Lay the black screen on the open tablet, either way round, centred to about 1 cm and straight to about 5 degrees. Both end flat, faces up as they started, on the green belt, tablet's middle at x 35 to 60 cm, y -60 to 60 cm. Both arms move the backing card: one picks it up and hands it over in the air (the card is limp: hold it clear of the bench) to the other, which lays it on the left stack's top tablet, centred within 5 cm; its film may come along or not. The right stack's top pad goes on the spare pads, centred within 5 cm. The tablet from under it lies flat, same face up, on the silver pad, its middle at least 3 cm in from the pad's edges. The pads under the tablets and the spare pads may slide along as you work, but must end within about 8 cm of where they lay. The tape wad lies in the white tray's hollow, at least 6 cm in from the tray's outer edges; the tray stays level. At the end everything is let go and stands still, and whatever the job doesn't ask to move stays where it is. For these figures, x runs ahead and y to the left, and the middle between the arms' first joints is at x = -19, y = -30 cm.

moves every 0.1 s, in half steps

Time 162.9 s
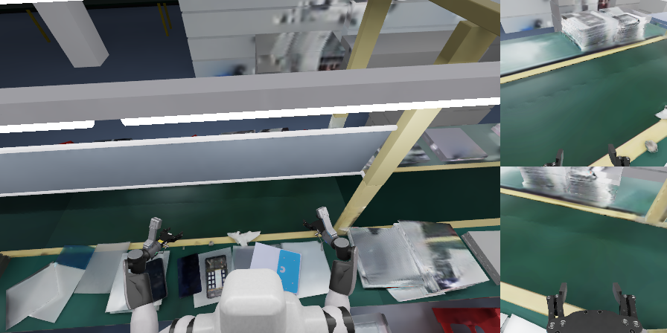C550 R568774388472555578594499535071e572771265 L387780374528559576594499466071e398756248

R494498503e499500501
R476494507503494503500e497500508
R447484515506488506500e494502517
R421476522507482507500e491502525
R396464526510476510500e487502535
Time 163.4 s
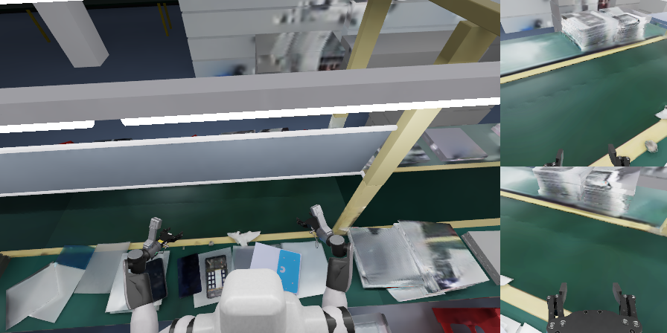C550 R556771391462551577590501544071e570771269 L387780374528559576594499466071e398756248

R372454527513470510500e484502544
R353442524514464511500e482500551
R331430516518458513500e479498556
R317418505520456512500e477494562
R304412485520452512500e475490566
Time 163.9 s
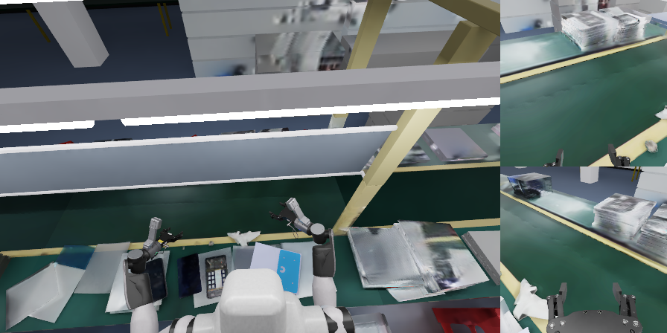C550 R515755394432536565569501572071e566770282 L387780374528559576594499466071e398756248

R294402466524446510500e472486572
R293400445525442509500e471480576
R294398421525440506500e469474580
R302406397527438502500e468468582
R311416372528436498500e468460582
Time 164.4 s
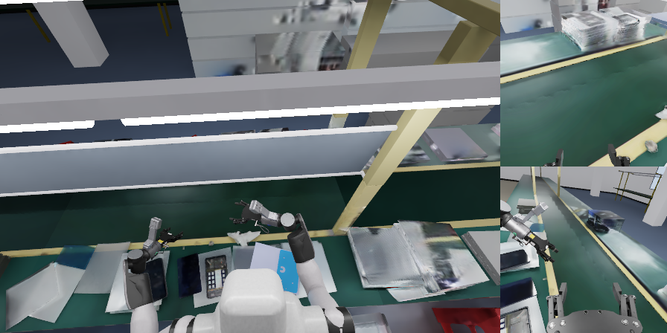C550 R463731373406521526523485596071e558764300 L387780374528559576594499466071e398756248

R326432351530434493500e468454582
R344452334530434490500e466446580
R366478326531436486500e467440575
R392508320531436481500e467434572
R419534322530438476500e467428569
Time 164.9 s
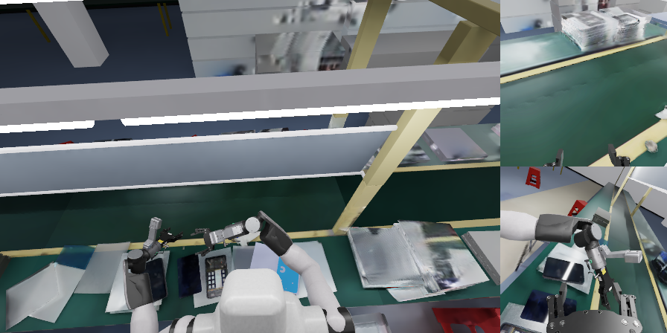C550 R429726329408532476465462586071e550750319 L387780374528559576594499466071e398756248

R444560334531442472500e470422563
R472586351532444466500e470418558
R497606374532448464500e468414551
R521620404532454461500e473414544
R543632433530460457500e473412538
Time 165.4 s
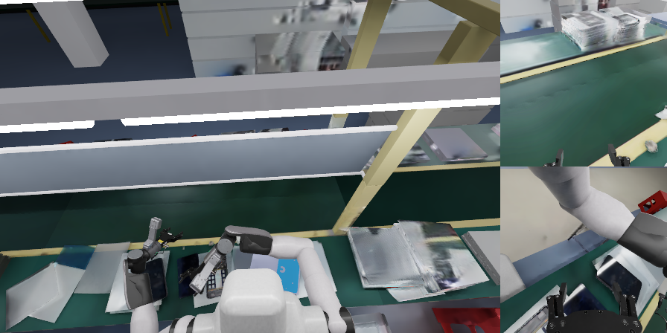C550 R427751296441565452420463548071e543730332 L387780374528559576594499466071e398756248

R561634463530464457500e474410531
R576630492530470457500e477412525
R589622522529476455500e479414518
R597610545529480455500e477416511
R600596565529484458500e479418507
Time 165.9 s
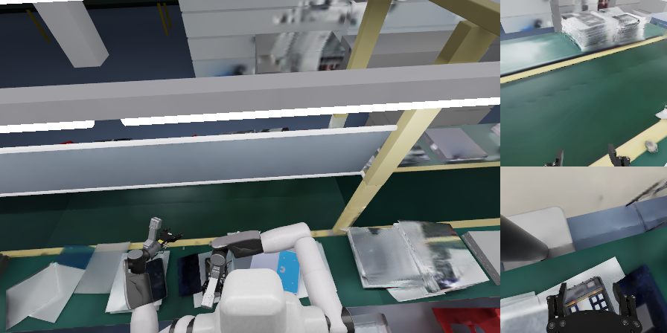C550 R449782297483591461403491520071e538710337 L387780374528559576594499466071e398756248

R602578579527488459500e482422501
R604562589526492461500e483428497
R598544592524496465500e484434496
R592530592522498468500e487440493
R585518587520500472500e489448491
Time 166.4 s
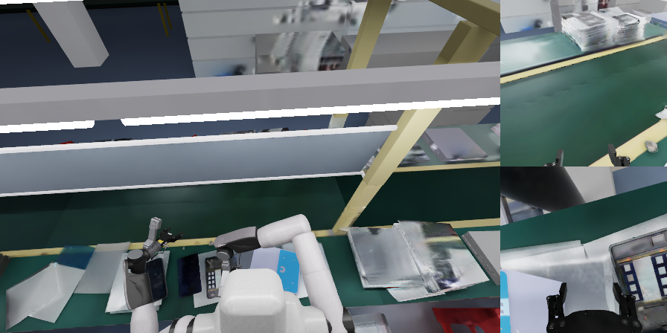C550 R474795318515597479403519516070e534693336 L387780374528559576594499466071e398756248

R575508580519500476500e492454491
R564500569514500480500e492462491
R549498556513502485500e493470493
R535496541509502489500e494478494
R521496524504502493500e496486496
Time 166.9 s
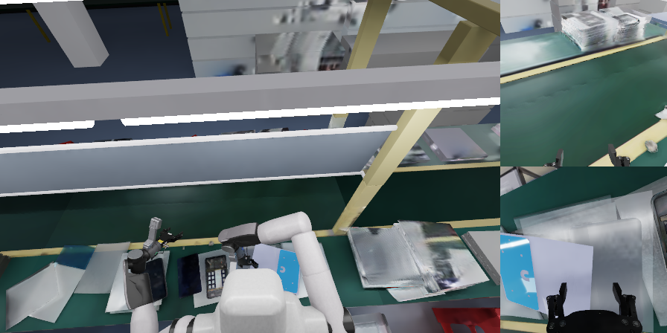C550 R487795331529595489407530519070e532686335 L387780374528559576594499466071e398756248

R508498511e499494499
hold
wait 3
R501504501500500500487
R504508501501500501487
R504512501501500501492
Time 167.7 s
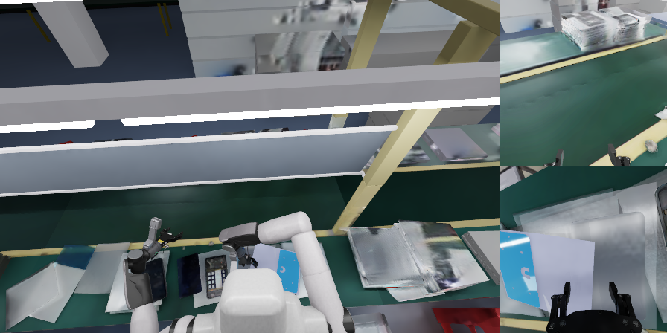C550 R488796333529595490407530520059e532685334 L387780374528559576594499466071e398756248

R506510497
R504510499499500499486
R506512500499500499486e510520507
R506514500500500500492e513522507
R501510496
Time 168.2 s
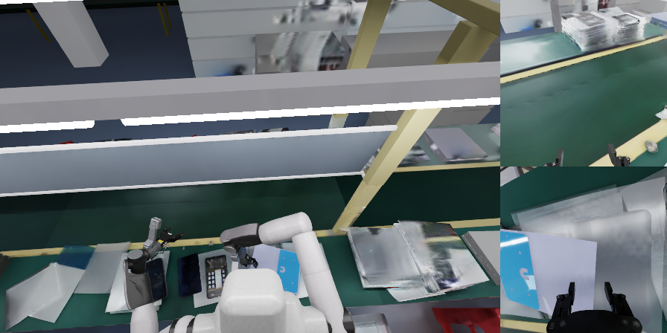C550 R489798333530595490407531520045e533688335 L387780374528559576594499466071e398756248

R501508496499502501487
R503510497500502500487
R506512497500500500492
R504510499
R503508497
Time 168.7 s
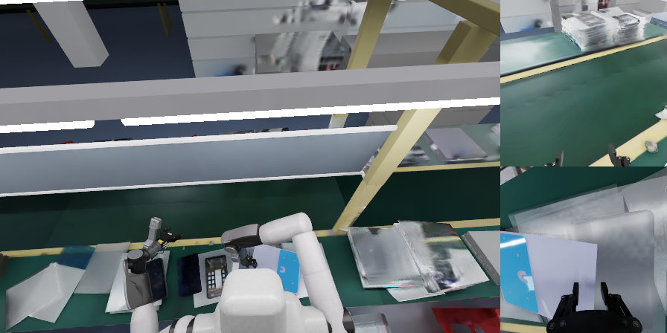C550 R489800333529595490407531521033e534689336 L387780374528559576594499466071e398756248

R503510497
R501510499e508516506
R501510499e508518506
R500510497
R500508500
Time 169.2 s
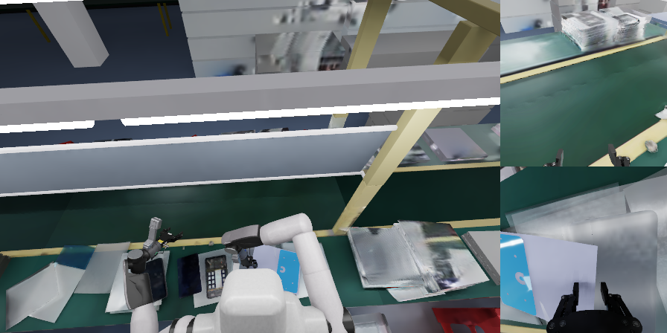C550 R490802333529595491407531520033e535692336 L387780374528559576594499466071e398756248

R500500500
R500500500
R500498500
hold
R507500499
R513502496
R517502495500502500495
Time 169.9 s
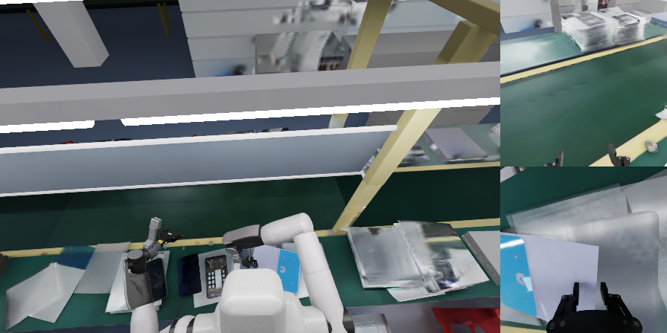C550 R491802332529595490407530521032e535692336 L387780374528559576594499466071e398756248

R517504495499502499495
R509508497499500499486
R500508500499500499489
R496510499497500500485
R494510500499500501490
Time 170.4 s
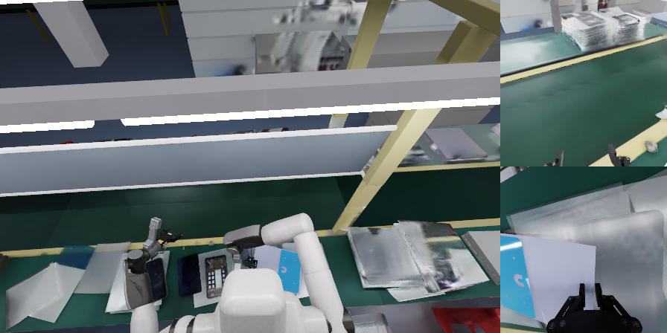C550 R491803332529595490407531521013e536692337 L387780374528559576594499466071e398756248

R497508500500500500485
R499504499500500500488
R499504499500500500489
R499504499500500500489
R499504499500500500489
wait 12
R500490497501504504490 L514494495501504499500
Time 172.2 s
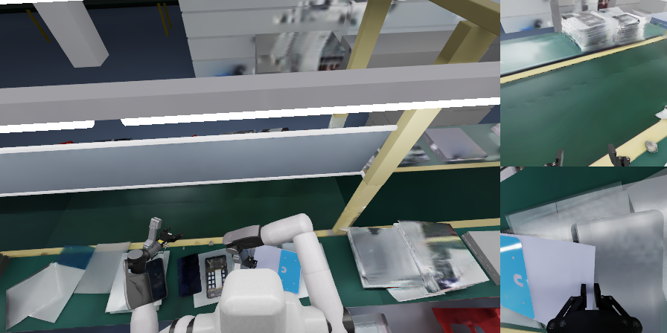C550 R491803332529595490407531521011e537692336 L388780373528559575594499466071e398756248

R503476497503508509490 L528490486503508497500
R506442497505514514490 L546482478506512494500
R507416499510522519492 L557478472507514493500
R508396503512526521494 L574472464510520493500
R510390504514526523494 L587468457510522493500
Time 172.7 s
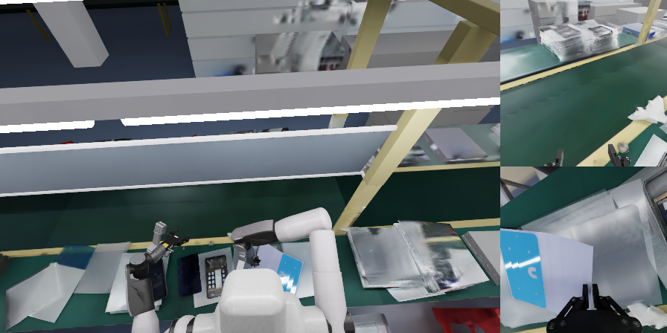C550 R493786331514599493409516539006e551680335 L402774367542553574588497453071e400756242

R507394513515526524495 L591468456510522493500
R504400518515528524495e584432463 L591466456511524492500
R498408530514528526495e574442461 L590468454510524490500
R497412540515528524495 L588468456510524490500
R494418545515528524495 L590466457511524492500e503486466
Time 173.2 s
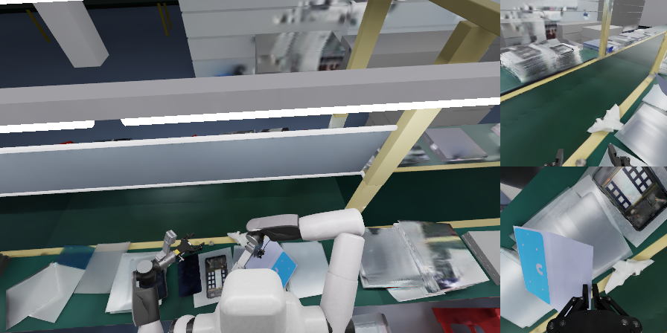C550 R492763337493600505422491562006e571667328 L426765356561541568576496435071e405757234

R491422548515528524495 L590466457511522492500e498482466
R489424549515528524495 L591472453510524493500
R491424548515528524495 L593470454509524492500
R491424548515528524495 L593468454509524492500
R491424548514528526495 L594466456510524490500e493486482
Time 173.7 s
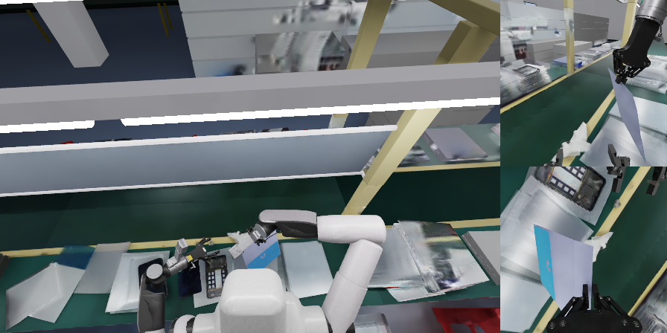C550 R490744350475594522444468577006e583665322 L449756345577530557560498420071e406754228

R491430542511524523495 L583470461509522492500e486482486
R492436541511524520495 L570480463507520496500
R494452531510518516495 L553482474506514494500
R495466521507510510495 L541484479504510496500
R497484508503506506495 L523492489503506497500e486488497
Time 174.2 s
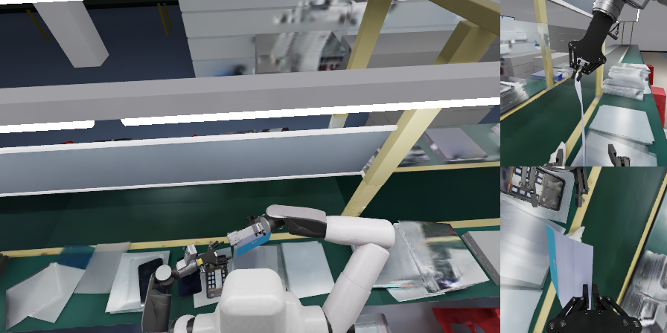C550 R488732357467588533462455581006e588666319 L463750338585523548549500413071e405753226

R500492503 L509498494e484486498
L500504497
hold
hold
hold
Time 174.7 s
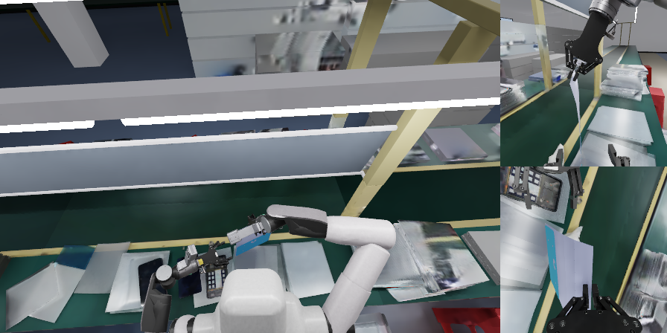C550 R488732358467588534463455581005e588666319 L464750338585523547549500413071e403751226

hold
hold
hold
hold
hold
L513504507500500500495
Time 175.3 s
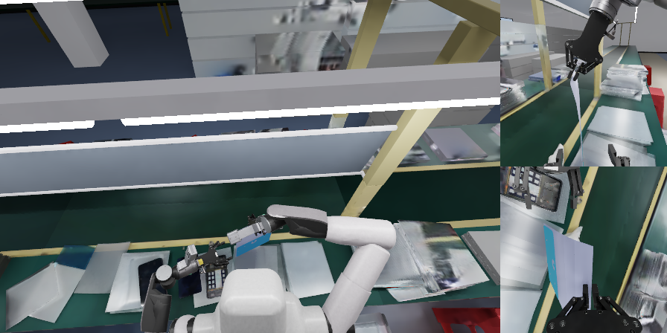C550 R488732358467588534463455581005e588666319 L464751338585523548549500413070e403751227

L524506513500500500495
L542510520500500500486
L555512528500500500488
L560512528500502500483
L559510529501502499488
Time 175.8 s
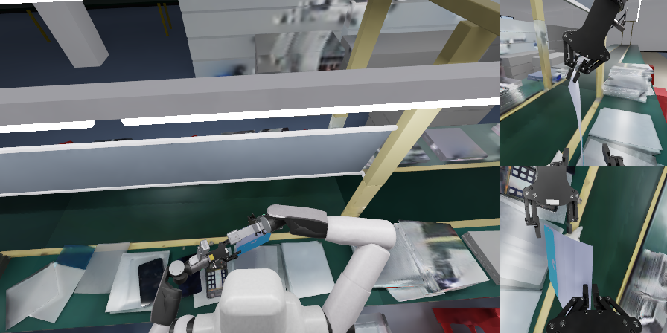C550 R488732358467588534463455581005e588666319 L475754344585523548549500413050e404755233

L542506520501502499460
L527502513500502500460
L510500507500500500465
L504498501500500500484
hold
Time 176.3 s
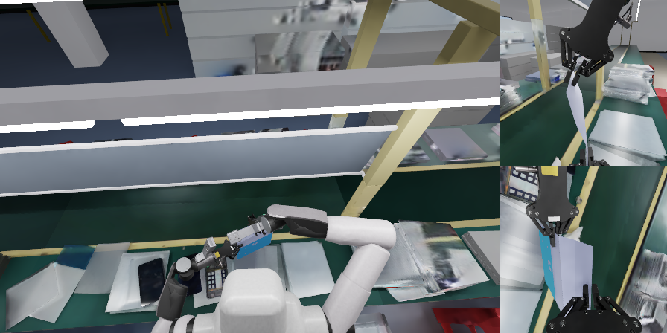C550 R488732358467588534463455581005e588666319 L479755347585523547549500413003e404758238

hold
hold
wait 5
R500500500500500500531
R500500500500498500531
R500500500500498500523
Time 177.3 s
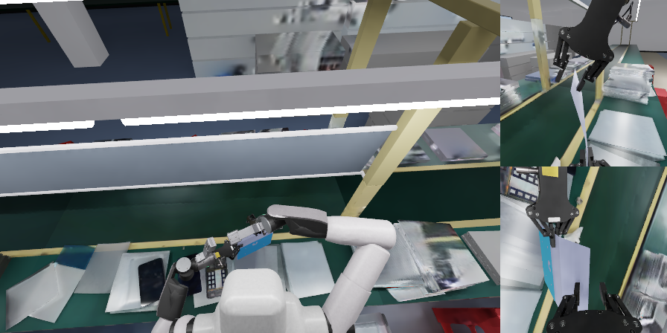C550 R488732357466588534462455581032e588666319 L480755347585523547549500413003e405758238

R501500501500500500506
hold
hold
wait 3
R506494500
R514486500
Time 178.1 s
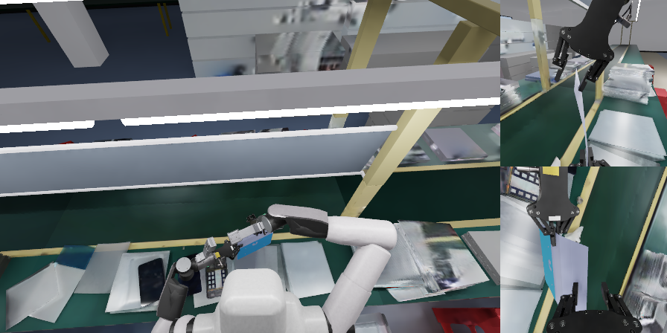C550 R489731358467588533463455581035e589667318 L480755347585523547549500413003e405758237

R532482507499504501500 L494498500499498496499
R547482513494510503500 L487498498499496493499
R553504526487518507500 L468498495493488487498
R556524537483524511500 L453498492489482480499
R557540539479528512500 L435496488486476472498
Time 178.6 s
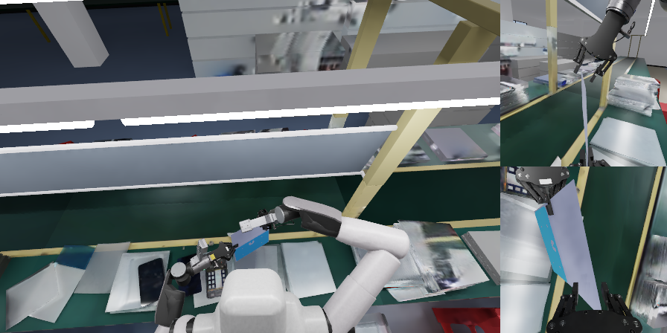C550 R501732363466589529477462589035e597670314 L473753346583515554556489418003e410757230

R555542539477528514500 L422494483482470464498
R548544537477528514500 L414496481479468464499
R541544536479530512500 L411498478478468463499
R531544532476530512500 L407502471478466463499
R524544527476530512500 L403508463476466464499
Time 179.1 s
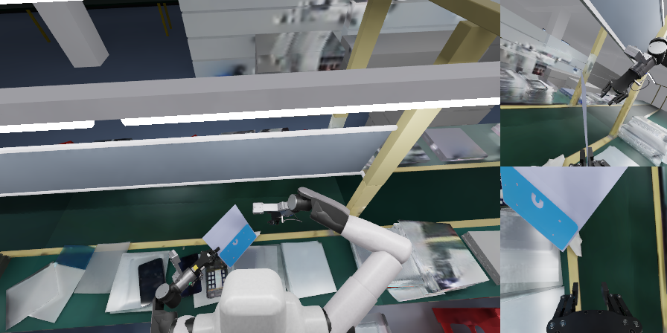C550 R511742372462590521505479598035e603679314 L451750340567500574566455441003e425752212

R522548531474536514500 L402512454476468464499
R521552533472538517500 L399516448476468464499
R522556534469538517500 L395520444475468466499
R524556533469538517500 L393522439475470466499
R522556534470540515500 L393520439474470464499e527444459
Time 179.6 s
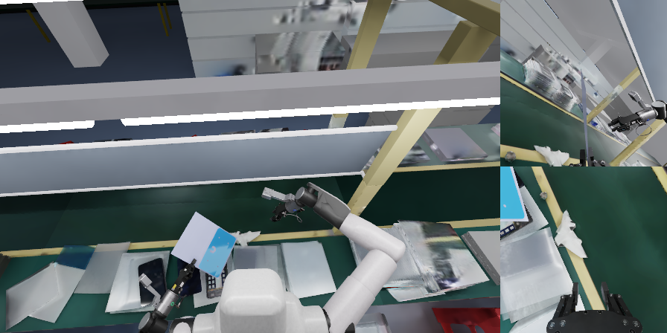C550 R516754381454588512539508592035e603688317 L425752327543498590557424470003e440742200

R522556534470540515500e494524511 L393520439474468464499e519442462
R522556534469538517505e491520511 L398524438474470467499
R524556536470538515505 L398524438474470467499
R522558534472538517500 L395520438474468467499
R519556531472536517500 L395518438475468466499e489444474
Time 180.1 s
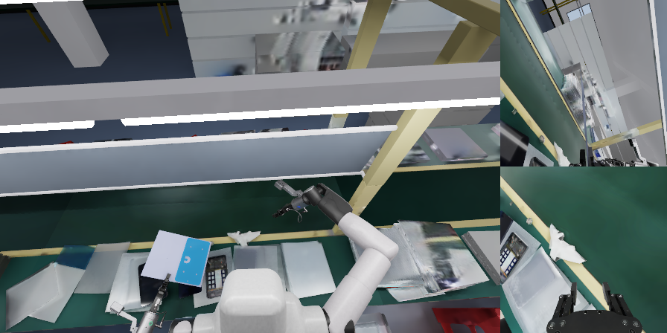C550 R522766391443582507564538567039e601695320 L398756313517508598531405502003e444732194

R517548526476530512500 L400516441476472467499e473436473
R512540521480524508500e486510514 L407522442474476470499
R507528513486516505500e487502513 L410530448479476473499
R508520511491512503500 L411540452483476477499
R501508507496506504500 L416562462490480484499
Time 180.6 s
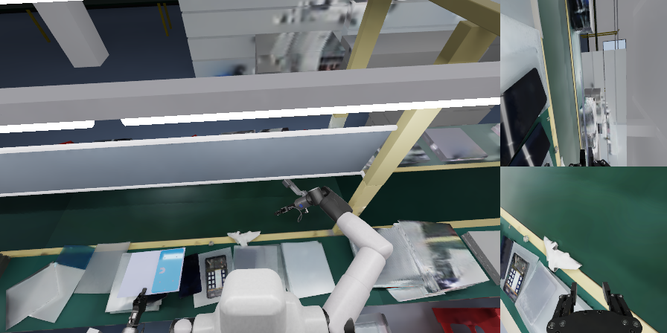C550 R525774395439579507571551549039e599698322 L375763300498522597503403522003e437723190

R499506501 L420580472497484491499
R496502499 L427590485506486494499e471570531
R496502499 L434592492510488499499e473576538
R496502499e493486504 L452578497510492499499
R496502499e493484504 L466564500504494499499
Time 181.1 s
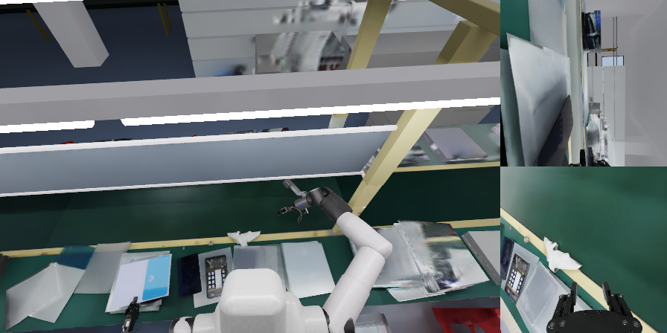C550 R525775395438578507571552548039e599698322 L359784296489518598499402518003e431735197

L479546501
R497496500 L487534501
L496516501
L499506501
hold
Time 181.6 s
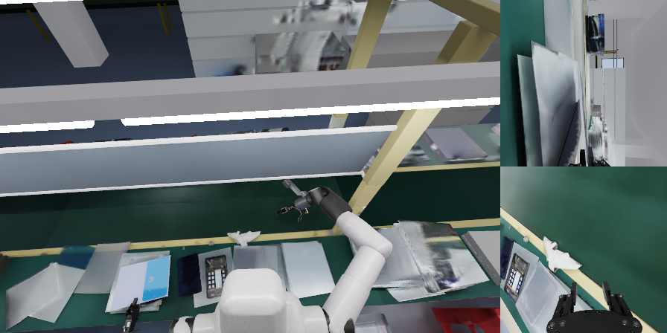C550 R525774395438578507571551549039e598697322 L357790296488518598498402518003e428739199

hold
L500500500500500500529
L500500500500500500529
L500500500500500500522
L500500500500500500506
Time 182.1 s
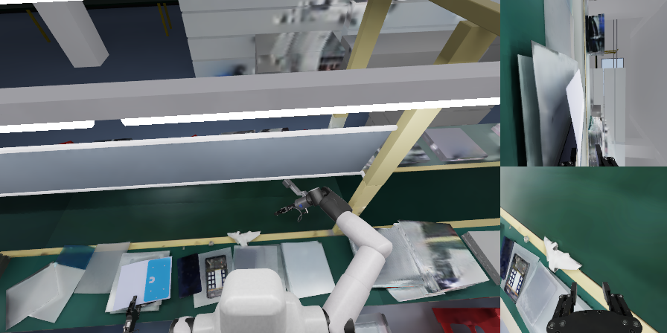C550 R525774395438578507571552549039e598697322 L357790296488518598498402518030e428739199

hold
hold
hold
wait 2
L500500492
L502500484
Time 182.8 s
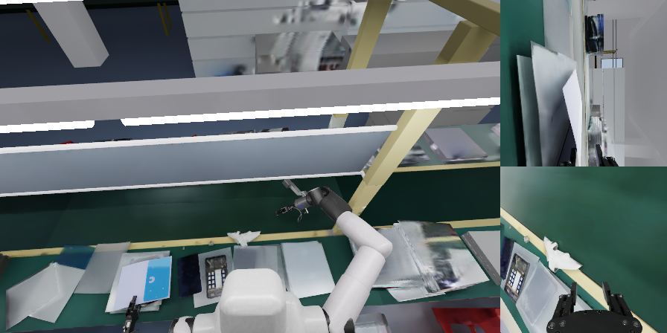C550 R524774395438578507571552549039e598697322 L357790295488518598498402517030e429738199

L503502463
L506500446
L503464452
L502426467
L500408483e507434468
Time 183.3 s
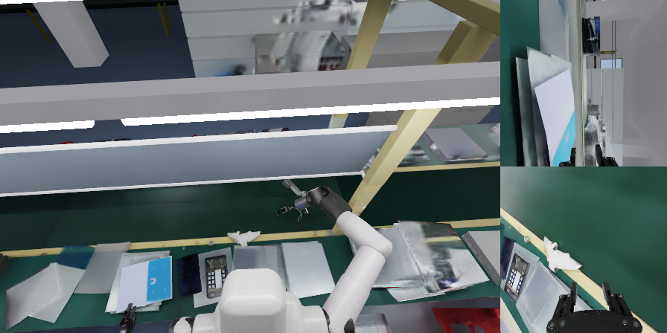C550 R524774395438578507571552549039e598697322 L358780287488517598497401517030e432731194

L502412490e506434472
L503438494
L503456494
L501482496
L500494497
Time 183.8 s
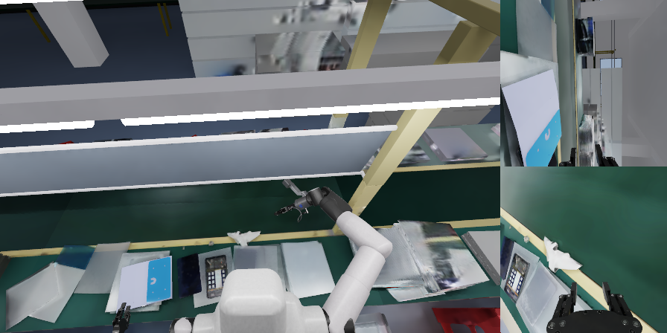C550 R524774395438578507571552549039e598697322 L358768286488518598498402518030e432722191

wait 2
L506502506501502499500e499504501
L519514526503506494500e493514507
L540528558504512490500e483530514
L565538590506520486500e473544521
L589538617510528482500e463554531
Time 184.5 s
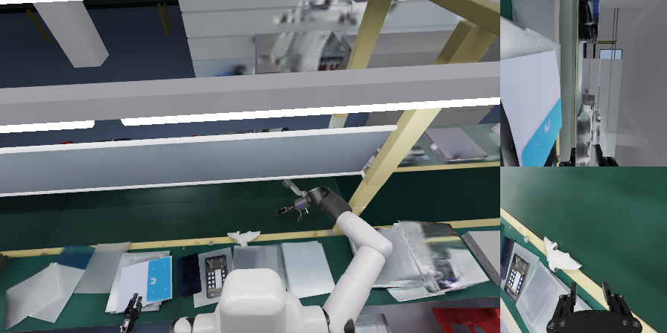C550 R524774395438578507571552549039e598697322 L368774299499516599492402516030e429728194

L614534637510536479500e456562540
L641524650510542479500e450568552
L662508655512548483500e447570563
L683494651510554487500e440568576
L698480637509560492500e437562587
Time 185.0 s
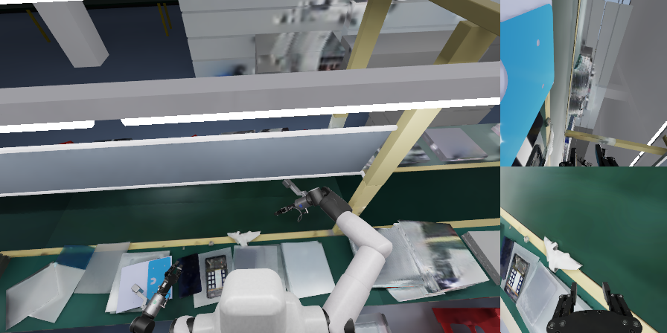C550 R524774395438578507571552549039e598697322 L407780335541507591483403516030e415744209

L709468614509564497500e435554597
L708464587508566506500e434542604
L702464558507566513500e434530609
L686472528505566520500e435516611
L664484502505564528500e436500610
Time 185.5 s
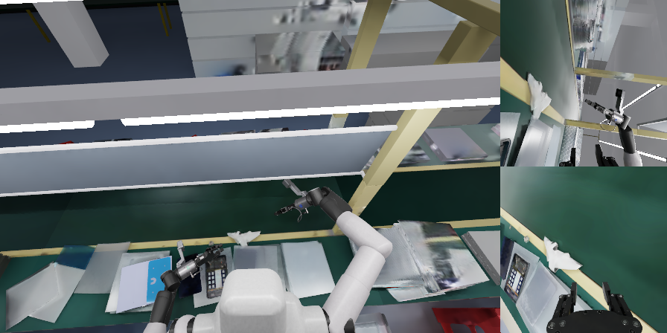C550 R524774395438578507571552549039e598697322 L457774350583512554503402518030e399752234

L633498482505558534500e439486604
L602512467504554538500e444474597
L570526460502548542500e447464588
L536536459502542545500e452454577
L508542459502536545500e458450566
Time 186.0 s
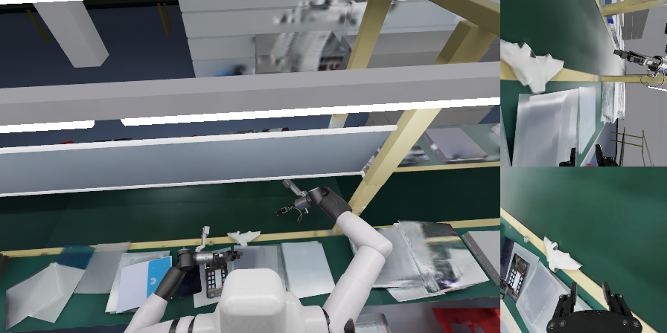C550 R524774395438578507571552549039e598697322 L476782340588545517544411507030e386744256

L486544463501530544500e463448553
L472542469501524541500e470450543
L462536475501520535500e474452534
L458530480500514531500e478458524
L459524487500510525500e484466515
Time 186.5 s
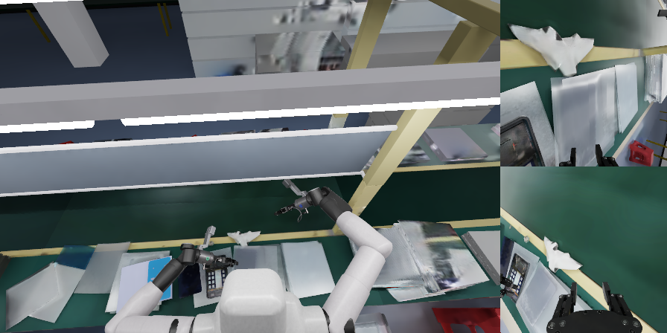C550 R524774395438578507571552549039e598697322 L468792333570571502571430497030e379733265

L469514491501508518500e489474511
L480508494501504510500e494484506
L492502497e497494503
hold
hold
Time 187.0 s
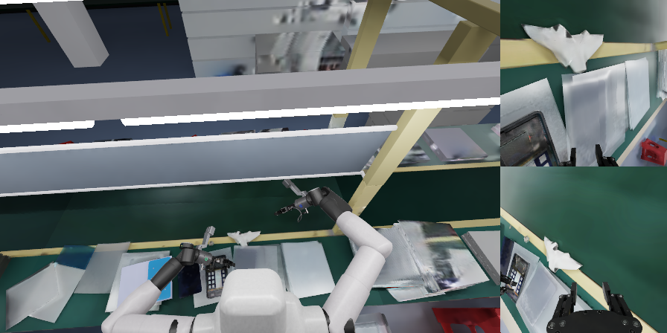C550 R524774395438578507571552549039e598697322 L464793332566575501575434495030e378730266

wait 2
L501514501
L501526501
L506538500499502501500
L506546500
L508538500e506508511
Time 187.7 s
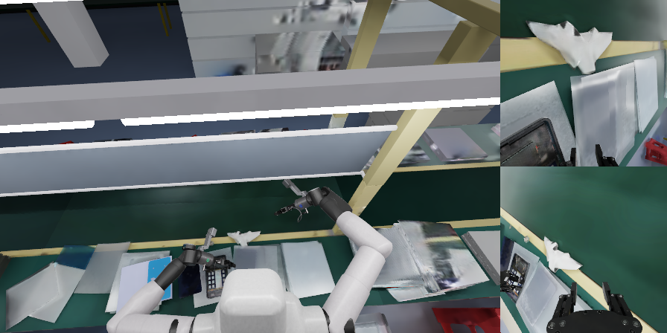C550 R524774395438578507571552549039e598697322 L465801333565576500576435494030e380734267

L509528497e500498511
L510512502
L516504502
L516498502
L508498503
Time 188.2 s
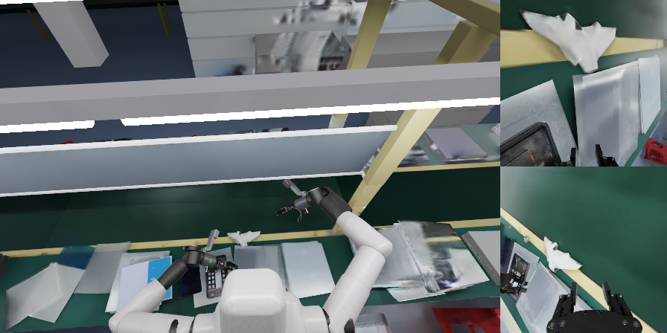C550 R524774395438578507571552549039e598697322 L467804332565576500576435495030e380734269

L503502503
L499504501e494488508
L496508501500500500487e494486508
L490510504500500503487
L496508504500498500483
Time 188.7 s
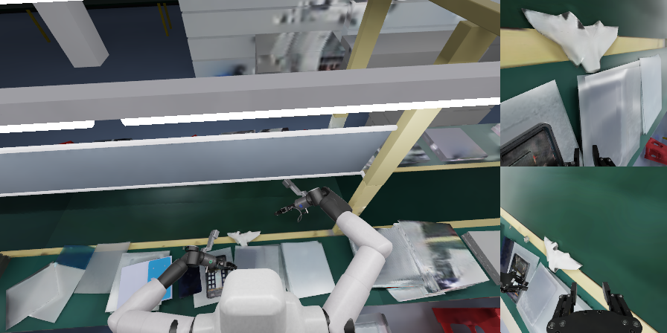C550 R524774395438578507571552549039e598697322 L467805332565576500576435494018e380733270

L497506503500498500490
L499506501500500500486
L499504501500500500489
L499502501500500500490
L499502501500500500490
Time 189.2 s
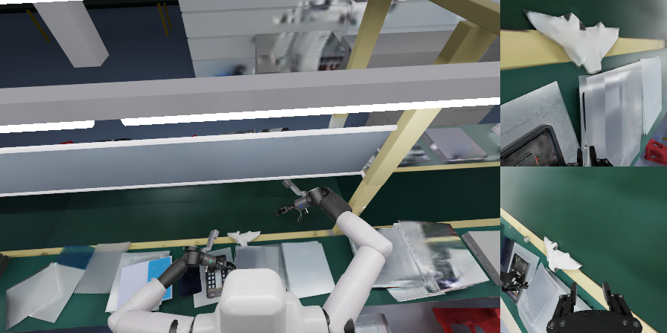C550 R524774395438578507571552549039e598697322 L467806333565576500576435495011e380733270

L500502500500500500491
hold
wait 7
L500494500499500496491
L503486500499500490491
L511474500499500482491
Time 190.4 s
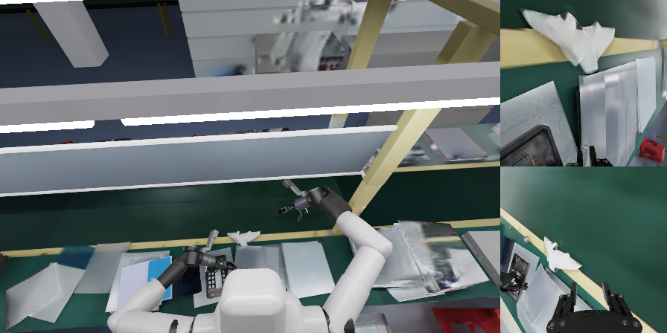C550 R524774395438578507571552549039e598697322 L468804333570572499572431495011e380734270

L514468500500500477491
L547482502500496486491
L578496502500492497491e517524523
L608492496500496497491e526536533
L608492499500496497491
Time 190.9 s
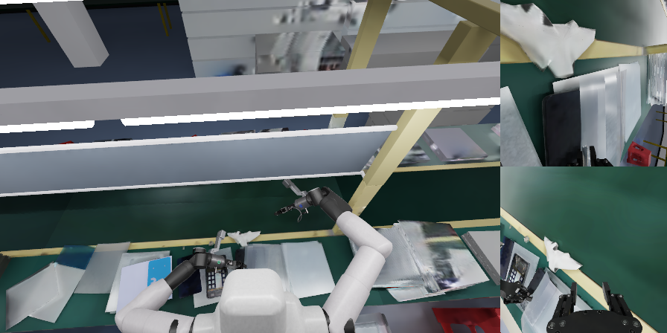C550 R524774395438578507571552549039e598697322 L484802333574567503567426498011e384739273

L609492500500494497491
L609492497500496497491
L609490497501496496491
L608492499500494497491
L608494499500494497491
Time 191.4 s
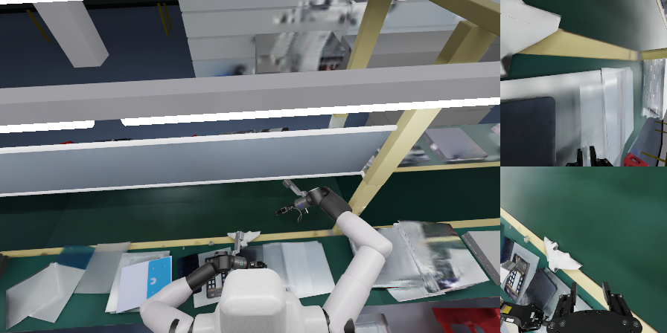C550 R524774395438578507571552549039e598697322 L510802334574567508567426503011e397752281

L608494499500496497491
L599496498500496500491
L593498501500496500491
L571508501500498508491
L548518501498500518491
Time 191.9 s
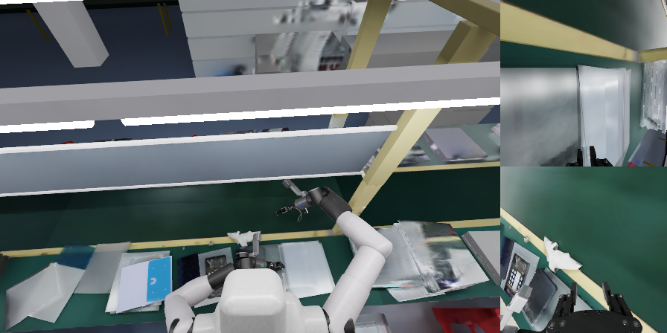C550 R524774395438578507571552549039e598697322 L531804334570571510571430506011e415760288

L535514502498500516491
L528510503500500511491
L513506502500500506491
L506498503
hold
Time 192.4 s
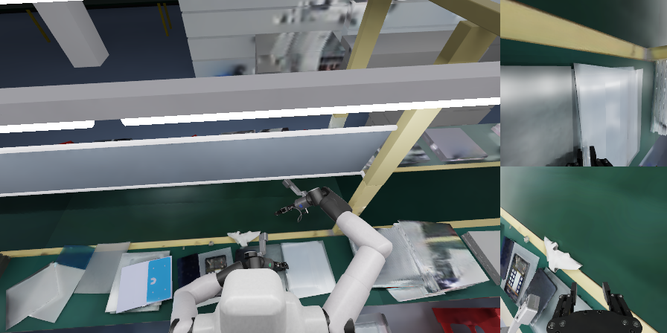C550 R524774395438578507571552549039e598697322 L535806334564576510576435507010e422762291

hold
hold
hold
hold
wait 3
L506496500500500500514
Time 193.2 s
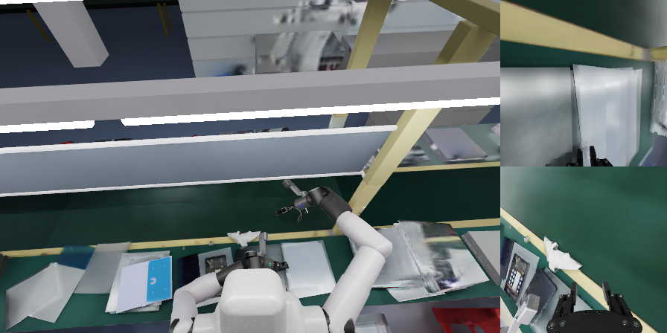C550 R524774395438578507571552549039e598697322 L535806334565576510575435507011e422761292

L511492500500500500512
L511492500500500500516
L506494500500500500509
L499498499499500501505
L494500500
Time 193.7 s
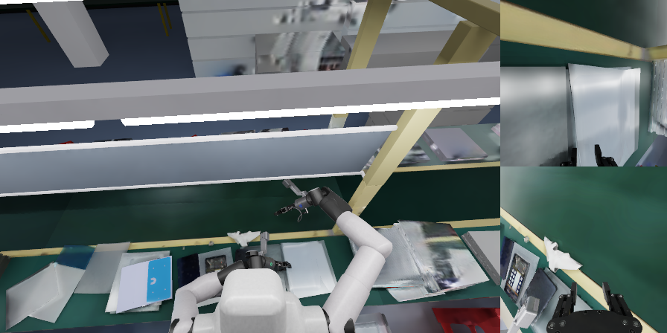C550 R524774395438578507571552549039e598697322 L536805334564576509576435507027e422761292

Re494488503 L479484498
Re494486503 L462472498
L446446505504498501500
L436428509508498503500
L413450520513496504500
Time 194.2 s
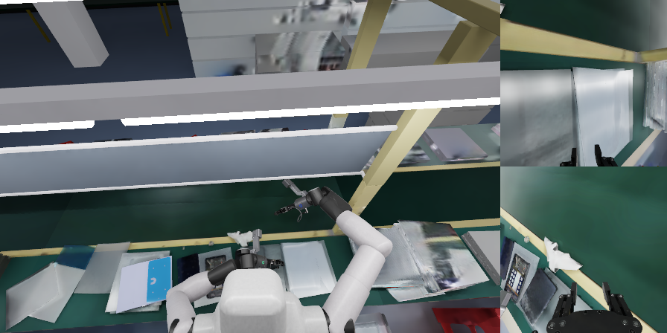C550 R524774395438578507571551549039e598695323 L525794334563576512576436505027e413758291

L392484527515496507500
R487504487 L381504527515496510500
R472506474500502500500 L382506525517496509500
R457512456500504500500 L381508524517494509500
R446514444500504500500 L378510521515494510500
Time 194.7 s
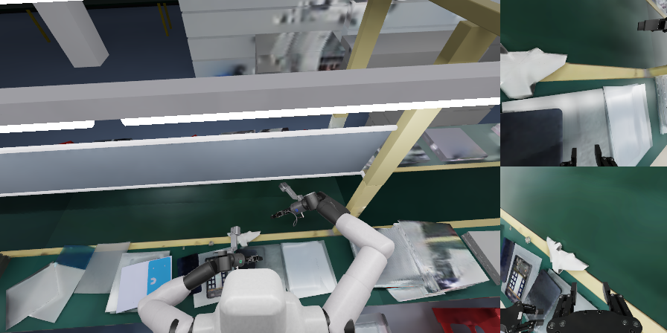C550 R518776389439579509572551547039e599695321 L496793341558577526580440499027e392746280

R432520427499504501500 L378510513515496510500
R425524417499504501500 L377508508517496512500
R422526411497504500500e500502500 L378508496515496510500
R420526413497504500500e493504507 L380508486517496509500
R419526411499504499500 L379508470517496509507
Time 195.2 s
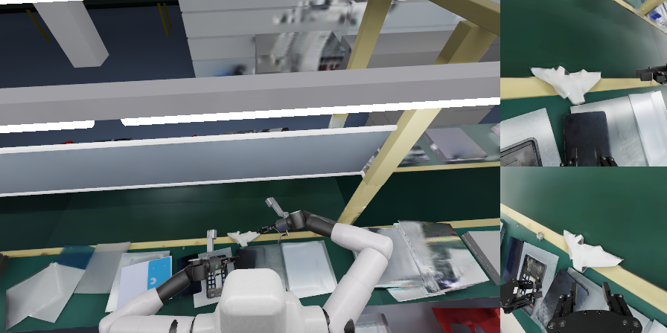C550 R499781371440579512575551542039e599697321 L467794342552575540584446491028e376724263

R418526410499504499500 L382508456514496509507
R416526408499502501500 L388506439513498507508
R416528408499502501500 L395506427513498507505
R418528407497504500500 L403510424510498507506
R416526406497504500500e450556529 L412510427508500506505
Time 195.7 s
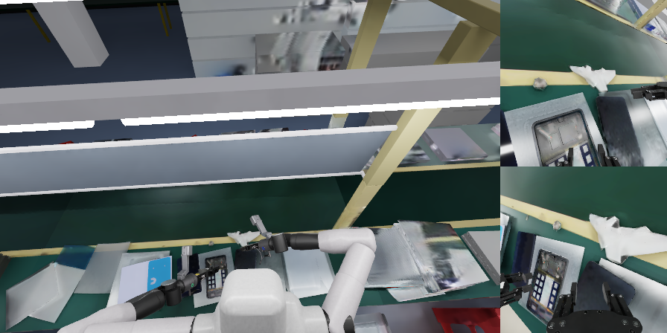C550 R478787350441579517577550539039e590703328 L442793329550569553585450485039e372689254

R416526406497504500500e445570526 L433508445506500506500
R415528404496504501500 L451510461
R423526413 L480504480
R433522423496500501500 L492504491
R450518443e452560502
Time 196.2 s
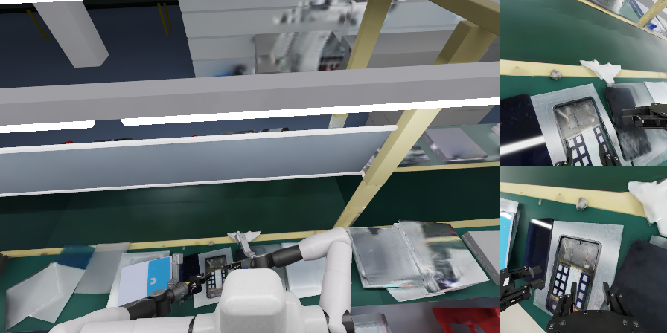C550 R460792332441578518578551535039e575716334 L434794323548570554587452485041e374680254

R461514454500502500500e465560495
R479512473
R492506486
hold
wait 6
R500508497 L500508497
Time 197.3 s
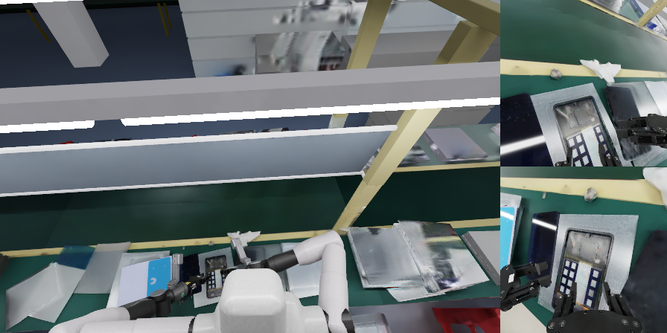C550 R456794327441578519579551534039e571723333 L434794322548570554587453484041e374680254

R497516494499502499500 L497518494501502499500
R494530489 L496532490
R493538484499502501500e493538487 L494542489500502500500
R497536486e497538486 L499540493
R499530490 L499532499
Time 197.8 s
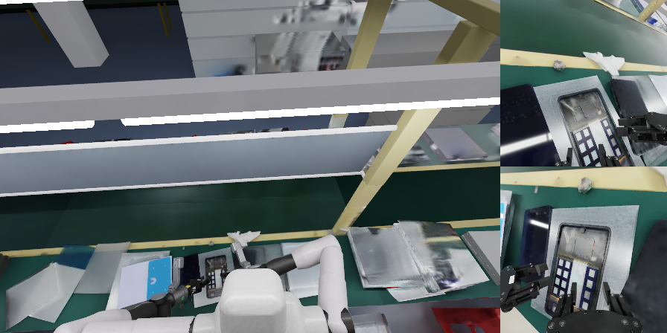C550 R455801325441578520579551532039e570729331 L433802320549569553586453482041e372687255

R499518499 L500520500
R500512497 L500514500
R499506496 L500508500
hold
hold
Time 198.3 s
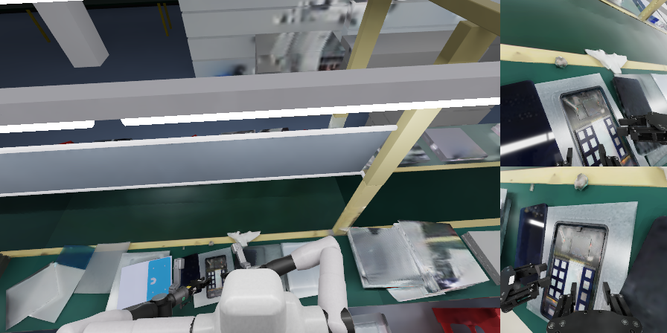C550 R455804325441579519579551532039e569730331 L433804320549569553586452483041e372689255

hold
R499498499
R496498499 L503500500
R493498498 L507500502
R492498500 L510500502
R494498500 L507498502
R496498499 L510498502
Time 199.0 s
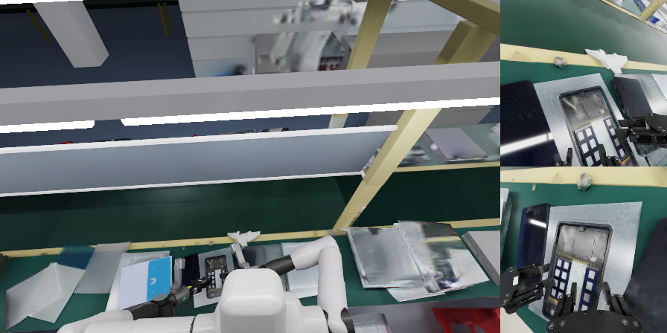C550 R454804325441579519579551533039e568730331 L434804320548569553586453483041e372690255

R493500498 L511498503
R489500497 L514498503
R492498497 L511498503
R492496497e507500499 L511496503
R494496497e507500499 L510496502
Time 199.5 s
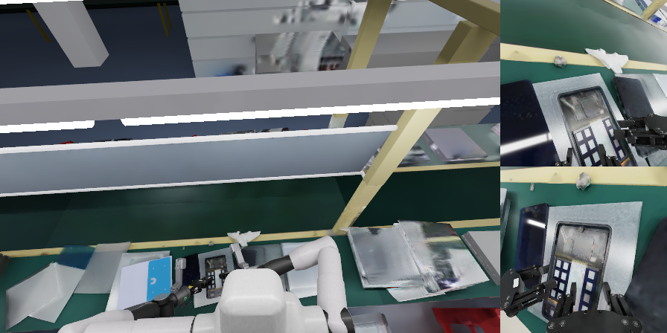C550 R454804325442579520580551532041e567731331 L434805320548570553587453484041e372691255

R494496497e507498499 L510496502
R494494497 L510496502
R494496497 L510496502
R494496497 L510496502
R494494497 L510496502
R494488497 L511488503
R493482498 L513482504
R491466503 L517466509
R491452508 L521454516
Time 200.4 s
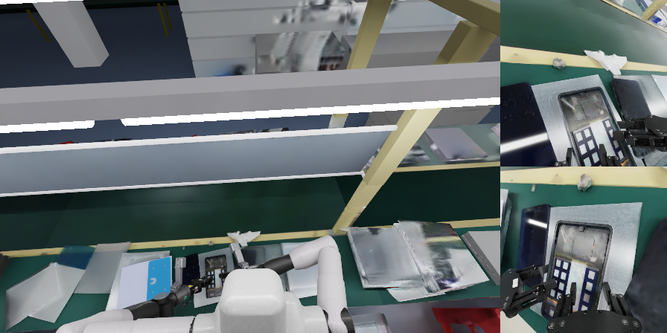C550 R454801325443580519581550531041e568730331 L435802321547571553587454484042e372689254

R497446528 L531450537
R502446545 L540448553
R506452561e533488496 L549450567504504496500
R508458565e533496491 L553458571506504494500
R506466555 L553462563504504493500
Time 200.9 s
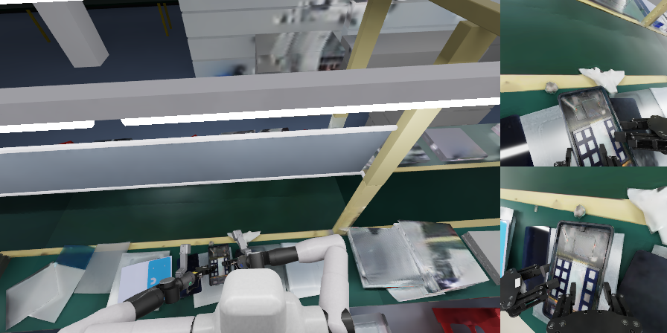C550 R458793338444580519581549532042e575726331 L439794334545572553588455486044e372692254

R506474552 L553470563504506493500
R508478559501500504500 L556476569504506493500
R509480561e519502490 L556478569504506490500
R508480562501500507500e519508490 L556478569504506490500
R508484559500500508500 L557482570503506492500
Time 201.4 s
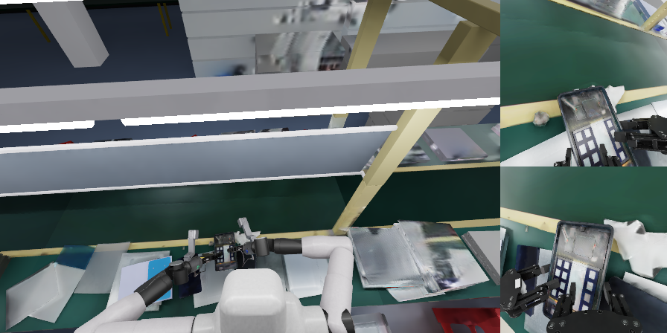C550 R464792354444580521582549531042e580724329 L445793351545572552588456484044e372710258

R509484558 L557480567503506492500
R508482559500500506500 L557480567504506490500
R506482561e503504497 L557480570504506490500
R506482558e500508497 L557480567503506492500
R505484557498500507500 L556480566503506492500
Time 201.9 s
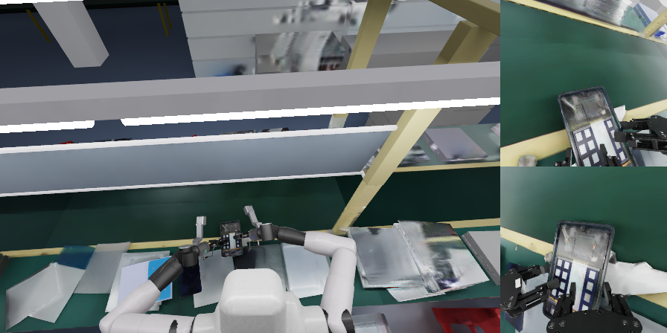C550 R471792371444580522582549529042e582724329 L452793368546572552588456482044e378729268

R505484557 L559482566503506492500
R505484557500500506500 L559484563500506492500
R502482557 L557484564500506492500
R501482558 L557484564502506493500
R498482555e482506507 L556484563502506493500
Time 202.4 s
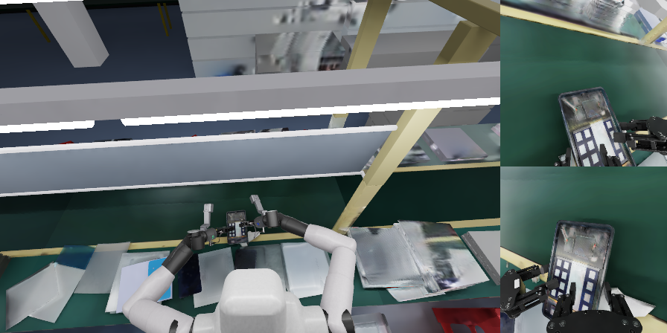C550 R478792388445580523583549528042e580722330 L459793385547571552587455481044e387739282

R498482555500498506500e479508507 L557484562502506493500
R496484554498500507500 L559486563502508493500
R495484552500500506500 L559486560502508493500
R494484554500498506500 L560486562502506493500
R494484554500498506500 L563488562502508493500
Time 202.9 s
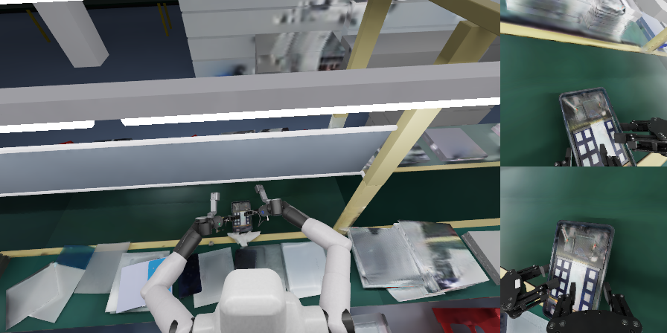C550 R484793405446580524584549526042e575722332 L465793402548571552587456480044e397742296

R488486542500498506500 L559488549500508492500
R480500525498496507500 L552500533499506493500
R476510515498496507500 L548512520500506494500
R474514508498496507500 L548514515502508493500
R469512500498496507500 L545512506500508492500
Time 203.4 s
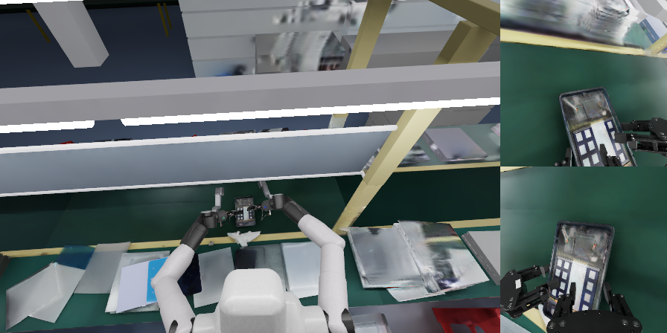C550 R488797413446580525584548525042e569722334 L469798411548571551587456480044e404742304

R465510492498496507500 L542510498499506493500
R463506488498494507500 L542506495499506493500
R463502488498494507500 L542502495500506492500
R462498487498494507500 L542498495500508492500
R461494485500494508500 L544494493500508492500
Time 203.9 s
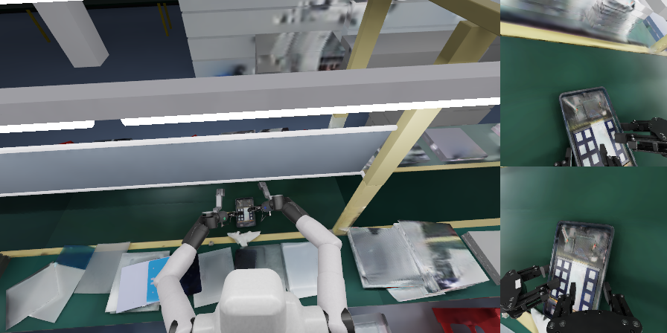C550 R488801414447581525584548525042e566724334 L469802412548572551587456480044e406743305

R459494487500496508500 L544494493502506493500
R461496488498496507500 L545494495502506493500
R462498487498494507500 L547498494500508492500
R461492485498494507500 L545492492500508492500
R458486485498494510500 L544486493500508492500
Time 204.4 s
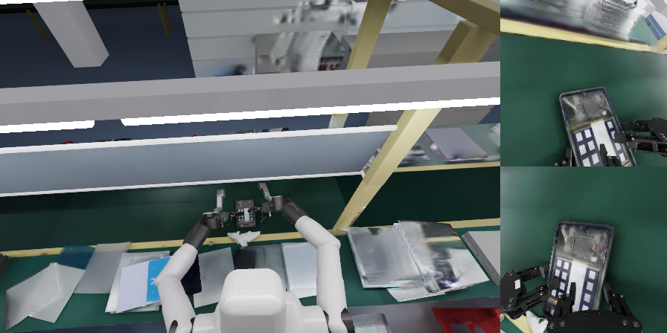C550 R488804415447581525584547525042e565725334 L469805412548572551588456480044e407743305

R458484485498494510500 L544484493500506492500
R458484485498494510500 L545484492500506492500
R458484482498494507500 L545484492500508492500
R458484482498496507500 L545484492502508490500
R456484484497494508500 L544484491502508490500
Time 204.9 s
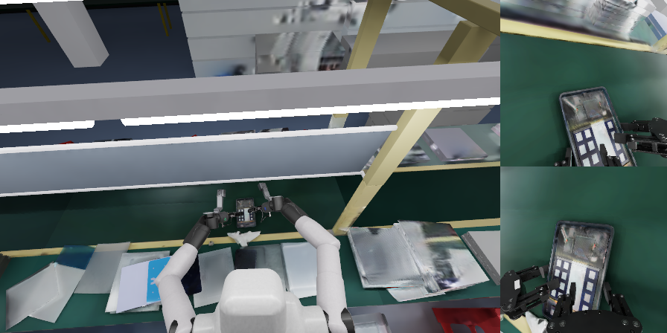C550 R489804415447581525585547525042e565725334 L469805413548572551588456480044e408743305

R456482484498494510500 L543482492502506490500
R456482484498494510500 L543482492500506492500
R456480484498494510500 L543482492500508492500
R456482484498494510500 L544482491500508492500
R458482485500494508500 L545480492502508490500
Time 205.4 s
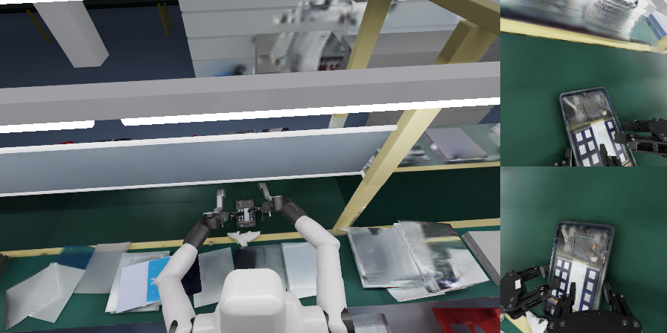C550 R488804415447581525584547525042e565725334 L469805413547572551588456480044e408743305

R458482485500494508500 L545480492502508490500
R458484485498494510500 L545484492502508490500
R459488484498494510500 L544488491500508492500
R458490482498494510500 L544492491500506492500
R456494484500494508500 L544494491500506492500
R456494484498496507500 L545494492500508492500
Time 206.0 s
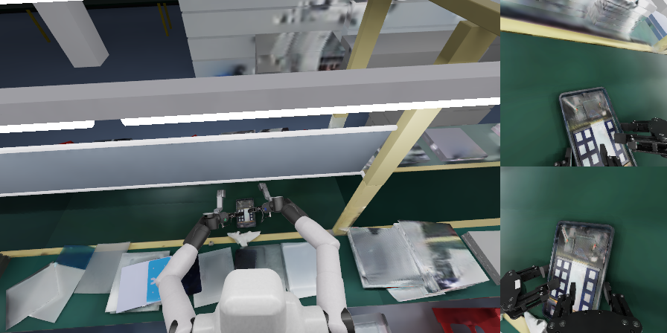C550 R488805415447581525584547525042e565725334 L469806413548571551588456480044e408743305

R456494484497496508500 L545494492500508492500
R500500500500500500500 L500500500500500500500
R500500500 L500500500
R496498499 L503498497
R494496500 L504498499
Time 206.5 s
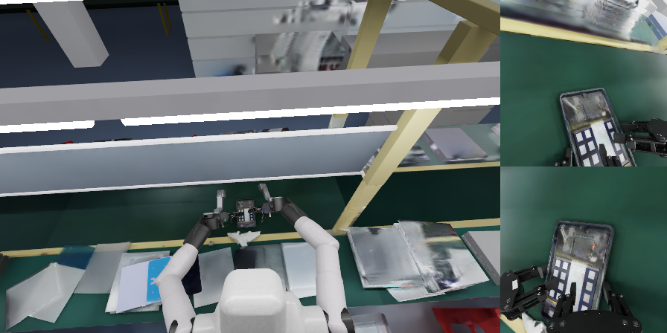C550 R489806415447581526585547525041e564725334 L469806413548571551588456480043e408743306

R493496498 L504498499
R494496497 L504498499
R494496497 L504498499
R499496499 L497498497
R501496499 L492496497
R508496500 L487484498
R513496502 L484474501
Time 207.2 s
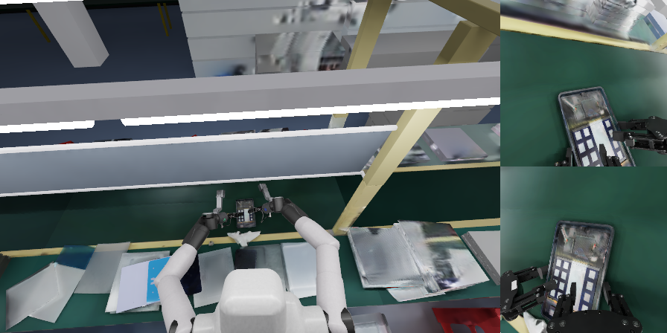C550 R489806415446580525584548526041e565725334 L469805412549571550587455480043e406742305

R514488503 L479440501
R514478503 L477412500503500503500
R511460506 L459430470510516510500
R511448506 L441464437514530517500
R511438494 L419498414515534524500
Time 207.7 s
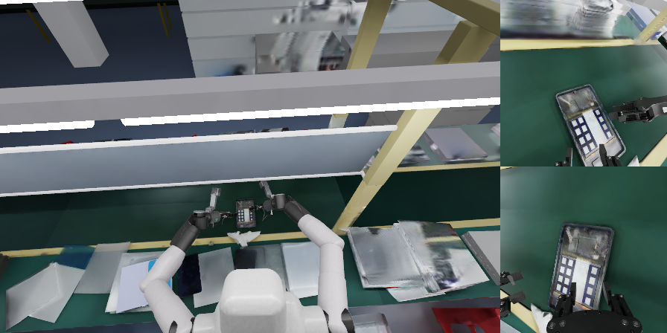C550 R490798414447581525584548525041e570722333 L460791403551572548586464464043e394735298

R514436480 L422506406515536524500
R515456458500500503500 L421510404512536524500
R515476438 L422508406512536524500
R516492428 L422506409511534526500
R515494424500500503500 L423504410507532527500
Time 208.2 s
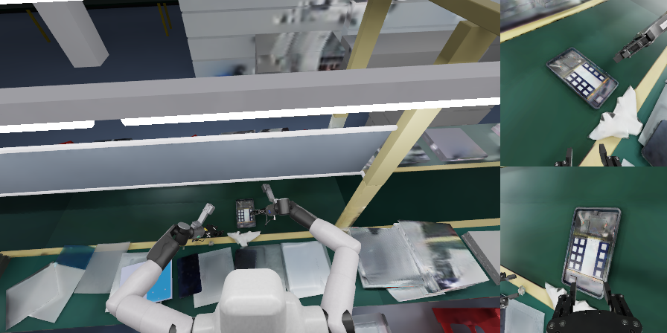C550 R493789401445580525583549526041e585720328 L442793378549578539573487433043e378722281

R515494424 L423504410502530528504
R516496425499500504500 L423502410501528527500
R514496425 L423500410497526528507
R516496425 L422502411494526531505
R515494424499500501500 L423500413491524531508
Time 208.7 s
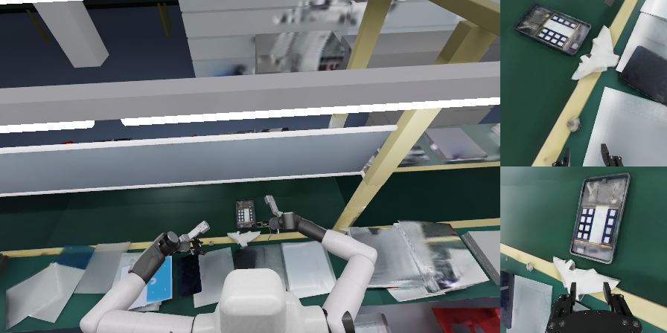C550 R495787382443578525582551526041e598720320 L424795354536590524554501416050e372709266

R514494425 L423500413490522532506
R516496425499502501500 L423500413487520535509
R515496424499502504500 L425500411484518535506
R515498427 L426500413485518534509
R515498429 L423502413484518535507
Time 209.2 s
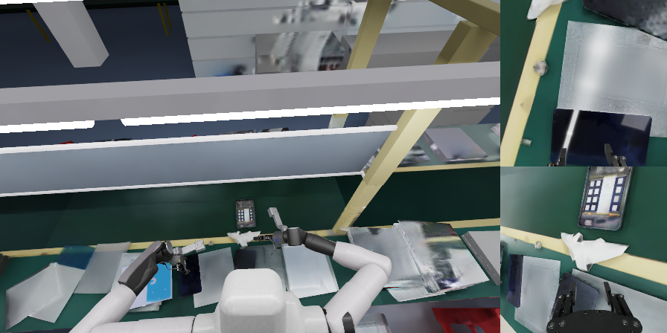C550 R497785363441577525581554525041e607719311 L404795331509599506536503407062e371701256

R512498444 L430502417484516532509
R510500456499500501500 L442502426486514528506
R510500470 L457502447491510520505
R510502476 L472502466496506513500
R507502487 L485500484498502507500
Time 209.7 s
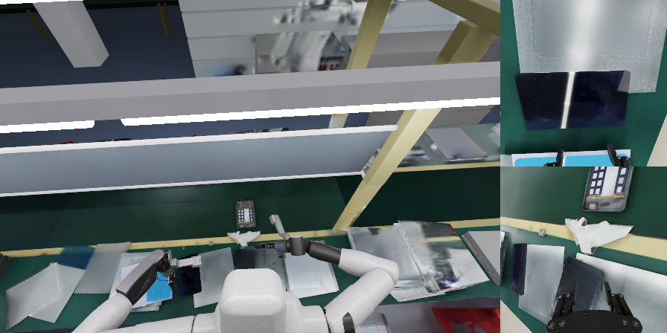C550 R498784354440576524580555525041e611718306 L393796317490599497527500404070e372696250

R506504494 L494500494
R506504500 L496498499
R506504500 L496498499
R504502501 L496500501
R504502501 L496500501
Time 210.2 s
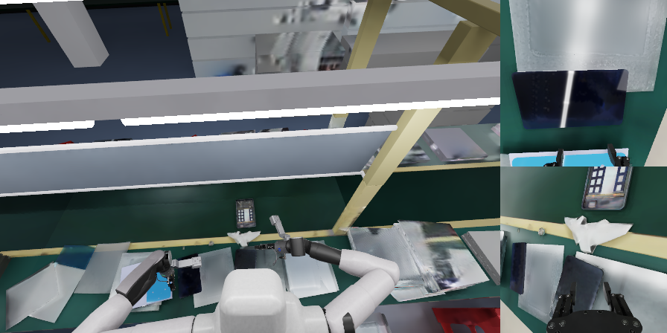C550 R499785353440577524580554525041e611718306 L393796316490599497527500404070e372696249

hold
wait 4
L499512501
L499526501500502500500
L500544497
L500552497
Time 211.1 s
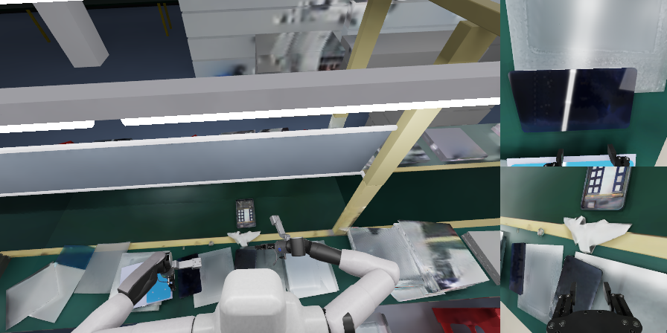C550 R499785354441577524580554525041e611718305 L391802317489599498527501404070e371698251

L499546493
L499536493
L501520496
L504508496
L506502497
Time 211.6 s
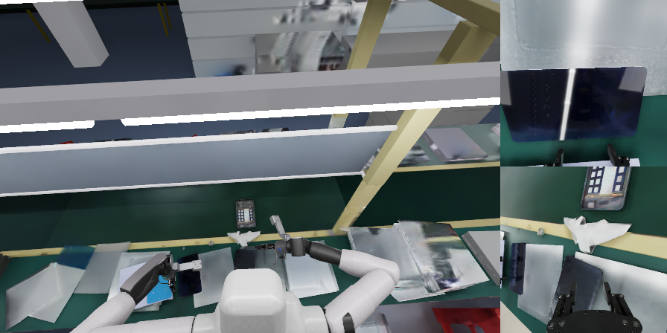C550 R499785354441577524580554525041e611718305 L390807317489599498526501404070e371699253

L504502499
L504502499
L506502497
L503502497
hold
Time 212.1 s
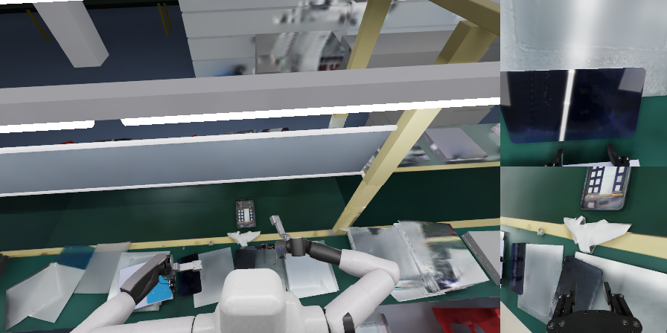C550 R499785354441577524580554525041e611718305 L391807316489599497526500404070e371700253

hold
L500504500
L500510500
L500512500
L500512500
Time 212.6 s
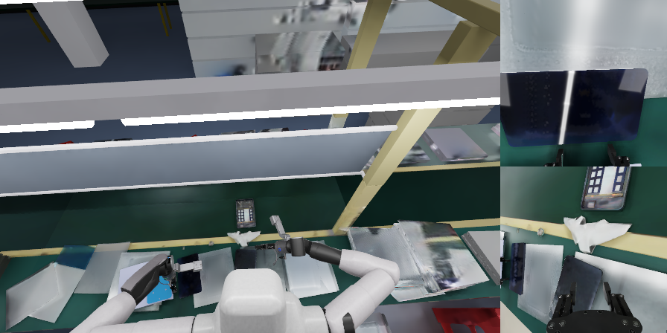C550 R499785354441577524580554525041e611718305 L391809316489599498526500403070e371700254

L500508500
hold
hold
hold
L508500503
L520500506
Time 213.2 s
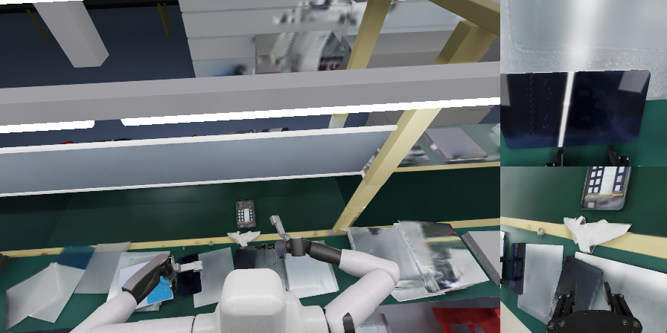C550 R499785354441577524580554525041e611718305 L391810317489599497527500404070e371701255

L531500509
L538500510
L541498510
L500500500
L500500500500500500500
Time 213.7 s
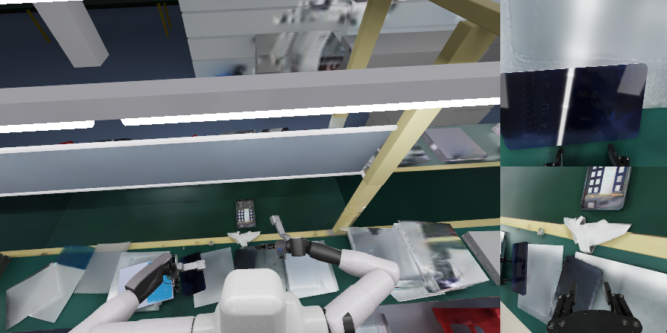C550 R499785354441577524580554525041e611718305 L394810317488599497528500404070e371702256

L494502500
hold
L493500498
hold
hold
L503498500
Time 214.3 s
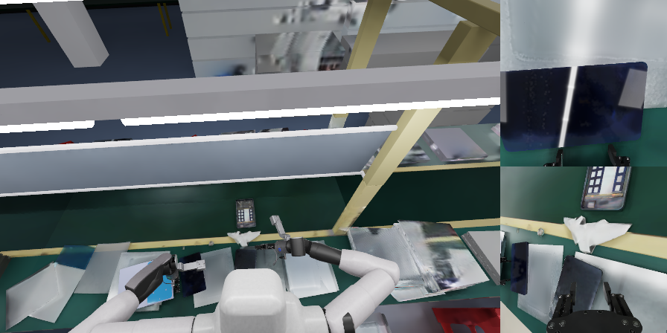C550 R499785354441577524580554525041e611718305 L394810317488599497528500404070e371702256

L504496501501504499500
L510496504
L510496504
L511498506
L513498507
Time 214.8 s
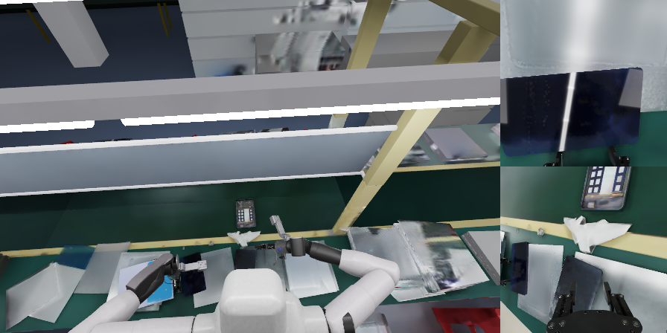C550 R499785354441577524580554525041e611718305 L396810317489599497526500404070e371703257

L514498509
L513496507
L513496507
L514496509
L514498509
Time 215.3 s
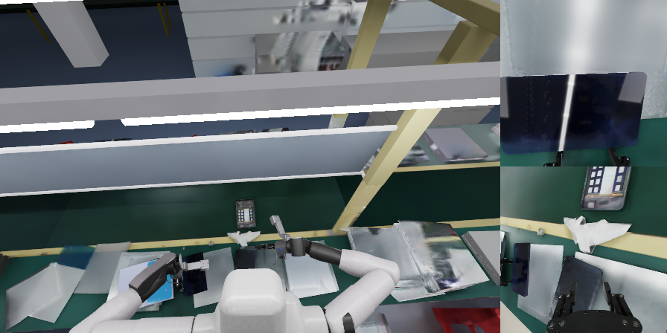C550 R499785354441577524580554525041e611718305 L399810318489599497526500404070e371704258

L514498509
L514496509
L515496507
L514496509
L514498509
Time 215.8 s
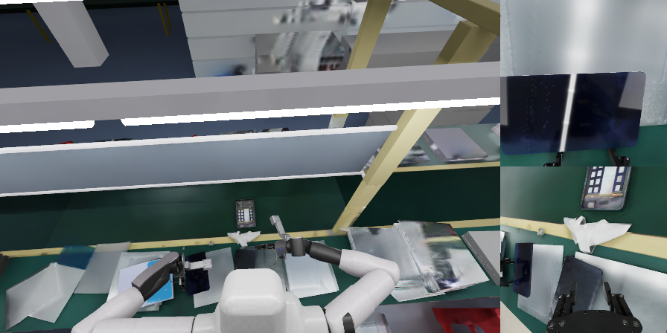C550 R499785354441577524580554525041e611718305 L402810319489599497526500404070e371706260

L514498509
L508496506
L504496504
L501496504
L501498504
L501498504
L501498504
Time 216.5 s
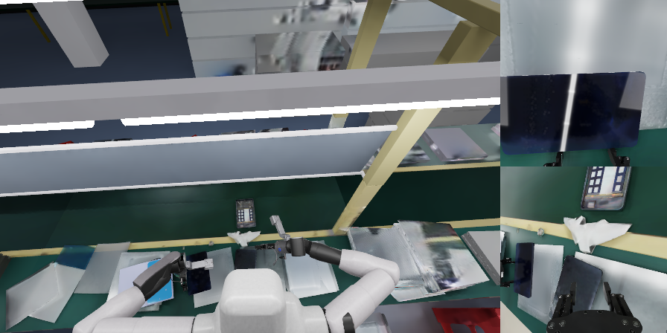C550 R499785354441577524580554525041e611718305 L403810319489599497526500403070e371706260

L500498503
hold
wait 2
L496486499
L493472498
L489442497501498499500
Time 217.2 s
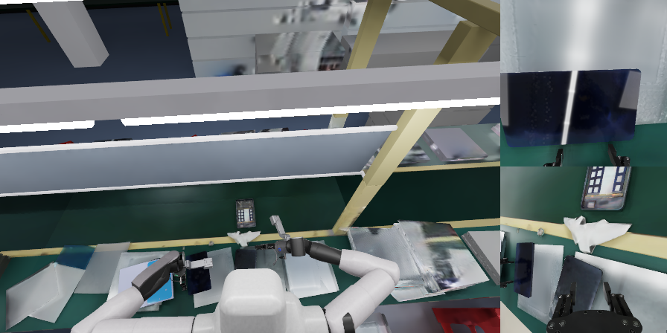C550 R499785354441577524580554525041e611718305 L403805319489599497526500403070e371704257

L489418494504496496500
L485442481513490482500
L481478466519486471500
L467496446517480466500
L468502439519478462500
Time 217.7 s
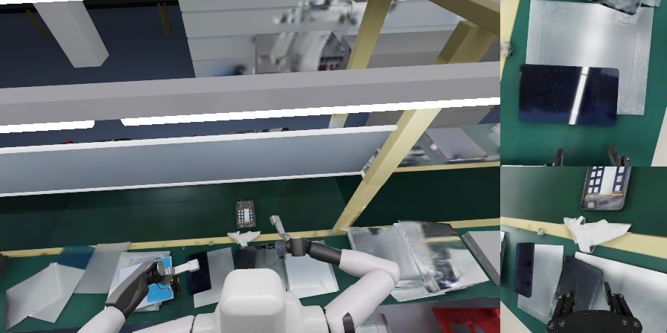C550 R499785354441577524580554525041e611718306 L401796313514598512536506407070e375687239

L464504437520476461500
L465504436519476459500
R484502496500498500500 L467506440517474461500
R470504490 L468506444517474463500
R439508478500494500500 L475506454515470463500
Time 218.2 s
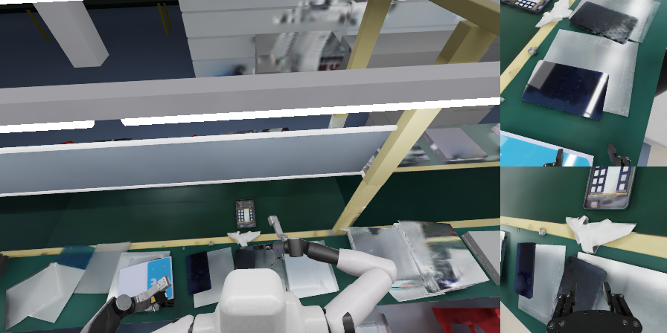C550 R495785353441577524580554525041e608720308 L396795301544582536557506418070e381678228

R418510471499492501500 L481508466512466463500
R397512463500490503500 L493508487507462468494e487506521
R390514462501490501500 L503508500503458469494e487504527
R385514456499488501500 L517508514496458473491
R385514459499488501500 L522510529489456477493
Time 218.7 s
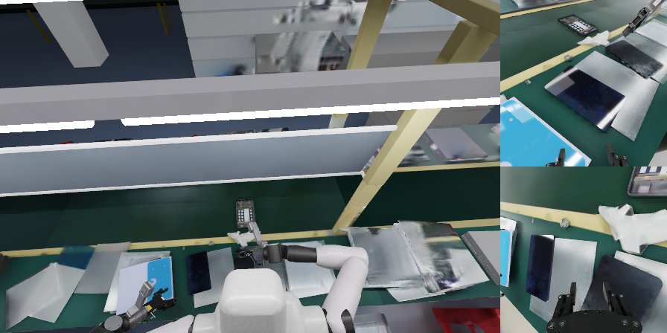C550 R470789344439577520578555531041e590729321 L395796302546567558583490445063e380680231

R386514460500488503500 L533504549486456480490
R386514458500488503500 L537502558483456483492
R387514459500490500500 L542498566482458484489e494500517
R385514459500490500500 L543498567482458484493e490506521
R393512462499490501500 L539500554485466487492
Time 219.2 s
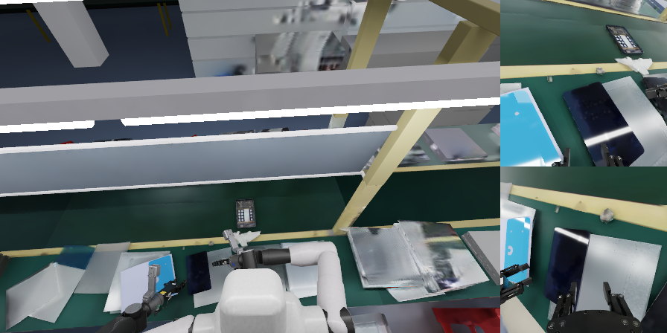C550 R443792335437576514574555537041e566736328 L403797317531572562595471486049e378681233

R406512466499492501500 L533498546489472489495
R431508475501494501500 L521498533493480493495
R449504480 L517498523496488496500
R475504491 L507500510497494497500
R490502496 L504500504
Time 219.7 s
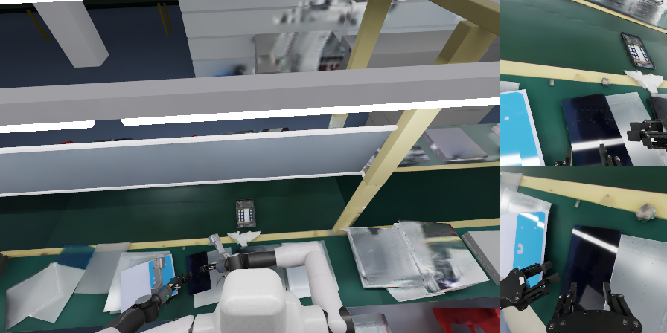C550 R430794330436575512573556540041e553739328 L408797323526574562594466500043e377684235

hold
hold
hold
hold
hold
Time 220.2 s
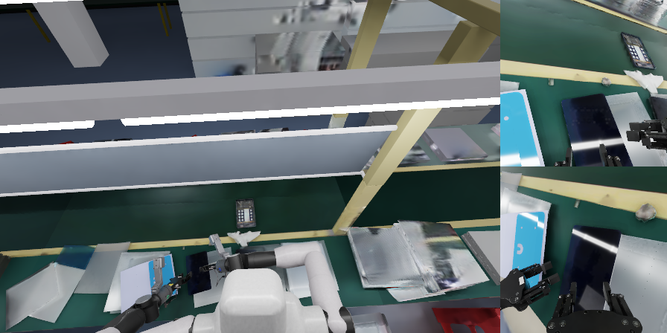C550 R429794330436575512573556540041e553739328 L408797323526574562594466500043e377684235

hold
hold
hold
hold
hold
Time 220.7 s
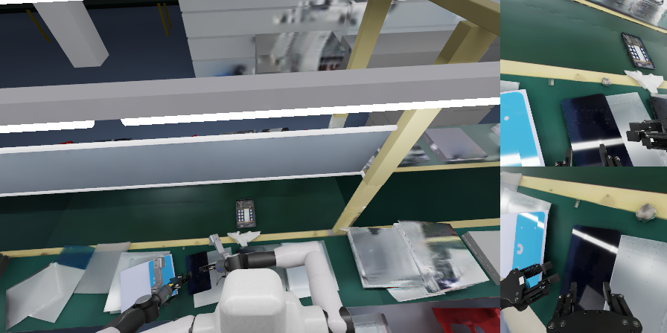C550 R429794330436575512573556540041e553739328 L407797323526574562594466500043e377684235

hold
hold
hold
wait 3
R500504500 L500502500496500501500
R501508501 L501504501493500501500
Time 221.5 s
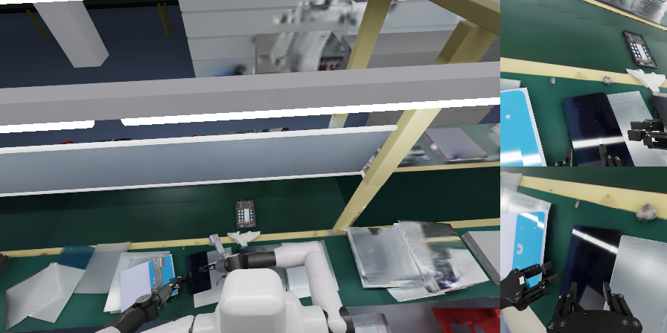C550 R429794330435575512573556540041e552739328 L407798323526575561594467501043e377684236

R501516501 L504504507486498500500
R501524501 L503510506477498500500
R501528501499502499500 L506510511473500501500
R501526501 L504512513469498502500
R500522500 L505512514473498501500
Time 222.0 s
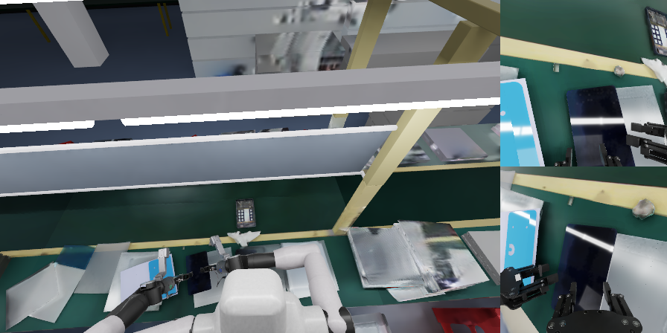C550 R429800331436576512573556540041e552741327 L408801324524588542594468512043e375688239

R501522499 L505510514477500500500
R501516499 L503520509487500501500
R501510499 L500526508
R500506500 L500526497
R500506500 L499520493
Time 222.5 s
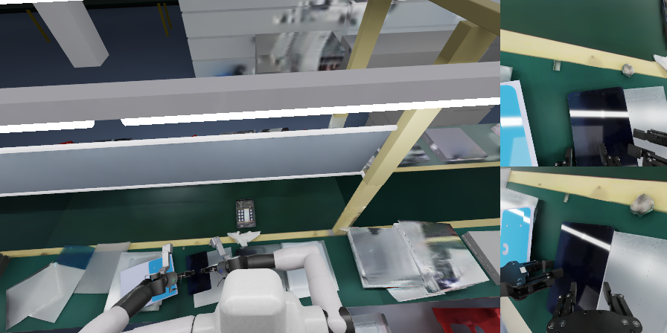C550 R430803331436576512573556539041e552742327 L409806326524590536594469514043e373693245

R500504500 L500510494
L500504494
L500502494
L500502494
L500502494
L499502496
hold
R500498500
R497496500 L501500499
R493496498 L506500500
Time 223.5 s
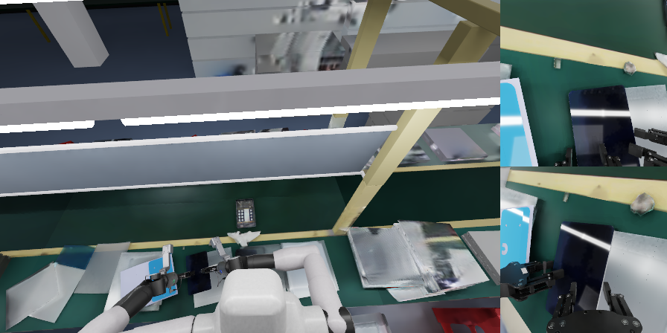C550 R429803330436576512573556540041e552742326 L409806326524591535594470514043e373693245

R492498500 L510500502
R496498501 L507500502
R497500500 L508498503
R494500500 L510498504
R493500498 L511498506
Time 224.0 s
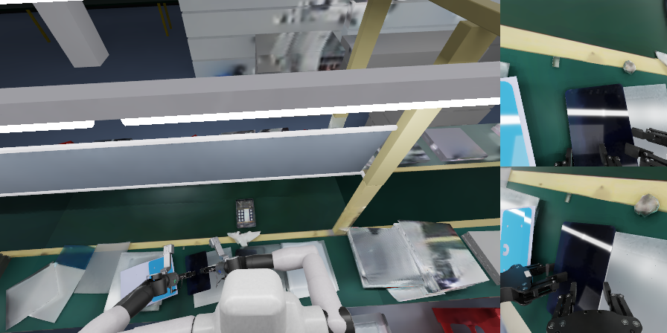C550 R428803330436576513573555540041e550742326 L409807325523591535594471515043e372694245

R494500497 L511498506
R496500499 L511496506
R497498497 L513496504
R497498497 L513496504
R497498497 L513496504
R497498497 L513496504
R497498497 L513496504
R497498497 L513496504
R497492497 L513490504
R496486499 L514484506
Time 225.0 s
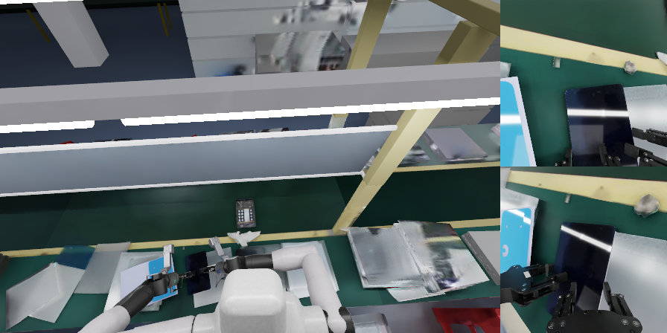C550 R428803331437576513574555539041e550741327 L409806325522591535594471515043e372694245

R496472501 L518470510
R496456504 L521458513
R504450518 L532454530
R514448531 L543454544
R525454546 L556458557503504494500
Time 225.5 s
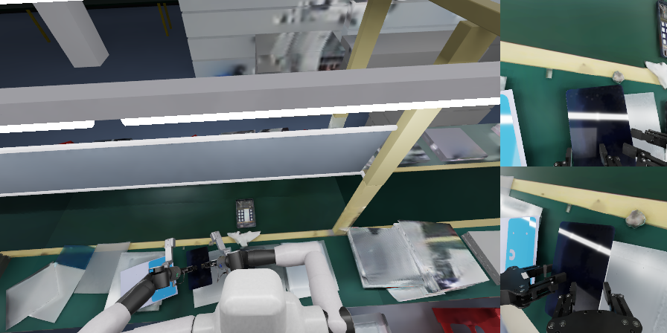C550 R431795336437577513574554539041e553738329 L413798331521592534595472517044e372695246

R528458551 L561462563503506494500
R521468541 L554470553503506494500
R521474541501502504500 L556480554503506494500
R526480544 L563486559501506496500
R526482544499502504500e530498496 L564488560503506494500
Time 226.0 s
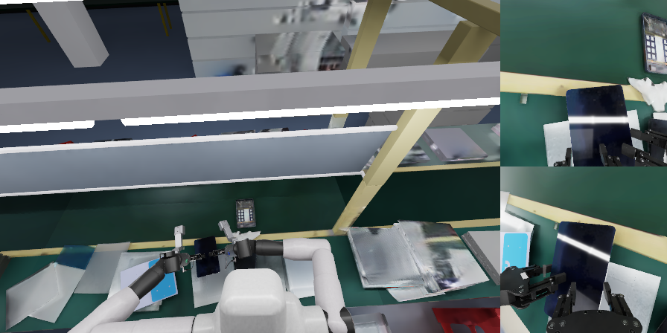C550 R441792349438577515575554538042e562734330 L422794344521592534595472515044e371703258

R526484547e528502495 L564490560503508494500
R526486547499502504500 L566492562502508493500
R526488547 L564490560502508493500
R537498556500504500500 L542494563
R539500563500506500500 L544496566501502501500
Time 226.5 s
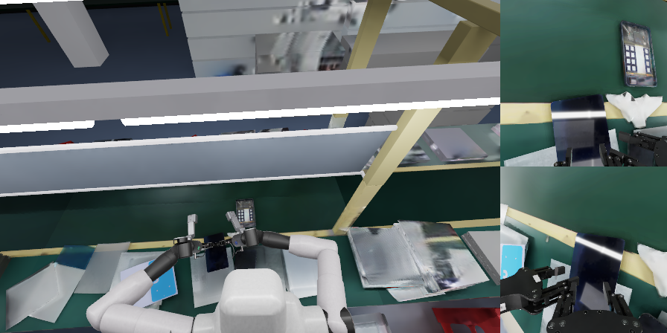C550 R448790361436576515575556536041e568733330 L436793358526591533595470510043e374712274

R535498558 L547494563
R535498558503504500500 L547494563501504499500
R535496558501506501500 L552494564e533538563
R532496553 L553492560501504499500e535538558
R533496551500502500500 L557494559501506496500
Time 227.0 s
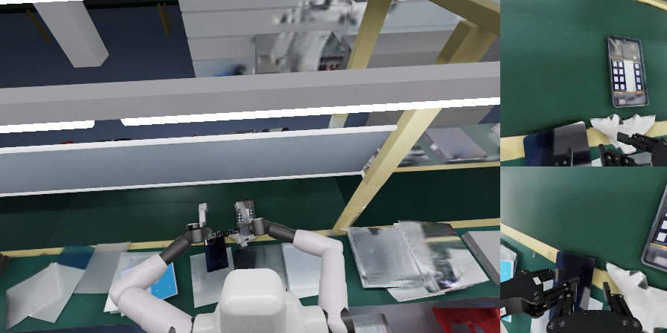C550 R457791375437576518576555533039e571730330 L445793373525591532595471508041e381719290

R533496554500502500500 L561494560501506496500
R529492553e504498499 L559490560501504496500
R529492550501504501500e504500499 L560490559501506496500
R529492550 L563490559501506496500
R528494546499502504500 L562492555500506497500e555524550
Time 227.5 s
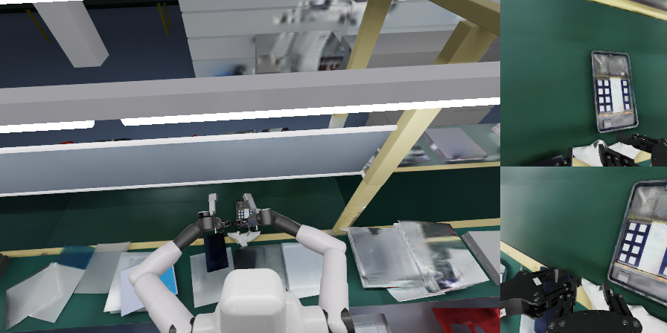C550 R467791389439576520578555531039e573729330 L456794388525591532596472506041e392723304

R528492548499502501500 L562490557501508496500e559524549
R529492550499502501500 L566490559502506493500
R523492547 L563490556500504494500
R522490548500502503500 L564488557501506496500
R522492548 L566490559501506496500
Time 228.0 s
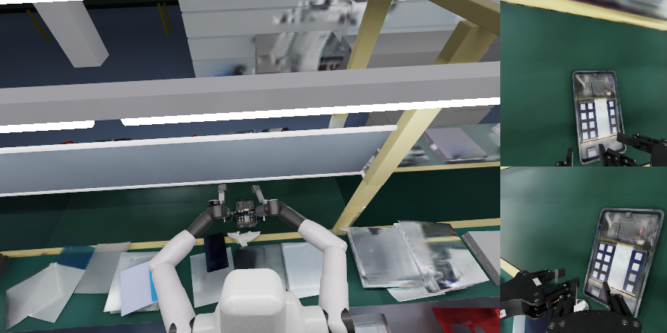C550 R478792404440577522579555528039e572726331 L466794403526591531596471503041e405726315

R515492538500500503500 L560490547501506496500
R497490514 L544490525501506496500e538506519
R483490497 L531490506500504494500e517508506
R479492490 L528490498499502493500
R478492488 L527490496500502494500
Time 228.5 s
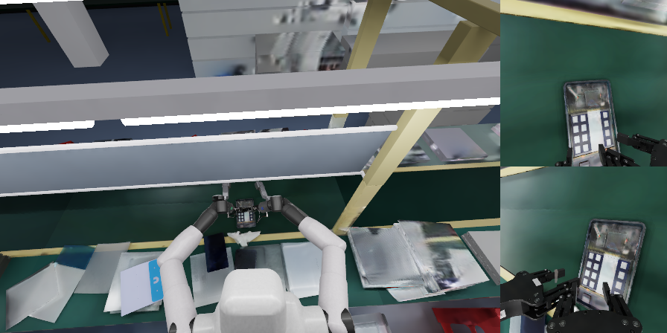C550 R481792408440577523580554526039e571725332 L469793408526591531596472502041e412726319

R478492488 L528490498500504494500
R478492488 L528490498500504494500
R478492488 L528490498500504494500
R479492490 L528490498500504494500
R479490490 L528490498500504494500
R478490488 L530490496500504494500
R478490488 L530490496502504493500
R478490488 L528490498502504493500
R478490488 L528490498500504494500
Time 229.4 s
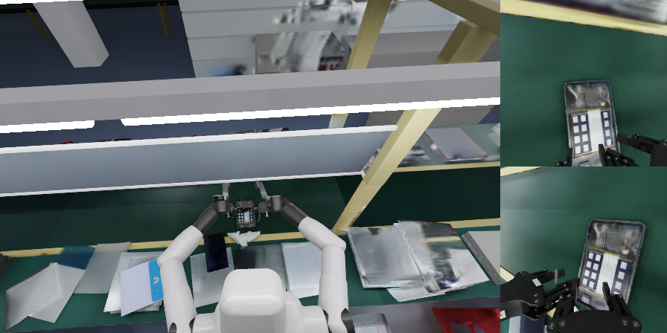C550 R481792408440577523580554526039e571725332 L469794408526591531596472502040e411726319

R478490488 L528488498500504494500
R478490488 L528490498500504494500
R490488490 L516488496500502494500
R502486490 L500486494500502494500
R491488465500494503500 L476488470503502492500
R479492445 L451492447507500490500
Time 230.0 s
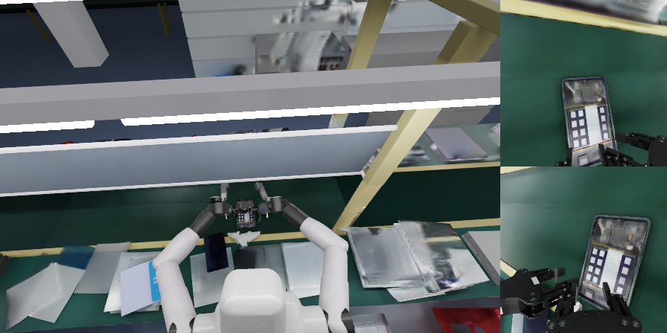C550 R480790404439576522579555528039e574725331 L467792403531590532595468499041e405726314

R460498422500492500500 L433502423507498490500
R450500415500492500500 L430506409507498490500
R440500407499492501500 L431506403507498490500
R442502406499492499500 L429506404509496492500
R443504407499490499500 L429506404509496492500
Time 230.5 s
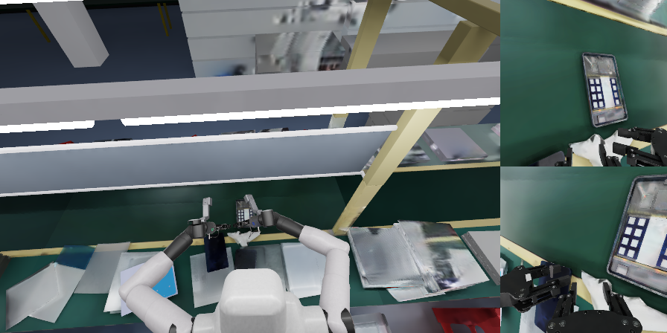C550 R467790383438577519577554533039e576729329 L452792381539583539591458498041e383724289

R438502404500490500500 L429508402507498490500
R439502406500492500500 L426508401509496492500
R438500402499490501500 L426508401507496493500
R445500412499490501500 L433508406504498493500
R449502422499492499500 L436510414504496493500
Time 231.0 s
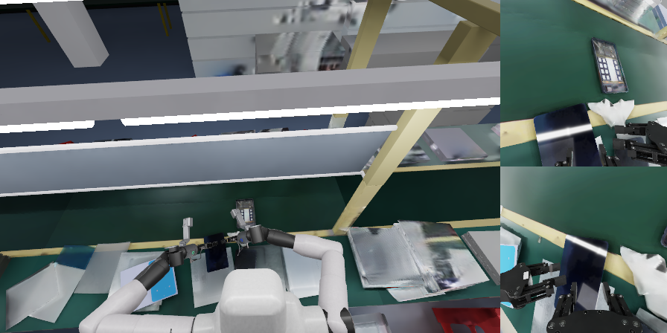C550 R452791361438577515575554538039e571733329 L436792358546575547586450495041e372710263

R464502443 L450510437
R472500457 L464510454500498500500
R489500480 L483504480
R496500490 L490504493
R501500499
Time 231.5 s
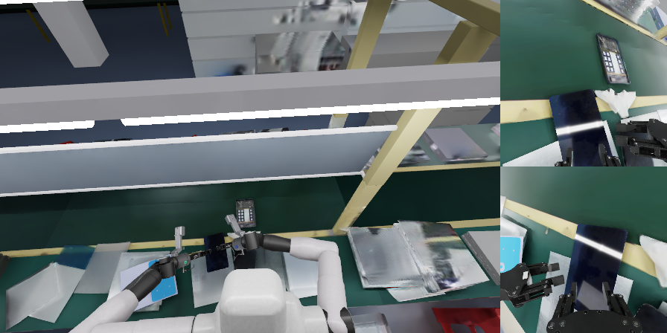C550 R448791355438577514575554539039e568735329 L431793351547574548586449496041e371702256

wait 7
R503512503501498501500 L496510499503500503500
R506522506504500501500 L493520498506500503500
R511542509506502500500 L494536497506500503500
R511552509507502502500 L493546498506500506500
R511550506 L499542496
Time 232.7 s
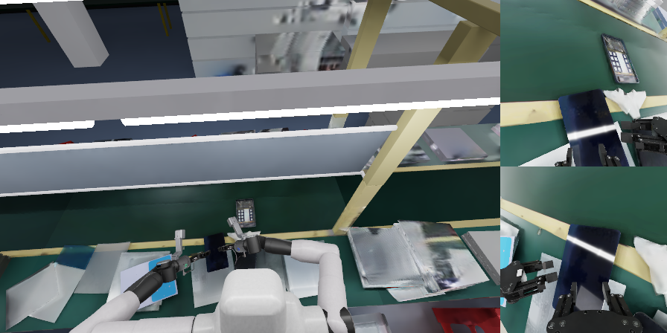C550 R449799356436575517574553541039e570737327 L428800351543574552588453493041e371704257

R507542502 L501534496
R500526503 L504522499
R497518500 L504516499
R497506500 L504508499
L504504499
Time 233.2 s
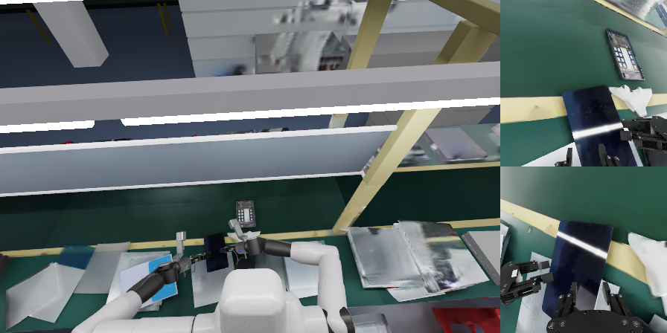C550 R450804356437576517574553541039e569739326 L428804351543574552588453493041e371707258

hold
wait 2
R494498500 L506500500
R493498498 L508500500
R492498497 L510500502
R494500500 L508500500
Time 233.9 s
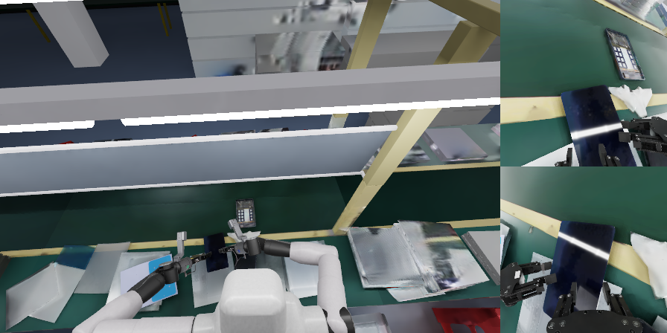C550 R449804356437575518574553541039e569739326 L429805351543574552588453493041e371707259

R493500498 L510498502
R492500497 L513498502
R490500496 L514498503
R492498497 L513498502
R493498496 L513496502
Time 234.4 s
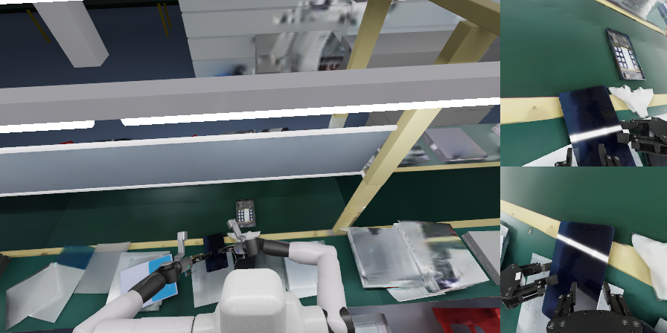C550 R449804356437576518575552541040e568739326 L429805351542574552589454494042e371707259

R493498496 L513496502
R493498496 L513496502
R493498496 L514496500
R493498496 L513496499
R493496496 L513496499
R493496496 L513496502
R493490496 L513490502
R492484494 L514484500
R492470497 L518470504
R491456503 L521458510
R500448520 L534450529
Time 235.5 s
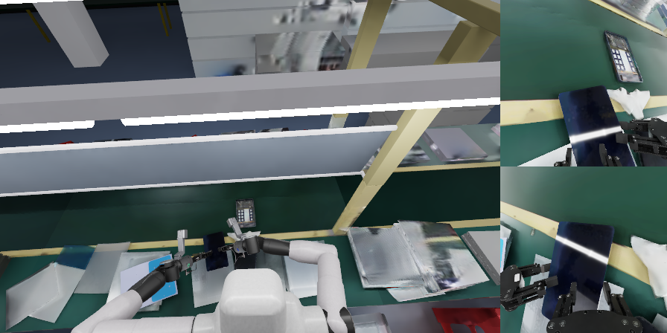C550 R449800357438577518576552540041e568738327 L430801352541575551589454495043e371707259

R508448531 L545450540
R518452544 L557452553503504494500
R521456550 L564456560503504494500
R514466540 L557464550504504493500
R515474538500502506500 L559472552504506493500
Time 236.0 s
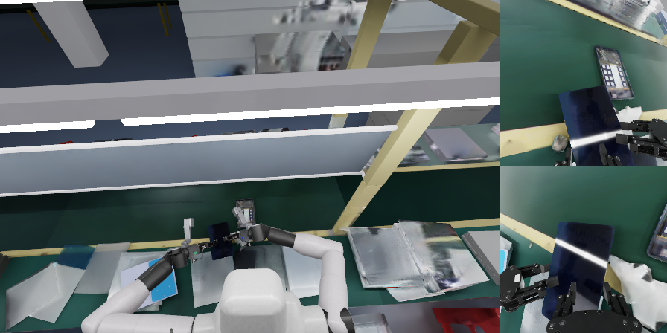C550 R457793369439577519576551540041e572732329 L437794364541575552589455495044e373713266

R519480543497502506500 L563480556500508494500
R519480543 L567480557502508493500
R518480544499502504500 L566480559502508493500
R519484545499502504500 L569484559499510493500
R516484543499502504500 L567482557500510492500
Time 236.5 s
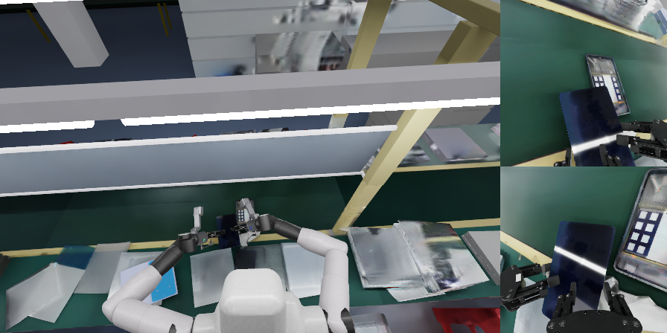C550 R466792382440577521578551536042e575729329 L447793379542576549589455493044e378723280

R518484544499502504500 L567482557500510492500
R518484547497502506500 L570484560502510493500
R515482544497502506500 L569482556502508493500
R515484544497502506500 L569484553499508493500
R516484545 L570484557499510493500
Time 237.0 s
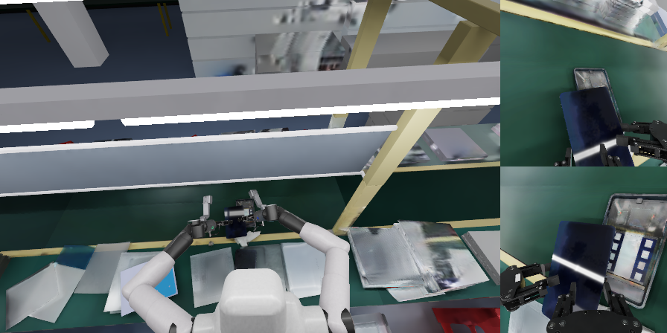C550 R476792396441578522580552531042e575727330 L456793393545576546588455489044e387728294

R514484543499500504500 L567484555499510493500
R511484543499502504500 L567486555500508494500
R509484544499502504500 L569486556500508494500
R504484535 L563486545499510493500
R494492528500498506500 L558494536499508493500
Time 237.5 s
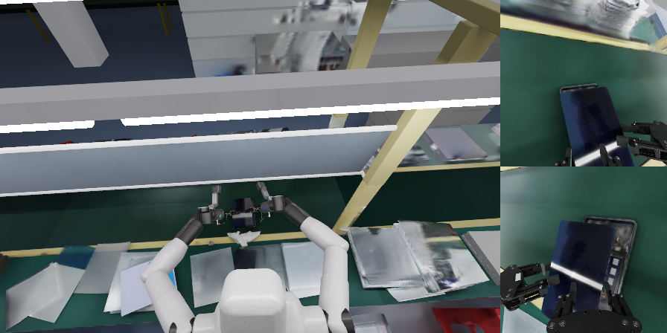C550 R485792409442578524581552528042e573724332 L465793407547577544588454487044e398730307

R488502520498498507500 L553502529500506494500e543512530
R487504513497498506500 L553506520500508494500e539512526
R479496504 L547498510500506492500
R472498497500496506500 L541498502500506492500
R469502494500496506500 L540502500502506493500
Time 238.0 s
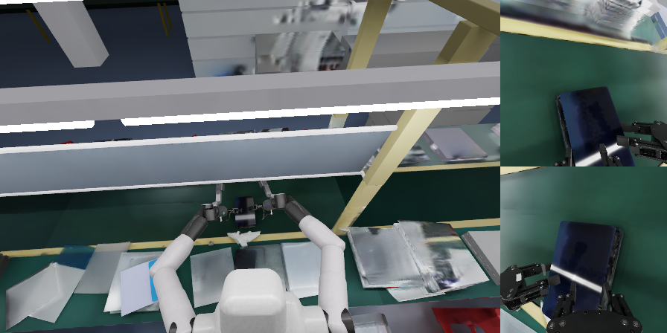C550 R488796414443578524582551526042e570724333 L468797412547577543588454486044e404732311

R469504491500496506500 L540504498502504493500
R468502490498496507500 L540502498499504493500
R466500488498494507500 L540500498499506493500
R466496488498494507500 L540494495502506493500
R465494487498496507500 L540494495502506493500
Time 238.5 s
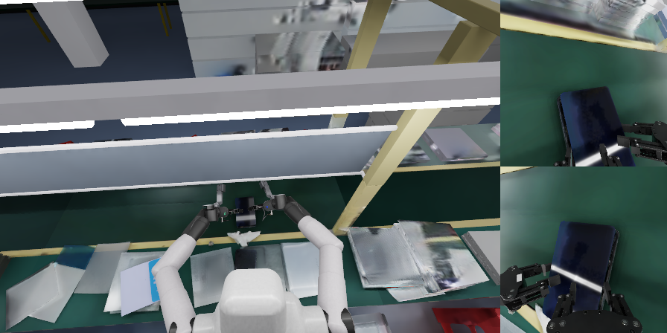C550 R489799415443578525582551526042e568725333 L469800413546577543588455486044e406733312

R465498487498496507500 L540496495500506492500
R463498488498494507500 L540496495500506492500
R463494488498494507500 L540492495500506492500
R463490485500494506500 L541488493500506492500
R463488485500494506500 L541486493500506492500
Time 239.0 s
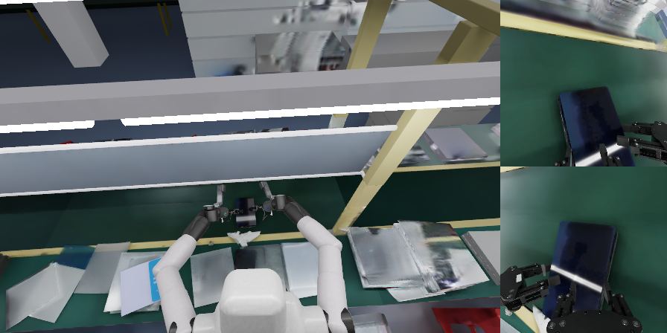C550 R489801415443578525582551526042e567726333 L469801413547577543588455486045e407733312

R463486485498496507500 L541486493500506492500
R463486485498496507500 L541486493500506492500
R462486484498494507500 L540486492502506493500
R462486484498494507500 L540486492502506493500
R462486484498494507500 L540484492500506492500
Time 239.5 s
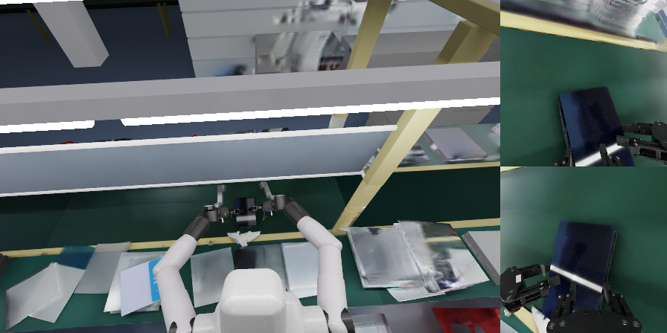C550 R489801415444579525582551526042e567726333 L469802413546577543588455486045e407733312

R462484484498494507500 L538484493500506492500
R462484484498494507500 L538484493500506492500
R462484484498494507500 L538484493500506492500
R462484484498494507500 L538484493500506492500
R461488485498494507500 L538488493500506492500
R461490485500494508500 L538490493500506492500
R461494485500494508500 L540492492500506492500
R463496485498496507500 L541494493500506492500
R463496485498496507500 L541496493500506492500
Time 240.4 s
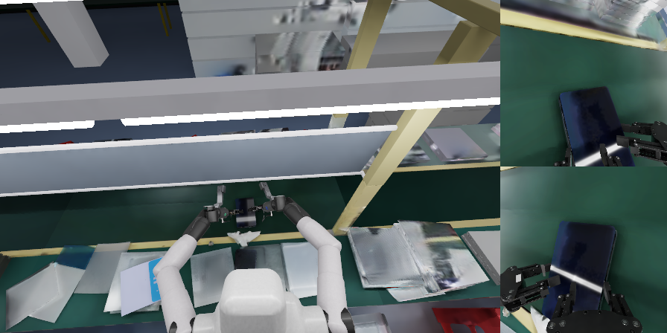C550 R489802415443579525582551526042e566726333 L469803413547577543588454486045e407733313

R461496485498494507500 L541496493502506493500
R461496485498494507500 L541496493502506493500
R461494485498494507500 L541496493500506492500
R461496485498494507500 L541494493500506492500
R461496485498496507500 L543496492500506492500
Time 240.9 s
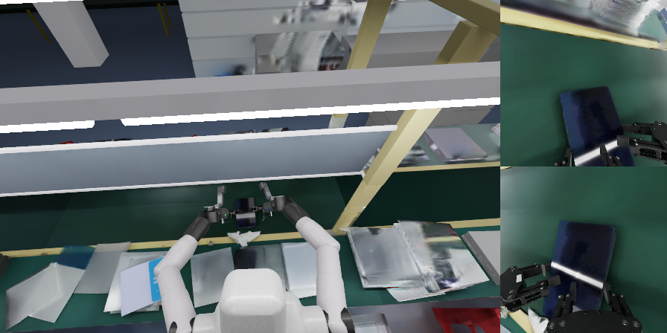C550 R489804415443579525582551526042e565727333 L469805414546577544588455486045e408734313

R500500500500500500500 L500500500500500500500
R500500500 L500500500
R496498499 L504498499
R496498499 L504498499
R496498499 L506498500
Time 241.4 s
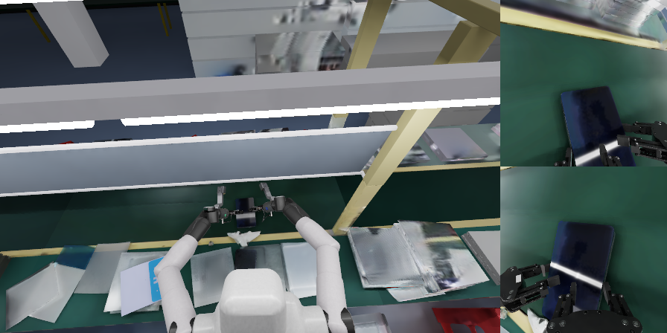C550 R489804415443578525582551526041e565727333 L469805414546577544588455486044e408734313

R496498499 L506498500
R496498499 L506496500
R496498499 L504496499
R501496499 L499496499
R508496500 L493496498
R513486502 L489486500
R517478503 L484478501
R518444504 L480448503
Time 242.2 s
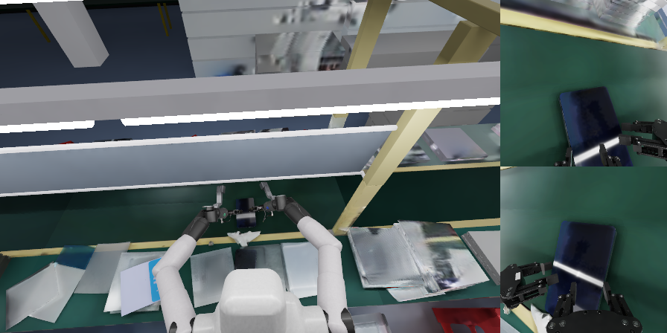C550 R490801414443579523582551527041e568726333 L468802413547577543588454486043e406733311

R517418503 L480422500
R512432463499504499500 L486432463503500500500
R510466418494506497500 L491460422500504500500
R506496391492504500500 L491494394496506501500
R506506386490504498500 L494504391
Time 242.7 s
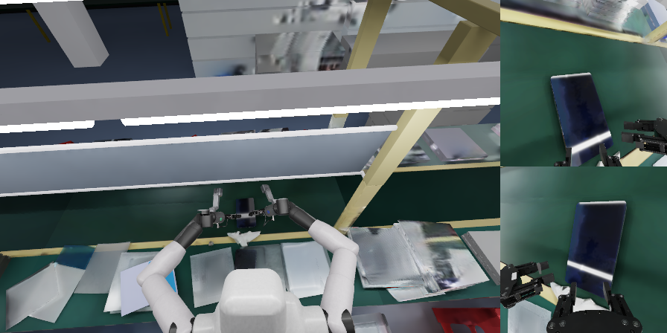C550 R490790398445580522583551521041e584724328 L467790397549577541587454484043e394730302

R507510384490506498500 L497510388497504500500
R506510386490506498500 L497510385497506500500
R507512387490506496500 L494508388496506501500
R506510386490504496500 L496510387496504501500
R504510384490504498500 L494510388497504503500
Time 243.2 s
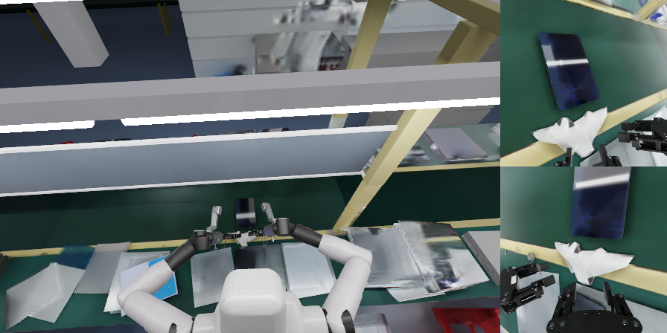C550 R490791369447583518585551513041e595726319 L469792368551578536586452481043e382727285

R506512386490506498500 L496514384496506501500
R506512383489506497500e527522462 L497512385496506501500
R504512381489506497500e523526464 L497512385496504501500
R501510393490504498500 L496510395496504501500
R504510404490504498500 L496510404496504501500
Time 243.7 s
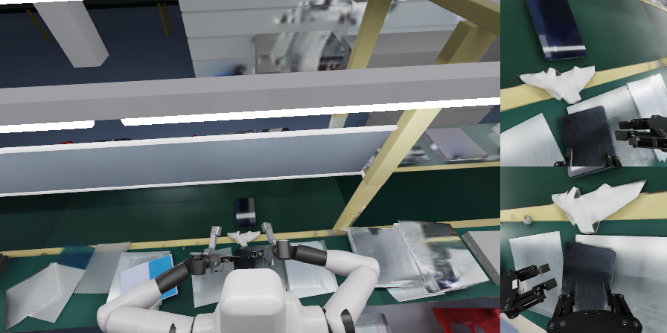C550 R490793341449585513586551505041e601730311 L469793341553578531585451478043e375720271

R505508431492504497500 L495508432
R505508448494502497500 L495508449499502501500
R505506476e503514486 L493506476
R506506492e503512489 L494504491
R506502500 L494502503
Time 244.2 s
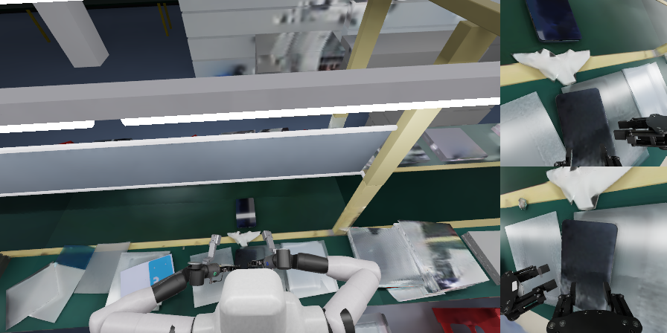C550 R490794332450586511586550503041e602733309 L470794332554579530584451477043e373717266

R504502501 L493502501
R504502501 L493504501
R506504503 L494504503
R504502501 L496502501
R504502501 L496502501
hold
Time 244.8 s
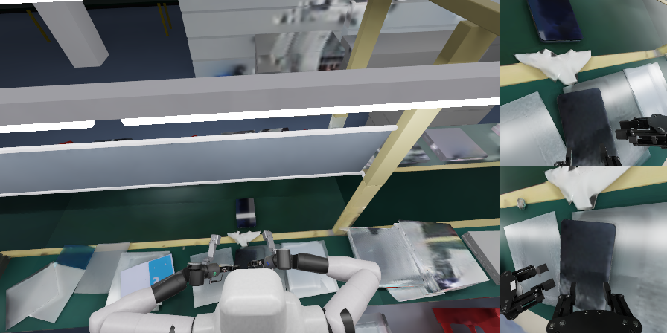C550 R490794332450586511587550502041e602733308 L469794332553579530584452477043e373717266

hold
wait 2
R501514501 L500514500
R501528501 L503528500
R503542497 L506540497
R501546496 L506544497
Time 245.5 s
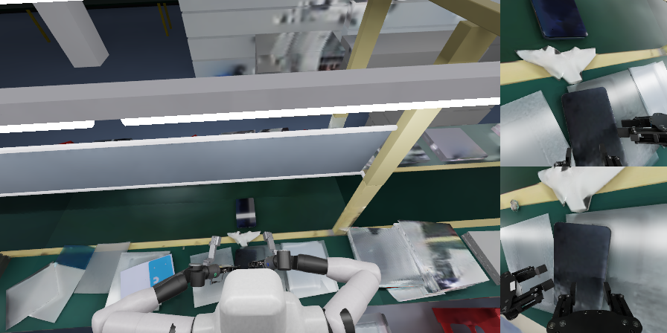C550 R491800333450586512587550502041e602734307 L469800333553579531585452477043e374719267

R500534494 L503534497
R500522494e497518489 L503520497
R499510496e497516491 L504508499
R497504494 L504502499
hold
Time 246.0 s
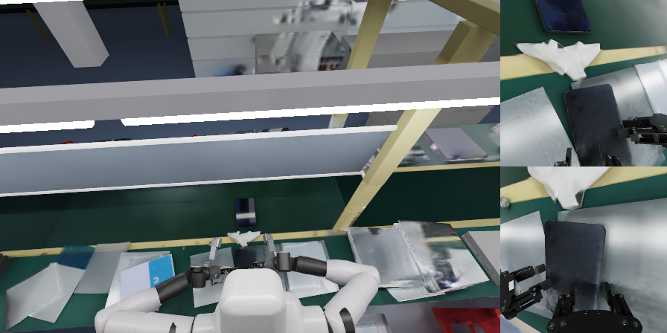C550 R491804333450586511587550502041e602736306 L469804332553579530585452477043e374721268

hold
R497498500
R494496500 L506500500
R492498500 L508500500
R490498498 L508500500
R494498500 L506500500
R493498501 L506498500
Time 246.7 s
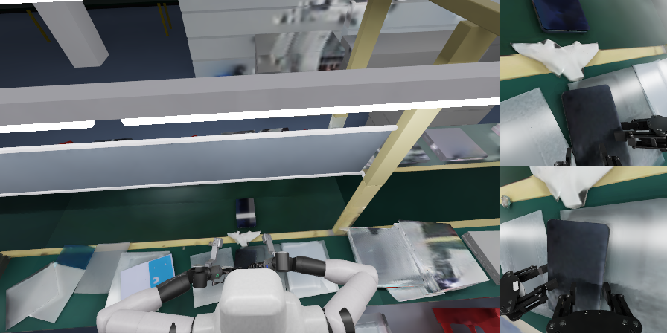C550 R490803332451586511587550502041e601737306 L470804332553579530585452477043e375722269

R490498501 L506498500
R489498500 L508498500
R492498500 L508498500
R492498500e504500496 L510496499
R492496500e506500494 L510496499
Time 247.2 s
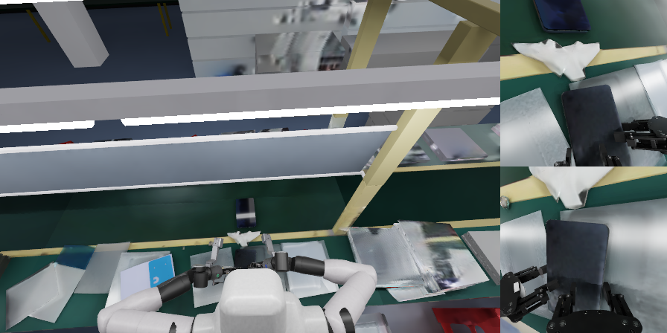C550 R490804333451587511587549502041e600738307 L470804333552580530585453477043e375722269

R492496500e506498494 L509496497
R492496500e506498494 L509496497
R492496500e506498494 L509496497
R492496500e507496496 L509496497
R492496500e506496497 L509496497
R492490500 L507490499
R489484500 L510482499
R473474498 L500474497
R459468498 L492468497
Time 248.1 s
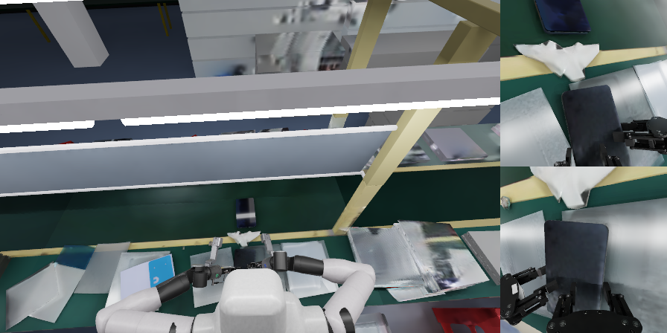C550 R488802332452587511588548501041e598739308 L469802332552580530586453478043e374720268

R436466495 L475470494
R422468492 L463472491
R410472490501496507500e427532532 L452476488499500496500
R405476489501492507500e423528533 L451478487499498496500
R420478489500494506500 L466482488
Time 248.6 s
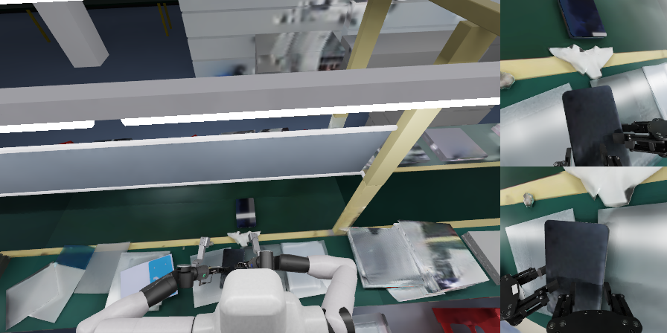C550 R473799331453588511588547503042e584744315 L454799331550581532587454480045e371708259

R420480489500492506500 L468486487500498494500
R412484488500490506500 L461488483500496494500
R418484488501490507500 L466490483500496494500
R429484488501490507500 L476492484499496493500
R436486489500490506500 L485492487500498492500
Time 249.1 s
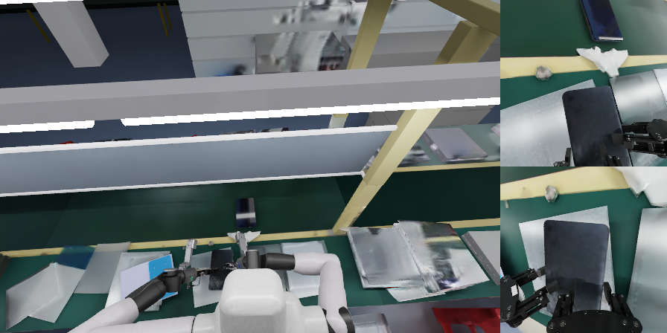C550 R459799331453588508588547507042e571747320 L440799329547581535588455485045e371698253

R439486489500492506500 L490492487500498492500
R453484490500494506500 L503492489499500493500
R459488490501494507500 L510494490499502493500
R462492490500494508500 L511498492500502492500
R462492490498496507500 L514498492500502492500
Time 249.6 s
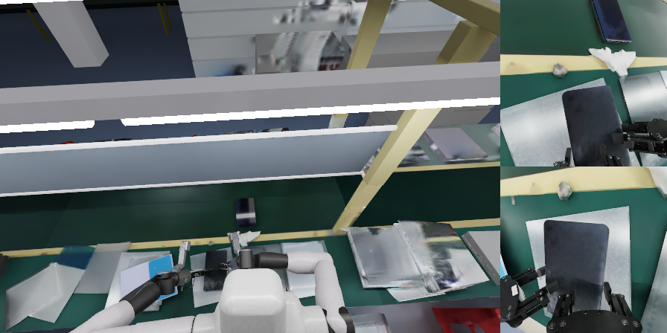C550 R452800330452588507588547510042e564747321 L433800328546581536589455488045e372694250

R465492490500496506500 L517498492500502492500
R468490490500496506500 L520496492500504492500
R473488490498496507500 L527494493500504492500
R475490491500496508500 L528496495500504492500
R473492490500498508500 L527498493500504492500
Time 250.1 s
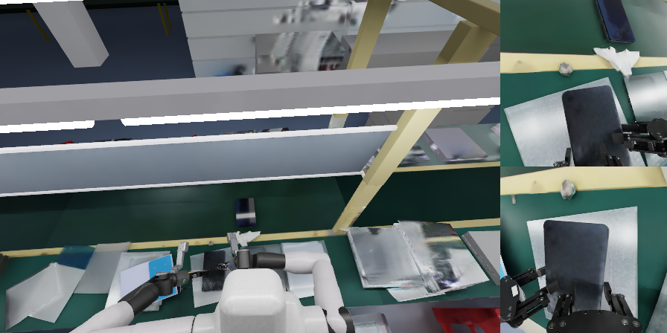C550 R450801330452587507588547510042e562747321 L431801328546581537589456488045e372694250

R475494488500498506500 L528500492499504490500
R476490490500498506500 L531496495499504490500
R479488490500498506500 L534492495500504492500
R480486491498498507500 L534490495500504492500
R480486491498498507500 L537490495500504492500
R480484491498498507500 L537490495500504492500
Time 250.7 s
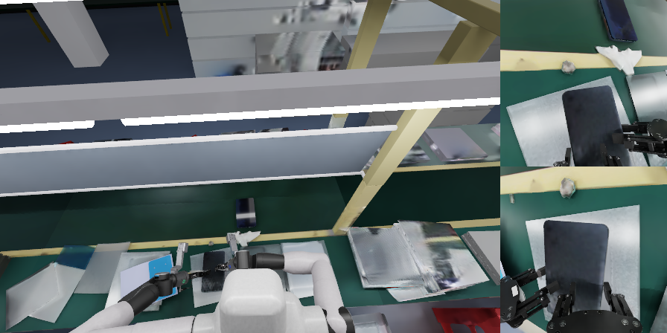C550 R449802330452588507588547510042e561748321 L431802328545581537589456488045e372694251

R480484491500498506500 L537490495500506492500
R480484491500496506500 L535490496500506492500
R480484491498496507500 L535488496500504492500
R480484491500498508500 L535488496500504492500
R479482493500498508500 L535488496500504492500
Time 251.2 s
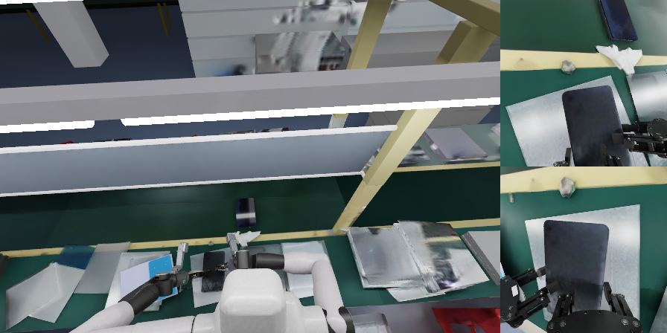C550 R449802330452588506588547510042e561748321 L431802328545581536589456488045e372695251

R480482491500498506500 L535488496500504492500
R480484491500498506500 L535488496500504492500
R480486491500498508500 L535490496500504492500
R479490493500498508500 L535494496500504492500
R480492491500498506500 L537496495500504489500
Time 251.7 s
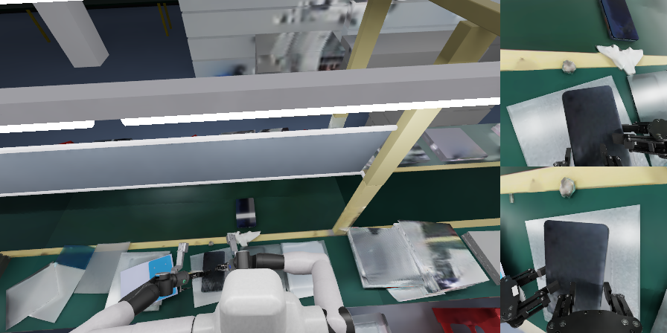C550 R449803330452588507588547510043e561748321 L431803328545582536589456488045e372695251

R480494491500498506500 L537498495500504489500
R480494491498498507500 L537500495500506492500
R479494490498498507500 L537500495500506492500
R480494491498496507500 L537498495499504490500
R500500500500500500500 L500500500500500500500
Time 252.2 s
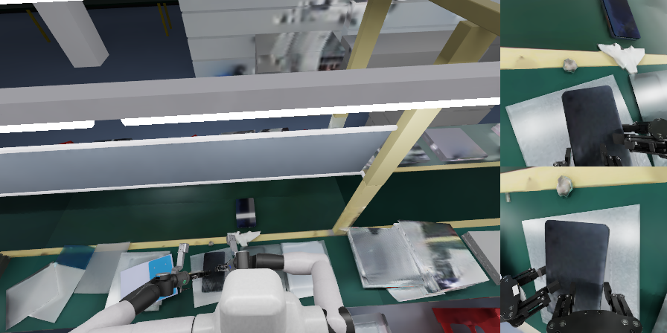C550 R449804330452588506588547510043e561748321 L431805328545581536589456488045e371696252

R500500500 L500500500
R499498499 L501498499
R501498499 L504498499
L504498499
L504498499
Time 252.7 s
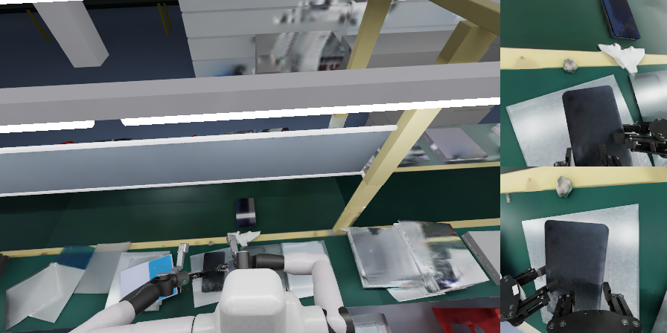C550 R449804330452588507588547510041e562748321 L430805328545581536589456488044e371696251

L504498499
hold
R506498500 L496498499
R511498500 L490498498
R514488503 L483488500
R514480503 L480480500
R507456513506494500500 L474452505
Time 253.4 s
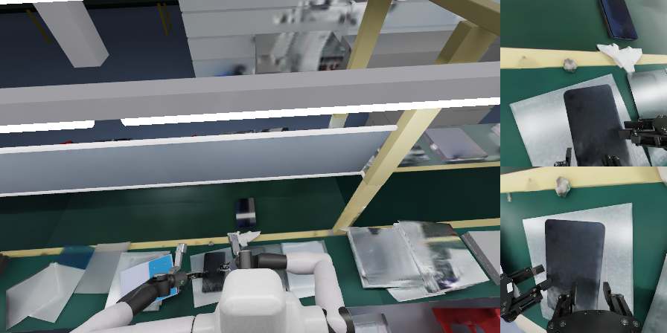C550 R452801330452588506588547511041e564747321 L429801327547581535588455488043e372693249

R503440520510490499500 L470430510501500499500
R487460538521480499500 L456432521507502496500
R473488549531470500500 L446446525509502494500
R470504555534466498506 L436454526506502494500
R471506556535466496506 L436454526506502494500
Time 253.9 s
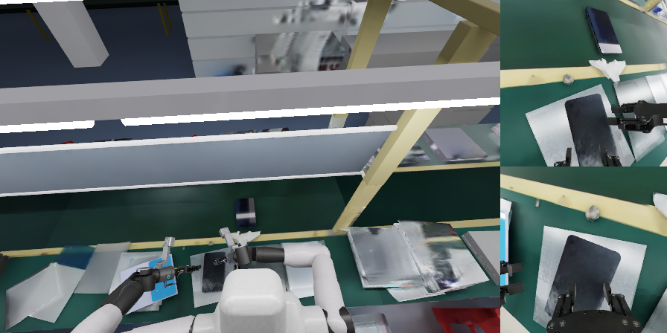C550 R447795340450585515581541541044e561740327 L420786330554576536584448483043e374685244

R468504559537466498506 L447464523506500497500
R470506558535464496500 L459474518504500499500
R470506558535464496500 L476486510
R468504559537466498500 L484494507
R471506556535466496505 L493498504
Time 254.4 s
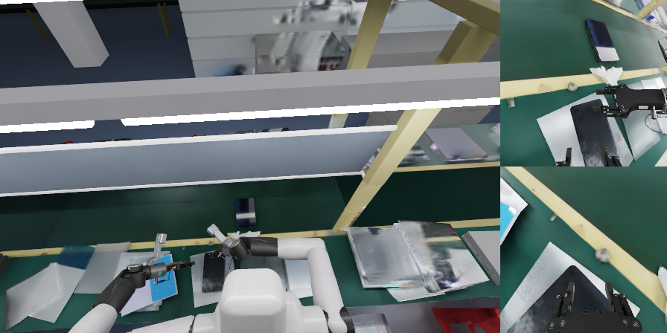C550 R438797354444579524562520576048e555733332 L414782332556574538583447481043e375684242

R472506555533468496505e473458518 L493498504
R477504548528474498500 L493498504
R482502542525478497500 L493498504
R487502530517484497500 L494500503
R490502524513490499500 L496500501
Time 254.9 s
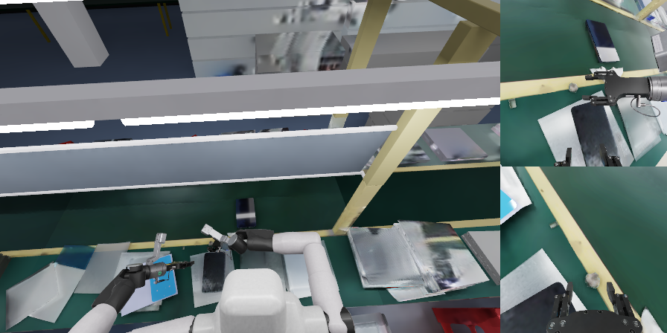C550 R433798363439574528544502590052e550726334 L414782333555574538583447481043e375684242

R494500514507496499500
R499500504
hold
hold
hold
R496510507
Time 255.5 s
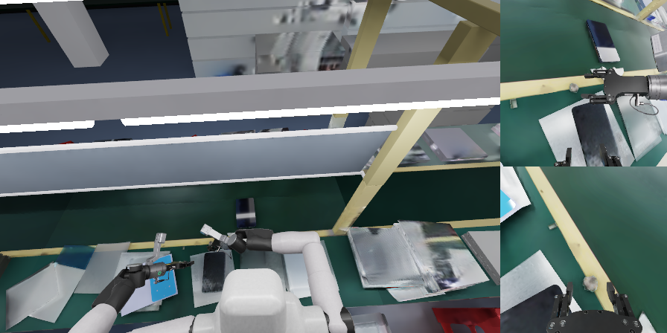C550 R432798364440574529543500590052e549726335 L413782333555574538583448482043e375684242

R493522510
R489536508
R484546507
R489542503
R494534500
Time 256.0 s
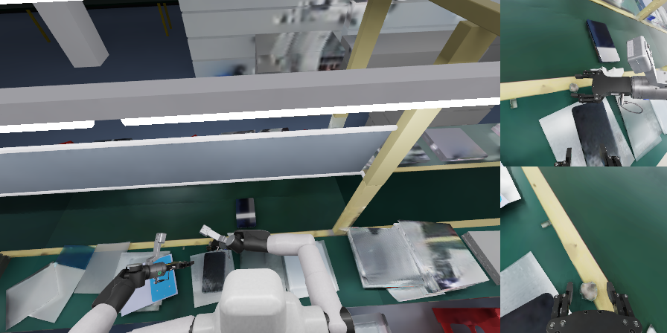C550 R430806366440574529544500590052e544729333 L413782333555574538583448482043e375684242

R497524500500500500495
R499516499500500500495e500520492
R500508497500500500493e503516494
R501506496499500501493
R503504500499500501493
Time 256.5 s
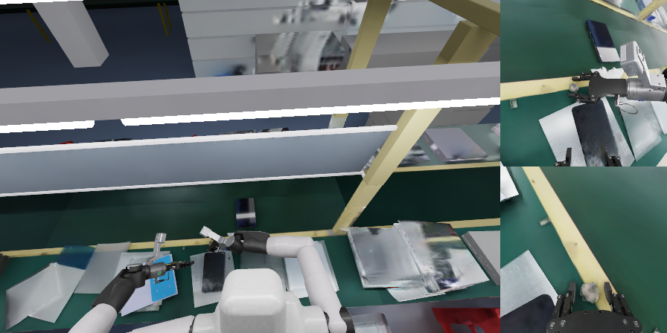C550 R429808366439574529543500590043e544731332 L413782333555574538583448482043e375684242

R501504499499500501493
R501502499500500500493
R503502500500500500493
R503502500500500500493
R501502499500500500493
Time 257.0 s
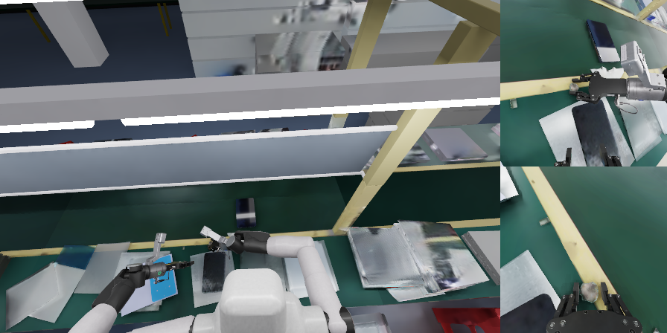C550 R429808366439574529543500590031e544731332 L413782333555574538583448482043e375684242

R499502499499500499493
R499502499499500499493
R500502497500500500493
R500502497500500500493
R501502499500500500495
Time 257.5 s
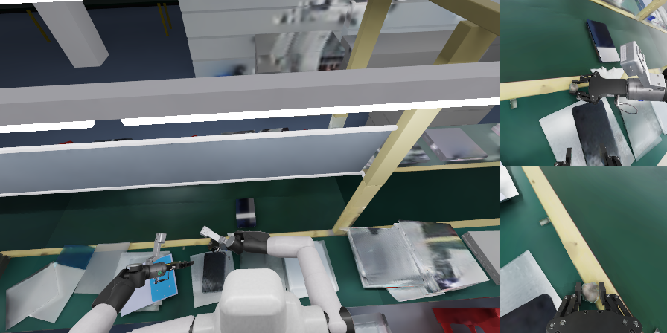C550 R429808366439574529543500590027e544731332 L413782333555574538583448482043e375684242

R500502500500500500495
R506488497500500500506
R514474495
R527442493
R537414492
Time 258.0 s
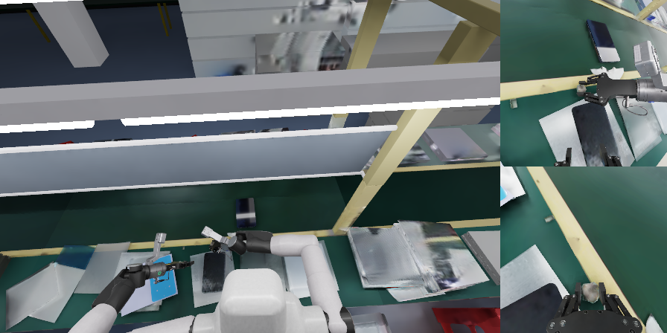C550 R433802363440575528543501590027e551729333 L413782333555574538583448482043e375684242

R567416482500498500500
R594430476497496497500
R618462475494496494500
R626480475494494494500
R635494472493494493500
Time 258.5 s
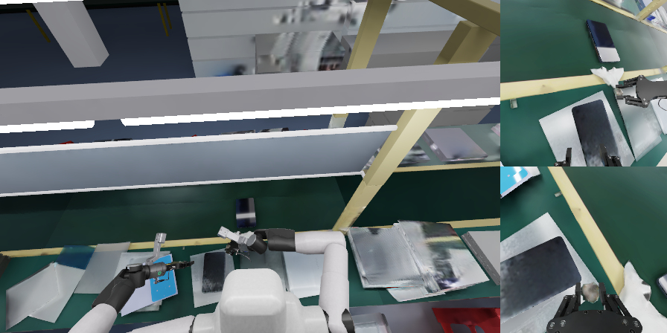C550 R460793354442579521539504592027e576720332 L413782333555574538583448482043e375684242

R635496472493494493500
R633496471493494493500
R635496472494496491500
R635496472494496491500
R635496472493494493500
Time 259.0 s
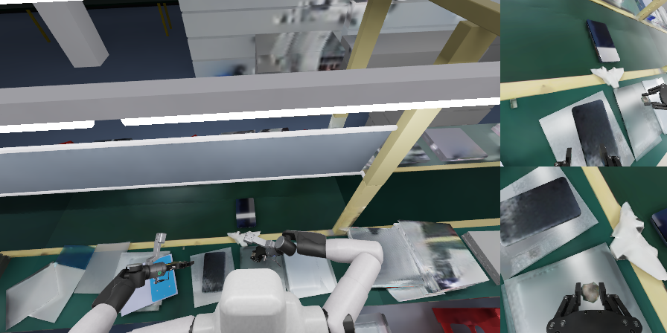C550 R493793344447584510532510594027e602711318 L413782333555574538583448482043e375684242

R635496475493496493500
R635496475494496491500
R633496471494496491500
R633496471492496491500
R631498465490494490500
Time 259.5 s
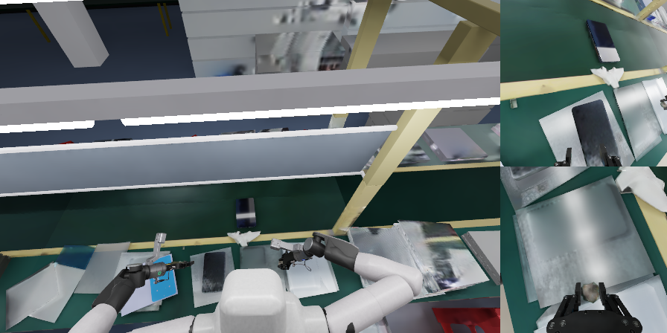C550 R528794334454589498526516595027e619703294 L413782333555574538583448482043e375684242

R626500461493492490500
R619502451492490489500
R617504445489488489500
R608506436487486487500
R608512431486484483500
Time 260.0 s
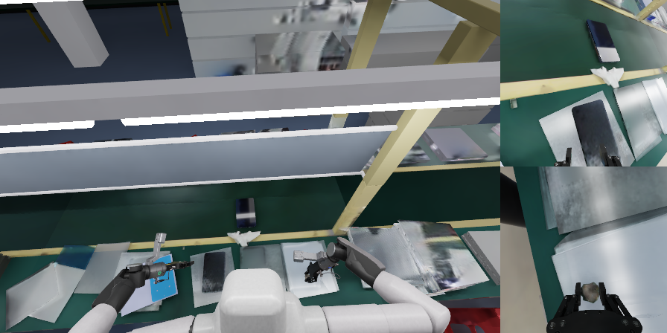C550 R559796317467593481515524596027e624702272 L413782333555574538583448482043e375684242

R600514419483480483500
R596518412483478483500
R589520405482476481500
R583520399480474480500
R579522395480472480500
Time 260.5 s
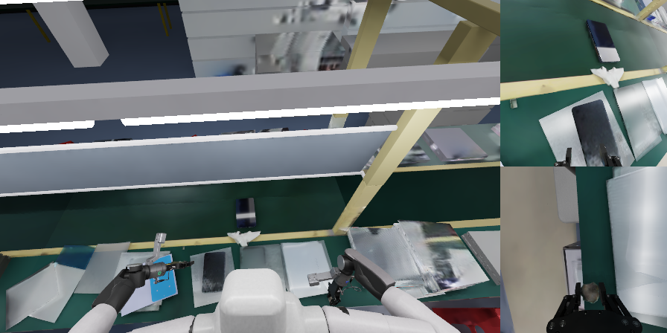C550 R583802293491592461499539592027e624701260 L413782333555574538583448482043e375684242

R579526392480472480500
R576540395485472481500
R575552402490472481500
R570574415500474486500
R565590426509474492500e503484520
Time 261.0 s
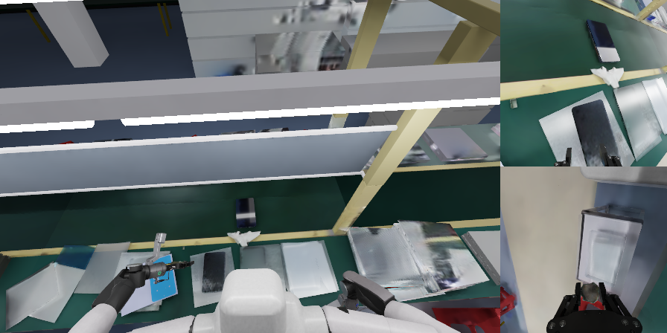C550 R603816271516590459483544588027e624698258 L413782333555574538583448482043e375684242

R560604441517476495500e504494538
R553614451523478497500
R551618458527478499500
R551620464530478499500
R546606467524480499500
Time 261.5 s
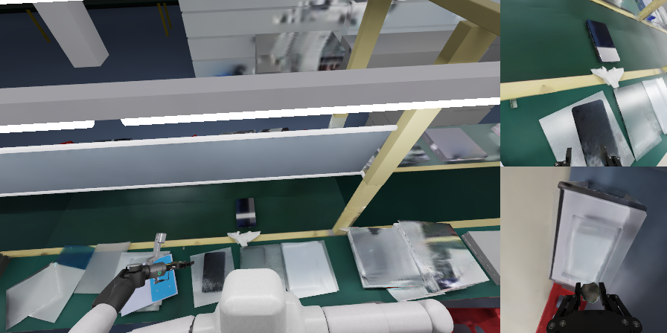C550 R617846263523597488468519593027e624705273 L413782333555574538583448482043e375684242

R540594469518478499500
R526568478513484499500e481574532
R513544479506488500500e490550496
R506520483
R500508492
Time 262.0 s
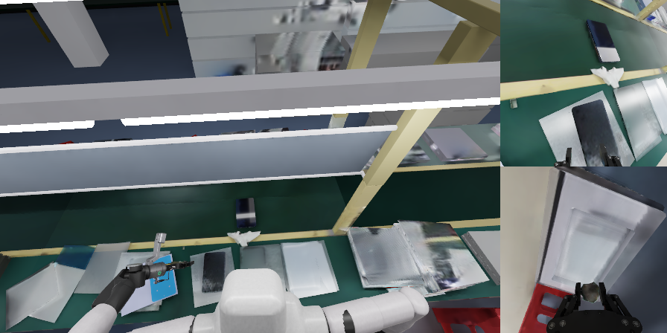C550 R622859259525597499459512590027e621718282 L413782333555574538583448482043e375684242

R497502506
R496502507
R496502507
R497502508
R497502506
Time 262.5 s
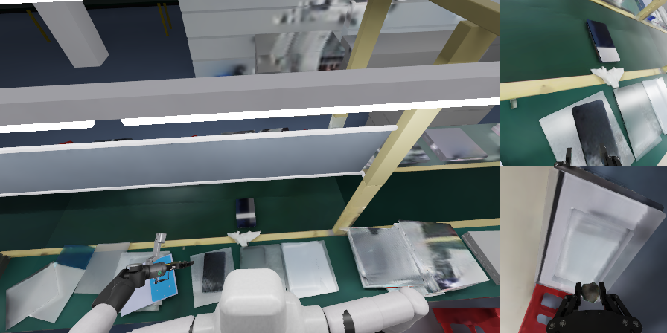C550 R622859259525597499459511591027e621719282 L413782333555574538583448482043e375684242

R499502504
hold
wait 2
R503512500
R507524502
R516552499
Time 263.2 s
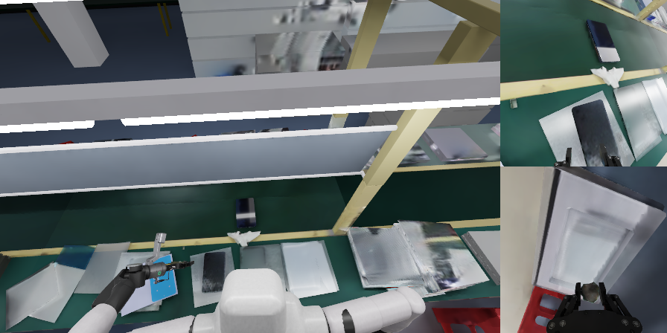C550 R623863260524597500459510591027e619723282 L413782333555574538583448482043e375684242

R523576497
R527594496e465586492
R531602495e456594481
R533594488
R527584490
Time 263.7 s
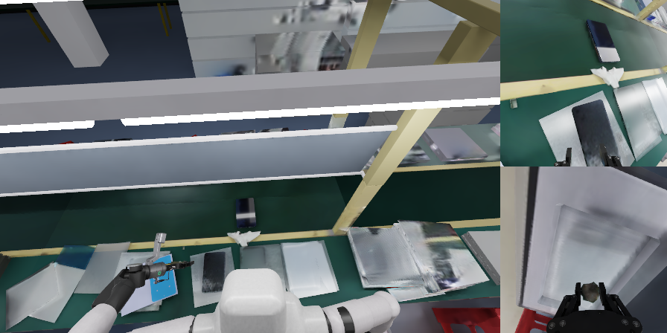C550 R630886261524597500459510591027e610743281 L413782333555574538583448482043e375684242

R518562493
R513544493
R510532493
R509526494
R504514496
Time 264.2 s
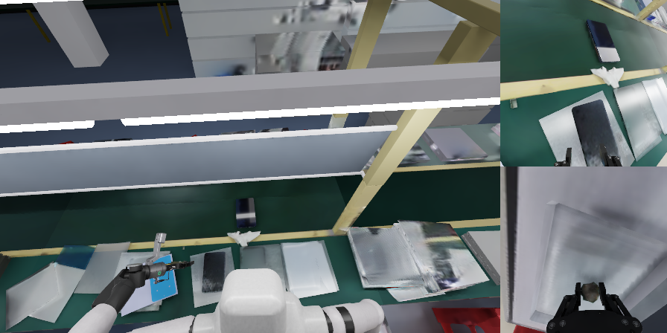C550 R633896261524597500459511591027e601754277 L413782333555574538583448482043e375684242

R501504496
R501500496
R501500496
hold
hold
R500500500500500500523
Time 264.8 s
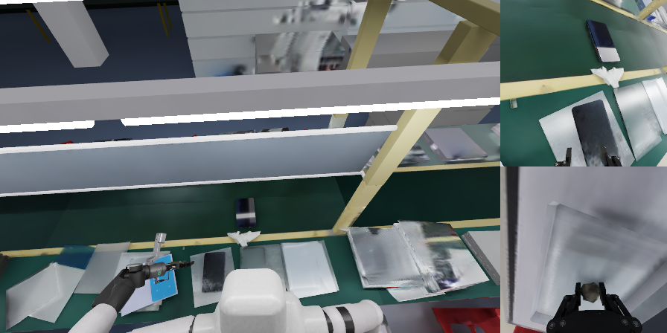C550 R633896260524597499459511591030e600754276 L413782333555574538583448482043e375684242

R500500500500500500523
R500500500500500500516
hold
hold
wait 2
R499492499
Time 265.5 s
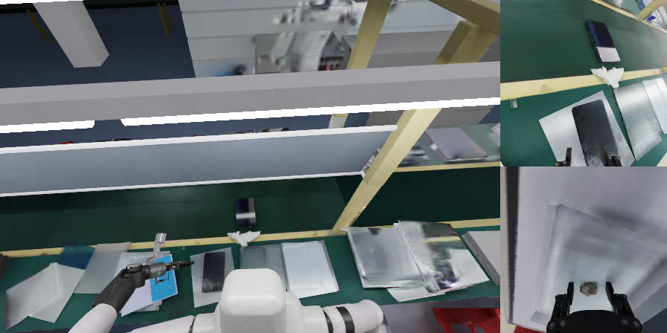C550 R633896260524597499459511591049e601753277 L413782333555574538583448482043e375684242

R496484499
R494460503
R490440507
R486428505
R483424505
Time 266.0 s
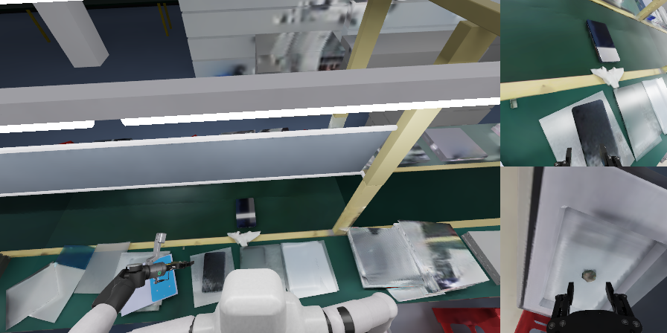C550 R629884259524597499458511590049e610743281 L413782333555574538583448482043e375684242

R489440506
R493460507
R497480506
R501492504
R504498501
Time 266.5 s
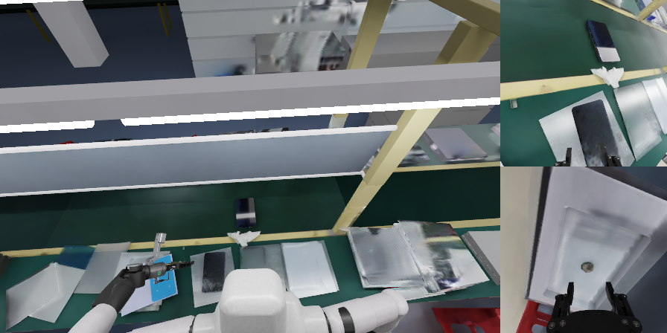C550 R628877260524597499459511591049e614735282 L413782333555574538583448482043e375684242

R504498501
R504498501
R504498501
hold
hold
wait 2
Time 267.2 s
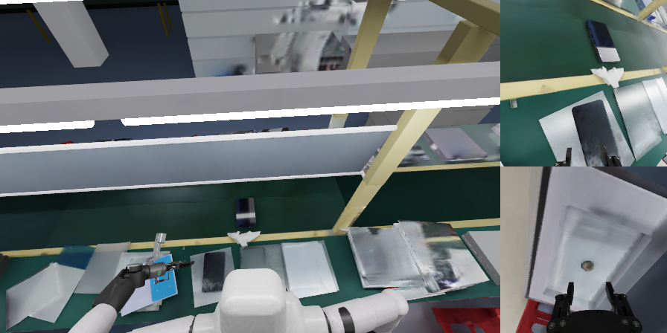C550 R628877260524597499459511591049e614735282 L413782333555574538583448482043e375684242

hold
hold
hold
hold
hold
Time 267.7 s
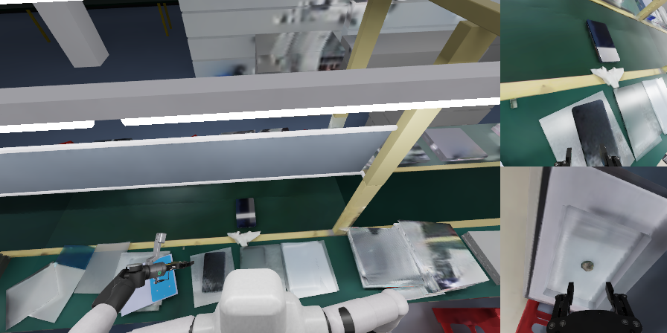C550 R628877260524597499459511591049e614735282 L413782333555574538583448482043e375684242

hold
hold
hold
hold
hold
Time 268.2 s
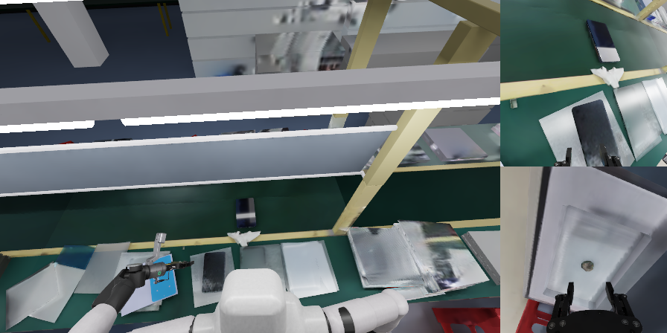C550 R628877260524597499459511591049e614735282 L413782333555574538583448482043e375684242

done
